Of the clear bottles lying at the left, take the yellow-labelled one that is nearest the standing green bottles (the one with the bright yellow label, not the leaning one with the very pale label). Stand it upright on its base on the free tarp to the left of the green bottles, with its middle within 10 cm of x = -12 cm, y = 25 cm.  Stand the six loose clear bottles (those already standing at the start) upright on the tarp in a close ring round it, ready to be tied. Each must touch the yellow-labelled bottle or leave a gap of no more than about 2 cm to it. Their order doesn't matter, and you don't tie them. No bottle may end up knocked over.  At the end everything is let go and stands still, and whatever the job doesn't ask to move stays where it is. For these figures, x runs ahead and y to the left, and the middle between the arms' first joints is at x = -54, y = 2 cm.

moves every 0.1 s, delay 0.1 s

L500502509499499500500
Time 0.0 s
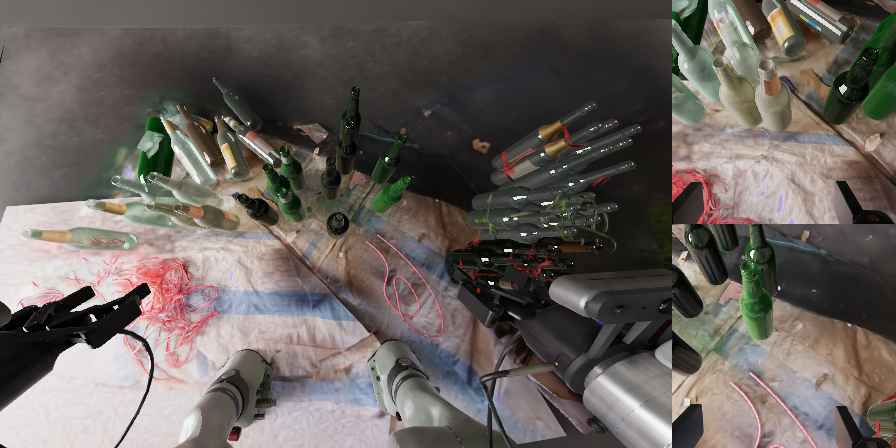C581 R567588244499587549600499504087e557545093 L409591237496588548600502505088e435542090

L499504518498498499500
L499507535495497499500
L499508545494496499500
L500509556493495499500
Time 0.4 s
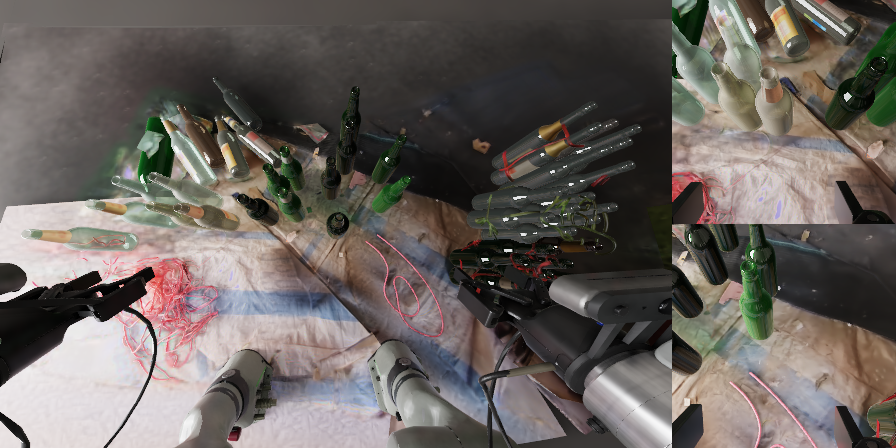C581 R567588244499587549600499504087e557545093 L408594248495591542600501509088e433532104

L499510560493494498500
L498511562492494498500
L497511563492494498500
L498510562492493498500
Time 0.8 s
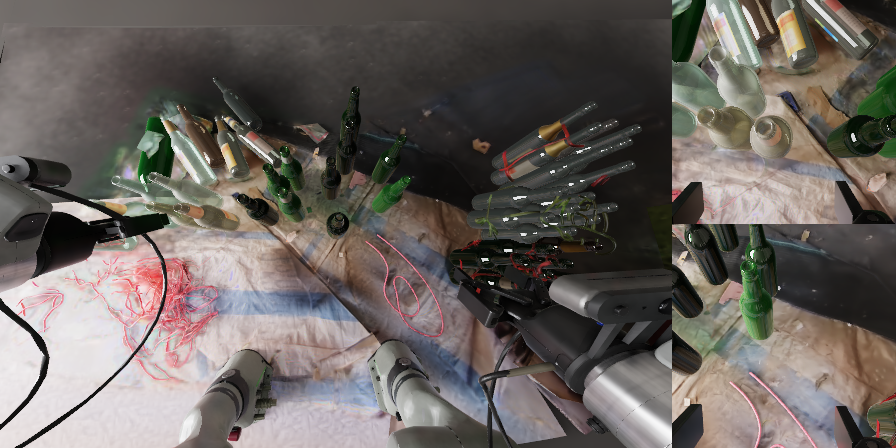C581 R567588244499587549600499504087e557545093 L407600273495595532598499518088e430519135

L498510561492493498500
L498511561492494498500
L498512562492494498500
L497517560492494499500
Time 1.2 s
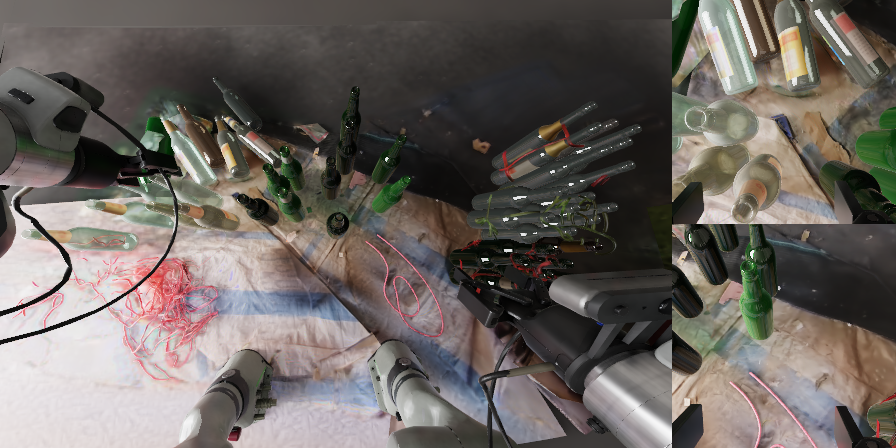C581 R567588244499587549600499504087e557545093 L406605298496598521596498528088e425520167

L497520557492495499500
L499527552492495498500
L499531549493495498500
L499537543494496498500
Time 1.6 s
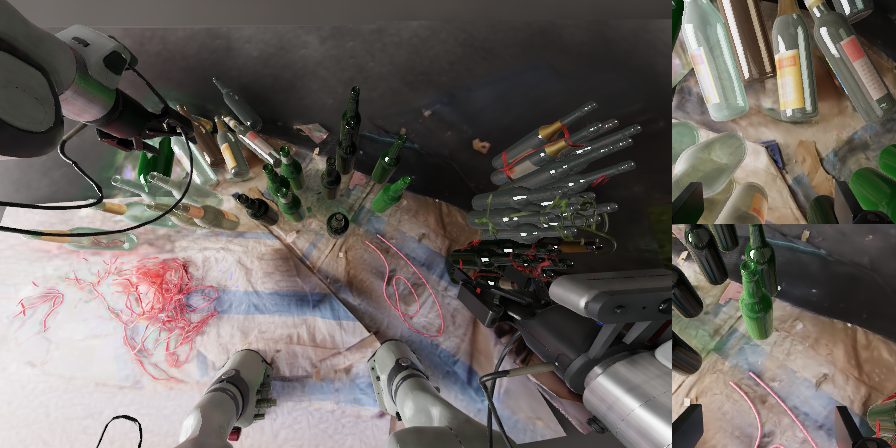C581 R567588244499587549600499504087e557545093 L405617320497599510594499535088e421532194

L499540539494497499500
L498544532495497499500
L499545529495497499500
L500547523496498499500
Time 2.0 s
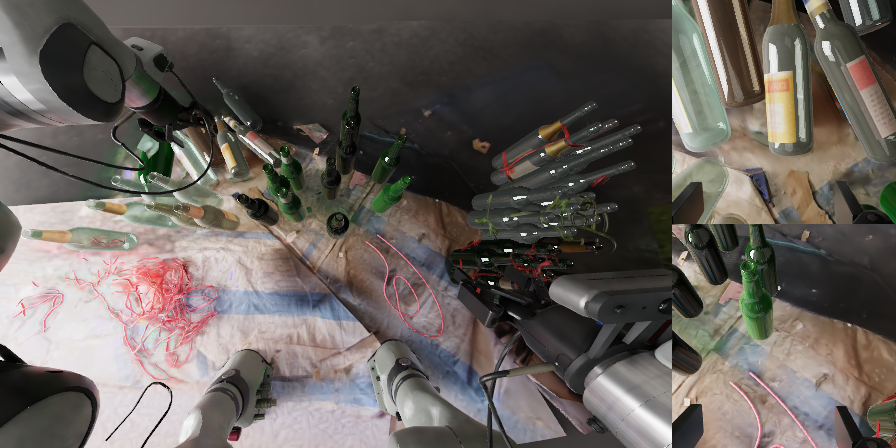C581 R567588244499587549600499504087e557545093 L405636333499600502592500539088e418550213

L500547521496498498500
L500543518497498498500
L500539516
L500526512499499499500
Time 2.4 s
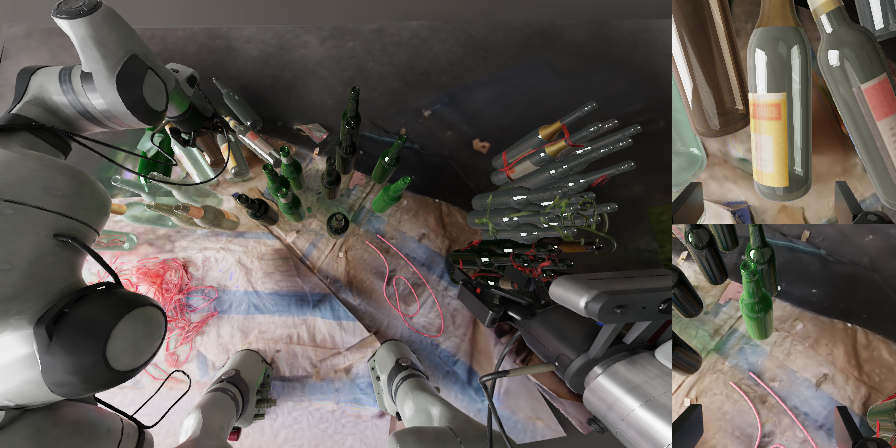C581 R567588244499587549600499504087e557545093 L404655340501600498591500541088e417568224

L501518509
L500507504
L501502502
Le501505501
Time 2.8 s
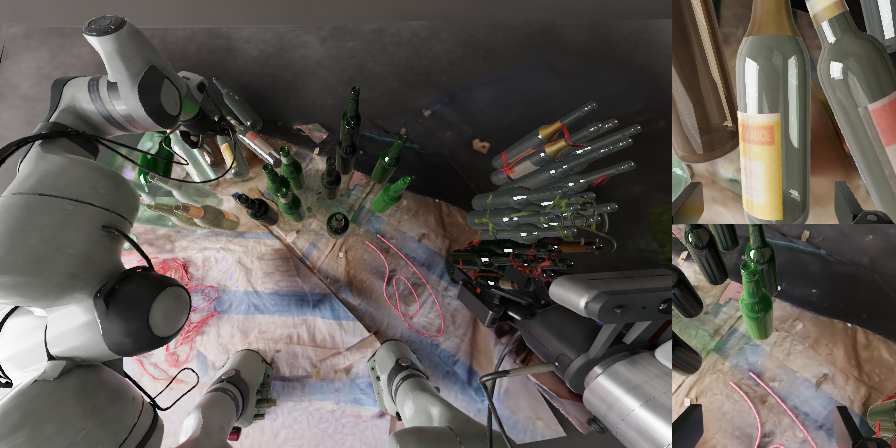C581 R567588244499587549600499504087e557545093 L404660342502600497591499542088e417577227

Le501505501
Le501505501
Le501505501
Le500505501
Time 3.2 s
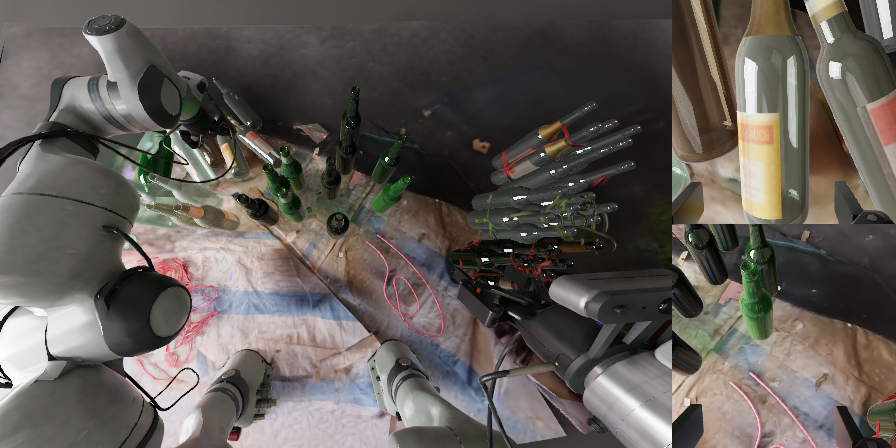C581 R567588244499587549600499504087e557545093 L404660342502600497591499542088e417576227

Le500505501
Le500505501
L501507497498500500489e500508502
L502514494496500499489e500511503
L503524494497500499491
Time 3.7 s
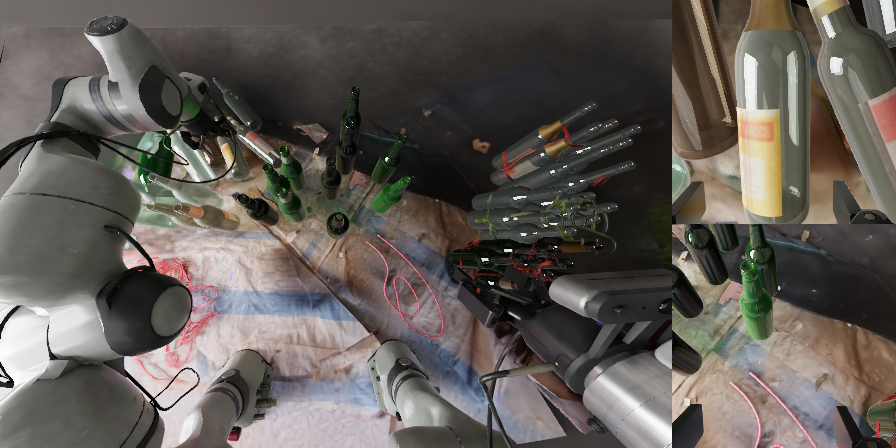C581 R567588244499587549600499504087e557545093 L405662341502600494591500542077e417578227

L503529495498499498500
L502529497
L500529499
L500527502
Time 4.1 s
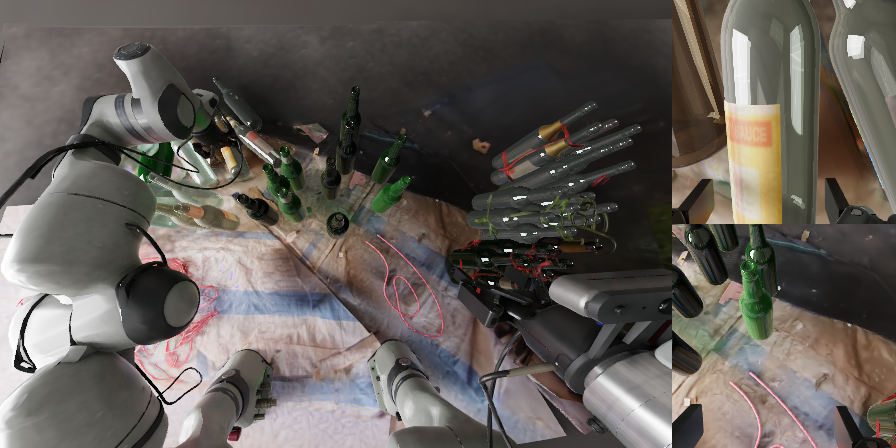C581 R567588244499587549600499504087e557545093 L405674339504600492590500543077e417583228

L501525501e500517503
L501518502
L500513502
L500506502500500500460
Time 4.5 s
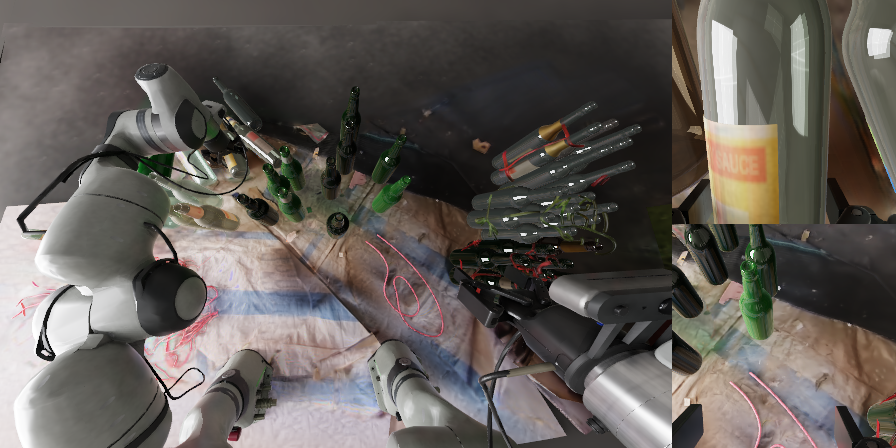C581 R567588244499587549600499504087e557545093 L406682339504600492590500543077e417587229

L500503501500500500460
L500501501500500500460
L499501500500500501460
L499501500500500501460
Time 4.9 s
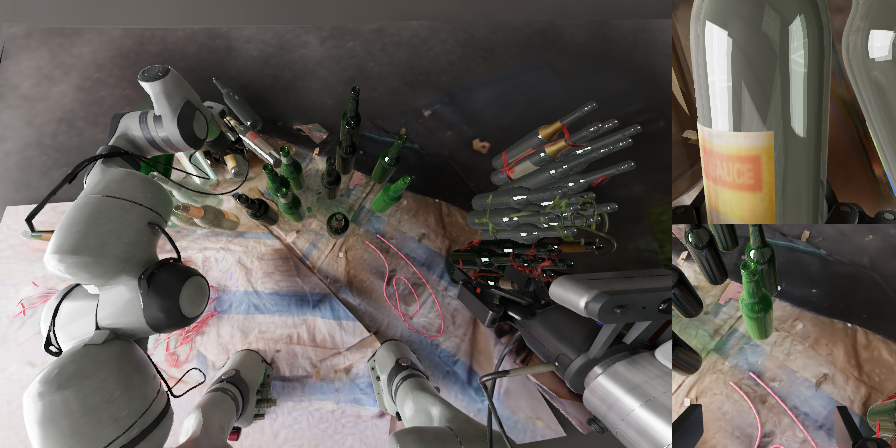C581 R567588244499587549600499504087e557545093 L406683339504600492590499543067e417588229

L499501500500500501460
L499493500
L499486500
L500472500
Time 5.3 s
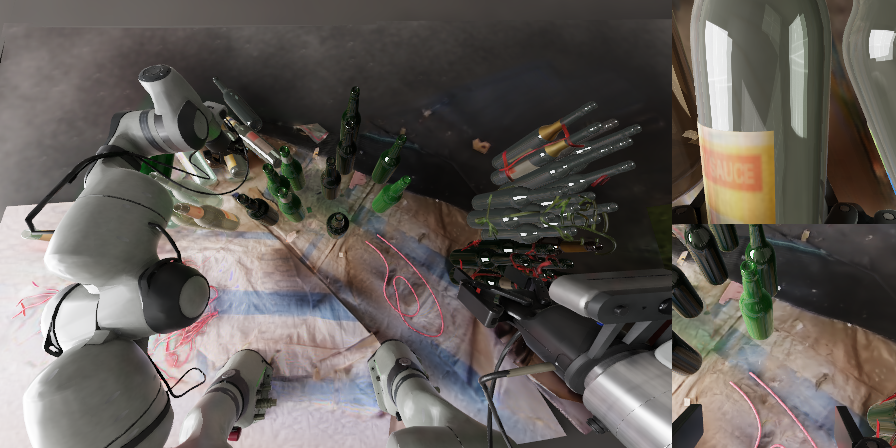C581 R567588244499587549600499504087e557545093 L406682339504600492590500543067e417587229

L500463500
L500462499
L500467499
L501476500
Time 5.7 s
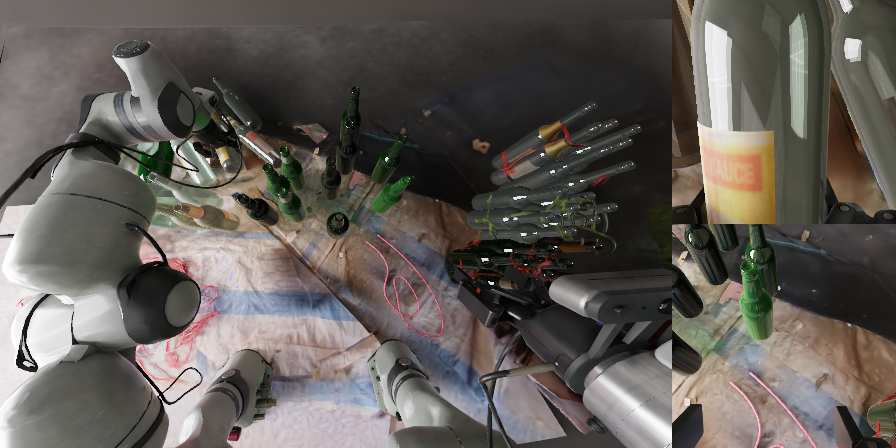C581 R567588244499587549600499504087e557545093 L405668339504600492591500543067e417581228

L501481500
L501490501
L501495500
L501497501
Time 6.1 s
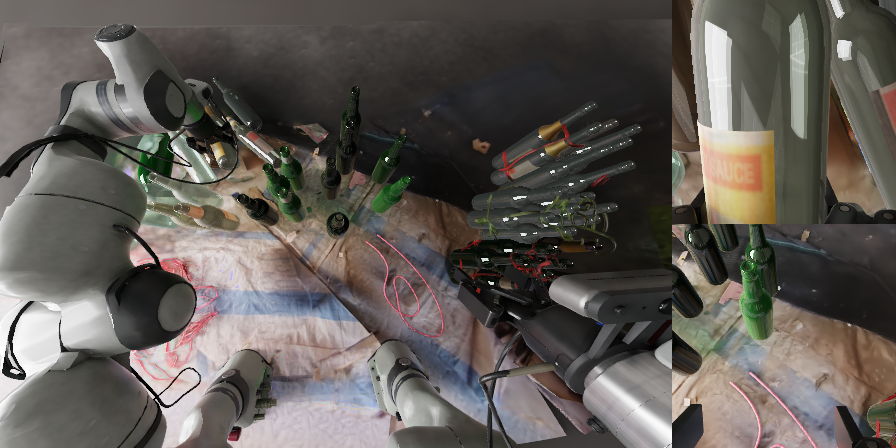C581 R567588244499587549600499504087e557545093 L405664339504600492591500542067e417579227

L501497501
L501497501
L501497501
L501497501
L501498500
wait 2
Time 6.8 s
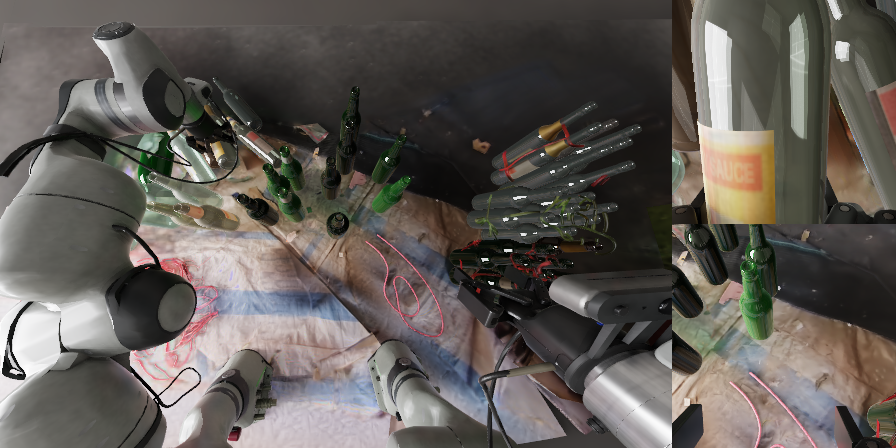C581 R567588244499587549600499504087e557545093 L406663339503600492590500543067e417579227

hold
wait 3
L500490498502500500490
L501480496503500501490
L501464490506500503490
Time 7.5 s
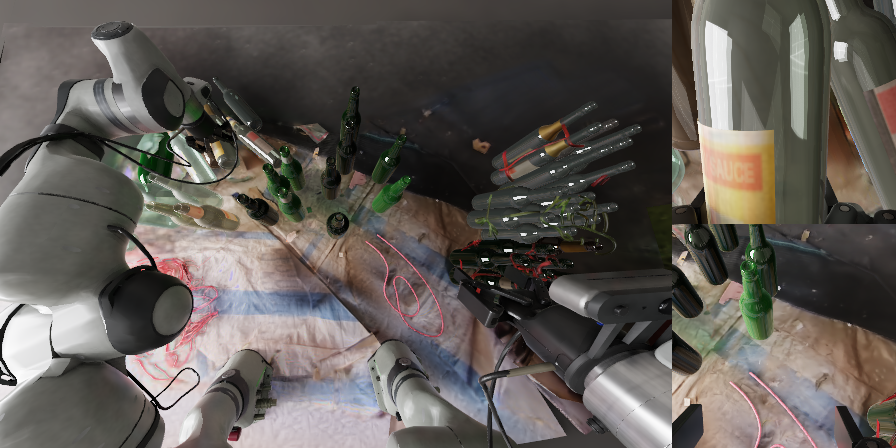C581 R567588244499587549600499504087e557545093 L406661339503600494590500543067e417574226

L502456487507500504490
L502450484509500505490
L501446483509500505490
L501445482511500506490
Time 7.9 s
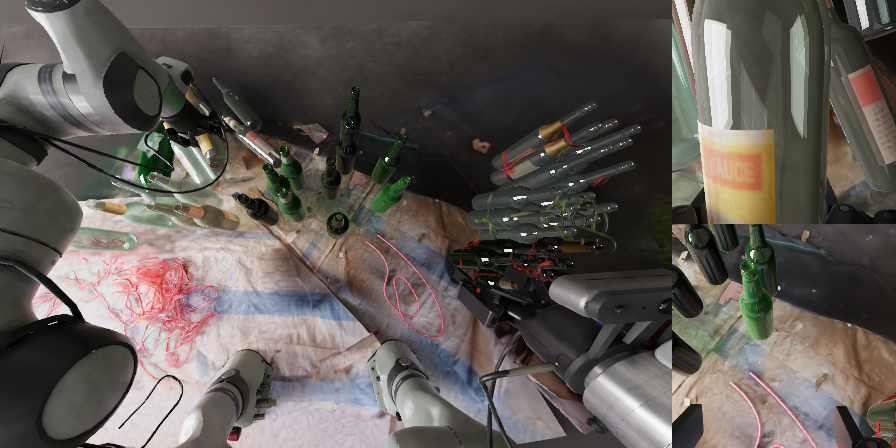C581 R567588244499587549600499504087e557545093 L407638334497600507590499543067e420548212

L502447479511499506490
L504453470513498508490
L505458463514496509490
L507469454515495510490
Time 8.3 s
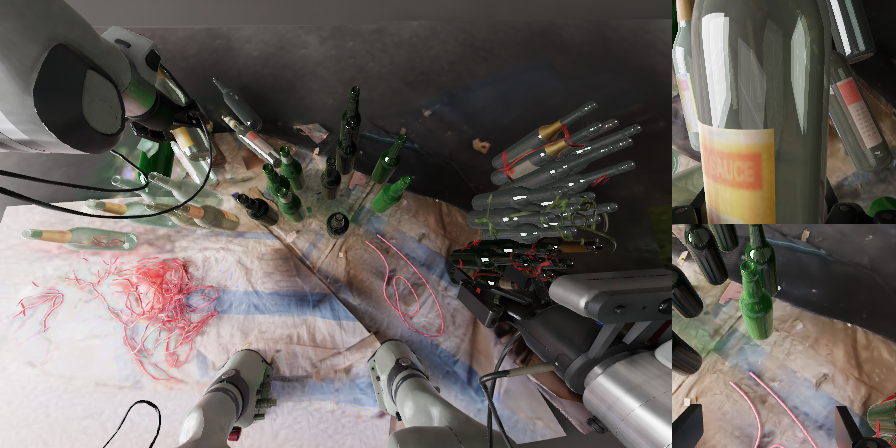C581 R567588244499587549600499504087e557545093 L409616323487596525589501545067e424529190

L507477452515494510490
L507485451515494511490
L507488450515493511490
L507488450515493510490
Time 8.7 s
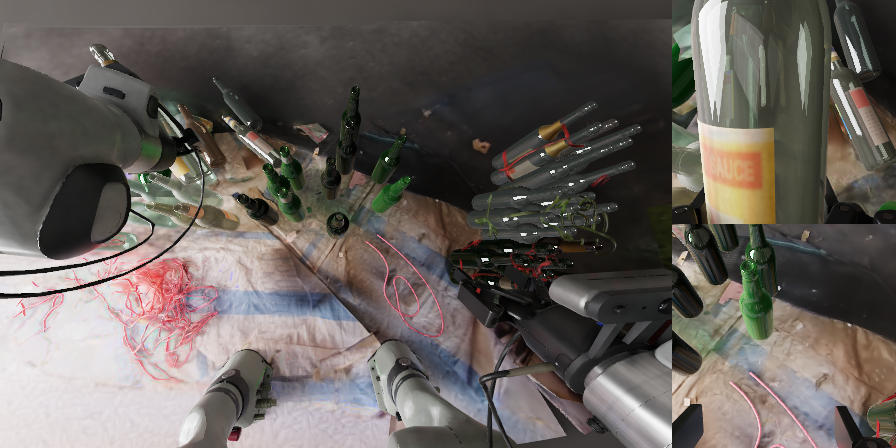C581 R567588244499587549600499504087e557545093 L413608303470586542584503554067e427519163

L507487450515493510490
L507488451514493510490
L507488451514493511490
L507495455514492511490
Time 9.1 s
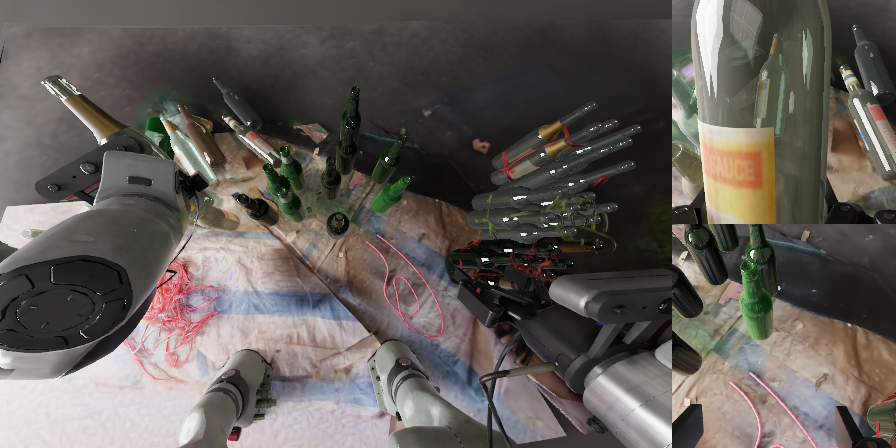C581 R567588244499587549600499504087e557545093 L416604284456573553579502562067e429517141

L506500457514491512490
L506511462512490512490
L505515466511490511490
L504524472510489511490
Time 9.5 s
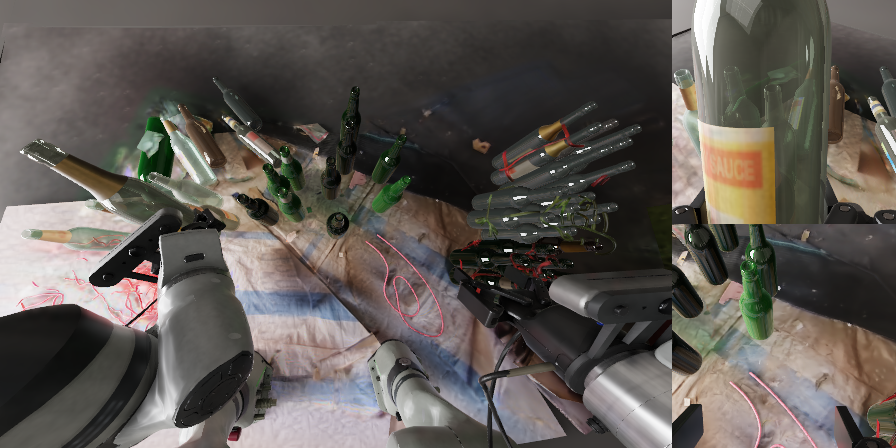C581 R567588244499587549600499504087e557545093 L420608264437552557568502573067e436520127

L504531475510489512490
L505539481509488512490
L505544486508488511490
L503545490506487510490
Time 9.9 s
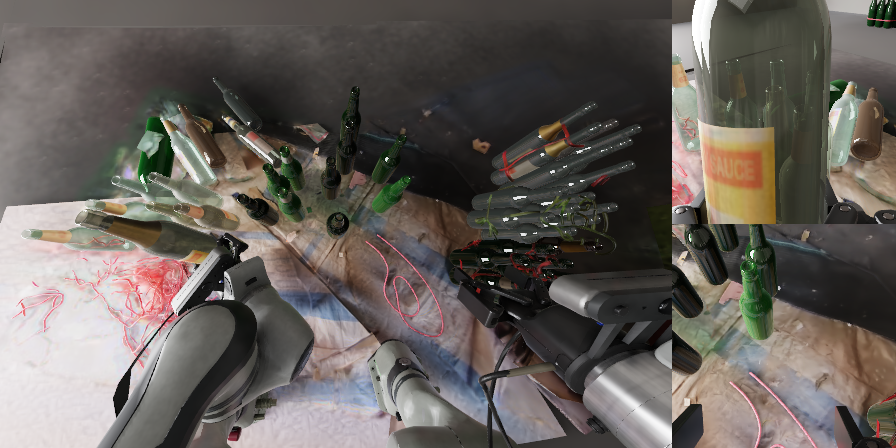C581 R567588244499587549600499504087e557545093 L421624253420534550554503584067e440520142

L504545491506488510490
L505545490507488511490
L505546489507488511490
L504544491503489509490
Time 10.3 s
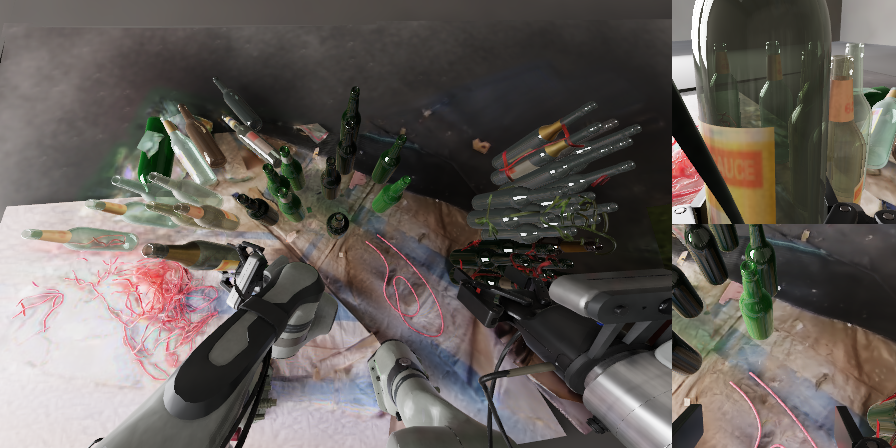C581 R567588244499587549600499504087e557545093 L422644248409519537539502592067e441524178

L504524496504494507490e584521490
L504524494506494507490e620529454
L501534495507494507490e626544452
L499545499508494507490e629560457
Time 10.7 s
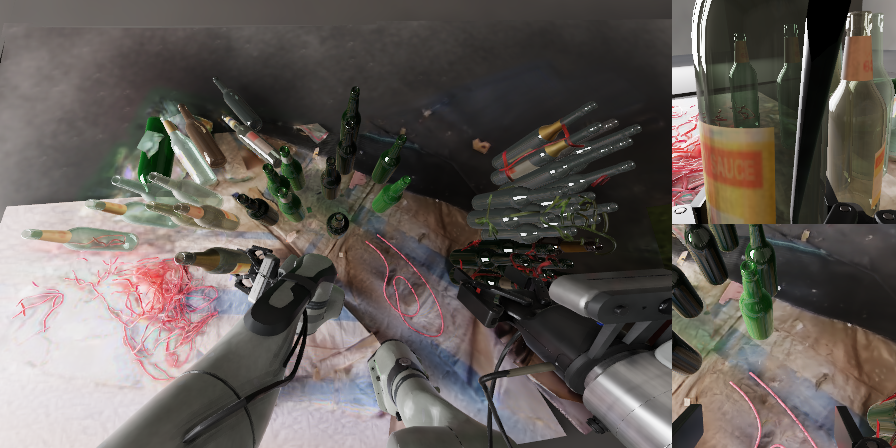C581 R567588244499587549600499504087e557545093 L423655243407517532533507594067e457534187

L501537509511496506490e618562456
L504526516513498505490e600557453
L504510519512500503490e571542458
L503501518509501502490e542527471
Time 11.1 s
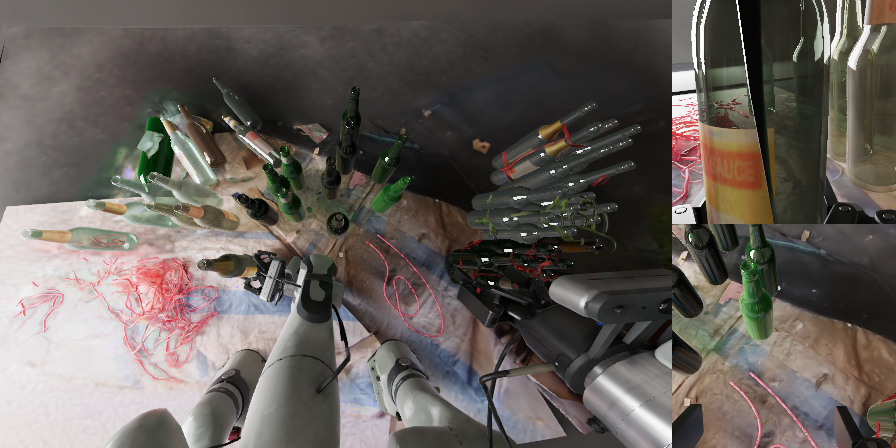C581 R567588244499587549600499504087e557545093 L423667243405511529530502595067e479545182

L501496508503500502490
L495497500
L495496503
L501497503
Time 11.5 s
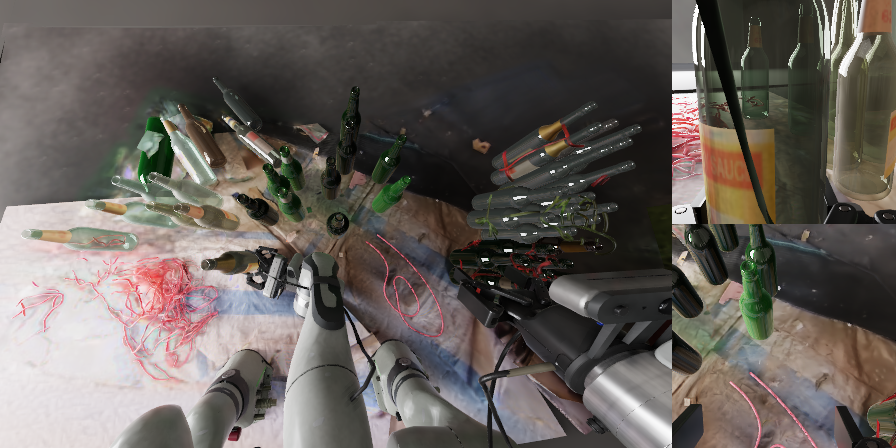C581 R567588244499587549600499504087e557545093 L422667245405510529529500596067e487550176

L502497500
L499497501
L497499501
hold
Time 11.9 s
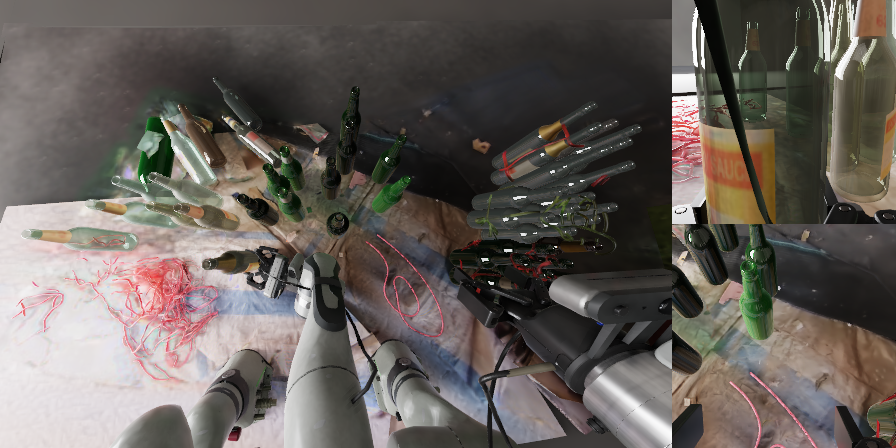C581 R567588244499587549600499504087e557545093 L423666245405508529529500596067e487550176

hold
hold
hold
hold
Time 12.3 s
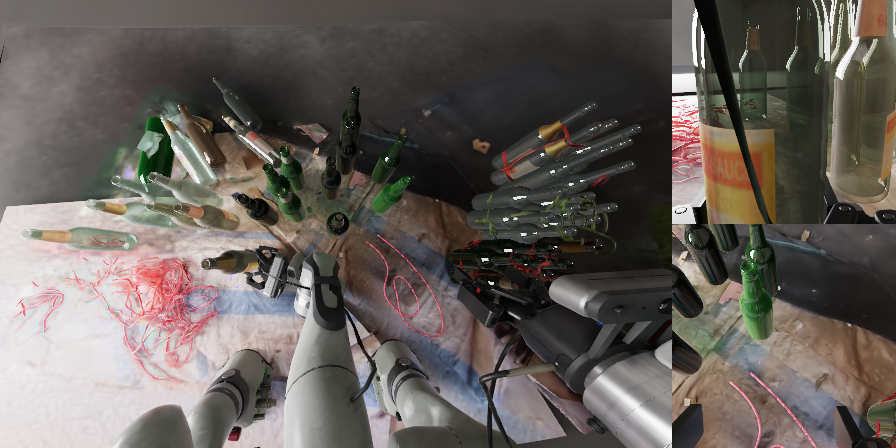C581 R567588244499587549600499504087e557545093 L423666245405508530530500596067e487551177

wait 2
L500506501
L500513500
L500515500
L500512498e517516487
L501504499e512509486
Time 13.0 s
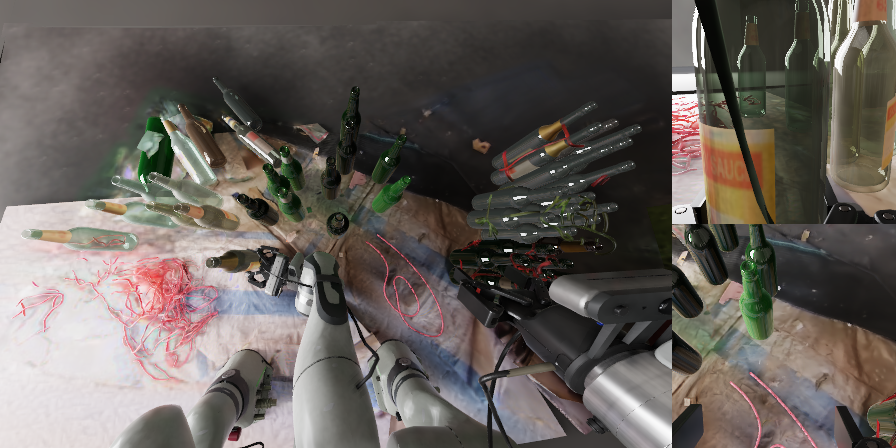C581 R567588244499587549600499504087e557545093 L422670245405508529529500596067e490554176

L502501499
L500501498500500499522
L497502499500499499522
L499502499500500499522e505503492
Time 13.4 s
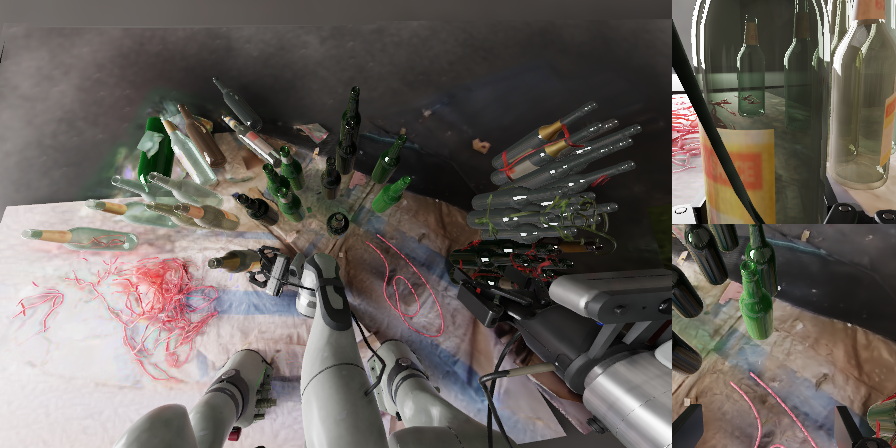C581 R567588244499587549600499504087e557545093 L422670245405508530530500596074e493557173

L501502499500500499514e506504491
L501502498500500499505
hold
L498501501
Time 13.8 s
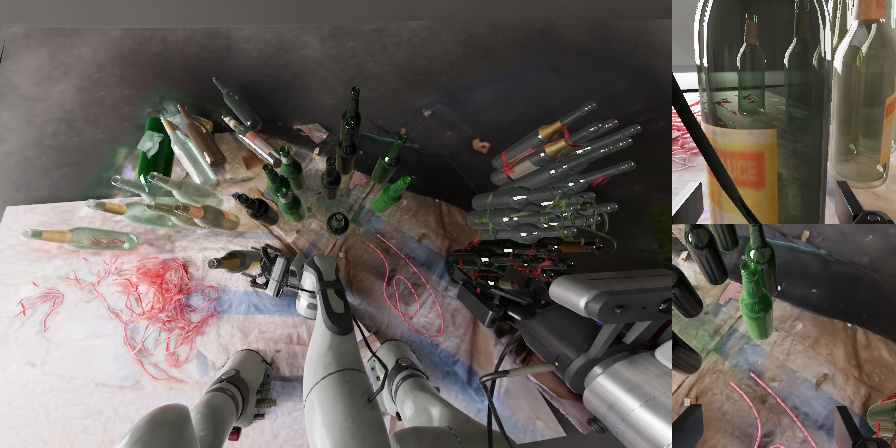C581 R567588244499587549600499504087e557545093 L423671245405508530530500595089e494557171

hold
hold
hold
hold
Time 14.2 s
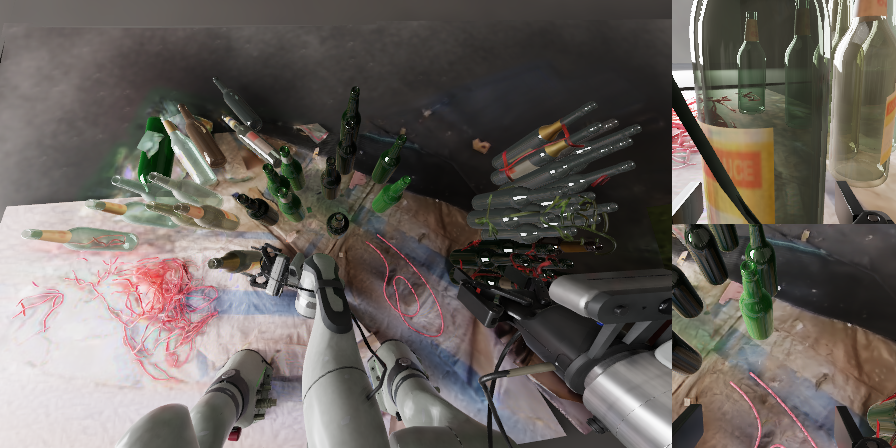C581 R567588244499587549600499504087e557545093 L423671245405509530530500595089e494557171

hold
hold
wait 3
L509497497
L518493494499500499500
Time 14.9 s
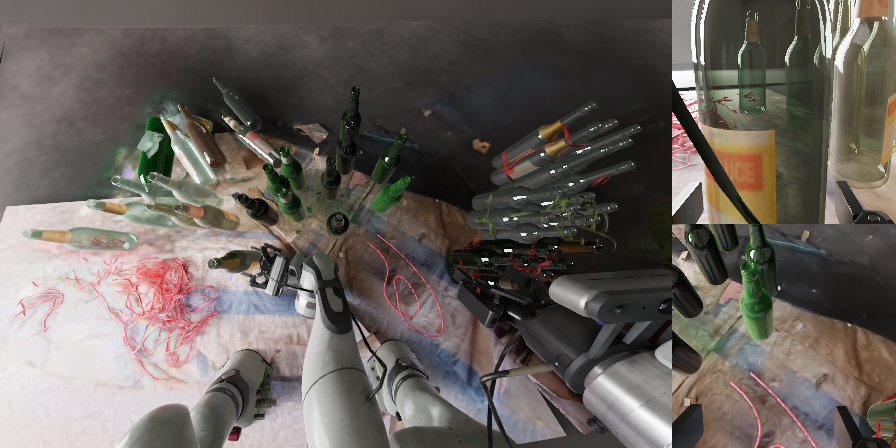C581 R567588244499587549600499504087e557545093 L423671245405509530530500595089e493556170

L530487490499500497500
L535483488499500496500e496483471
L529470490496502493500e480464467
L524459491494505490500
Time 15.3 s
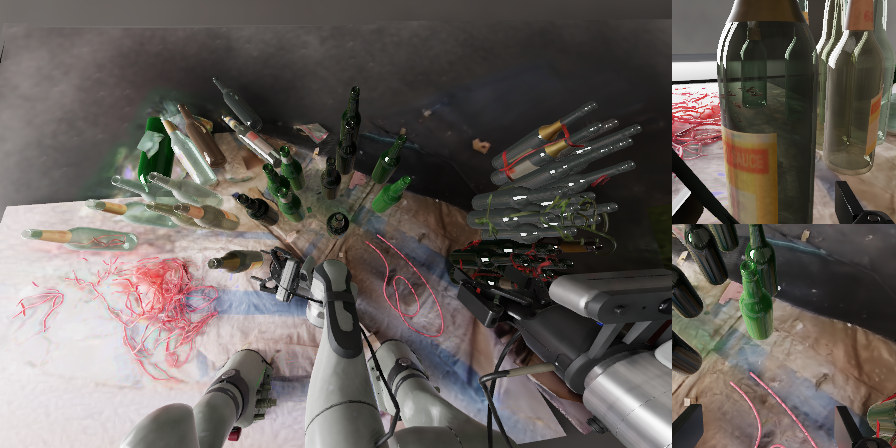C581 R567588244499587549600499504087e557545093 L437664242406515531532501595089e485545164

L512450492493507485500
L502445499492507484500
L500446501492508485500
L504446498493509486500
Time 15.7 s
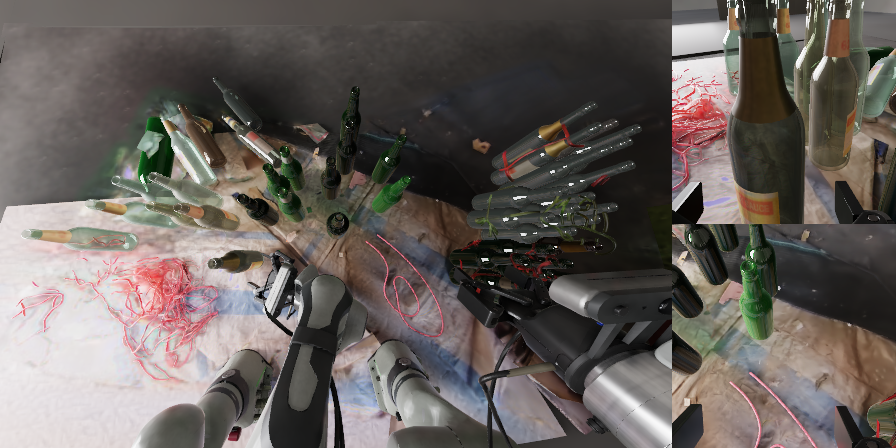C581 R567588244499587549600499504087e557545093 L441644240415538536541503591089e452525161

L506443498493510486500e341496528
L504440499492510484500e345517517
L502436501492510482500e359532501
L500434502492511482500e383540486
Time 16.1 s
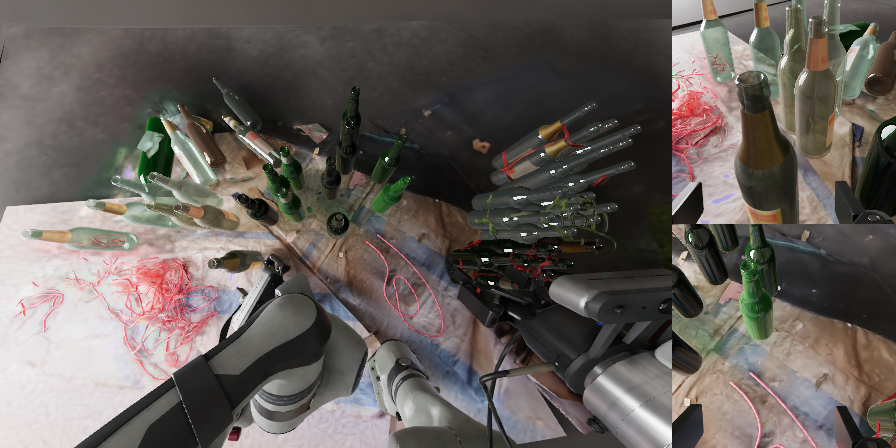C581 R567588244499587549600499504087e557545093 L444626239429558540552504585089e405524166

L494445505492511484500e411541479
L489461508492510488500
L487480514491511492495
L486483518491512492495
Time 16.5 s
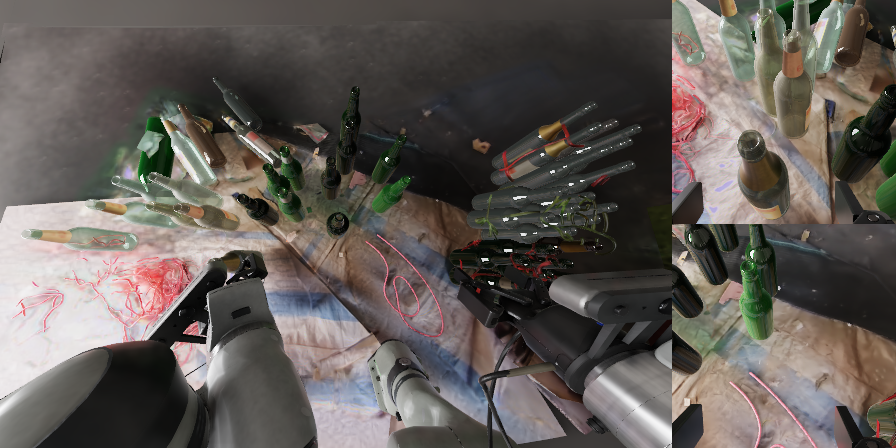C581 R567588244499587549600499504087e557545093 L442609242449576541566504575088e373539160

L478490521490511492492
L474496523490512492500
L474500525490513493491
L473502525490513494495e483523491
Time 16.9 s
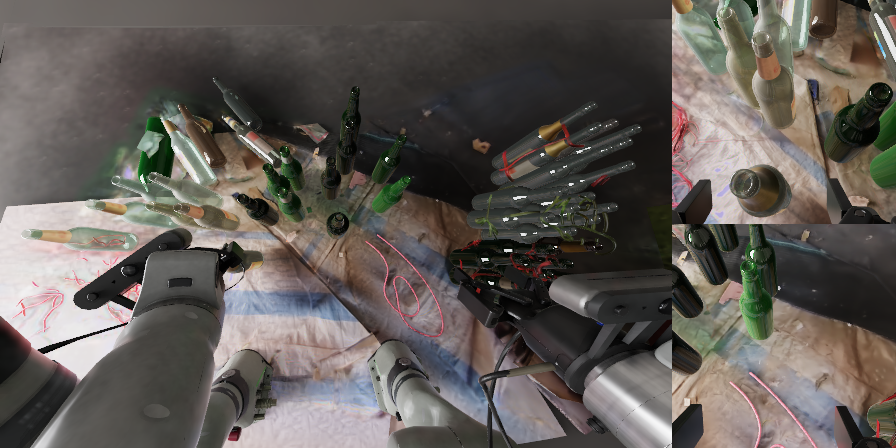C581 R567588244499587549600499504087e557545093 L433607250466587535580507560079e361551157

L471503526490512494492e488518494
L472503526491512495500
L472503525490512494492
L473504526490513494500
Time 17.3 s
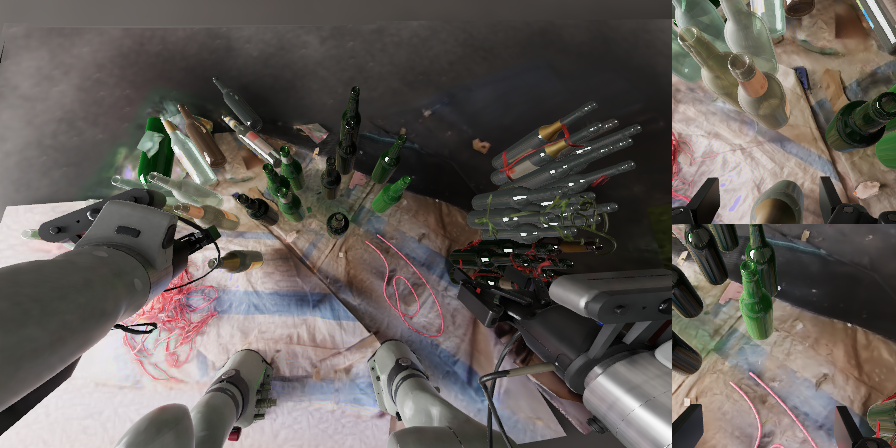C581 R567588244499587549600499504087e557545093 L422610260480594526590508542070e356559157

L472503526489513494492
L472503524489512495500
L473502525489512495492e501504518
L473502525489512494500e503502520
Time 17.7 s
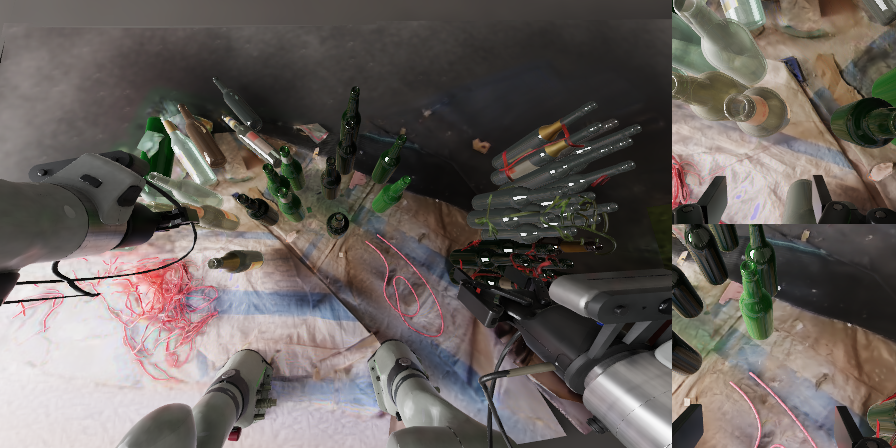C581 R567588244499587549600499504087e557545093 L412612270492599513598505521061e355564163

L474502522490511495493
L476501519491509496500
L484501513494506498500
L488500510496504498500
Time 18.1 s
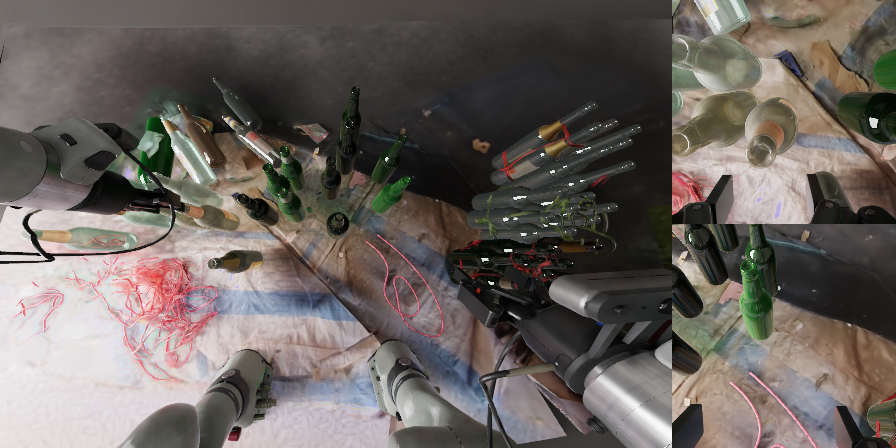C581 R567588244499587549600499504087e557545093 L403614278500600501600500507054e356565170

L492498504
L494498500
L496498499
L497499499
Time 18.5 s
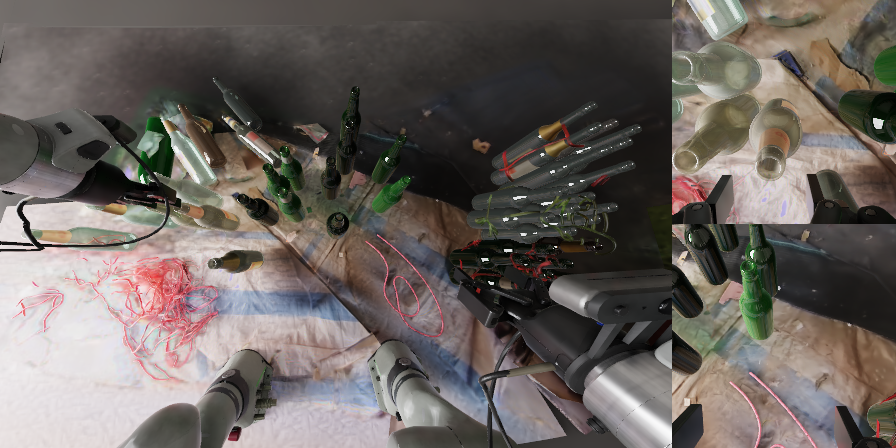C581 R567588244499587549600499504087e557545093 L402614279501600500600499505054e356565173

L497498499
L497498499
L497498499
hold
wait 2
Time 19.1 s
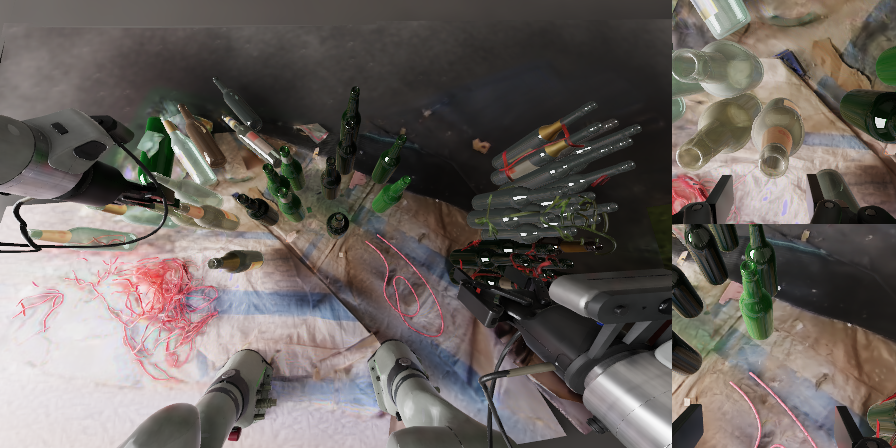C581 R567588244499587549600499504087e557545093 L402614279501600500600499505054e356566172

hold
L500510500
L500521500
L501531501
L501533501
L500527501
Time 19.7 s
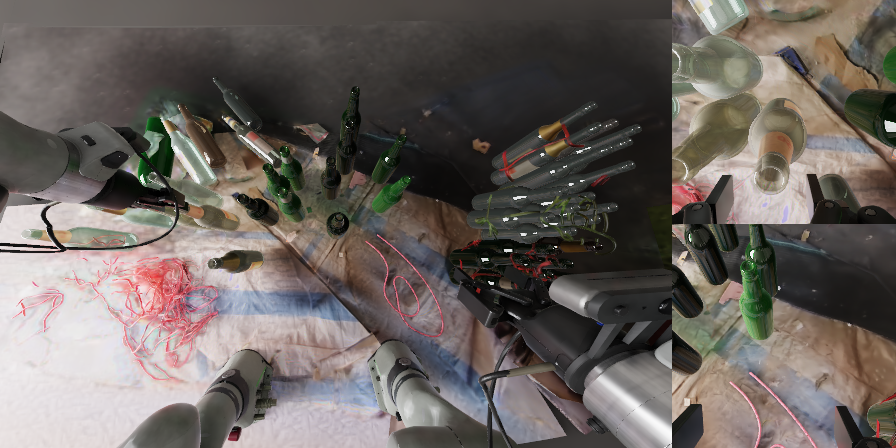C581 R567588244499587549600499504087e557545093 L402624279500600499600500505054e355568172

L501522501
L501511501500500500460
L501504501500500500460e500498499
L500500501501500500460
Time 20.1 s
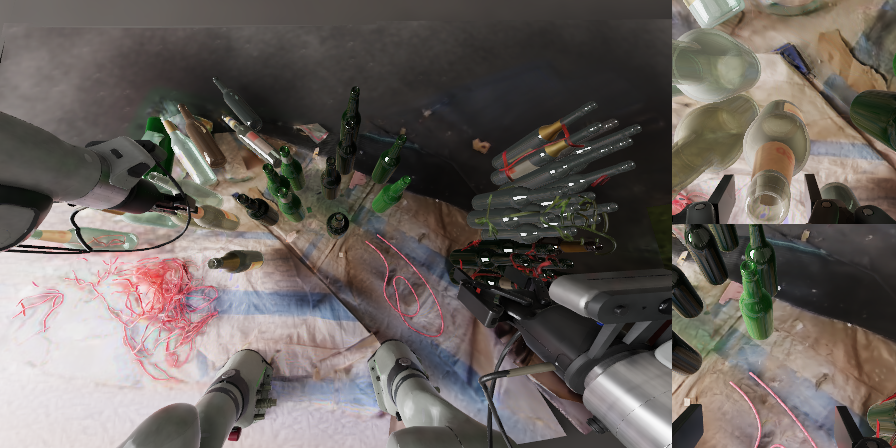C581 R567588244499587549600499504087e557545093 L402629279500600499600500505041e354571171

L500500500501500500460
L500501499500500499470
L500501500500500499473
L501491500500500500473
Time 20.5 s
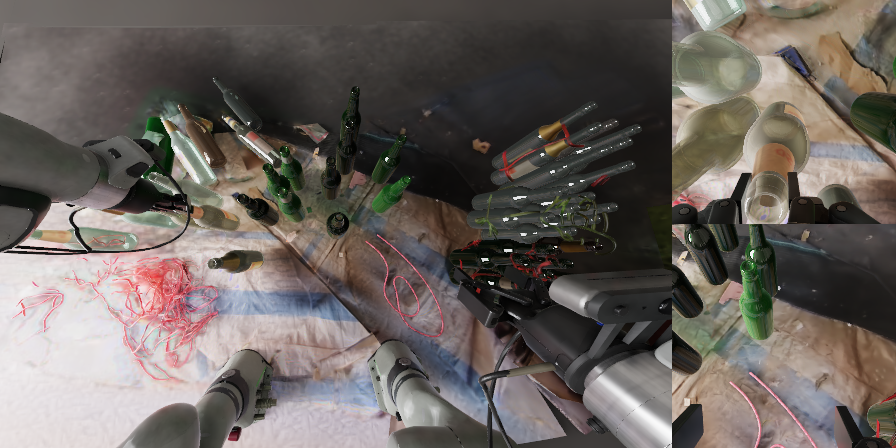C581 R567588244499587549600499504087e557545093 L401629279500600500600500506028e354570171

L501481500500500500473
L500474500
L499473501
L500485500
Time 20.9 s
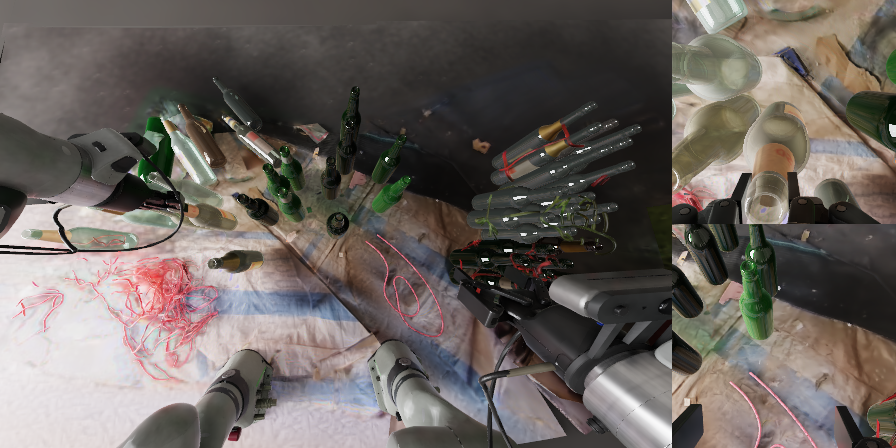C581 R567588244499587549600499504087e557545093 L402622279500600500600500506028e355568171

L500494501
L499498501
L499497501
L500497501
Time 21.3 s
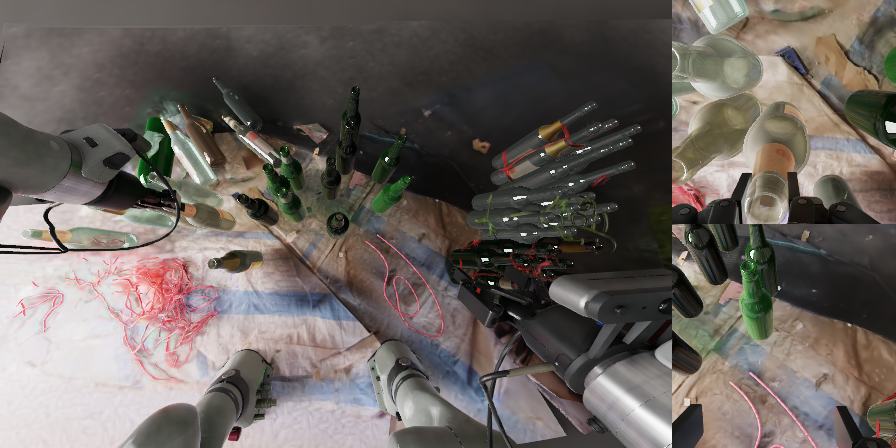C581 R567588244499587549600499504087e557545093 L402621279500600500600500506028e355567171

L500497501
L500497501
hold
hold
hold
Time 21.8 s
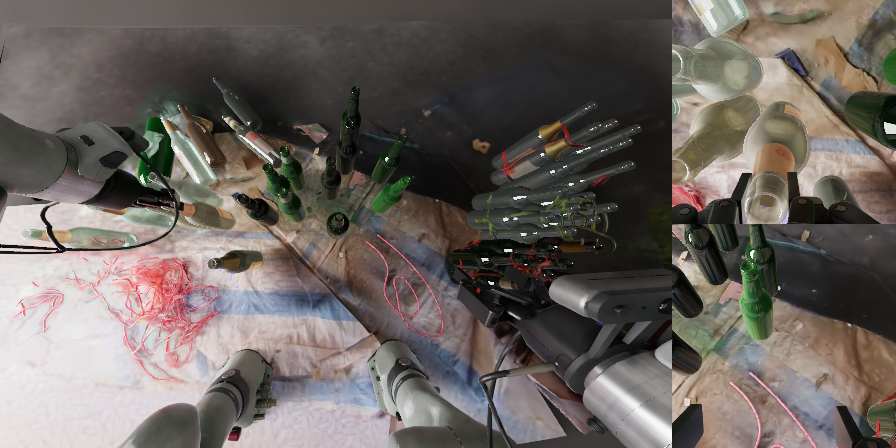C581 R567588244499587549600499504087e557545093 L402620279500600500600500506028e355567170

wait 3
L501500489
L503500479
L503501461
L502501451
L500501443
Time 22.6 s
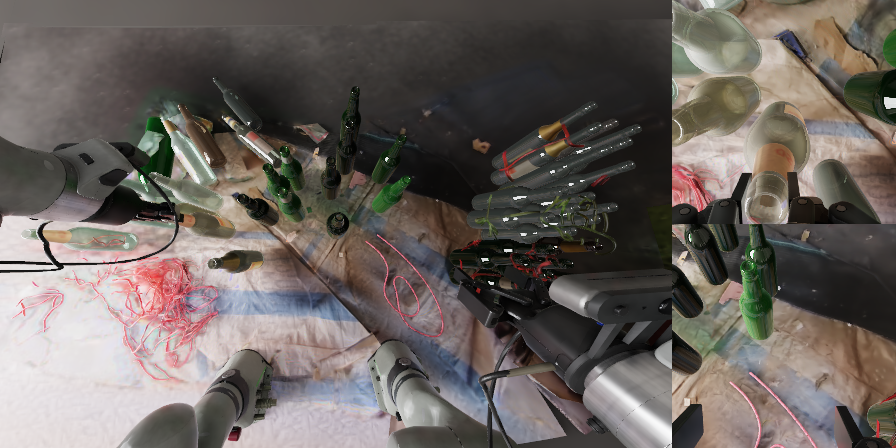C581 R567588244499587549600499504087e557545093 L403620266500600499600500505028e353568161

L498501442
L500501444e497506444
L502501447e501505446
L507500453
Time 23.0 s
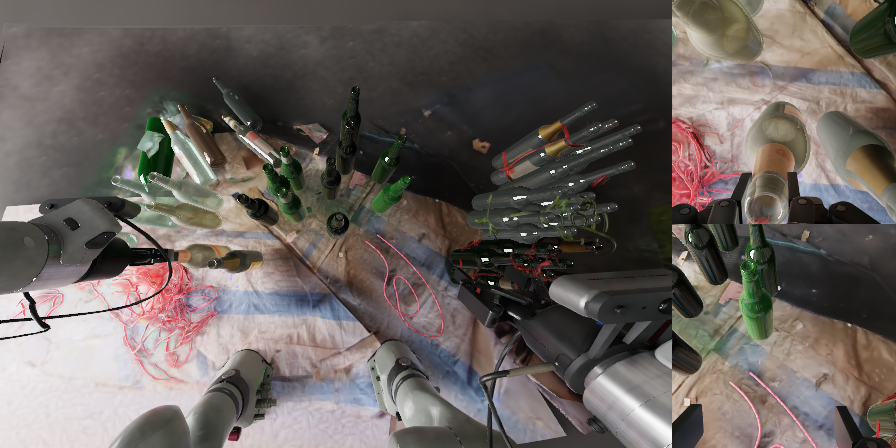C581 R567588244499587549600499504087e557545093 L403620243500600499600500506028e351572141

L511499458
L519500463
L524501466e507499474
L531500472e509490480
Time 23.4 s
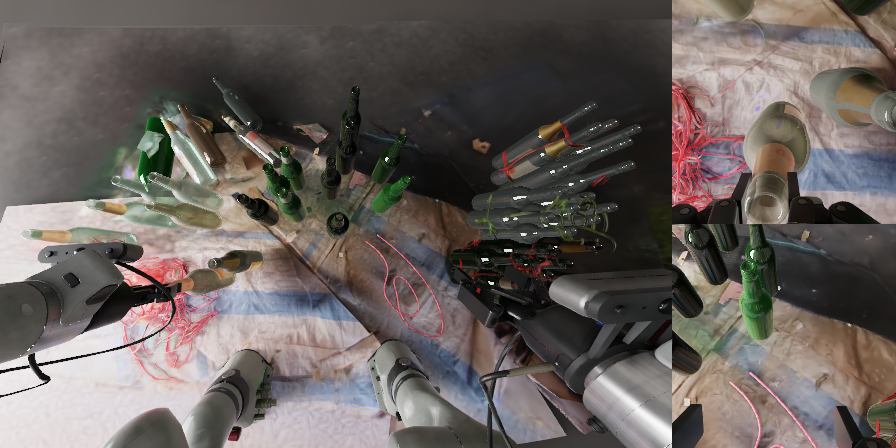C581 R567588244499587549600499504087e557545093 L409620227500600499600500505028e352574128

L534500476
L538500484
L541500489
L540499498e503478519
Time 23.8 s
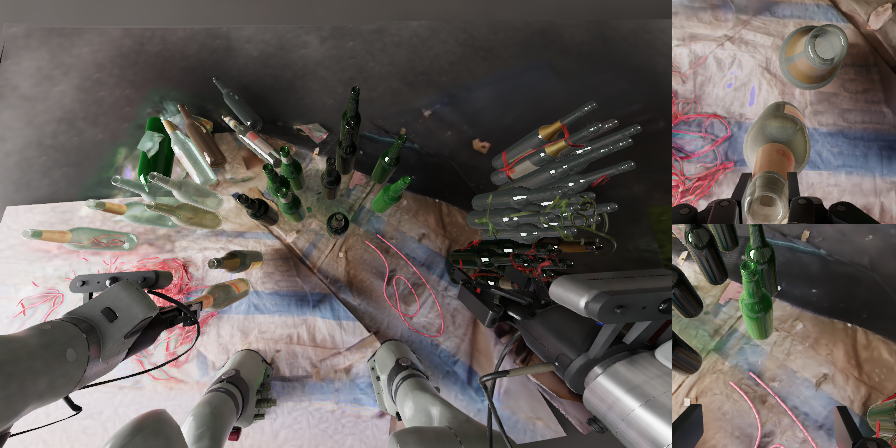C581 R567588244499587549600499504087e557545093 L424620219500600500600500505028e354569126

L536499503e506472521
L530499511
L527499515
L522499521
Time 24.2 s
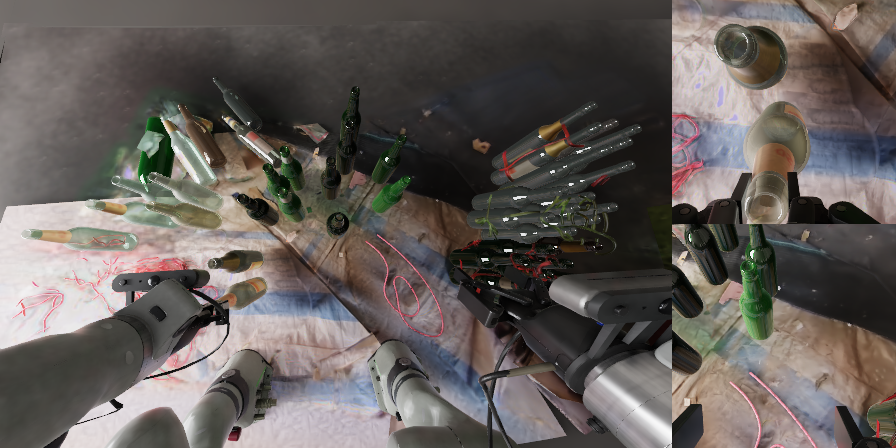C581 R567588244499587549600499504087e557545093 L437620222500600500600500505027e357560136

L518501524
L511505523
L507510520
L503518511
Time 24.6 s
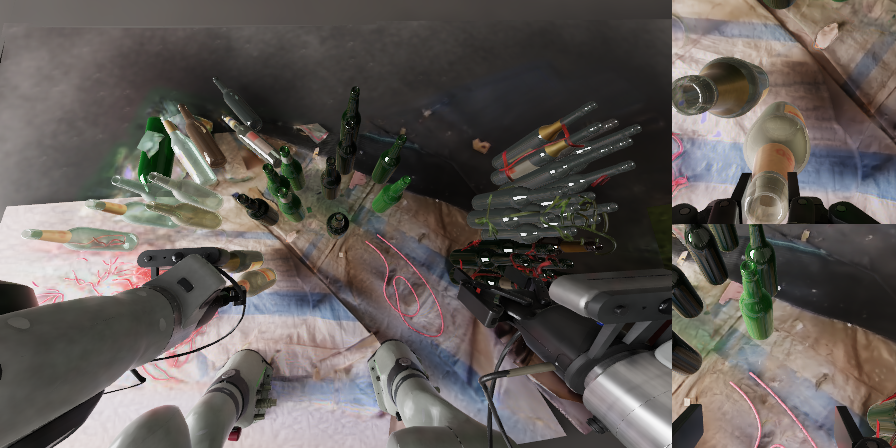C581 R567588244499587549600499504087e557545093 L443621230500600500600500505027e359553145

L501522505e504494500
L500519501e503496496
L500513501
L499505502
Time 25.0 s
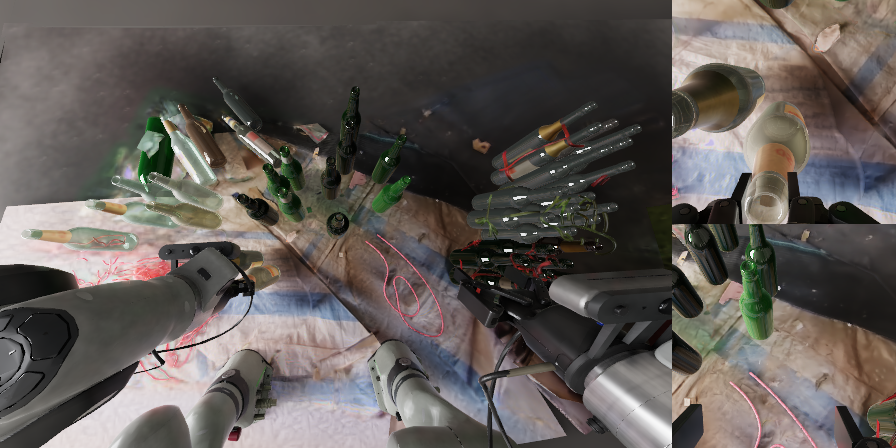C581 R567588244499587549600499504087e557545093 L443628231500600500600500506027e360551146

L500502501
L501501501500501499525
L501501501500501499525
L501501501500500499525
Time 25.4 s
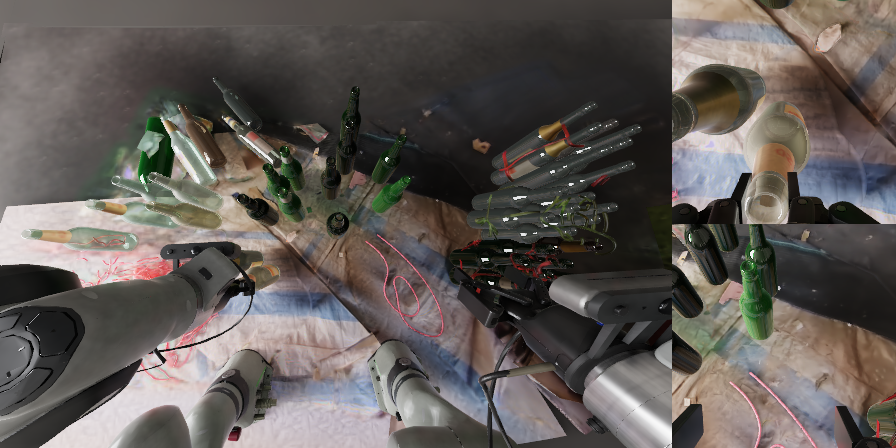C581 R567588244499587549600499504087e557545093 L443629231500600500600500505035e360551146

L500502500500500500517
L501502499500500500507
hold
hold
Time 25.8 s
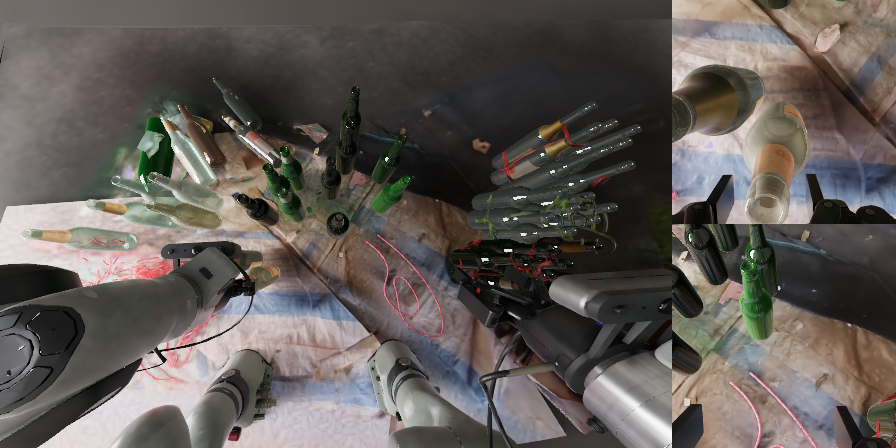C581 R567588244499587549600499504087e557545093 L443629231500600500600500505053e360551146

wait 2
L500490500
L500480500
L498464501
L496457501
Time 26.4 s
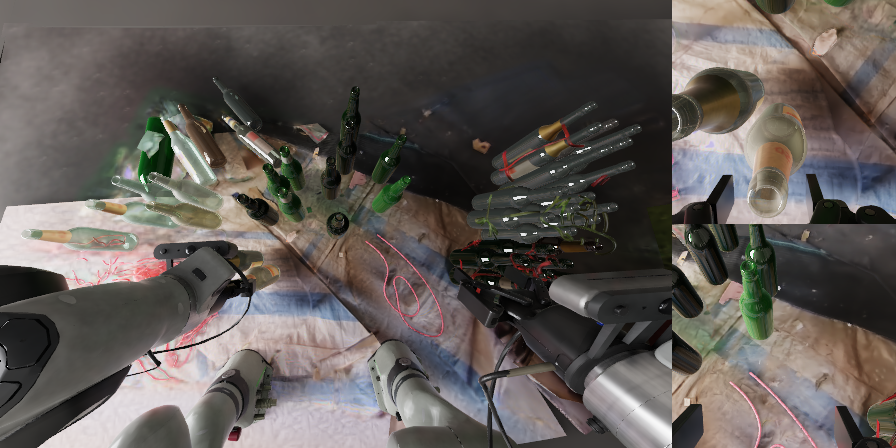C581 R567588244499587549600499504087e557545093 L443622232501600501600499506053e360551146

L480466515
L465479527e506492495
L454494537e506492497
L453499539
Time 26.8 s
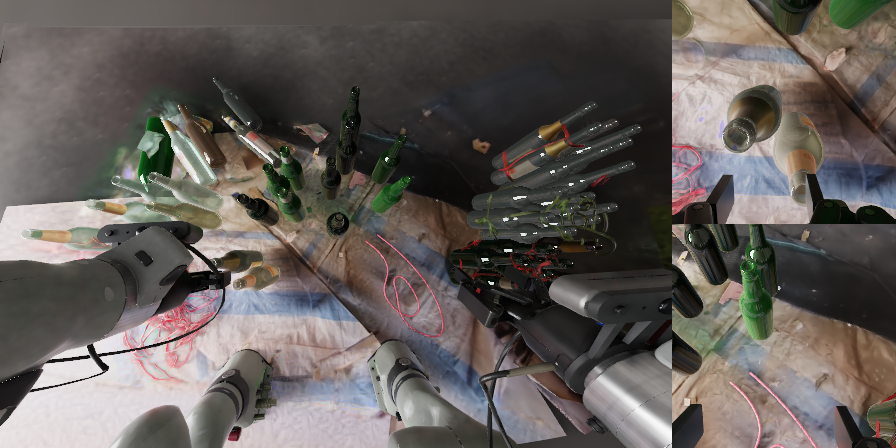C581 R567588244499587549600499504087e557545093 L430612241501600500600499506053e361550146

L455501540
L455502541
L454500541
L453500541e509490517
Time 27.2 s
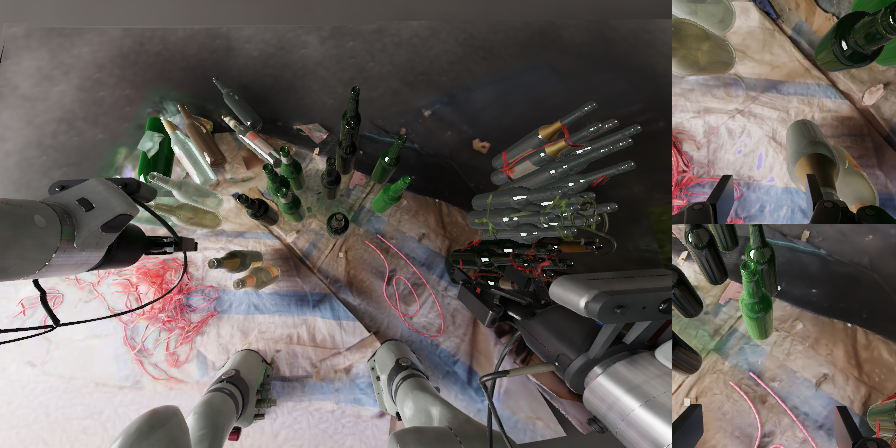C581 R567588244499587549600499504087e557545093 L411613258501600500600499506053e362548149

L454500541e510489520
L454499541
L461499535
L466500531
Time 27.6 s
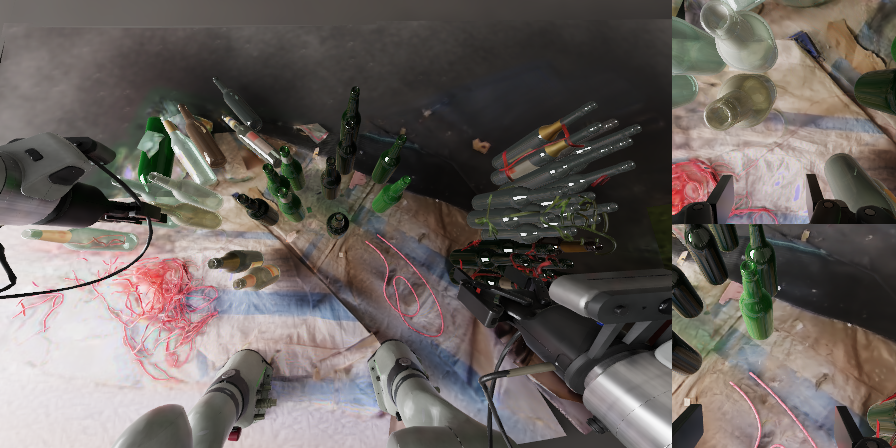C581 R567588244499587549600499504087e557545093 L392614273501600500600499506053e364547157

L476499521
L483497515
L492497507
L497498503
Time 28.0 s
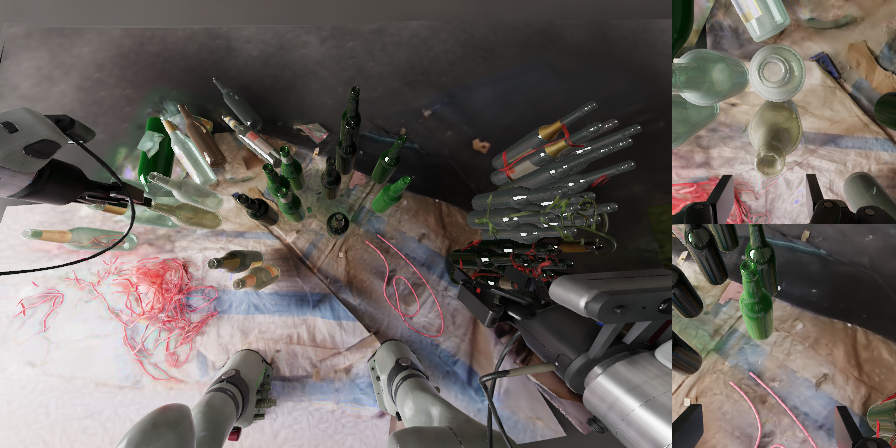C581 R567588244499587549600499504087e557545093 L384614280501600500600499506053e364548162

L500498500
L499498499
L499498499
L500498500
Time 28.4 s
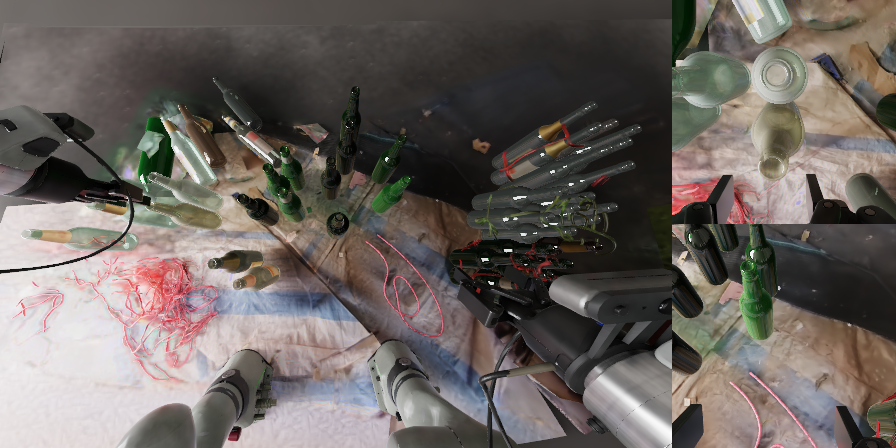C581 R567588244499587549600499504087e557545093 L384614280500600500600500505053e364548163

hold
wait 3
L500510500
L500520500
L500530501
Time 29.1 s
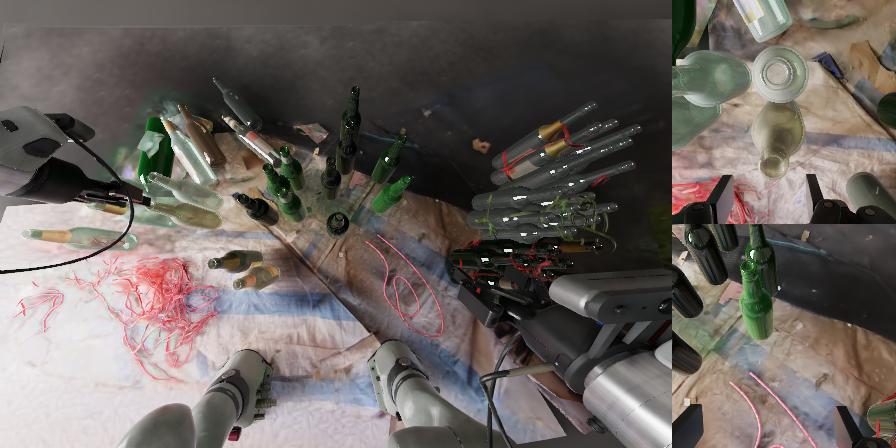C581 R567588244499587549600499504087e557545093 L384617280500600499600500505053e364548163

L501532501
L500527501
L501523502
L500512502501500500460
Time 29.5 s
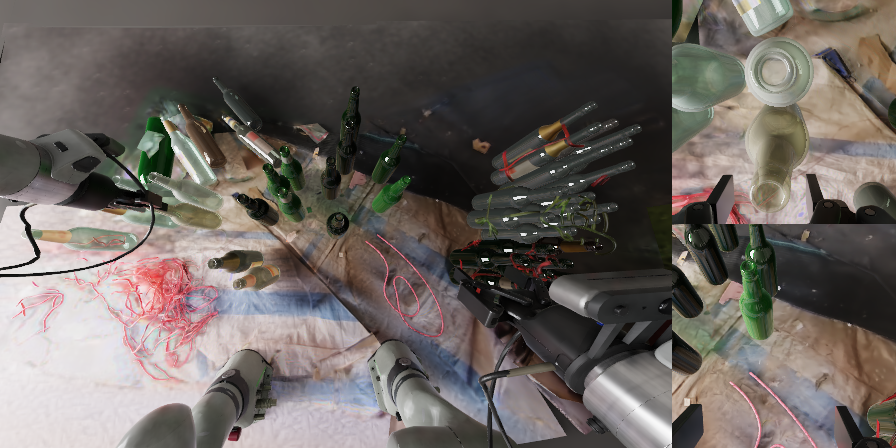C581 R567588244499587549600499504087e557545093 L384628279500600499600500505053e362551163

L501505501501500500460
L500500501501500500460
L500500500500500500461
L501501500500500500471
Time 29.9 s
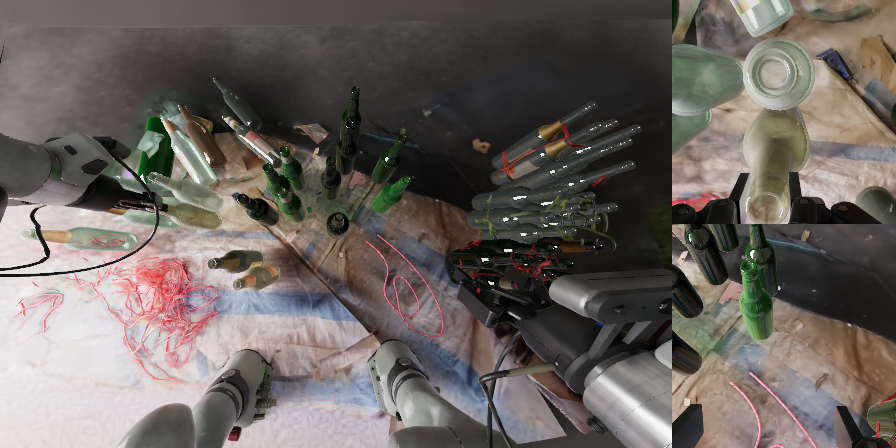C581 R567588244499587549600499504087e557545093 L384629280500600500600500505028e362551163

L501501500500500500473
L500491500500500500474
L500480500500499500474
L500473501
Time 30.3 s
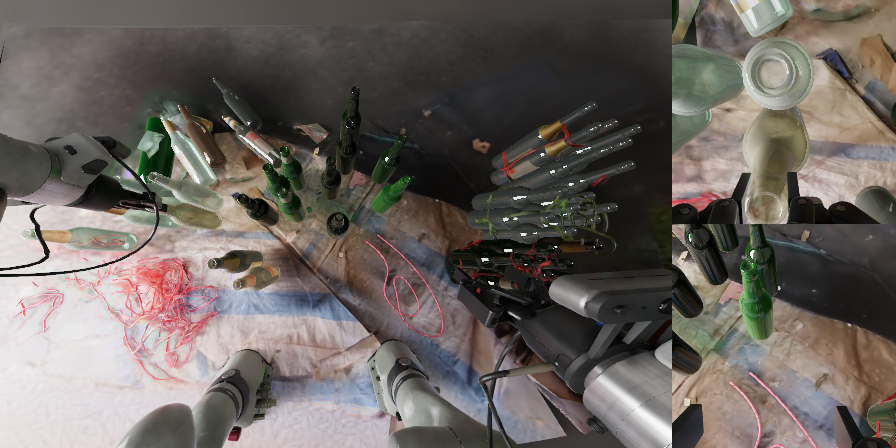C581 R567588244499587549600499504087e557545093 L384627280500600500600500505027e362551163

L500474500
L500487499
L500495500
hold
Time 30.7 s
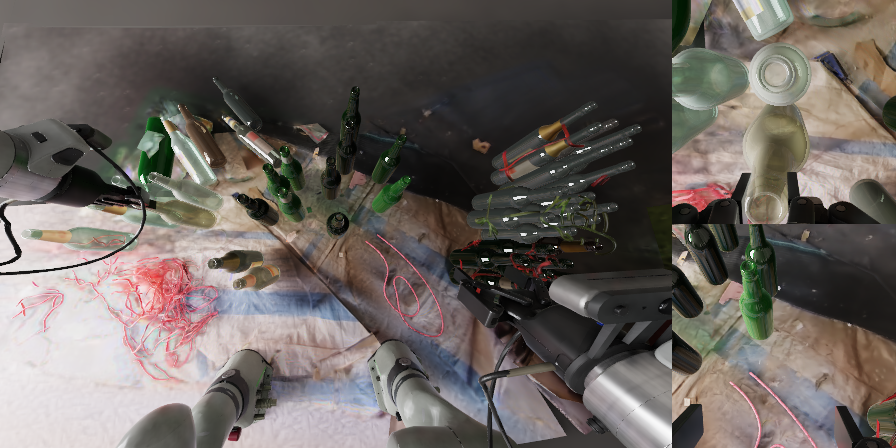C581 R567588244499587549600499504087e557545093 L384621280500600499600500506027e363550163

L501498501
L501497501
L501497501
L500497500
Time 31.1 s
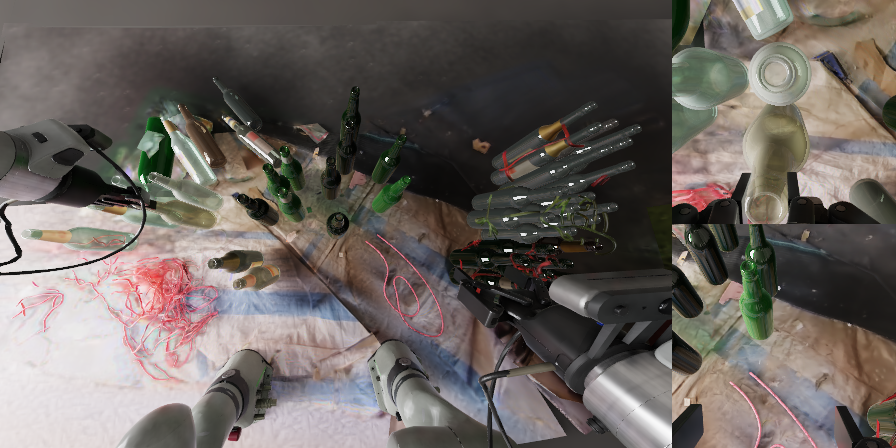C581 R567588244499587549600499504087e557545093 L384621280500600500600500506027e363549163

hold
hold
hold
hold
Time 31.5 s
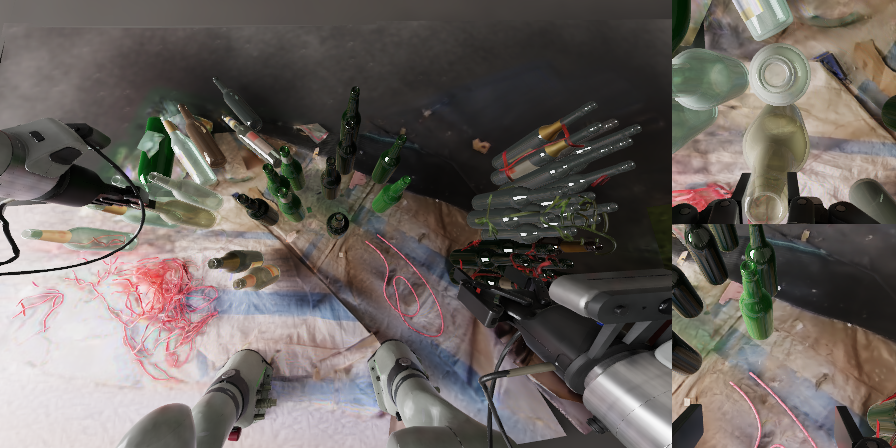C581 R567588244499587549600499504087e557545093 L384620280500600500600500506027e363549162

L503500491
L506500481
L511500465
L514500457
L519501451
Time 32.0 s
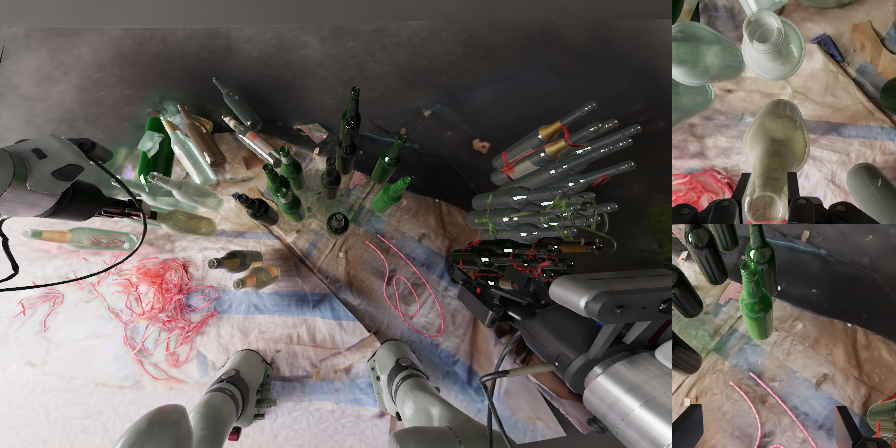C581 R567588244499587549600499504087e557545093 L388620268500600499600500505027e363549152

L520501449
L522500448
L522499449e504506451
L525499451e506507454
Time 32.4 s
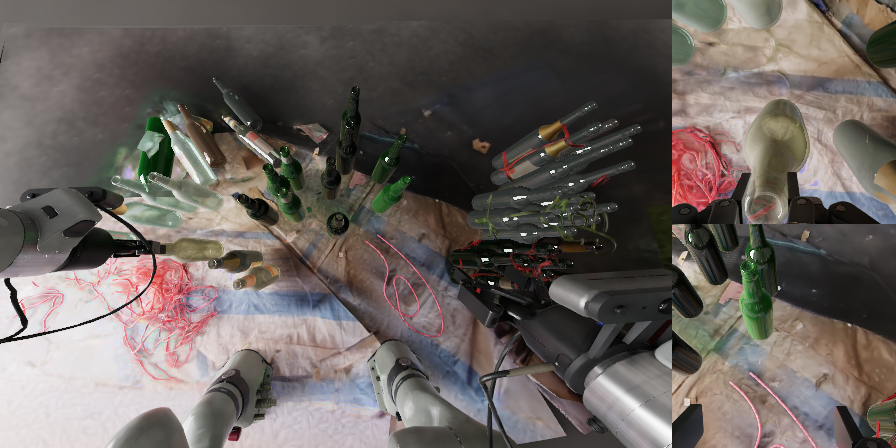C581 R567588244499587549600499504087e557545093 L397620247500600499600500505027e363551134

L527500452
L531499454
L532499454
L535499458
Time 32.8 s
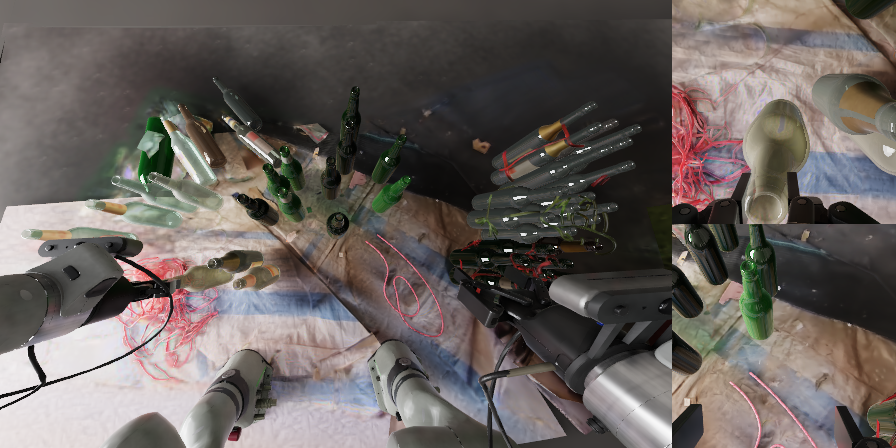C581 R567588244499587549600499504087e557545093 L409620227500600499600500505027e365555119

L538499460e506513473
L542499465e505509482
L543498468
L544498476
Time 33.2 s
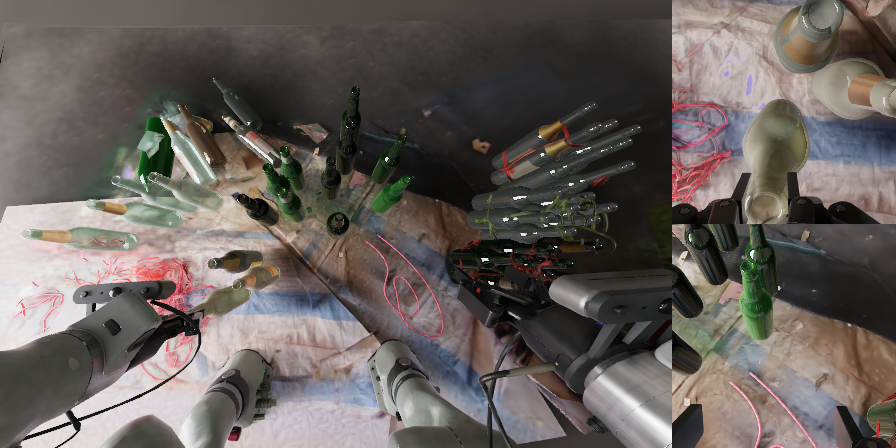C581 R567588244499587549600499504087e557545093 L425620212500600499600500505027e366558112

L545498482
L544498491
L543498496
L540498504
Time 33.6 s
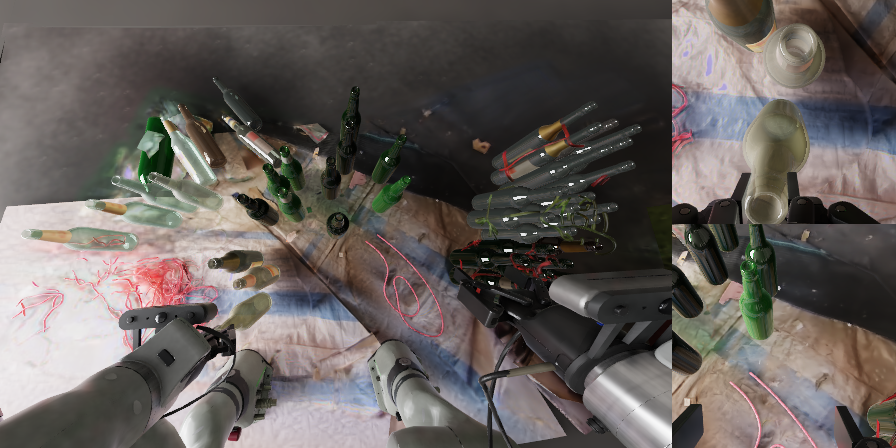C581 R567588244499587549600499504087e557545093 L443620206500600499600500505027e366554118

L540497509
L537497518
L536497523e526461533
L530498529e530463531
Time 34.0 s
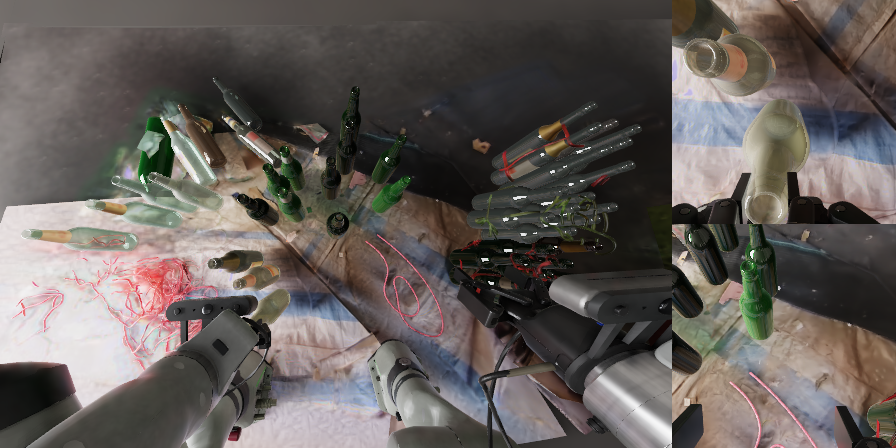C581 R567588244499587549600499504087e557545093 L459620212500600500600500505027e373541131

L525498533
L518497537
L514497539
L506498541
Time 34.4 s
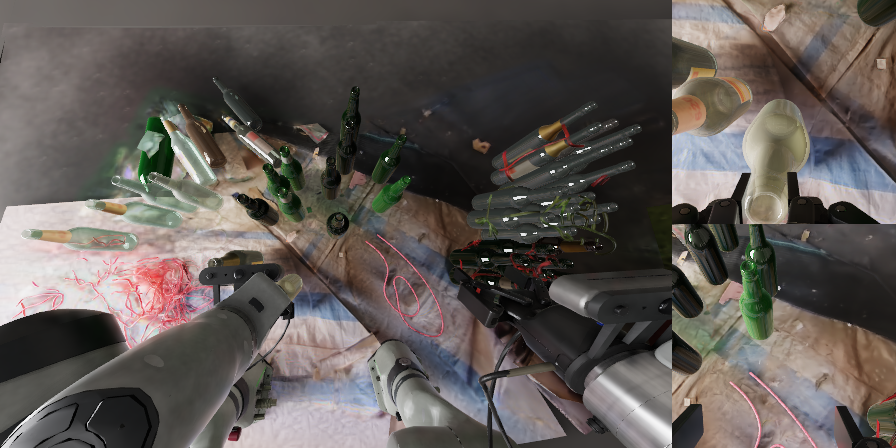C581 R567588244499587549600499504087e557545093 L467620226500600500600500506027e385529142

L501498542
L493498541
L488497539e521490512
L483498532e516493507
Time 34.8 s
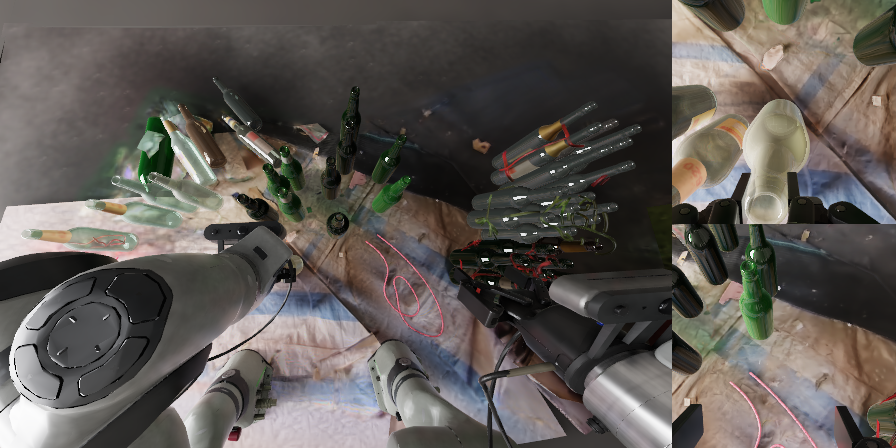C581 R567588244499587549600499504087e557545093 L464620242500600500600500506027e394524150

L481498527
L479499519
L476498515
L474498508
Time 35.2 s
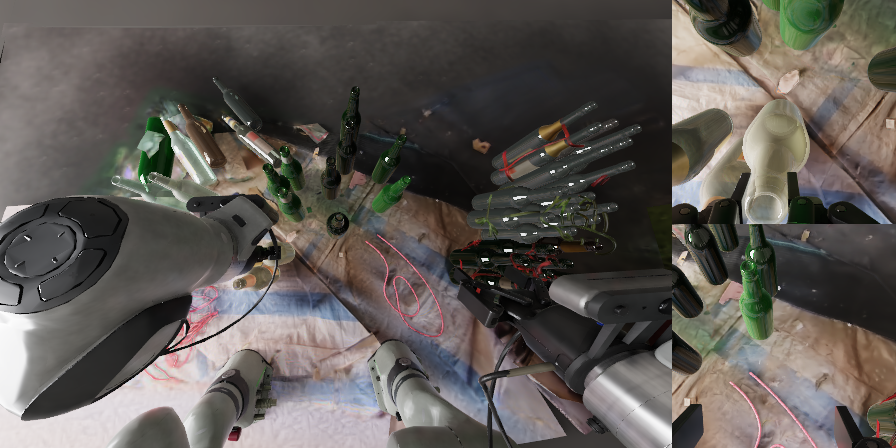C581 R567588244499587549600499504087e557545093 L455620251500600499600500506027e396523151

L473498503
L478504498
L483510498
L493517499
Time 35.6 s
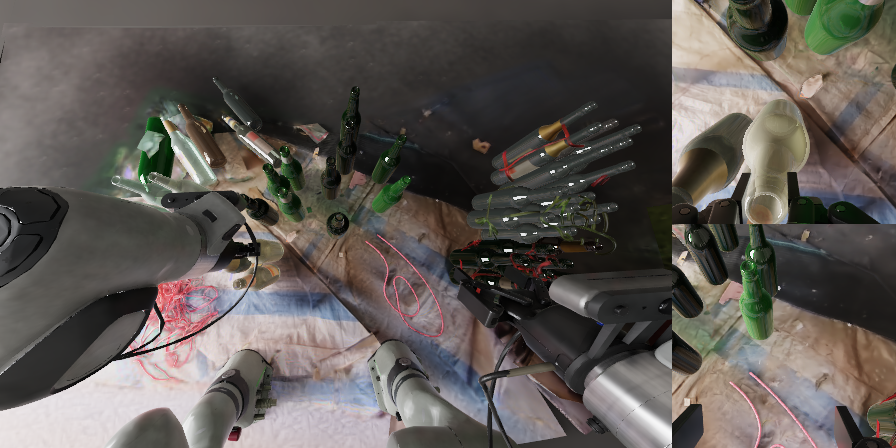C581 R567588244499587549600499504087e557545093 L446622251500600499600500506027e394524149

L499519501
L500515502
L500510503
L500502503e504498500
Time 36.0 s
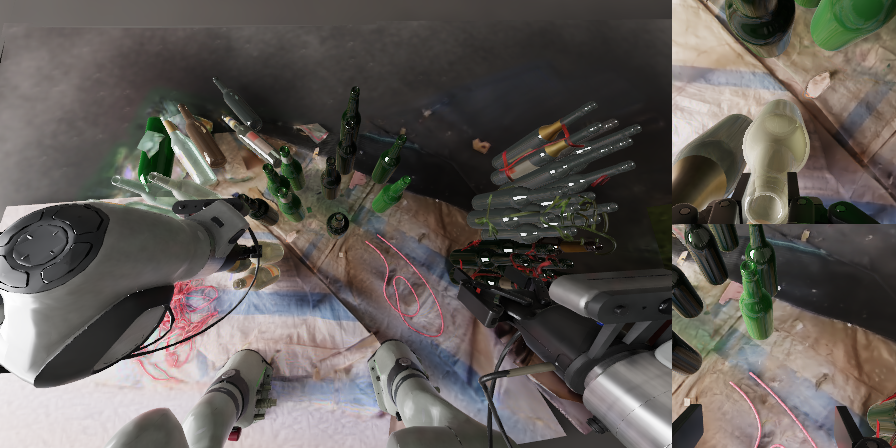C581 R567588244499587549600499504087e557545093 L446629250500600499600500506027e395523150

L500501502e503499499
L500500501501500500526
L500499501501501500526
L500499501501500499526
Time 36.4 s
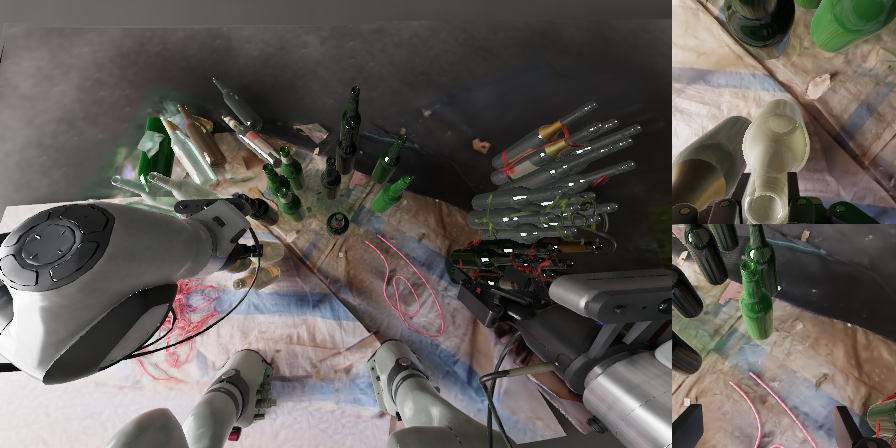C581 R567588244499587549600499504087e557545093 L446629251500600500600500505035e395523150

L499500501500500499517
L499500500500500500508
hold
hold
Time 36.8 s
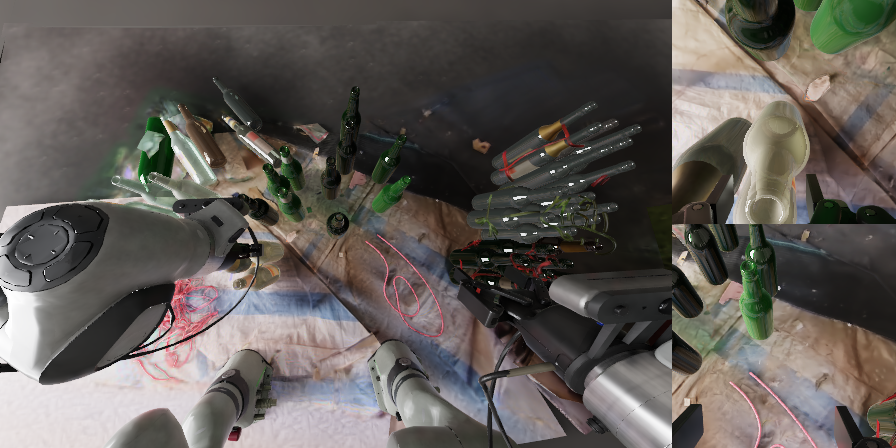C581 R567588244499587549600499504087e557545093 L446629251500600500600500505053e395523150

hold
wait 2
L500490500
L500480500
L498464501
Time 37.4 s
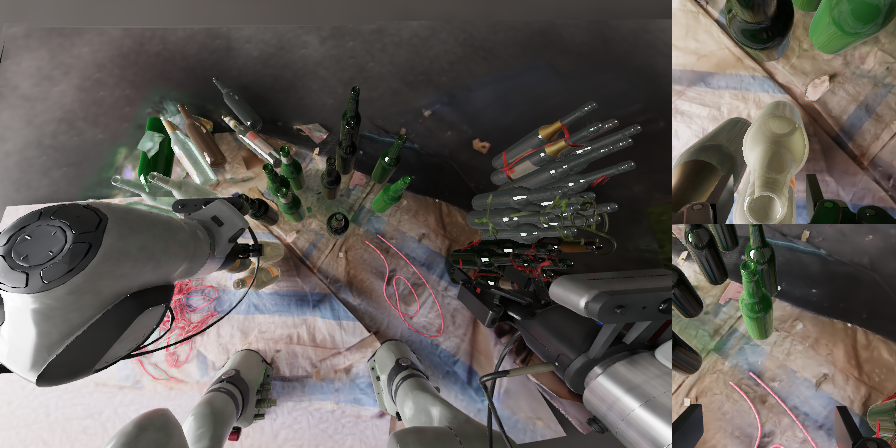C581 R567588244499587549600499504087e557545093 L446625251500600500600500505053e394523149

L496457502
L480466515
L464481528
L452497538
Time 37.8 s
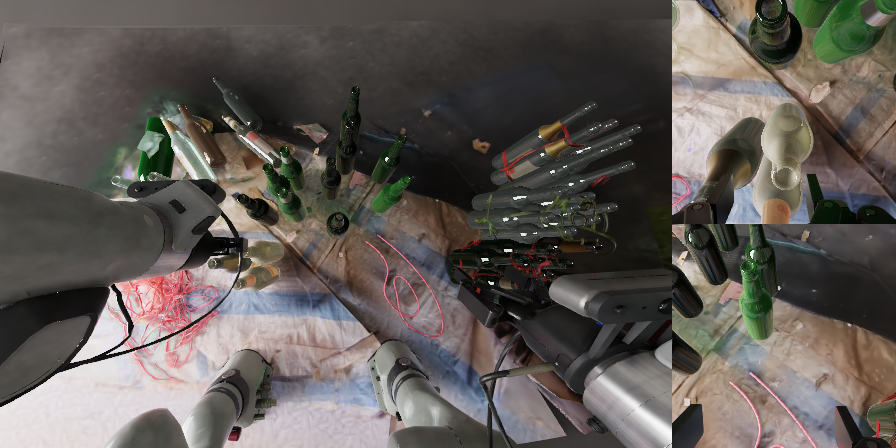C581 R567588244499587549600499504087e557545093 L437612257500600500600500506053e394524149

L453501540e522491519
L455502541e528490524
L454502542
L454501541
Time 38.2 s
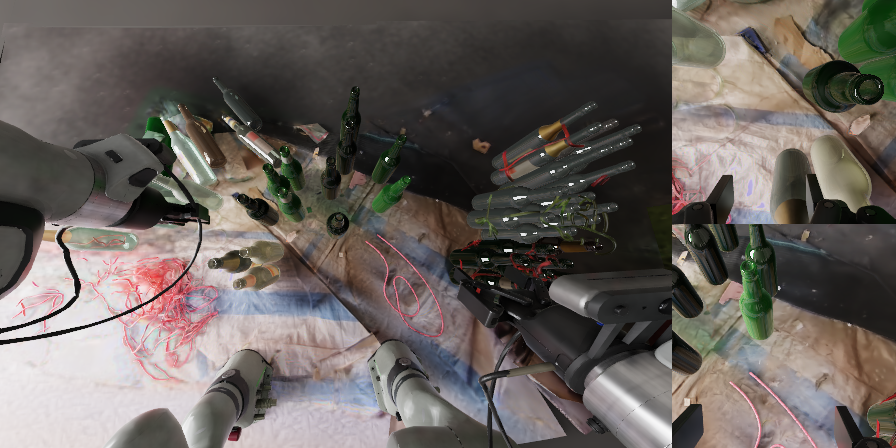C581 R567588244499587549600499504087e557545093 L416613273500600500600500506053e402521157

L457502538
L475500525
L483494521501501500500e505503517
L483500518e479509516
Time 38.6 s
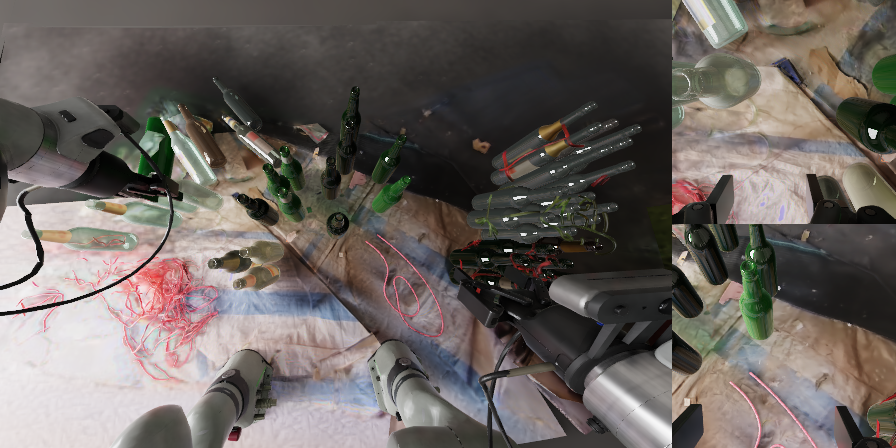C581 R567588244499587549600499504087e557545093 L404612284499600501600501505053e410521168

L462504527
L460505531
L463499533
L474495523
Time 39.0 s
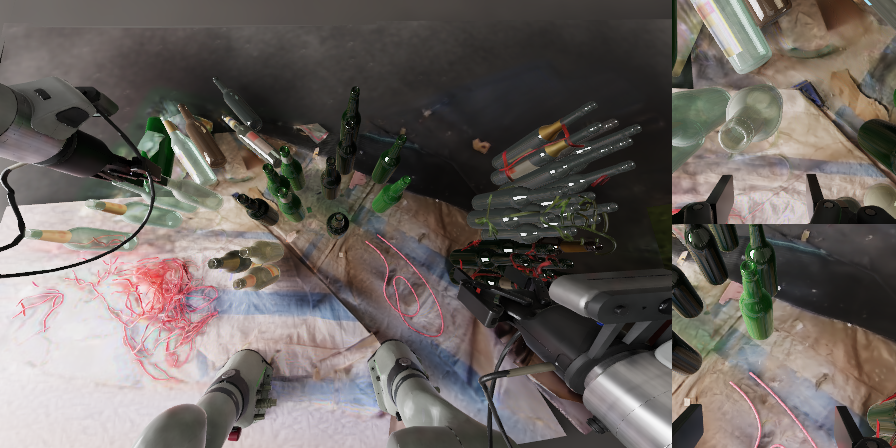C581 R567588244499587549600499504087e557545093 L388615295501600500600499505053e397527176

L483495516
L494497508
L498498503
L501498500
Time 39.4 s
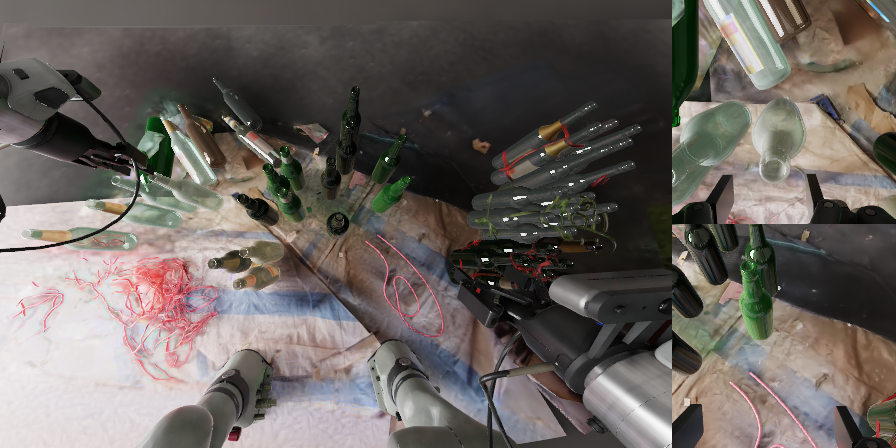C581 R567588244499587549600499504087e557545093 L384614299501600500600499505053e392532181

L501498500
L501498500
L501497501
L501498501
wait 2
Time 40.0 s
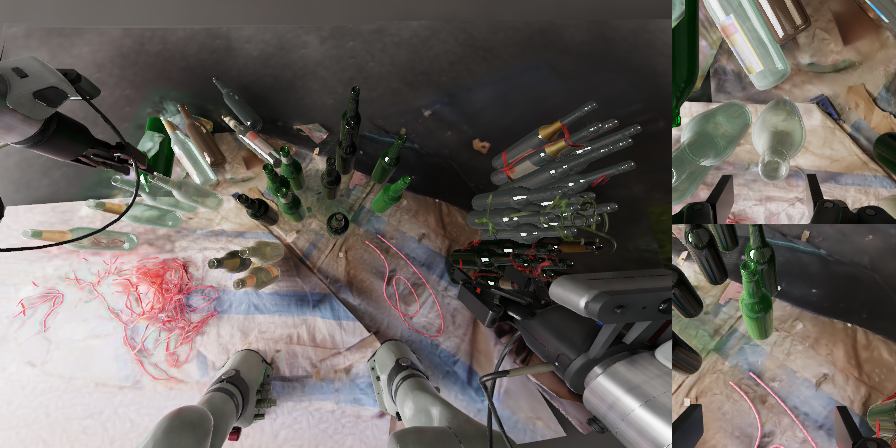C581 R567588244499587549600499504087e557545093 L384614299500600500600500505053e392532181

hold
L500509500
L500518500
L500528500
L500530501
L500525501
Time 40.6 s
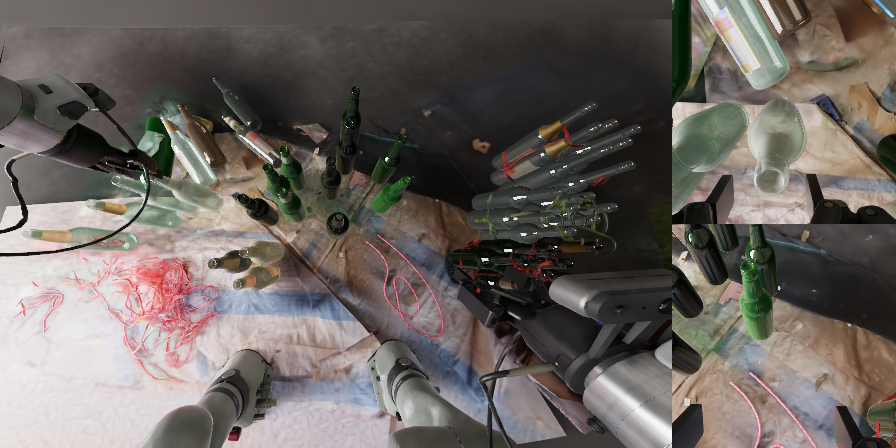C581 R567588244499587549600499504087e557545093 L384623299501600500600499505053e391533181

L500520502
L499510502500499501460
L500504501499499500460
L500500501500500500460
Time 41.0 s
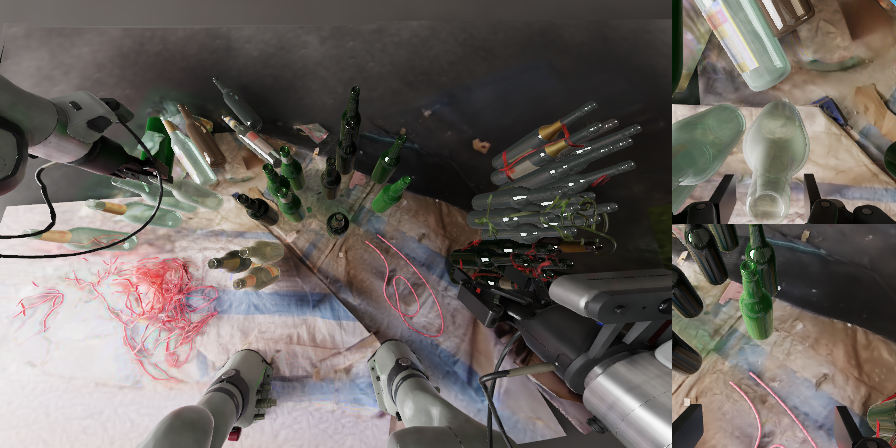C581 R567588244499587549600499504087e557545093 L384628299501600500600499505040e389534182

L500500501500500500461
L500501501500500500471
L500501501500500500473
L500491501500500500474
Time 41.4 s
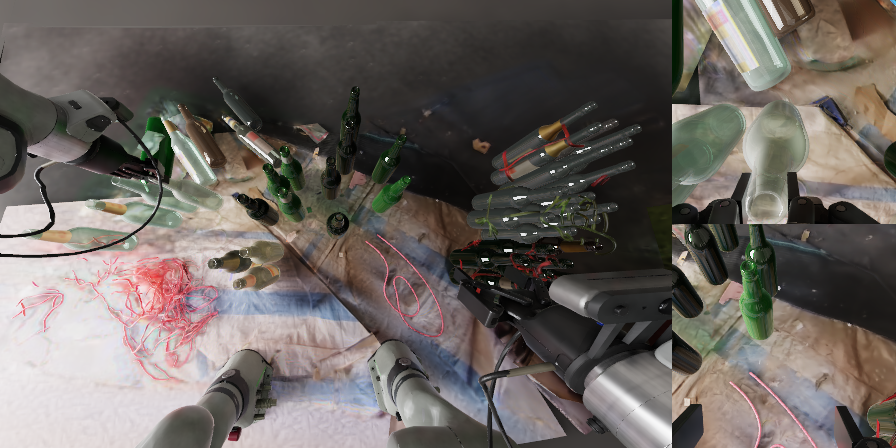C581 R567588244499587549600499504087e557545093 L384628299501600500600499505027e389534182

L500481501500500500474
L500474500
L500473498
L500485498e499499497
L501494500e496501499
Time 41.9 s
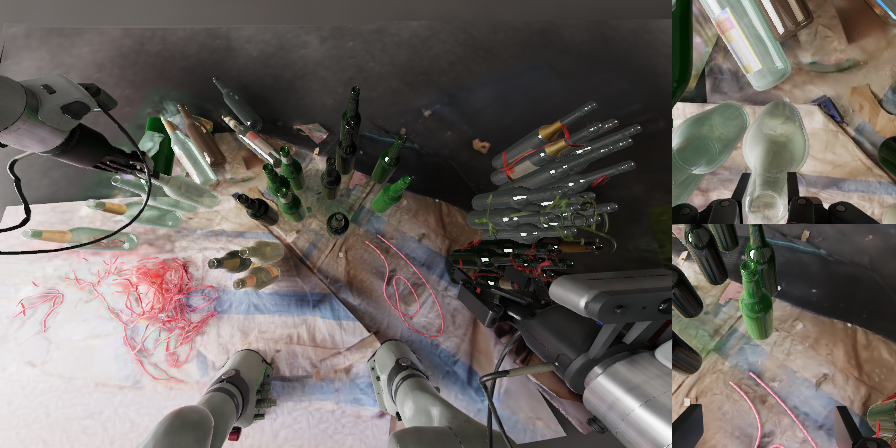C581 R567588244499587549600499504087e557545093 L384619299500600500600500505027e391533181

hold
L500498500
L500496501
L499496500
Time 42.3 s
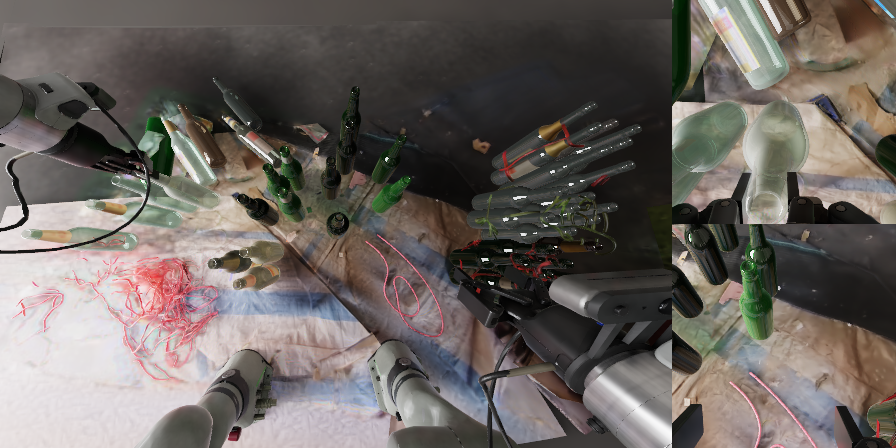C581 R567588244499587549600499504087e557545093 L384619299501600500600499505027e390533181

L499497500
hold
hold
hold
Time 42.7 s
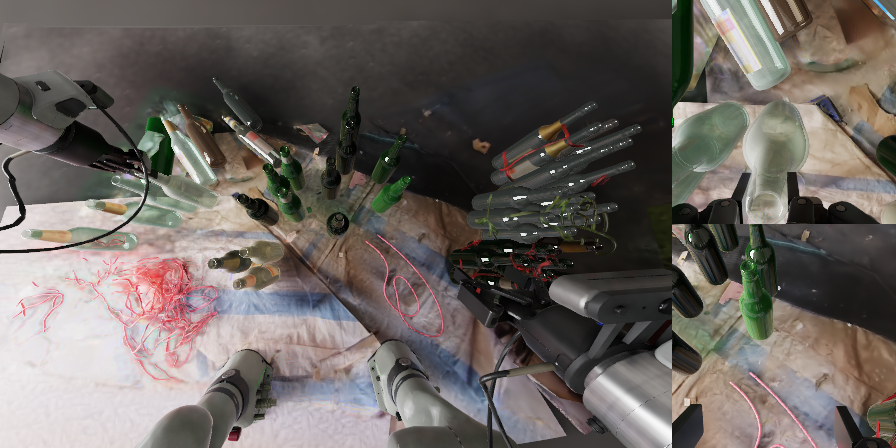C581 R567588244499587549600499504087e557545093 L384619299501600500600499505027e391532180

L502500490
L504500480
L507500463
L509500455
L509499455
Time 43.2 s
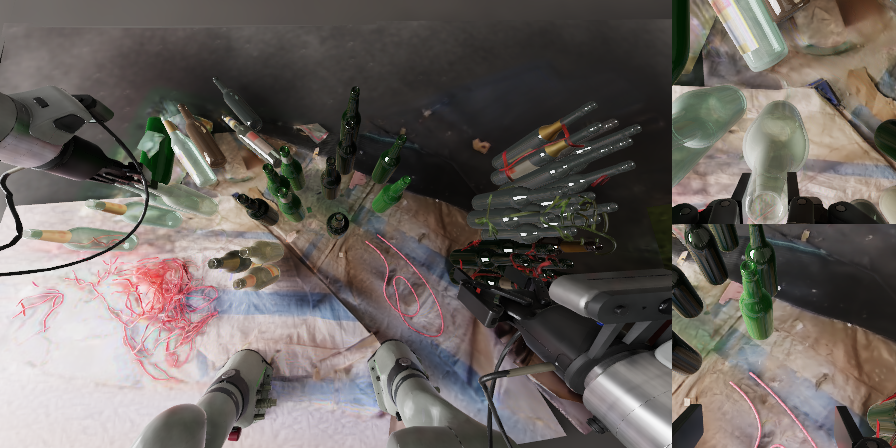C581 R567588244499587549600499504087e557545093 L386618287501600499600499505027e397527172

L507501468e526484473
L507500473e503494473
L505499476
L506499462
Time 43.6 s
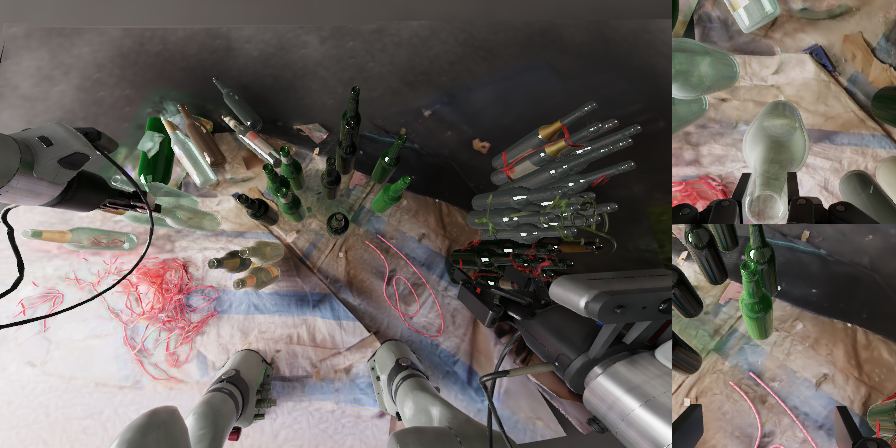C581 R567588244499587549600499504087e557545093 L389619274500600499600500505027e403522158

L512500452
L516499444
L513500445
L517500448
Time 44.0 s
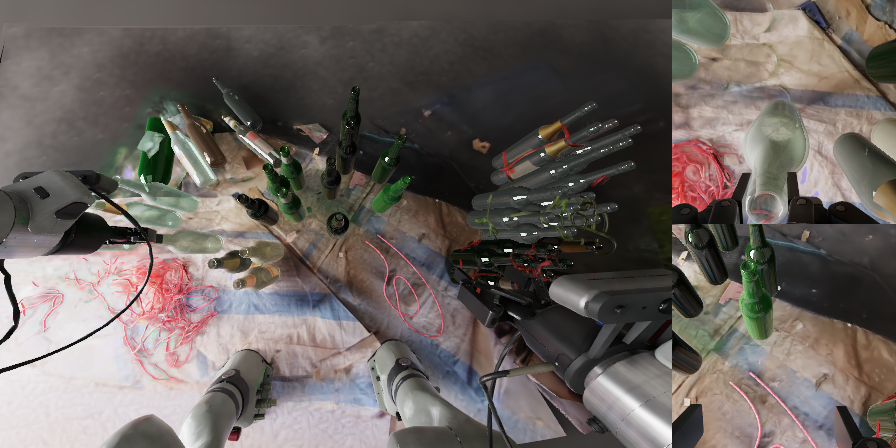C581 R567588244499587549600499504087e557545093 L394619253501600499600499505027e392526137

L520499448
L522499451
L524500454e501521451
L525499464e504517463
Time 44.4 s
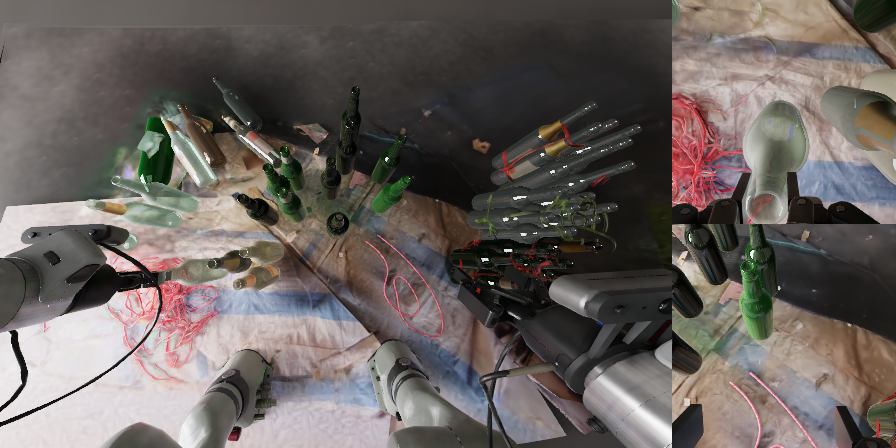C581 R567588244499587549600499504087e557545093 L403619232501600500600500505027e389534117

L526499471
L528498481
L530499486
L531499494
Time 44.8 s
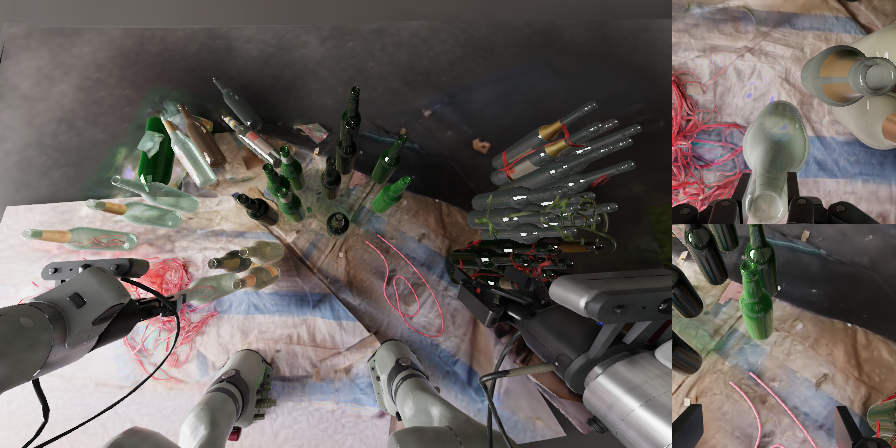C581 R567588244499587549600499504087e557545093 L414619223500600500600500505027e389538108

L531499499
L525504503
L519510504
L509517502
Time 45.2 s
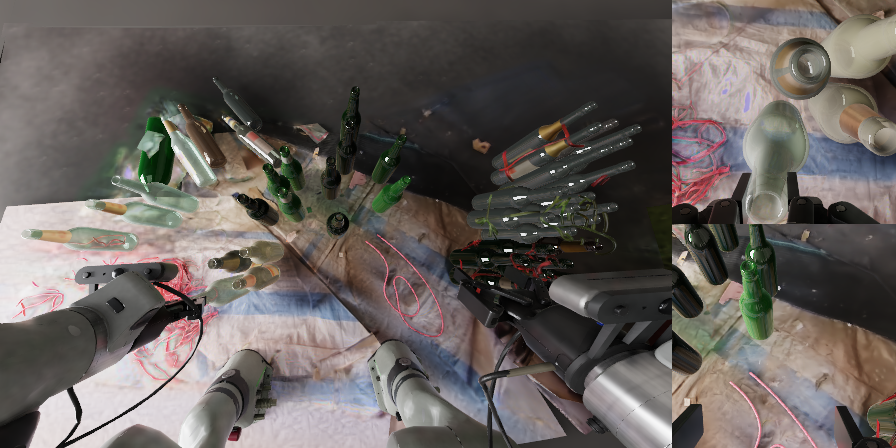C581 R567588244499587549600499504087e557545093 L424621223500600499600500505027e389538109

L504520501
L500517501
L500512503
L501503503
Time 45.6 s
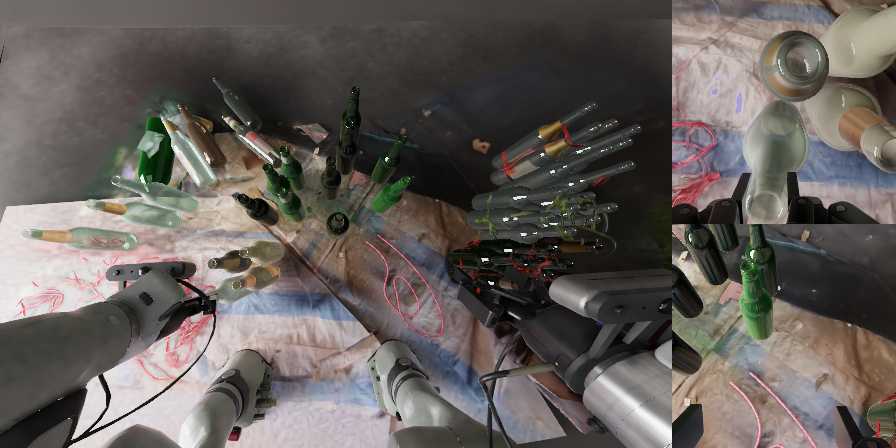C581 R567588244499587549600499504087e557545093 L424627223500600500600500505027e389536111

L501501502
L501501502500500500526
L501501502500500500526
L501501501500500500526
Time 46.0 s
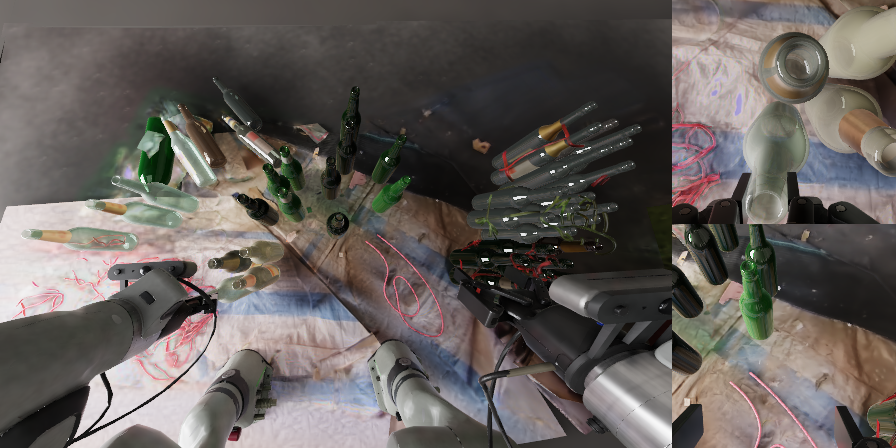C581 R567588244499587549600499504087e557545093 L424627223500600500600500505035e390536111

L501501500500500499517
L501501500500500499508
hold
hold
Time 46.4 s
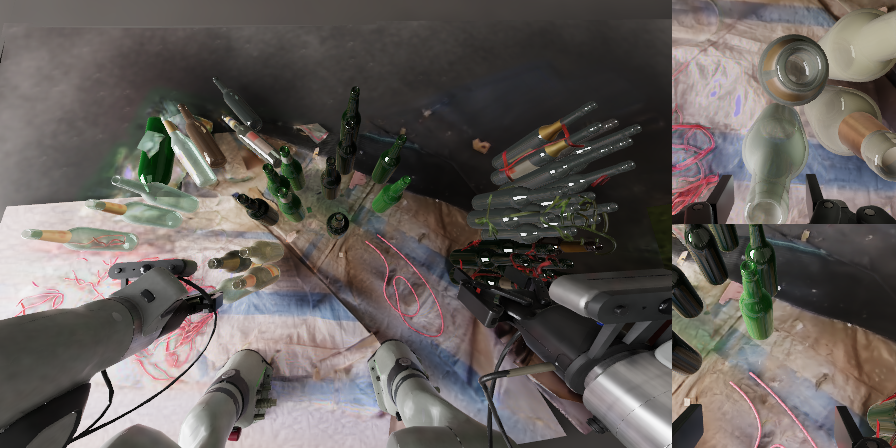C581 R567588244499587549600499504087e557545093 L425628223501600500600499505053e389536112

hold
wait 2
L499491499
L499482500
L498467501
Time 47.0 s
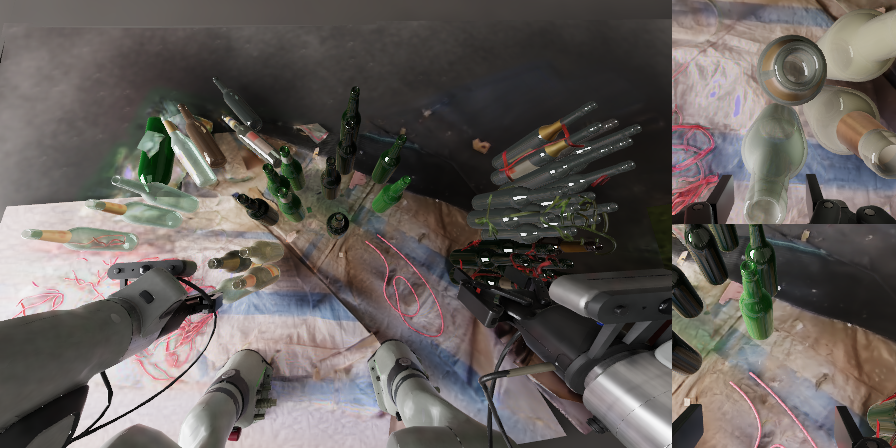C581 R567588244499587549600499504087e557545093 L424625223501600500600499506053e389536111

L498459503
L485467518
L473480533
L463497544
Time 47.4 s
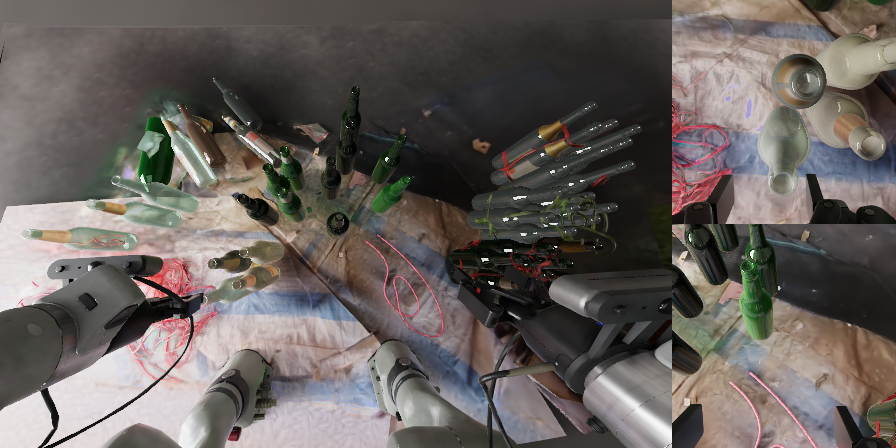C581 R567588244499587549600499504087e557545093 L418612230501600500600499506053e390534115

L464500547
L463501547
L462500547e518479544
L462501547e522480547
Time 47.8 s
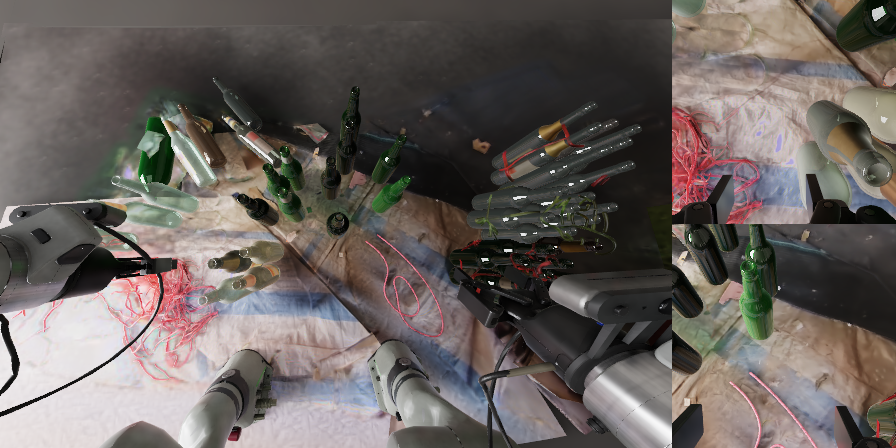C581 R567588244499587549600499504087e557545093 L402612248501600500600499506053e395526131

L464501547
L463501548
L463500547
L463500547
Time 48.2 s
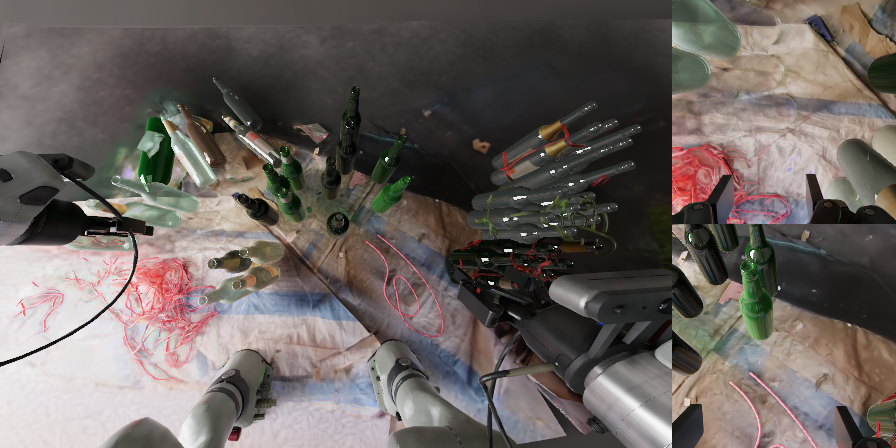C581 R567588244499587549600499504087e557545093 L385613267501600500600499506053e407521152

L468502543
L479500531
L479499531
L485499521e529514539
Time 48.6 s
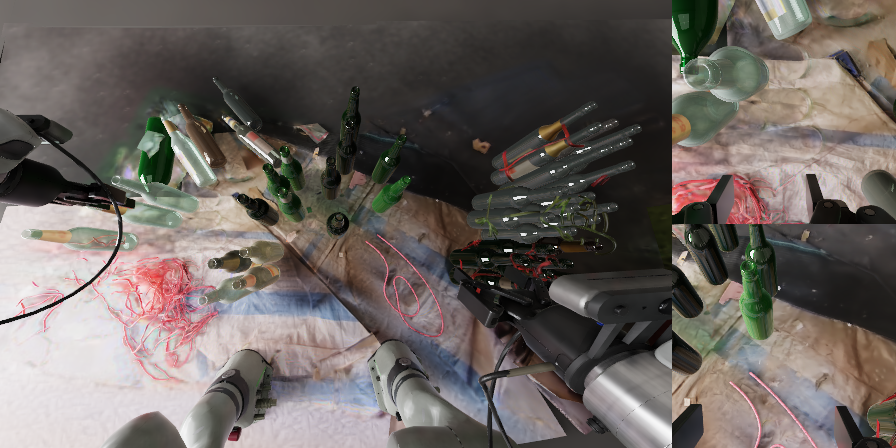C581 R567588244499587549600499504087e557545093 L375613281500600500600500506053e426522176

L474500529e515523548
L479498533
L471500535
L484502527
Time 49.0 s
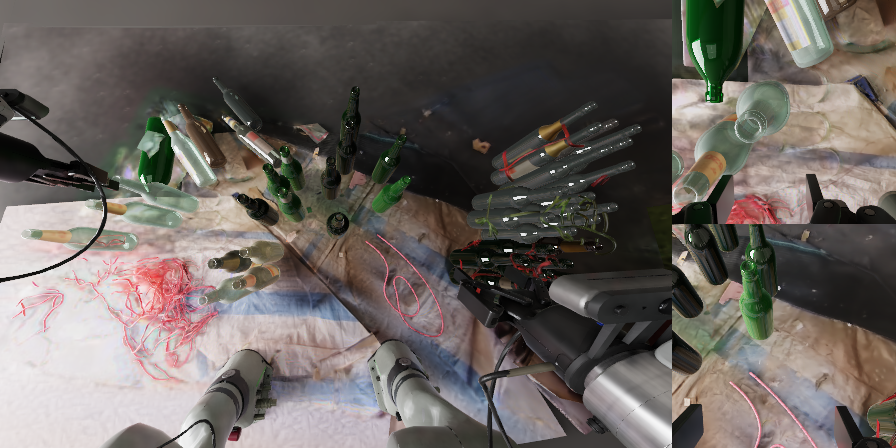C581 R567588244499587549600499504087e557545093 L363614292500600499600500506053e432530192

L491498520
L496498508
L499501504
L503502503
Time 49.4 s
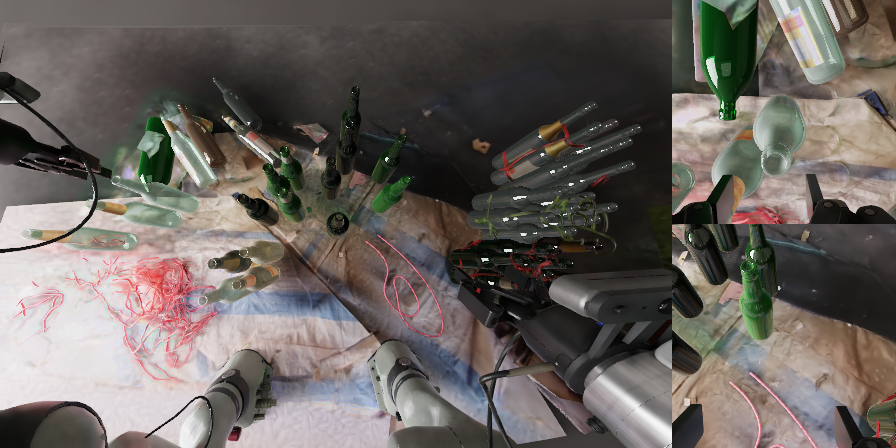C581 R567588244499587549600499504087e557545093 L360613296501600499600499506053e430535200

L502502503
L502502502
L502501502
L501501502
hold
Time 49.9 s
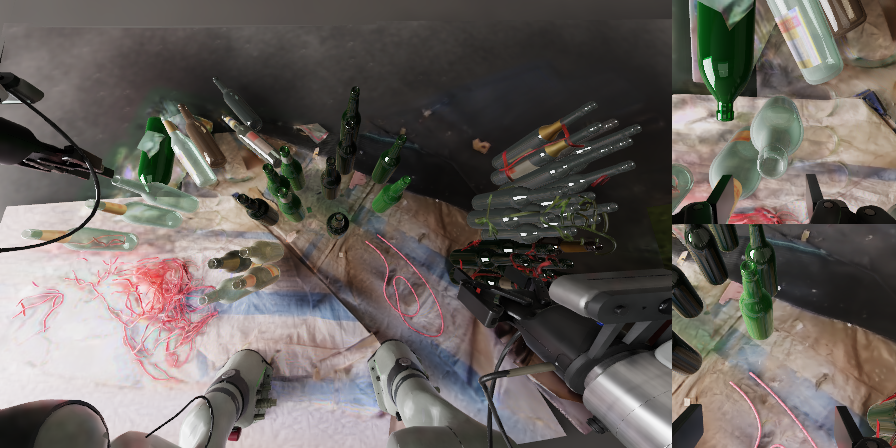C581 R567588244499587549600499504087e557545093 L361613297501600500600499505053e431535200

hold
hold
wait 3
L500510500
L500519500
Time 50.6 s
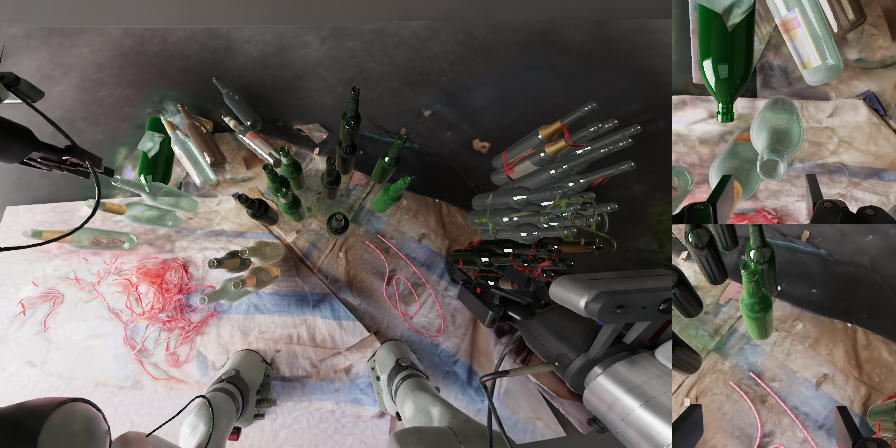C581 R567588244499587549600499504087e557545093 L361614297501600499600499505053e431536201

L499529500
L499530500
L500525500
L500520500
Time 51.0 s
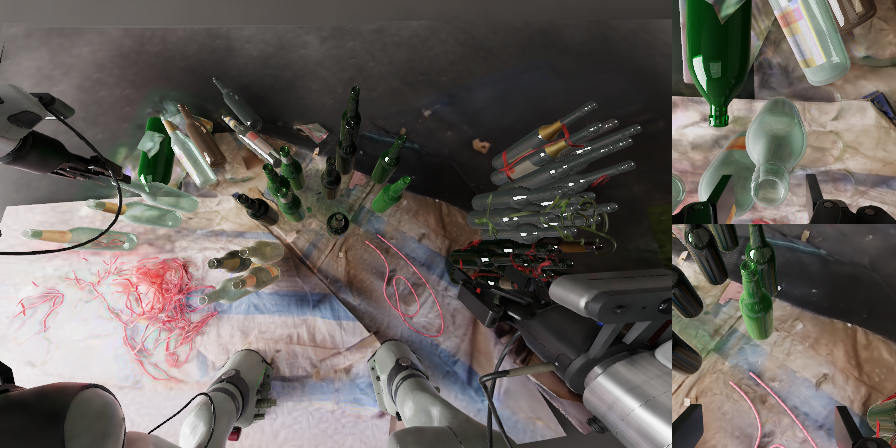C581 R567588244499587549600499504087e557545093 L360626297501600499600499505053e432537203

L500510501501500500460
L500503500501500500460
L500499500500500500460
L501499499500500500461
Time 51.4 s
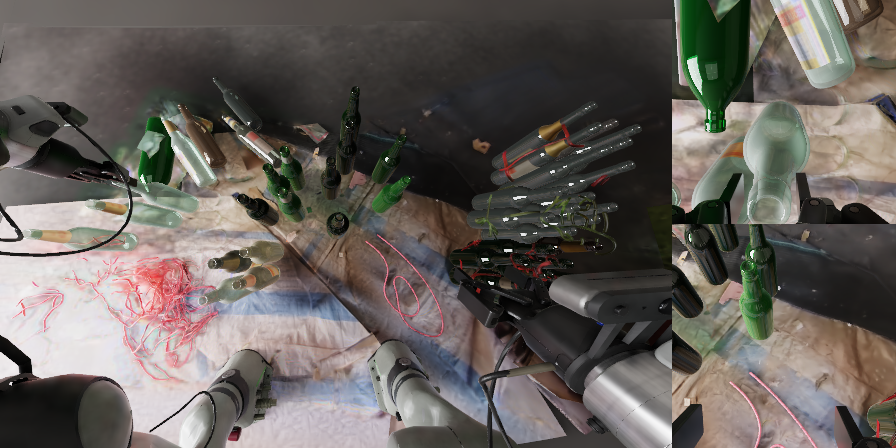C581 R567588244499587549600499504087e557545093 L360629297501600500600499505029e432538203

L501500499500500500471
L501500499500500500473
L501490499500500500474
L501480499500500500474
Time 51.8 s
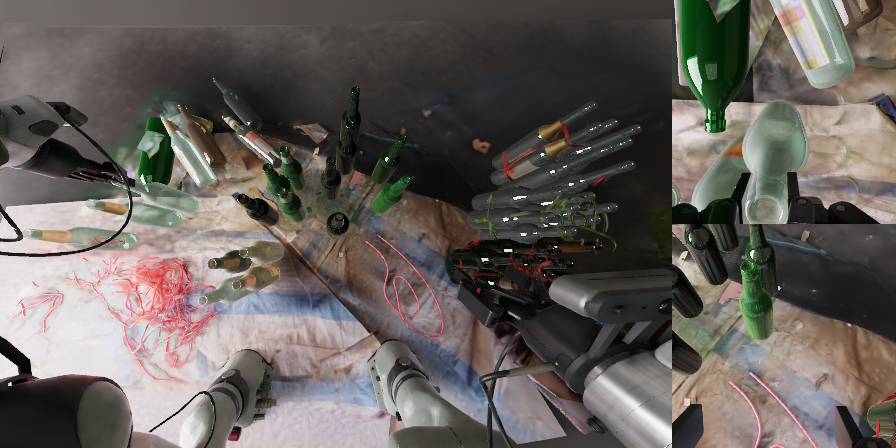C581 R567588244499587549600499504087e557545093 L360628297501600500600499505027e432538203

L500473499
L499474500
L499487500
L500495501e496498497
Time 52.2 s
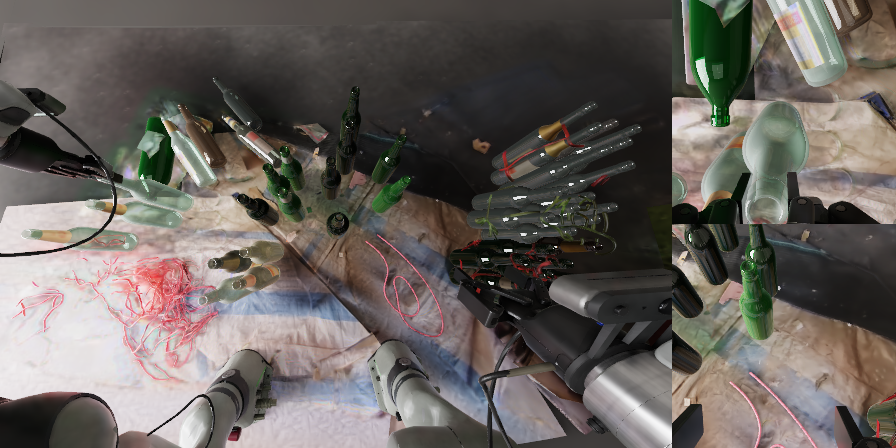C581 R567588244499587549600499504087e557545093 L361620297501600500600499505027e431536201

Le496498498
L499498500
L499497500
L499498500
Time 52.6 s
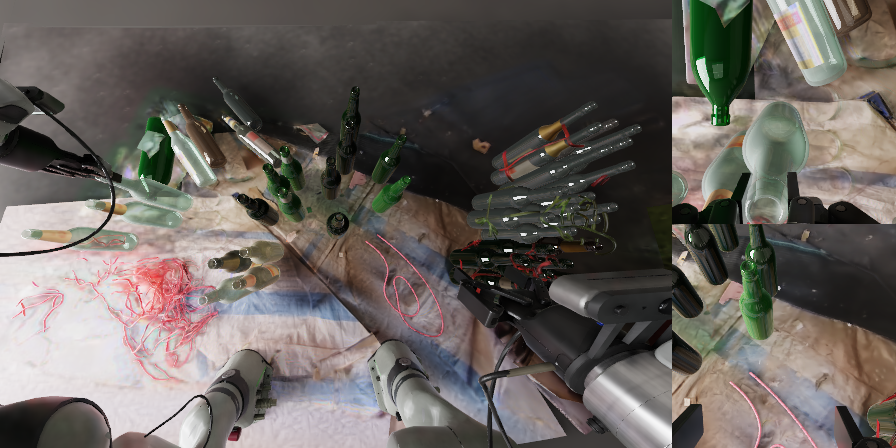C581 R567588244499587549600499504087e557545093 L361620297501600500600499505027e430535201

L500498501
hold
hold
hold
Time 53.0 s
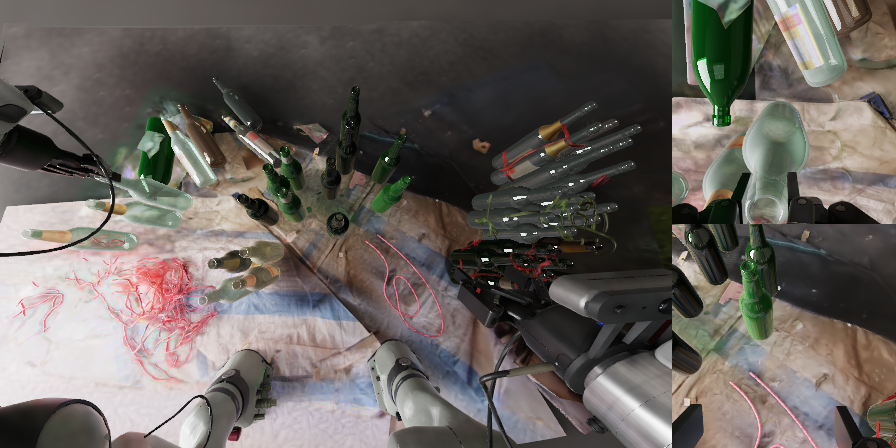C581 R567588244499587549600499504087e557545093 L361619297501600500600499505027e431534199

hold
L508500496
L517500491
L531500484
L538500481
L544501477
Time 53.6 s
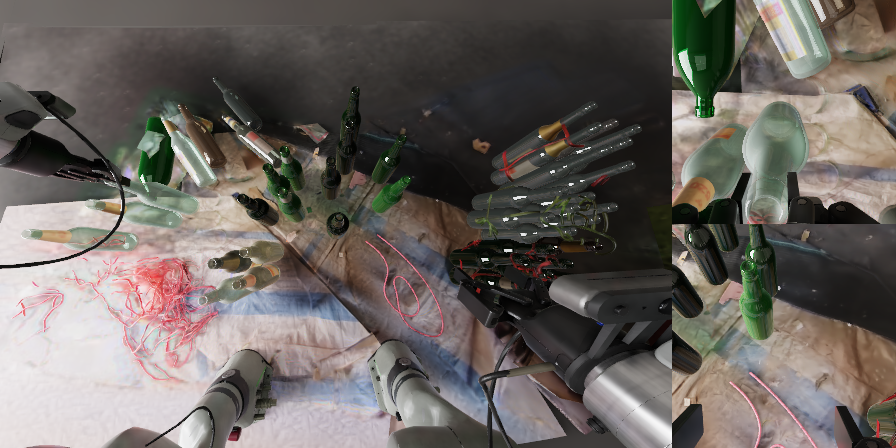C581 R567588244499587549600499504087e557545093 L372619292501600500600499505027e432529191

L546501476
L547501475
L547500476
L547499476
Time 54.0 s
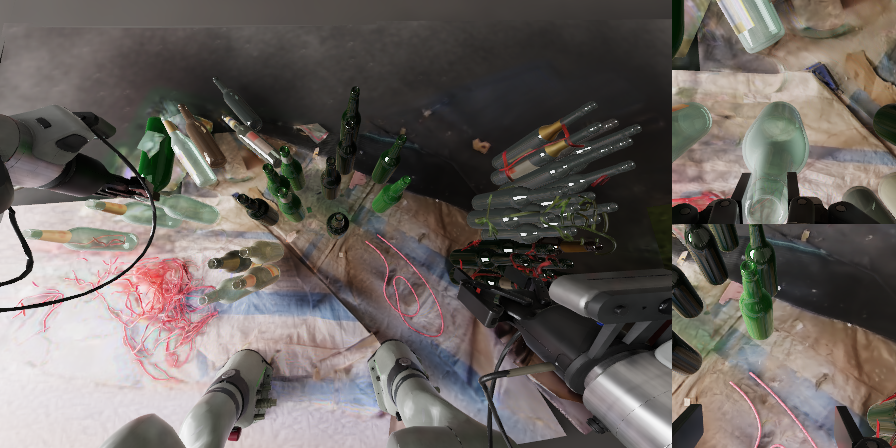C581 R567588244499587549600499504087e557545093 L392619282501600500600499505027e426521173

L546499476
L546499476e463499466
L546500476e485500476
L545502479
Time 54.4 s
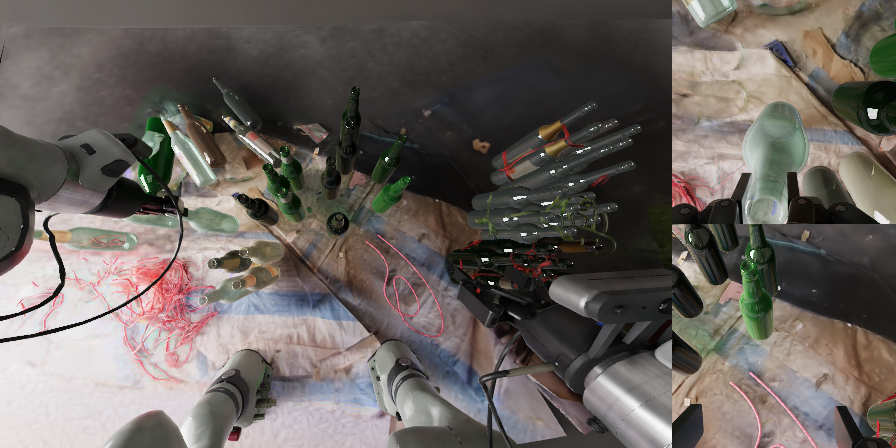C581 R567588244499587549600499504087e557545093 L411619272501600500600499505027e409519158

L542501481
L532499483
L527500485
L520507490
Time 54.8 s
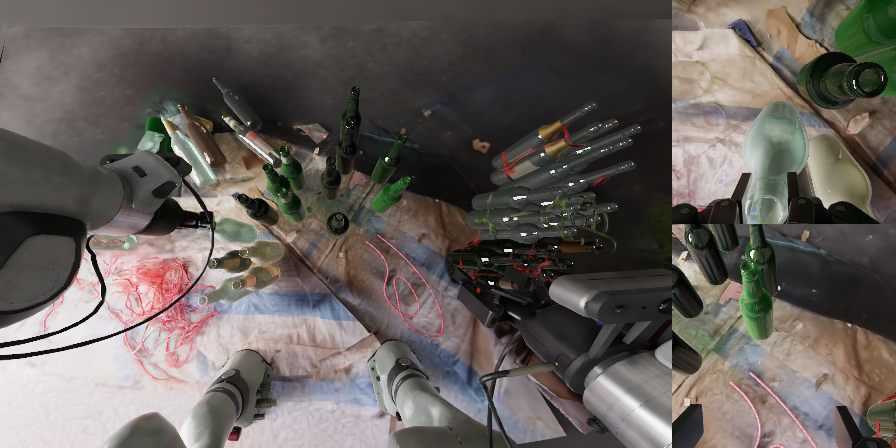C581 R567588244499587549600499504087e557545093 L426619266501600500600499506027e406519153

L515512492
L507519496
L503521499
L500517501
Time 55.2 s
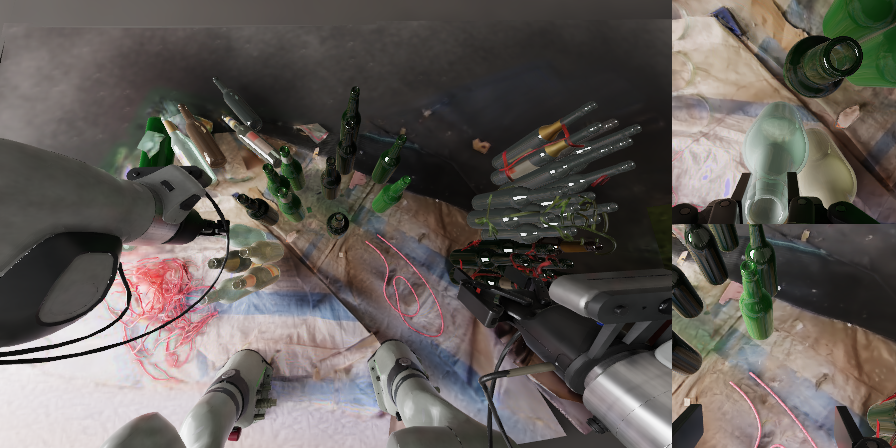C581 R567588244499587549600499504087e557545093 L430625263500600500600500506027e407519152

L501512501
L502504501
L501502501
L501501501499501500526
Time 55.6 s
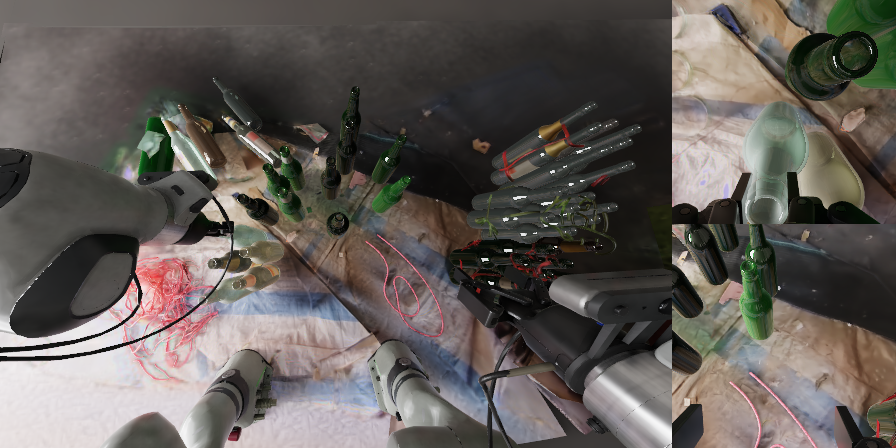C581 R567588244499587549600499504087e557545093 L429628263500600500600500506027e408519154

L502501501499501500526
L502501501500500500526
L501501499500500500517
L500502499500500500508
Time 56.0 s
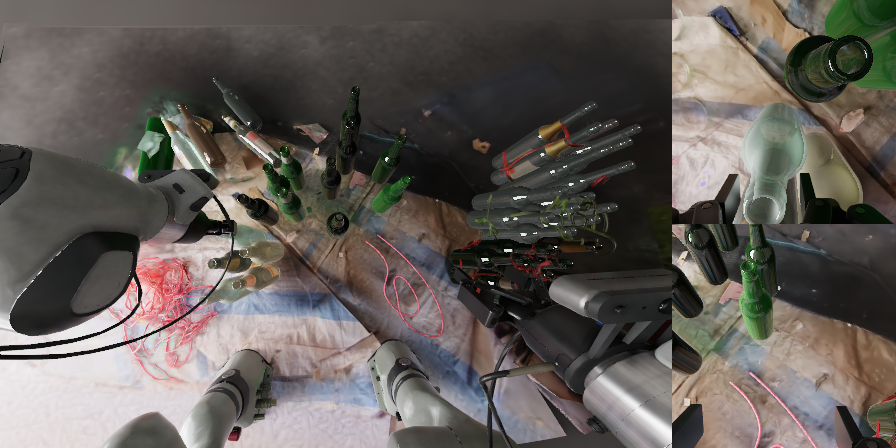C581 R567588244499587549600499504087e557545093 L430628264500600500600500505049e408519154

hold
hold
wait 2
L500491500
L500482500
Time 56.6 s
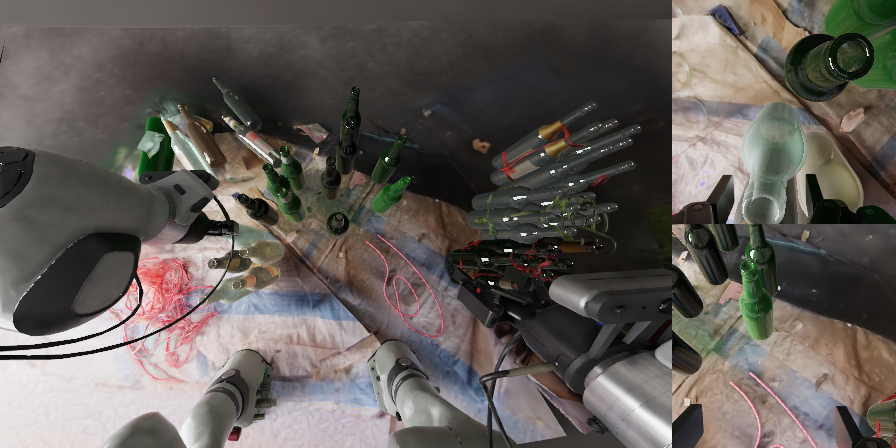C581 R567588244499587549600499504087e557545093 L430628264500600501600500505053e407519153

L498467499
L495459499
L476466503
L458479507
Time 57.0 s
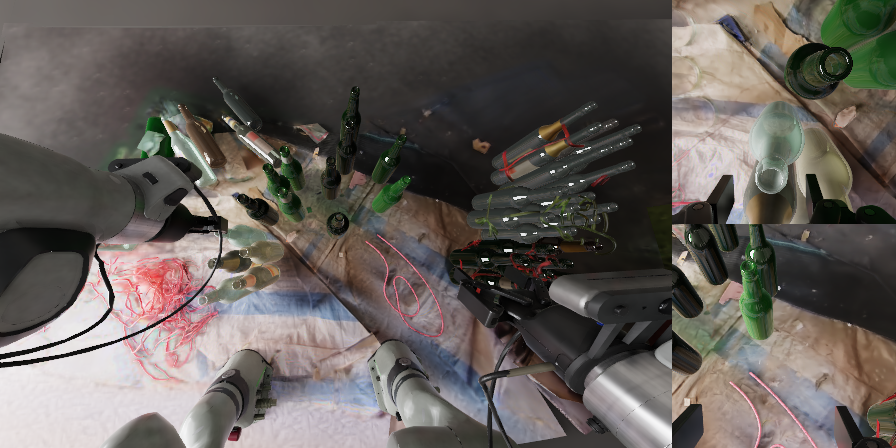C581 R567588244499587549600499504087e557545093 L427613265500600501600500505053e405520150

L444494511
L443500512
L443502513e513497514
L443501514e517496518
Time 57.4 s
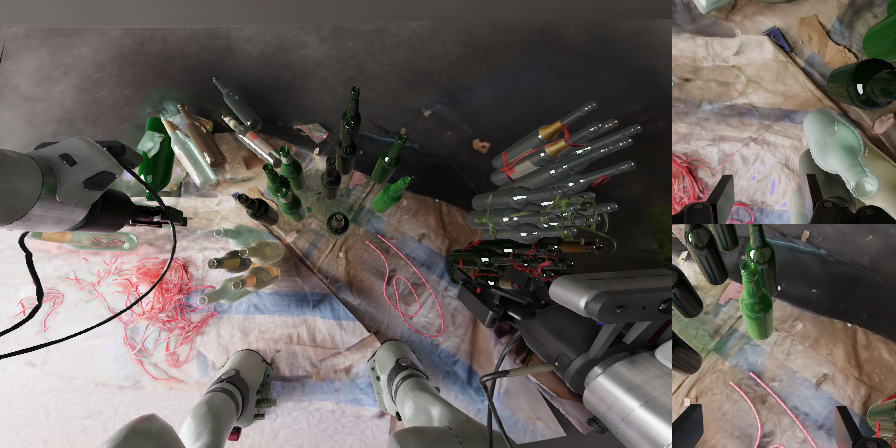C581 R567588244499587549600499504087e557545093 L403612269500600501600500505053e405520152

L443501514
L444501514
L445501514
L444500514
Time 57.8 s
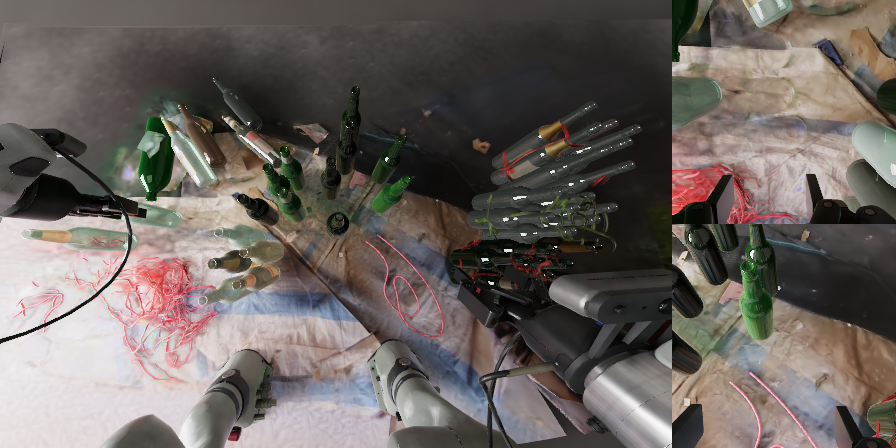C581 R567588244499587549600499504087e557545093 L378613274500600501600500505053e415520164

L445500515
L445500515
L454501512
L460498510
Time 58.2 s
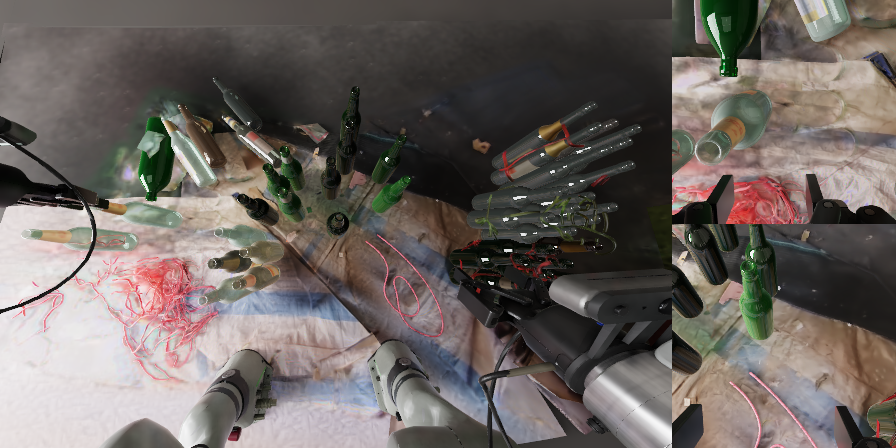C581 R567588244499587549600499504087e557545093 L355615279499600500600501505053e429525184

L473495507
L481499506
L494500505
L499498502
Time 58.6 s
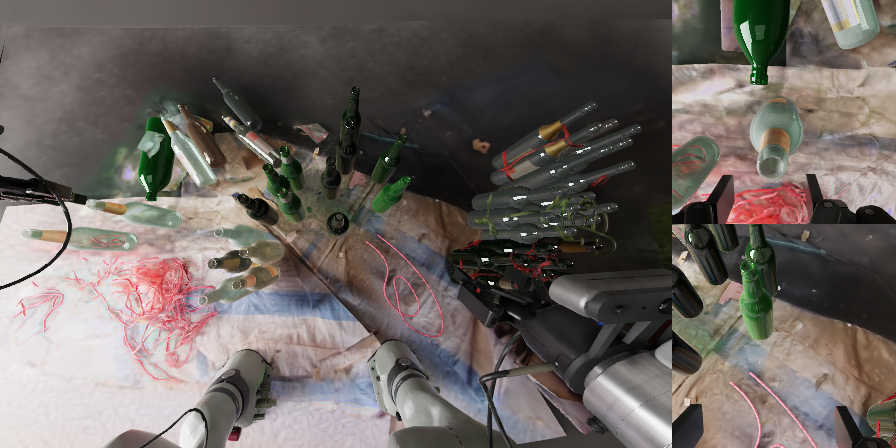C581 R567588244499587549600499504087e557545093 L347614281500600500600500505053e427529192

L502498500
L502498500
L502498500
L501498500
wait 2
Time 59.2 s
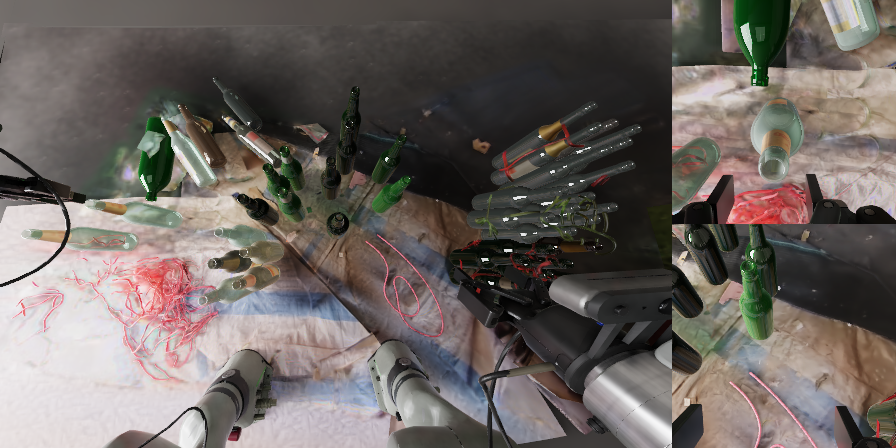C581 R567588244499587549600499504087e557545093 L347613281500600500600500505053e427530193

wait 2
L500510500
L500520499
L500530500
L499533502
L499527502
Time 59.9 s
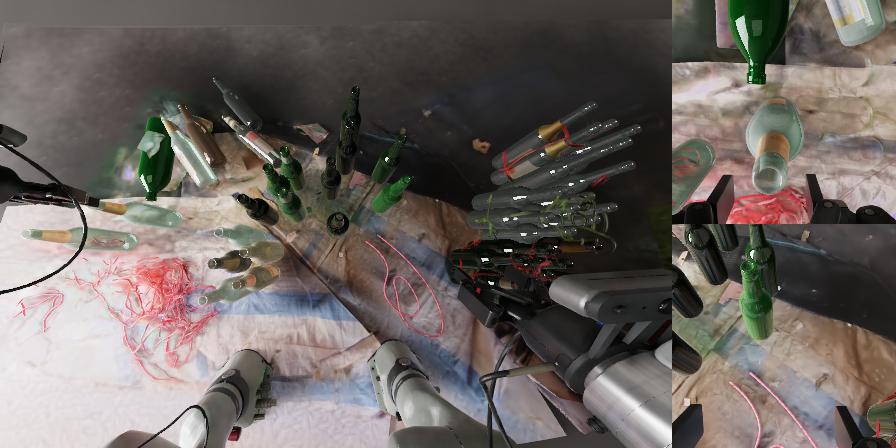C581 R567588244499587549600499504087e557545093 L347623280500600500600500505053e428531194

L498522502
L499511501500500500460
L499505501500500500460
L499501501500500500460
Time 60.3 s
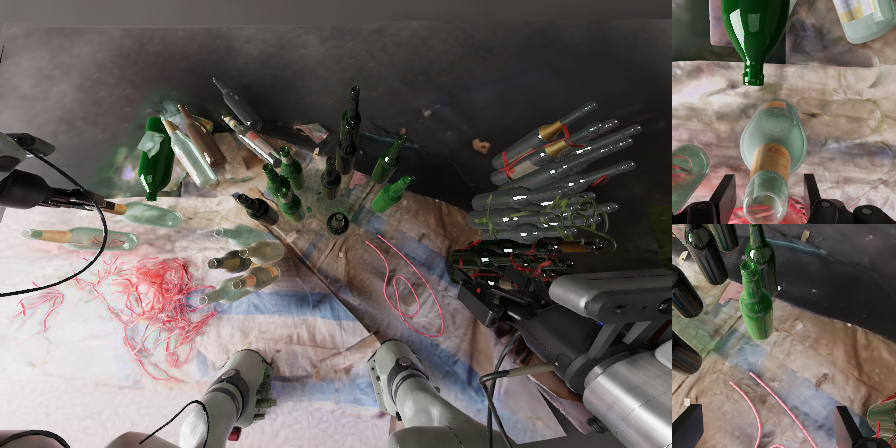C581 R567588244499587549600499504087e557545093 L347629280500600500600500505040e428532196

L499501501500500500461
L499501501500500500471
L499501501500500500473
L499491501500500500473
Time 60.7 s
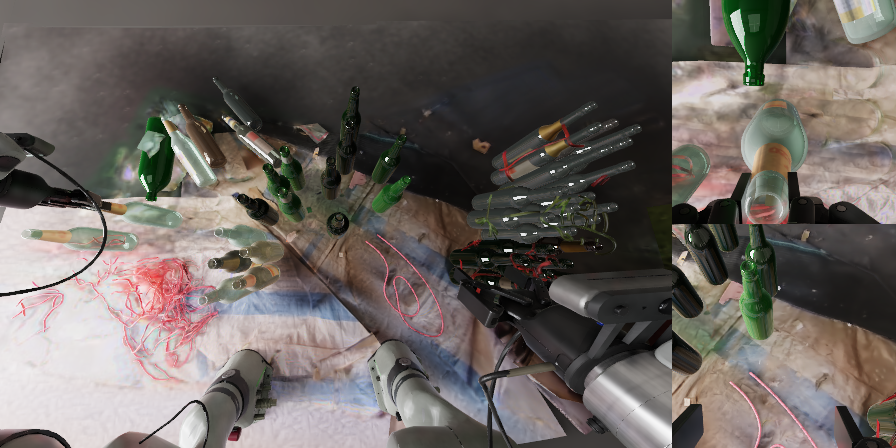C581 R567588244499587549600499504087e557545093 L347629280500600500600500505028e428532196

L500481501500500500473
L500474500
L500473498
L500486498
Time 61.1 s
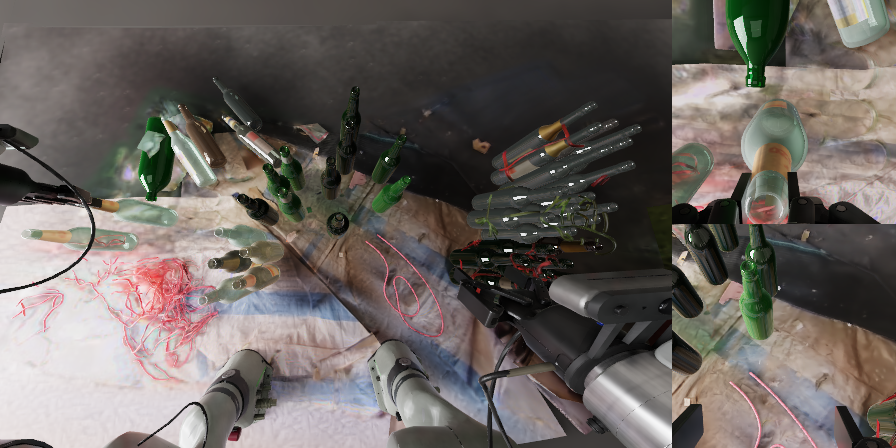C581 R567588244499587549600499504087e557545093 L347621281501600500600499505027e427531195

L500495500
hold
L499498500
L499497500
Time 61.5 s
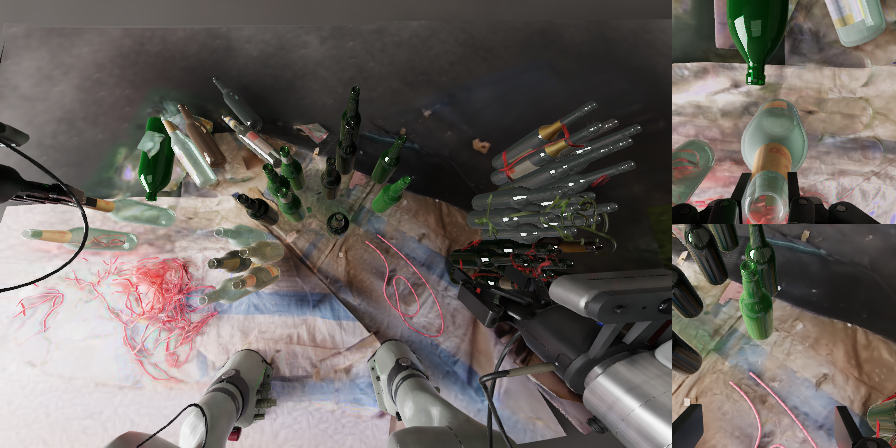C581 R567588244499587549600499504087e557545093 L347620281501600500600499505027e427531194

L499497500
L499498500
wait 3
L508499494
L516500488
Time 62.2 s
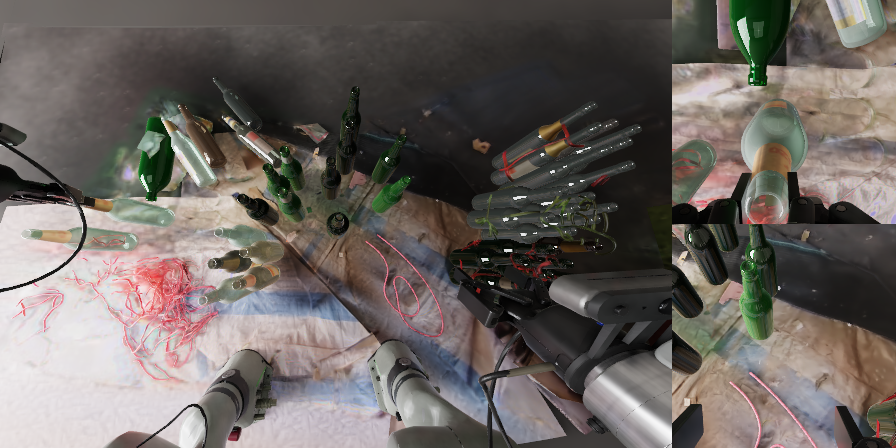C581 R567588244499587549600499504087e557545093 L348620280500600499600500505027e427529191

L529500479
L534501474
L540501469
L536500471
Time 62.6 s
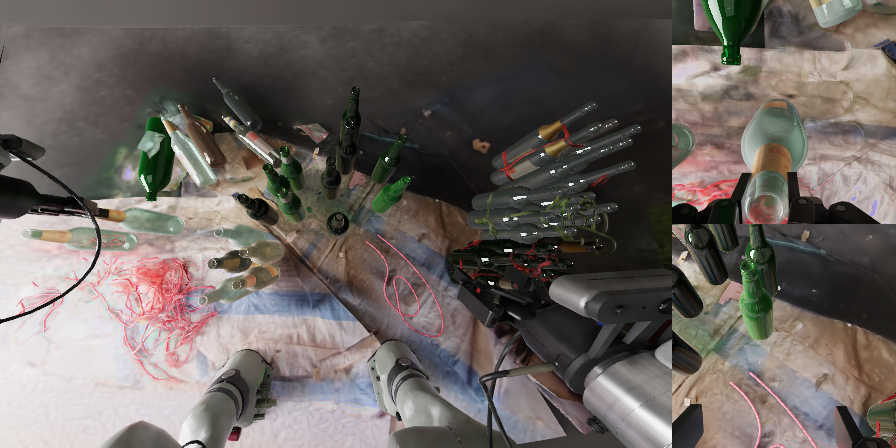C581 R567588244499587549600499504087e557545093 L361620271500600499600500505027e422523174

L525500480
L526497478
L538498472
L550501468
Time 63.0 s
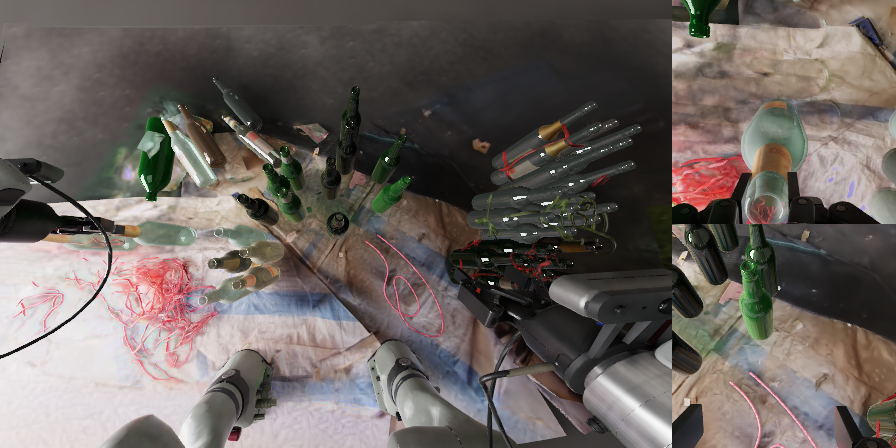C581 R567588244499587549600499504087e557545093 L375620261501600499600500505027e402521149

L543500467
L540499466
L544499468
L542499470
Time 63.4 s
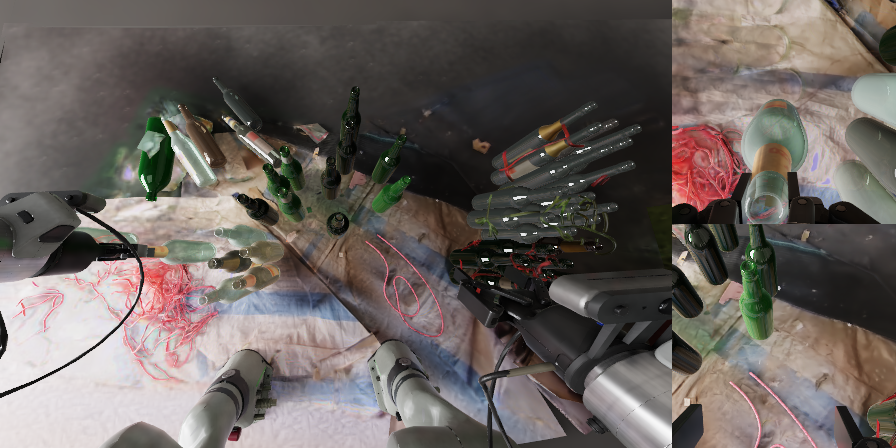C581 R567588244499587549600499504087e557545093 L390620249501600500600499505027e397524133

L537499472
L529499476e504507475
L525499480e505505479
L519506486
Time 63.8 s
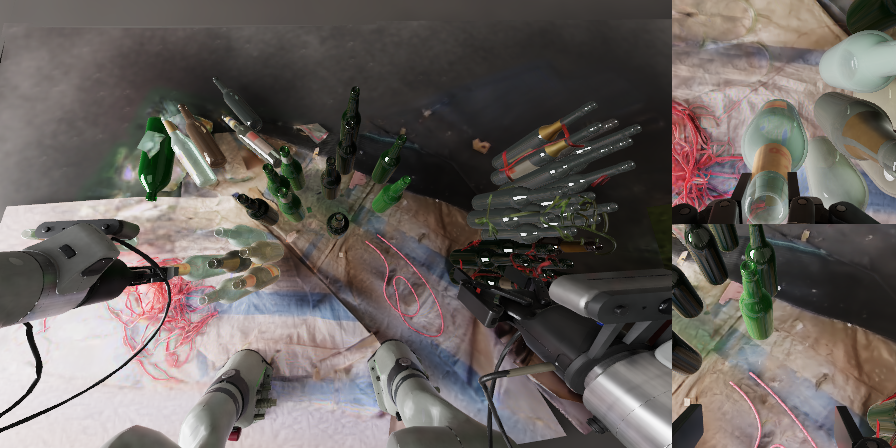C581 R567588244499587549600499504087e557545093 L406620237500600500600500505027e395528122

L516511489
L508518495
L502520499
L499516502
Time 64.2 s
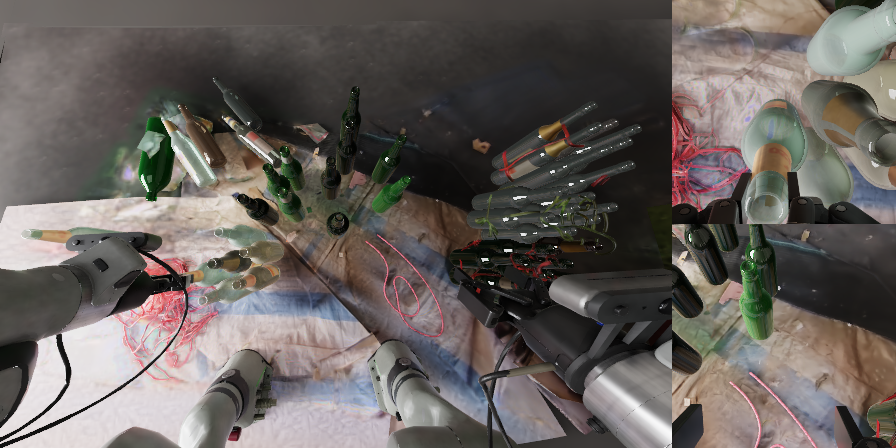C581 R567588244499587549600499504087e557545093 L410626234500600500600500506027e396528120

L500511502
L501503501
L500501501
L500501500500500500525
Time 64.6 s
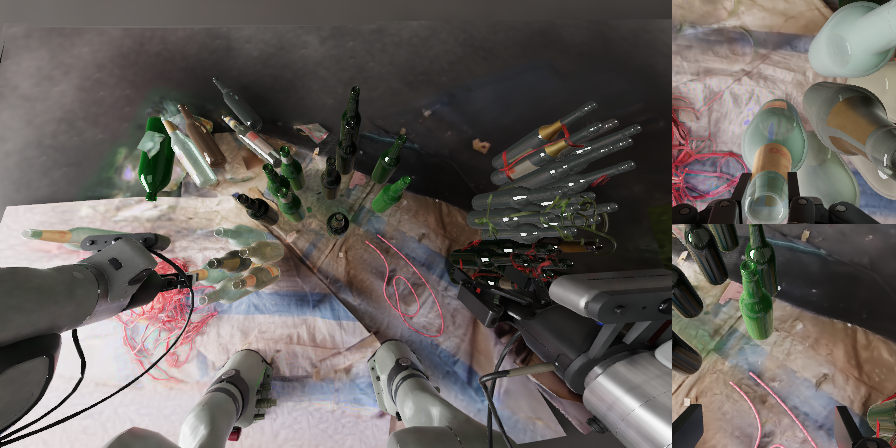C581 R567588244499587549600499504087e557545093 L410629235500600500600500506027e396528121

L500501500500500500525
L500501500500500500525
L500501500500501500517
L500501500500501500507
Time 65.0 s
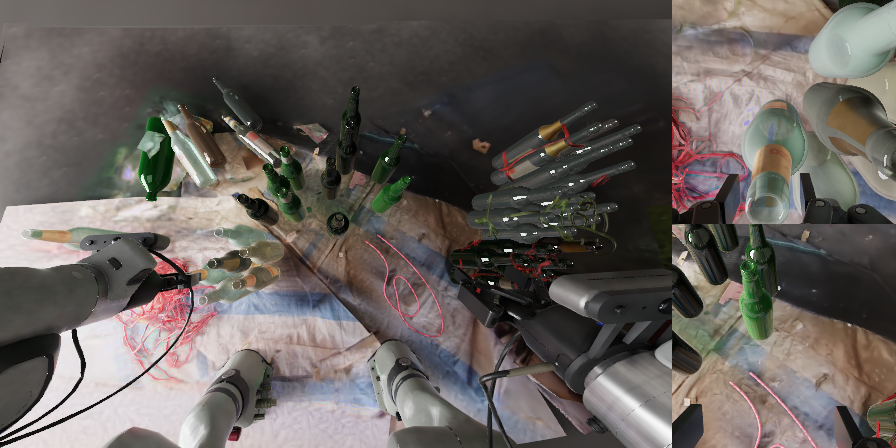C581 R567588244499587549600499504087e557545093 L410629235500600500600500505053e396528121

hold
hold
L500491500
L500481500
L498464499
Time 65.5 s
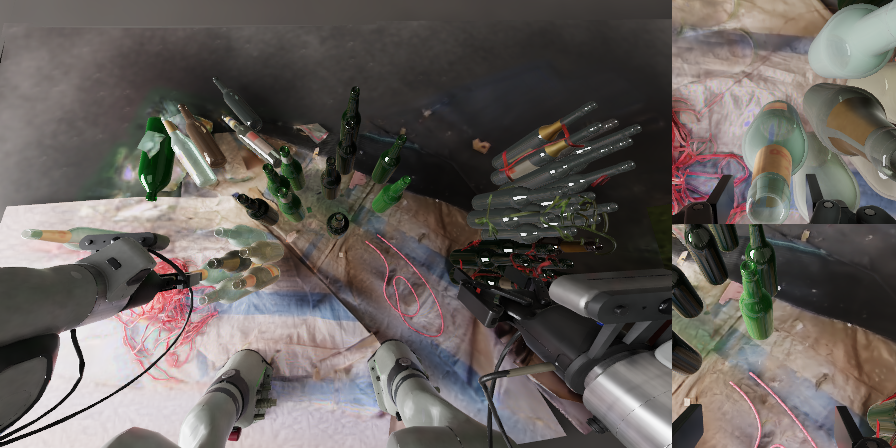C581 R567588244499587549600499504087e557545093 L410626235500600500600500505053e396528120

L496456499
L475465505
L457479510
L442495515
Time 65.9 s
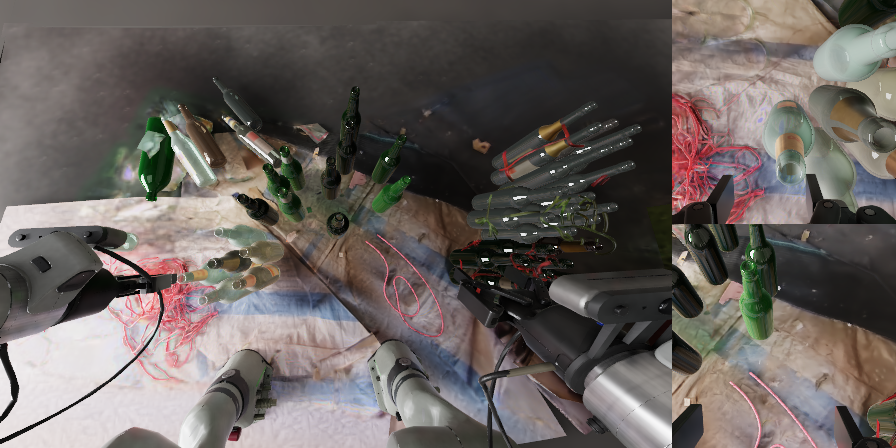C581 R567588244499587549600499504087e557545093 L400612237500600500600500505053e396529119

L442499517
L442501518e507488526
L442501518e508487530
L441500518
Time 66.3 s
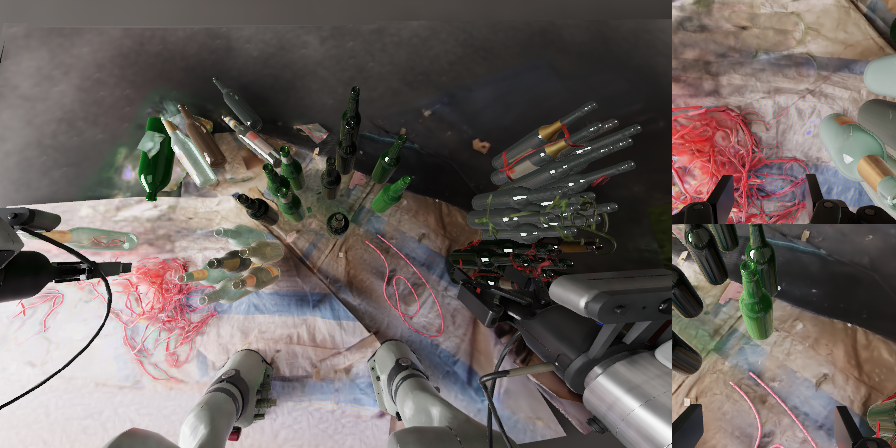C581 R567588244499587549600499504087e557545093 L375612244500600500600500505053e397525128

L441500518
L442500518
L443500519
L443500519
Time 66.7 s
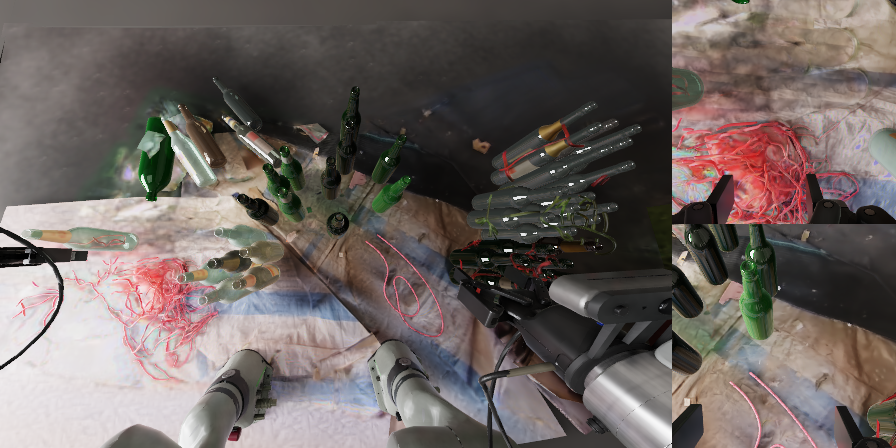C581 R567588244499587549600499504087e557545093 L349613250500600500600500505053e400522143

L457504515499500499500
L467500513e505501536
L460500514
L443499516
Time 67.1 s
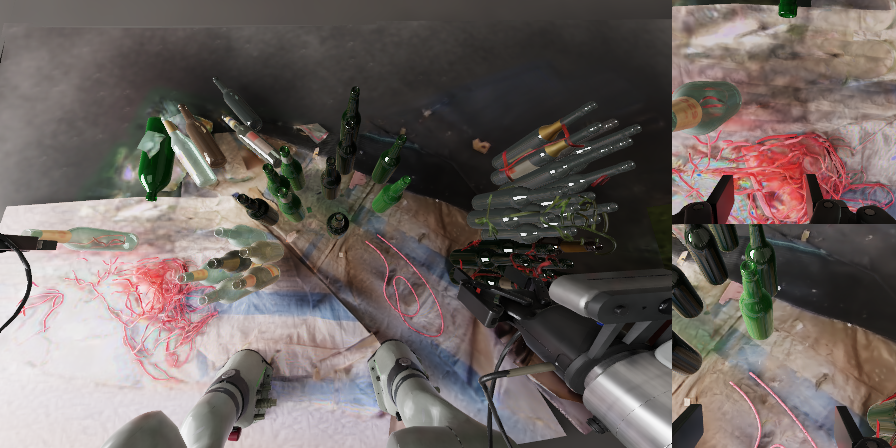C581 R567588244499587549600499504087e557545093 L333612256499600500600501505053e398523158

L442504513
L452502513
L472492510
L482494508
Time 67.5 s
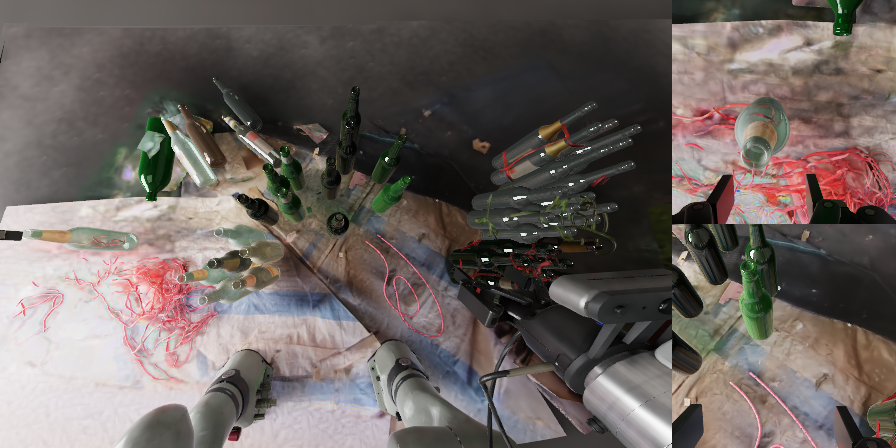C581 R567588244499587549600499504087e557545093 L312613260500600500600500505053e379533160

L491502503
L496503501
L502499500
L503498501
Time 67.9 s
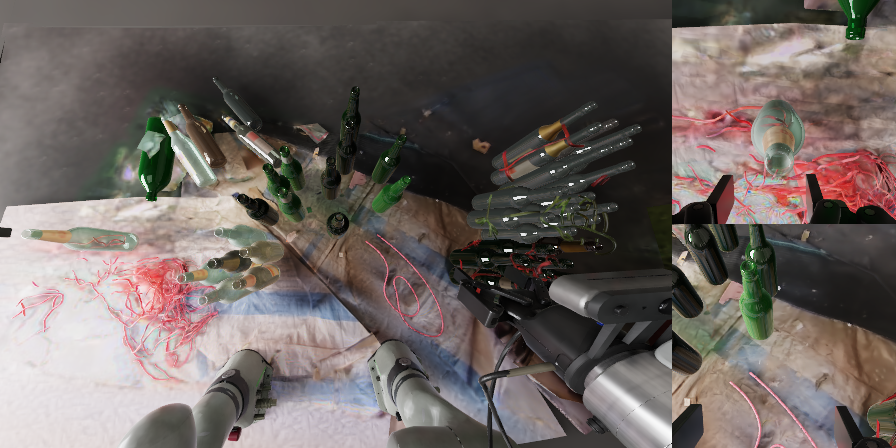C581 R567588244499587549600499504087e557545093 L309614261501600500600499505053e376536163

L502499500
hold
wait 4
L501510501
L502521502
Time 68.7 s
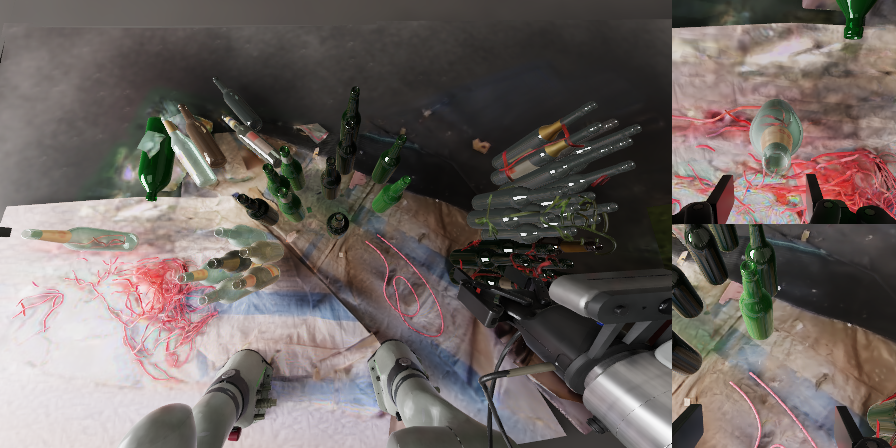C581 R567588244499587549600499504087e557545093 L310614261501600499600499505053e376536163

L501531502
L500533502
L499527501
L499522501
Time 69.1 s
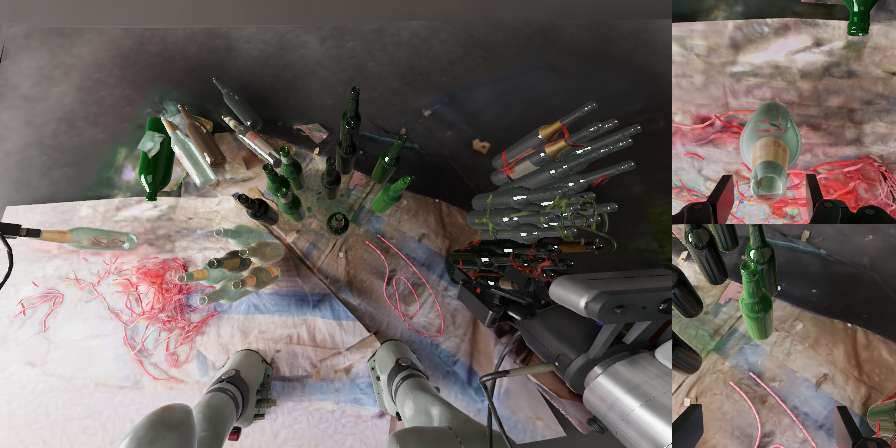C581 R567588244499587549600499504087e557545093 L311626262502600499600498505053e374538163

L498511500501500501460
L499504500501500501460
L499500499500500501460
L500500499500500501461
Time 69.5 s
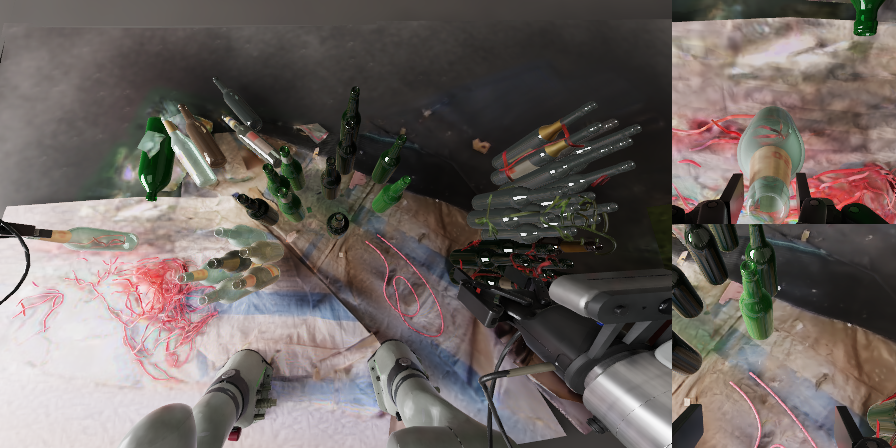C581 R567588244499587549600499504087e557545093 L311629262501600500600499505029e373538162

L500500499500500501472
L500500499500500501473
L499490499500500500474
L499480499500500500474
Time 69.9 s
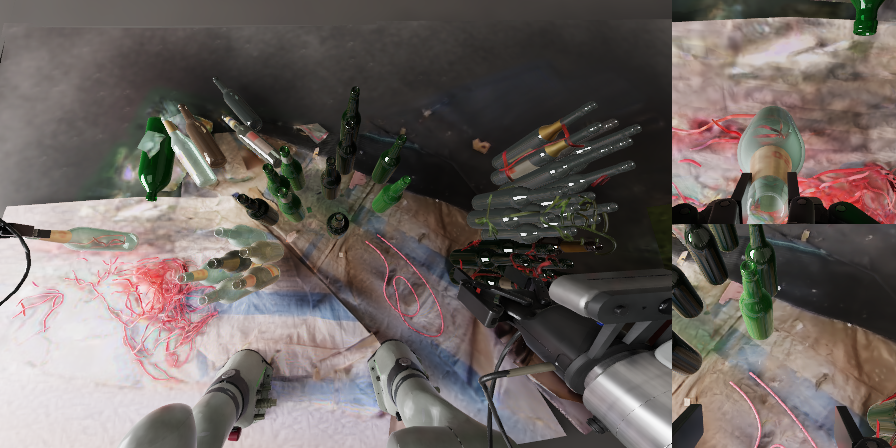C581 R567588244499587549600499504087e557545093 L311629262500600500600500505027e374538162

L500473500
L501474501
L501487501e499500498
L500496500e496502497
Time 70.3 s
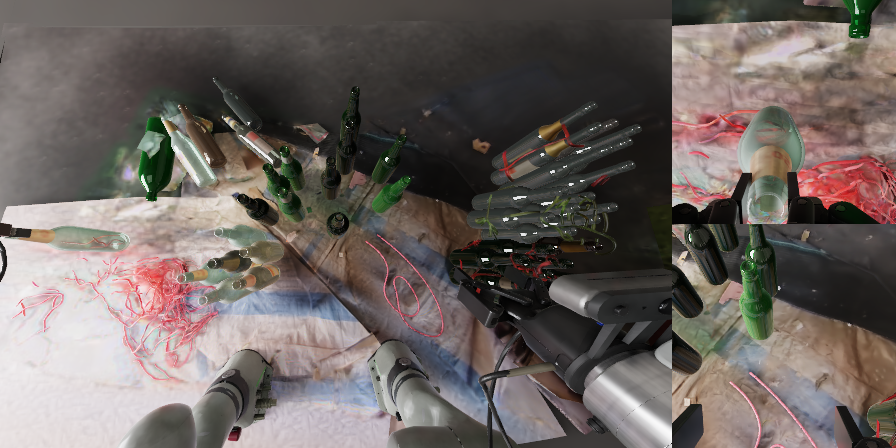C581 R567588244499587549600499504087e557545093 L311620262500600500600500505027e375536162

hold
hold
L500497502
L500497502
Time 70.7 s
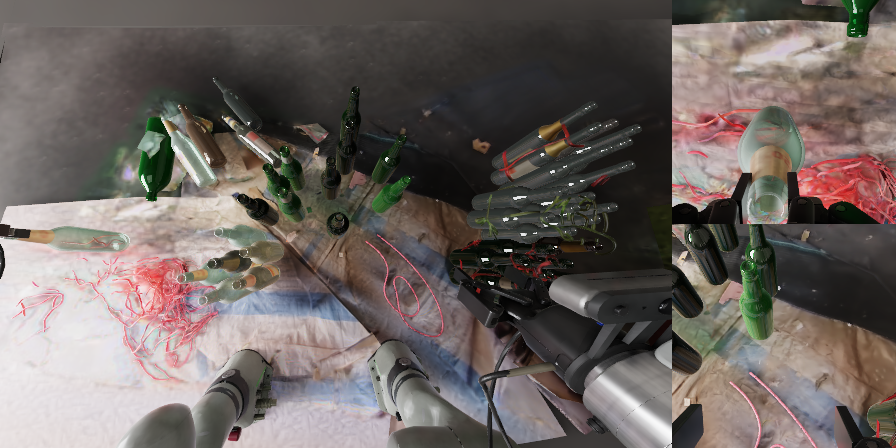C581 R567588244499587549600499504087e557545093 L311621261501600500600499505027e375537161

L499498501
hold
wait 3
L510500501
L520500502
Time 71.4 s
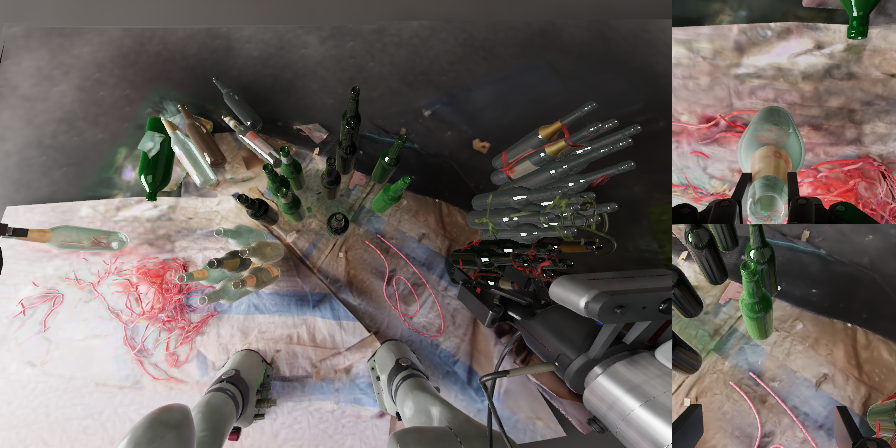C581 R567588244499587549600499504087e557545093 L311620262501600500600499505027e376536161

L537500503
L545499502
L552500502
L554501502
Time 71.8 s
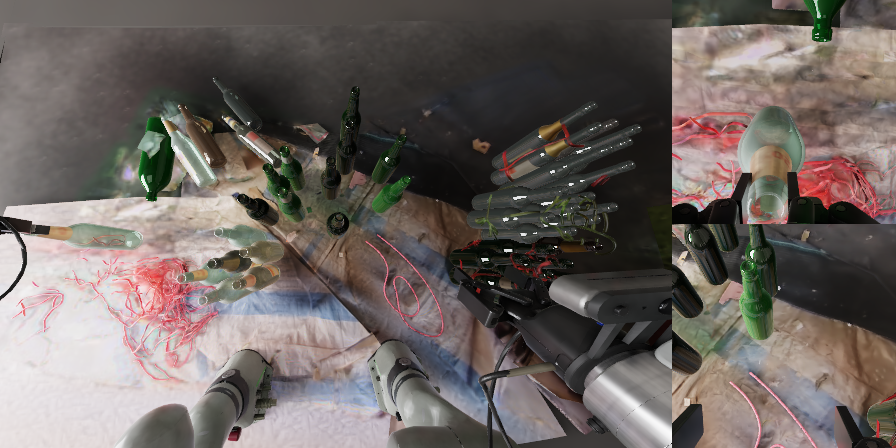C581 R567588244499587549600499504087e557545093 L329620264501600499600500505027e383530160

L555501502e527483492
L555501501e528485492
L554500501
L553501500
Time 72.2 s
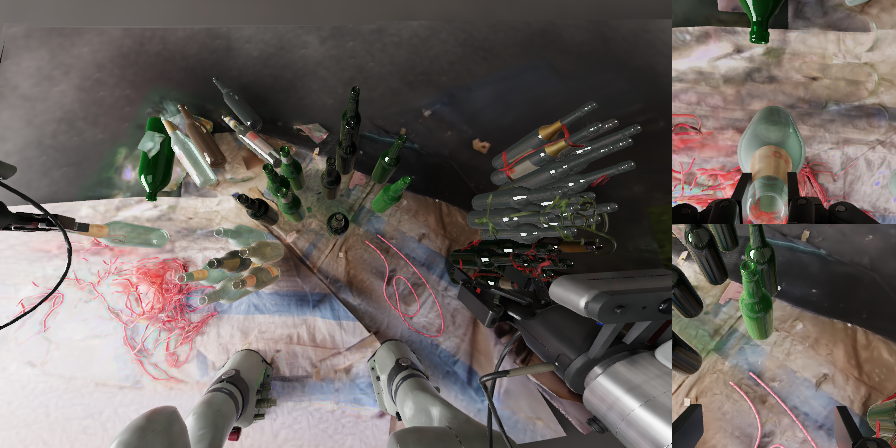C581 R567588244499587549600499504087e557545093 L352620265501600500600499505027e395524157

L555501500
L554500499
L553500497
L553500495
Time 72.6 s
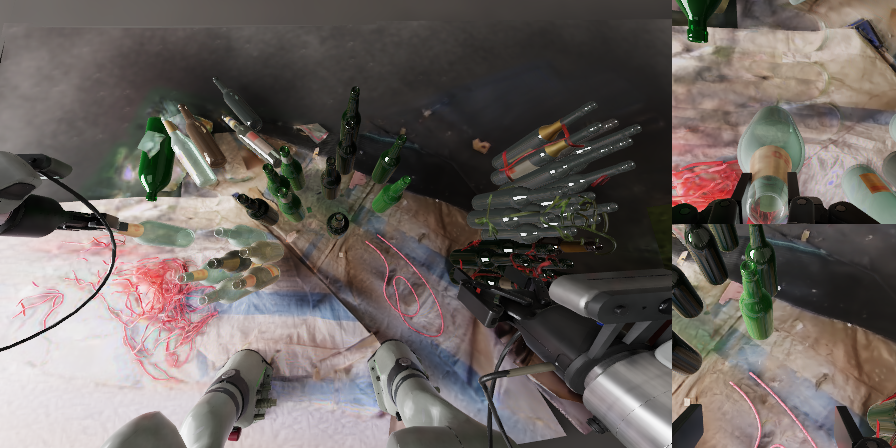C581 R567588244499587549600499504087e557545093 L375620266500600500600500505027e402521154

L554501492
L553500491
L549500489
L545500488
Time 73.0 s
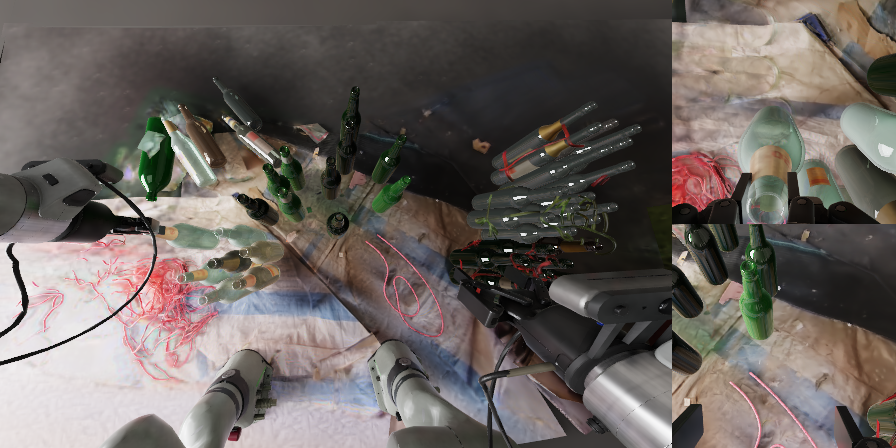C581 R567588244499587549600499504087e557545093 L398620263500600500600500505027e400521148

L537500487
L531500488e502500489
L521506490e504499493
L517512492
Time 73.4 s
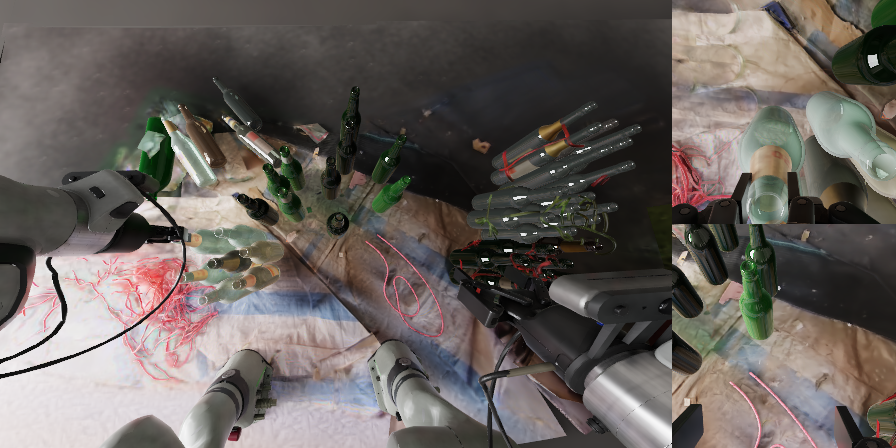C581 R567588244499587549600499504087e557545093 L411620258500600499600500505027e399521144

L509519497
L503521499
L499517501
L500512501
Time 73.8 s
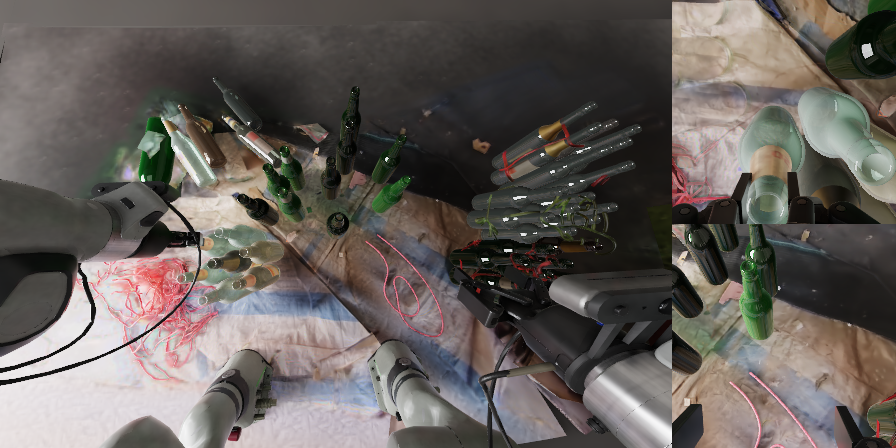C581 R567588244499587549600499504087e557545093 L413628257500600500600500505027e401521145

L501505501
L500502501
L501501500500500500526
L500501500500500499526
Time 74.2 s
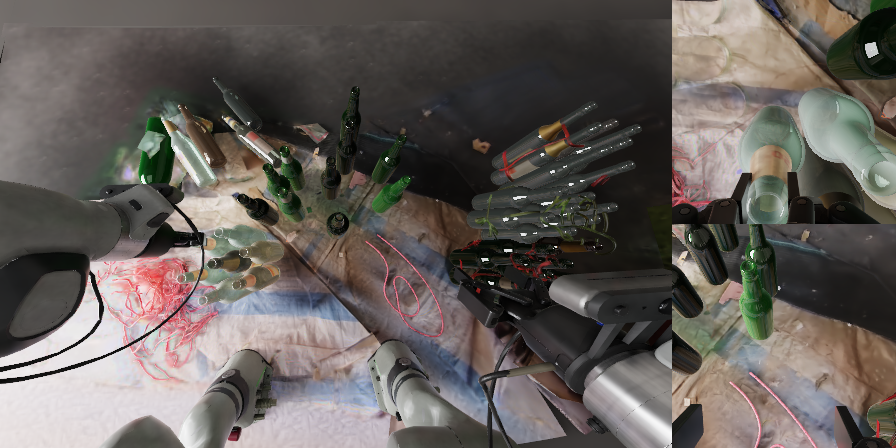C581 R567588244499587549600499504087e557545093 L413629257500600500600500505027e401521146

L500501500500500499526
L501502500500500499517
L501502499500500500508
hold
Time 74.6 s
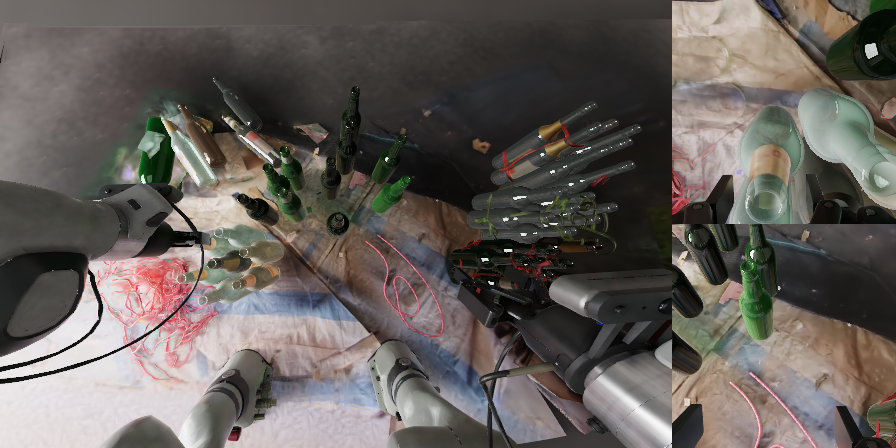C581 R567588244499587549600499504087e557545093 L413629257500600500600500505053e401521146

hold
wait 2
L500490500
L500480500
L500464499
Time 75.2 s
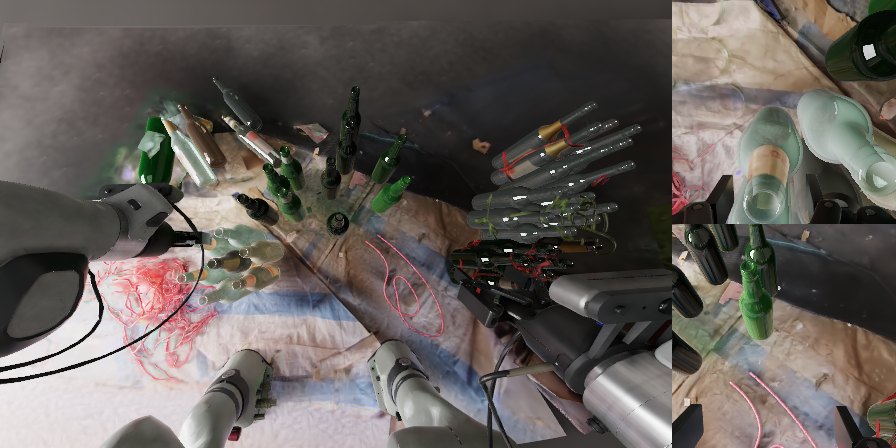C581 R567588244499587549600499504087e557545093 L413626258500600500600500505053e400521144

L499456498
L499452494499500500510
L500452490499500500510
L501456485500500500525
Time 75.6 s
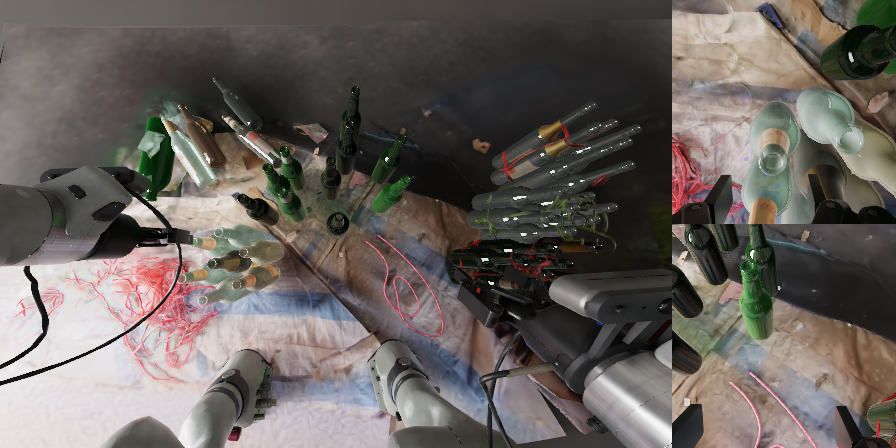C581 R567588244499587549600499504087e557545093 L413607256500600500600500505063e398523139

L502458482500500500517
L501470483499500500524
L500478488499500500514e502501490
L501492494499500500507e504499495
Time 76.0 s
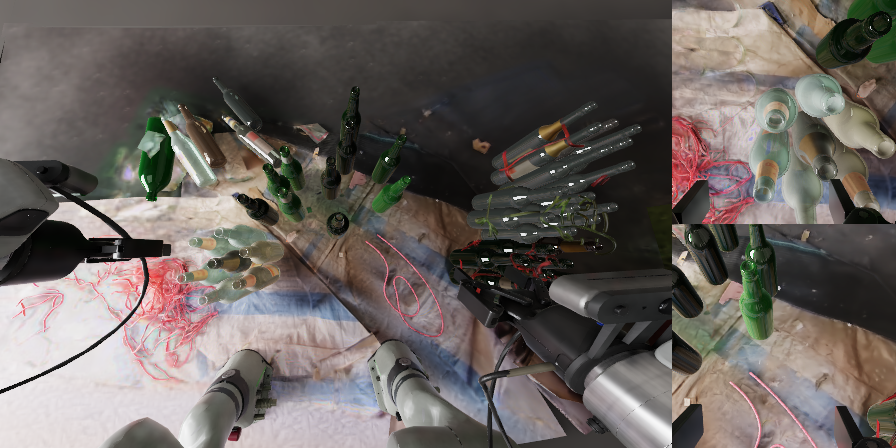C581 R567588244499587549600499504087e557545093 L413594251500600500600500506089e395525133

L501497497
hold
hold
hold
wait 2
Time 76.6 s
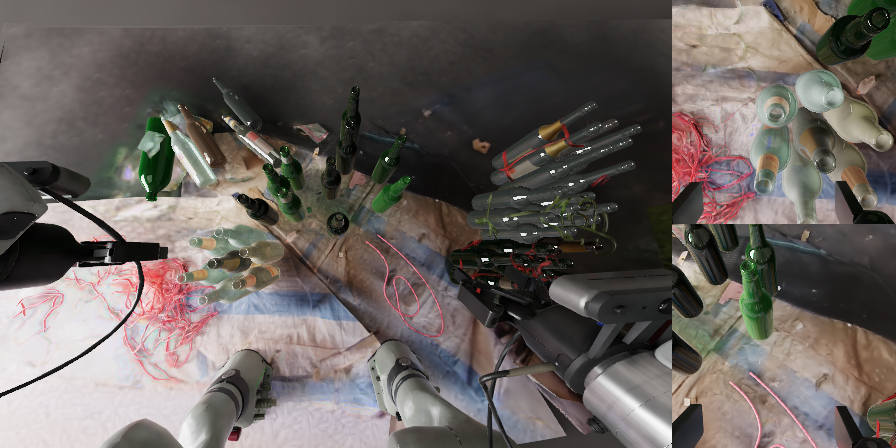C581 R567588244499587549600499504087e557545093 L413593250500600500600500505089e396524132

hold
hold
hold
hold
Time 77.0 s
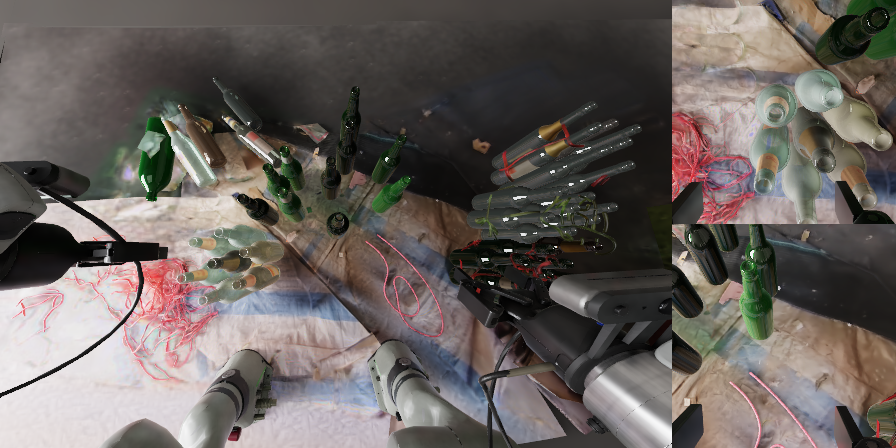C581 R567588244499587549600499504087e557545093 L413593250500600500600500505089e396524132

hold
hold
hold
hold
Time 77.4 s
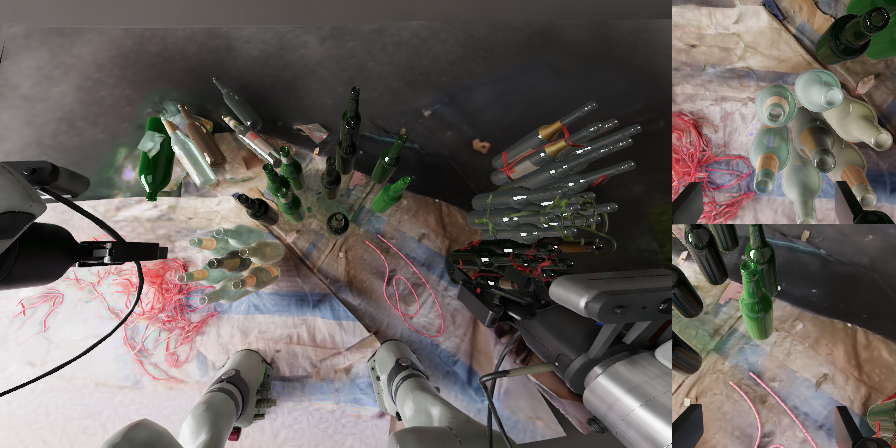C581 R567588244499587549600499504087e557545093 L413593250500600500600500505089e396524132

hold
hold
hold
hold
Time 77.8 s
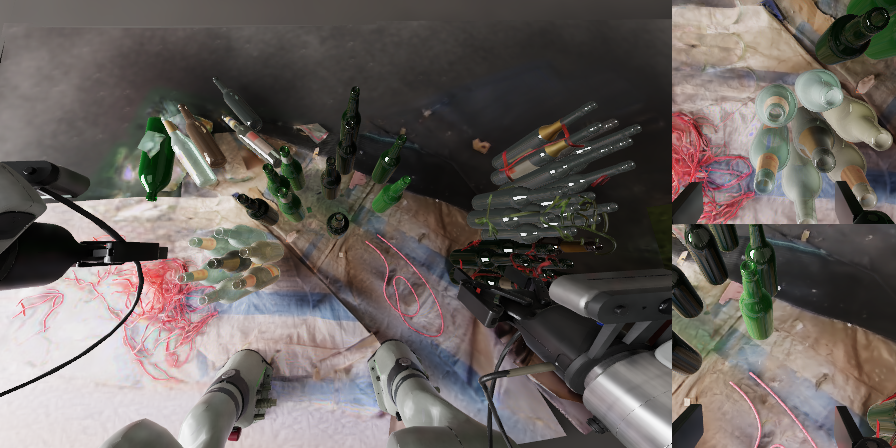C581 R567588244499587549600499504087e557545093 L413593250500600500600500505089e396524132

done
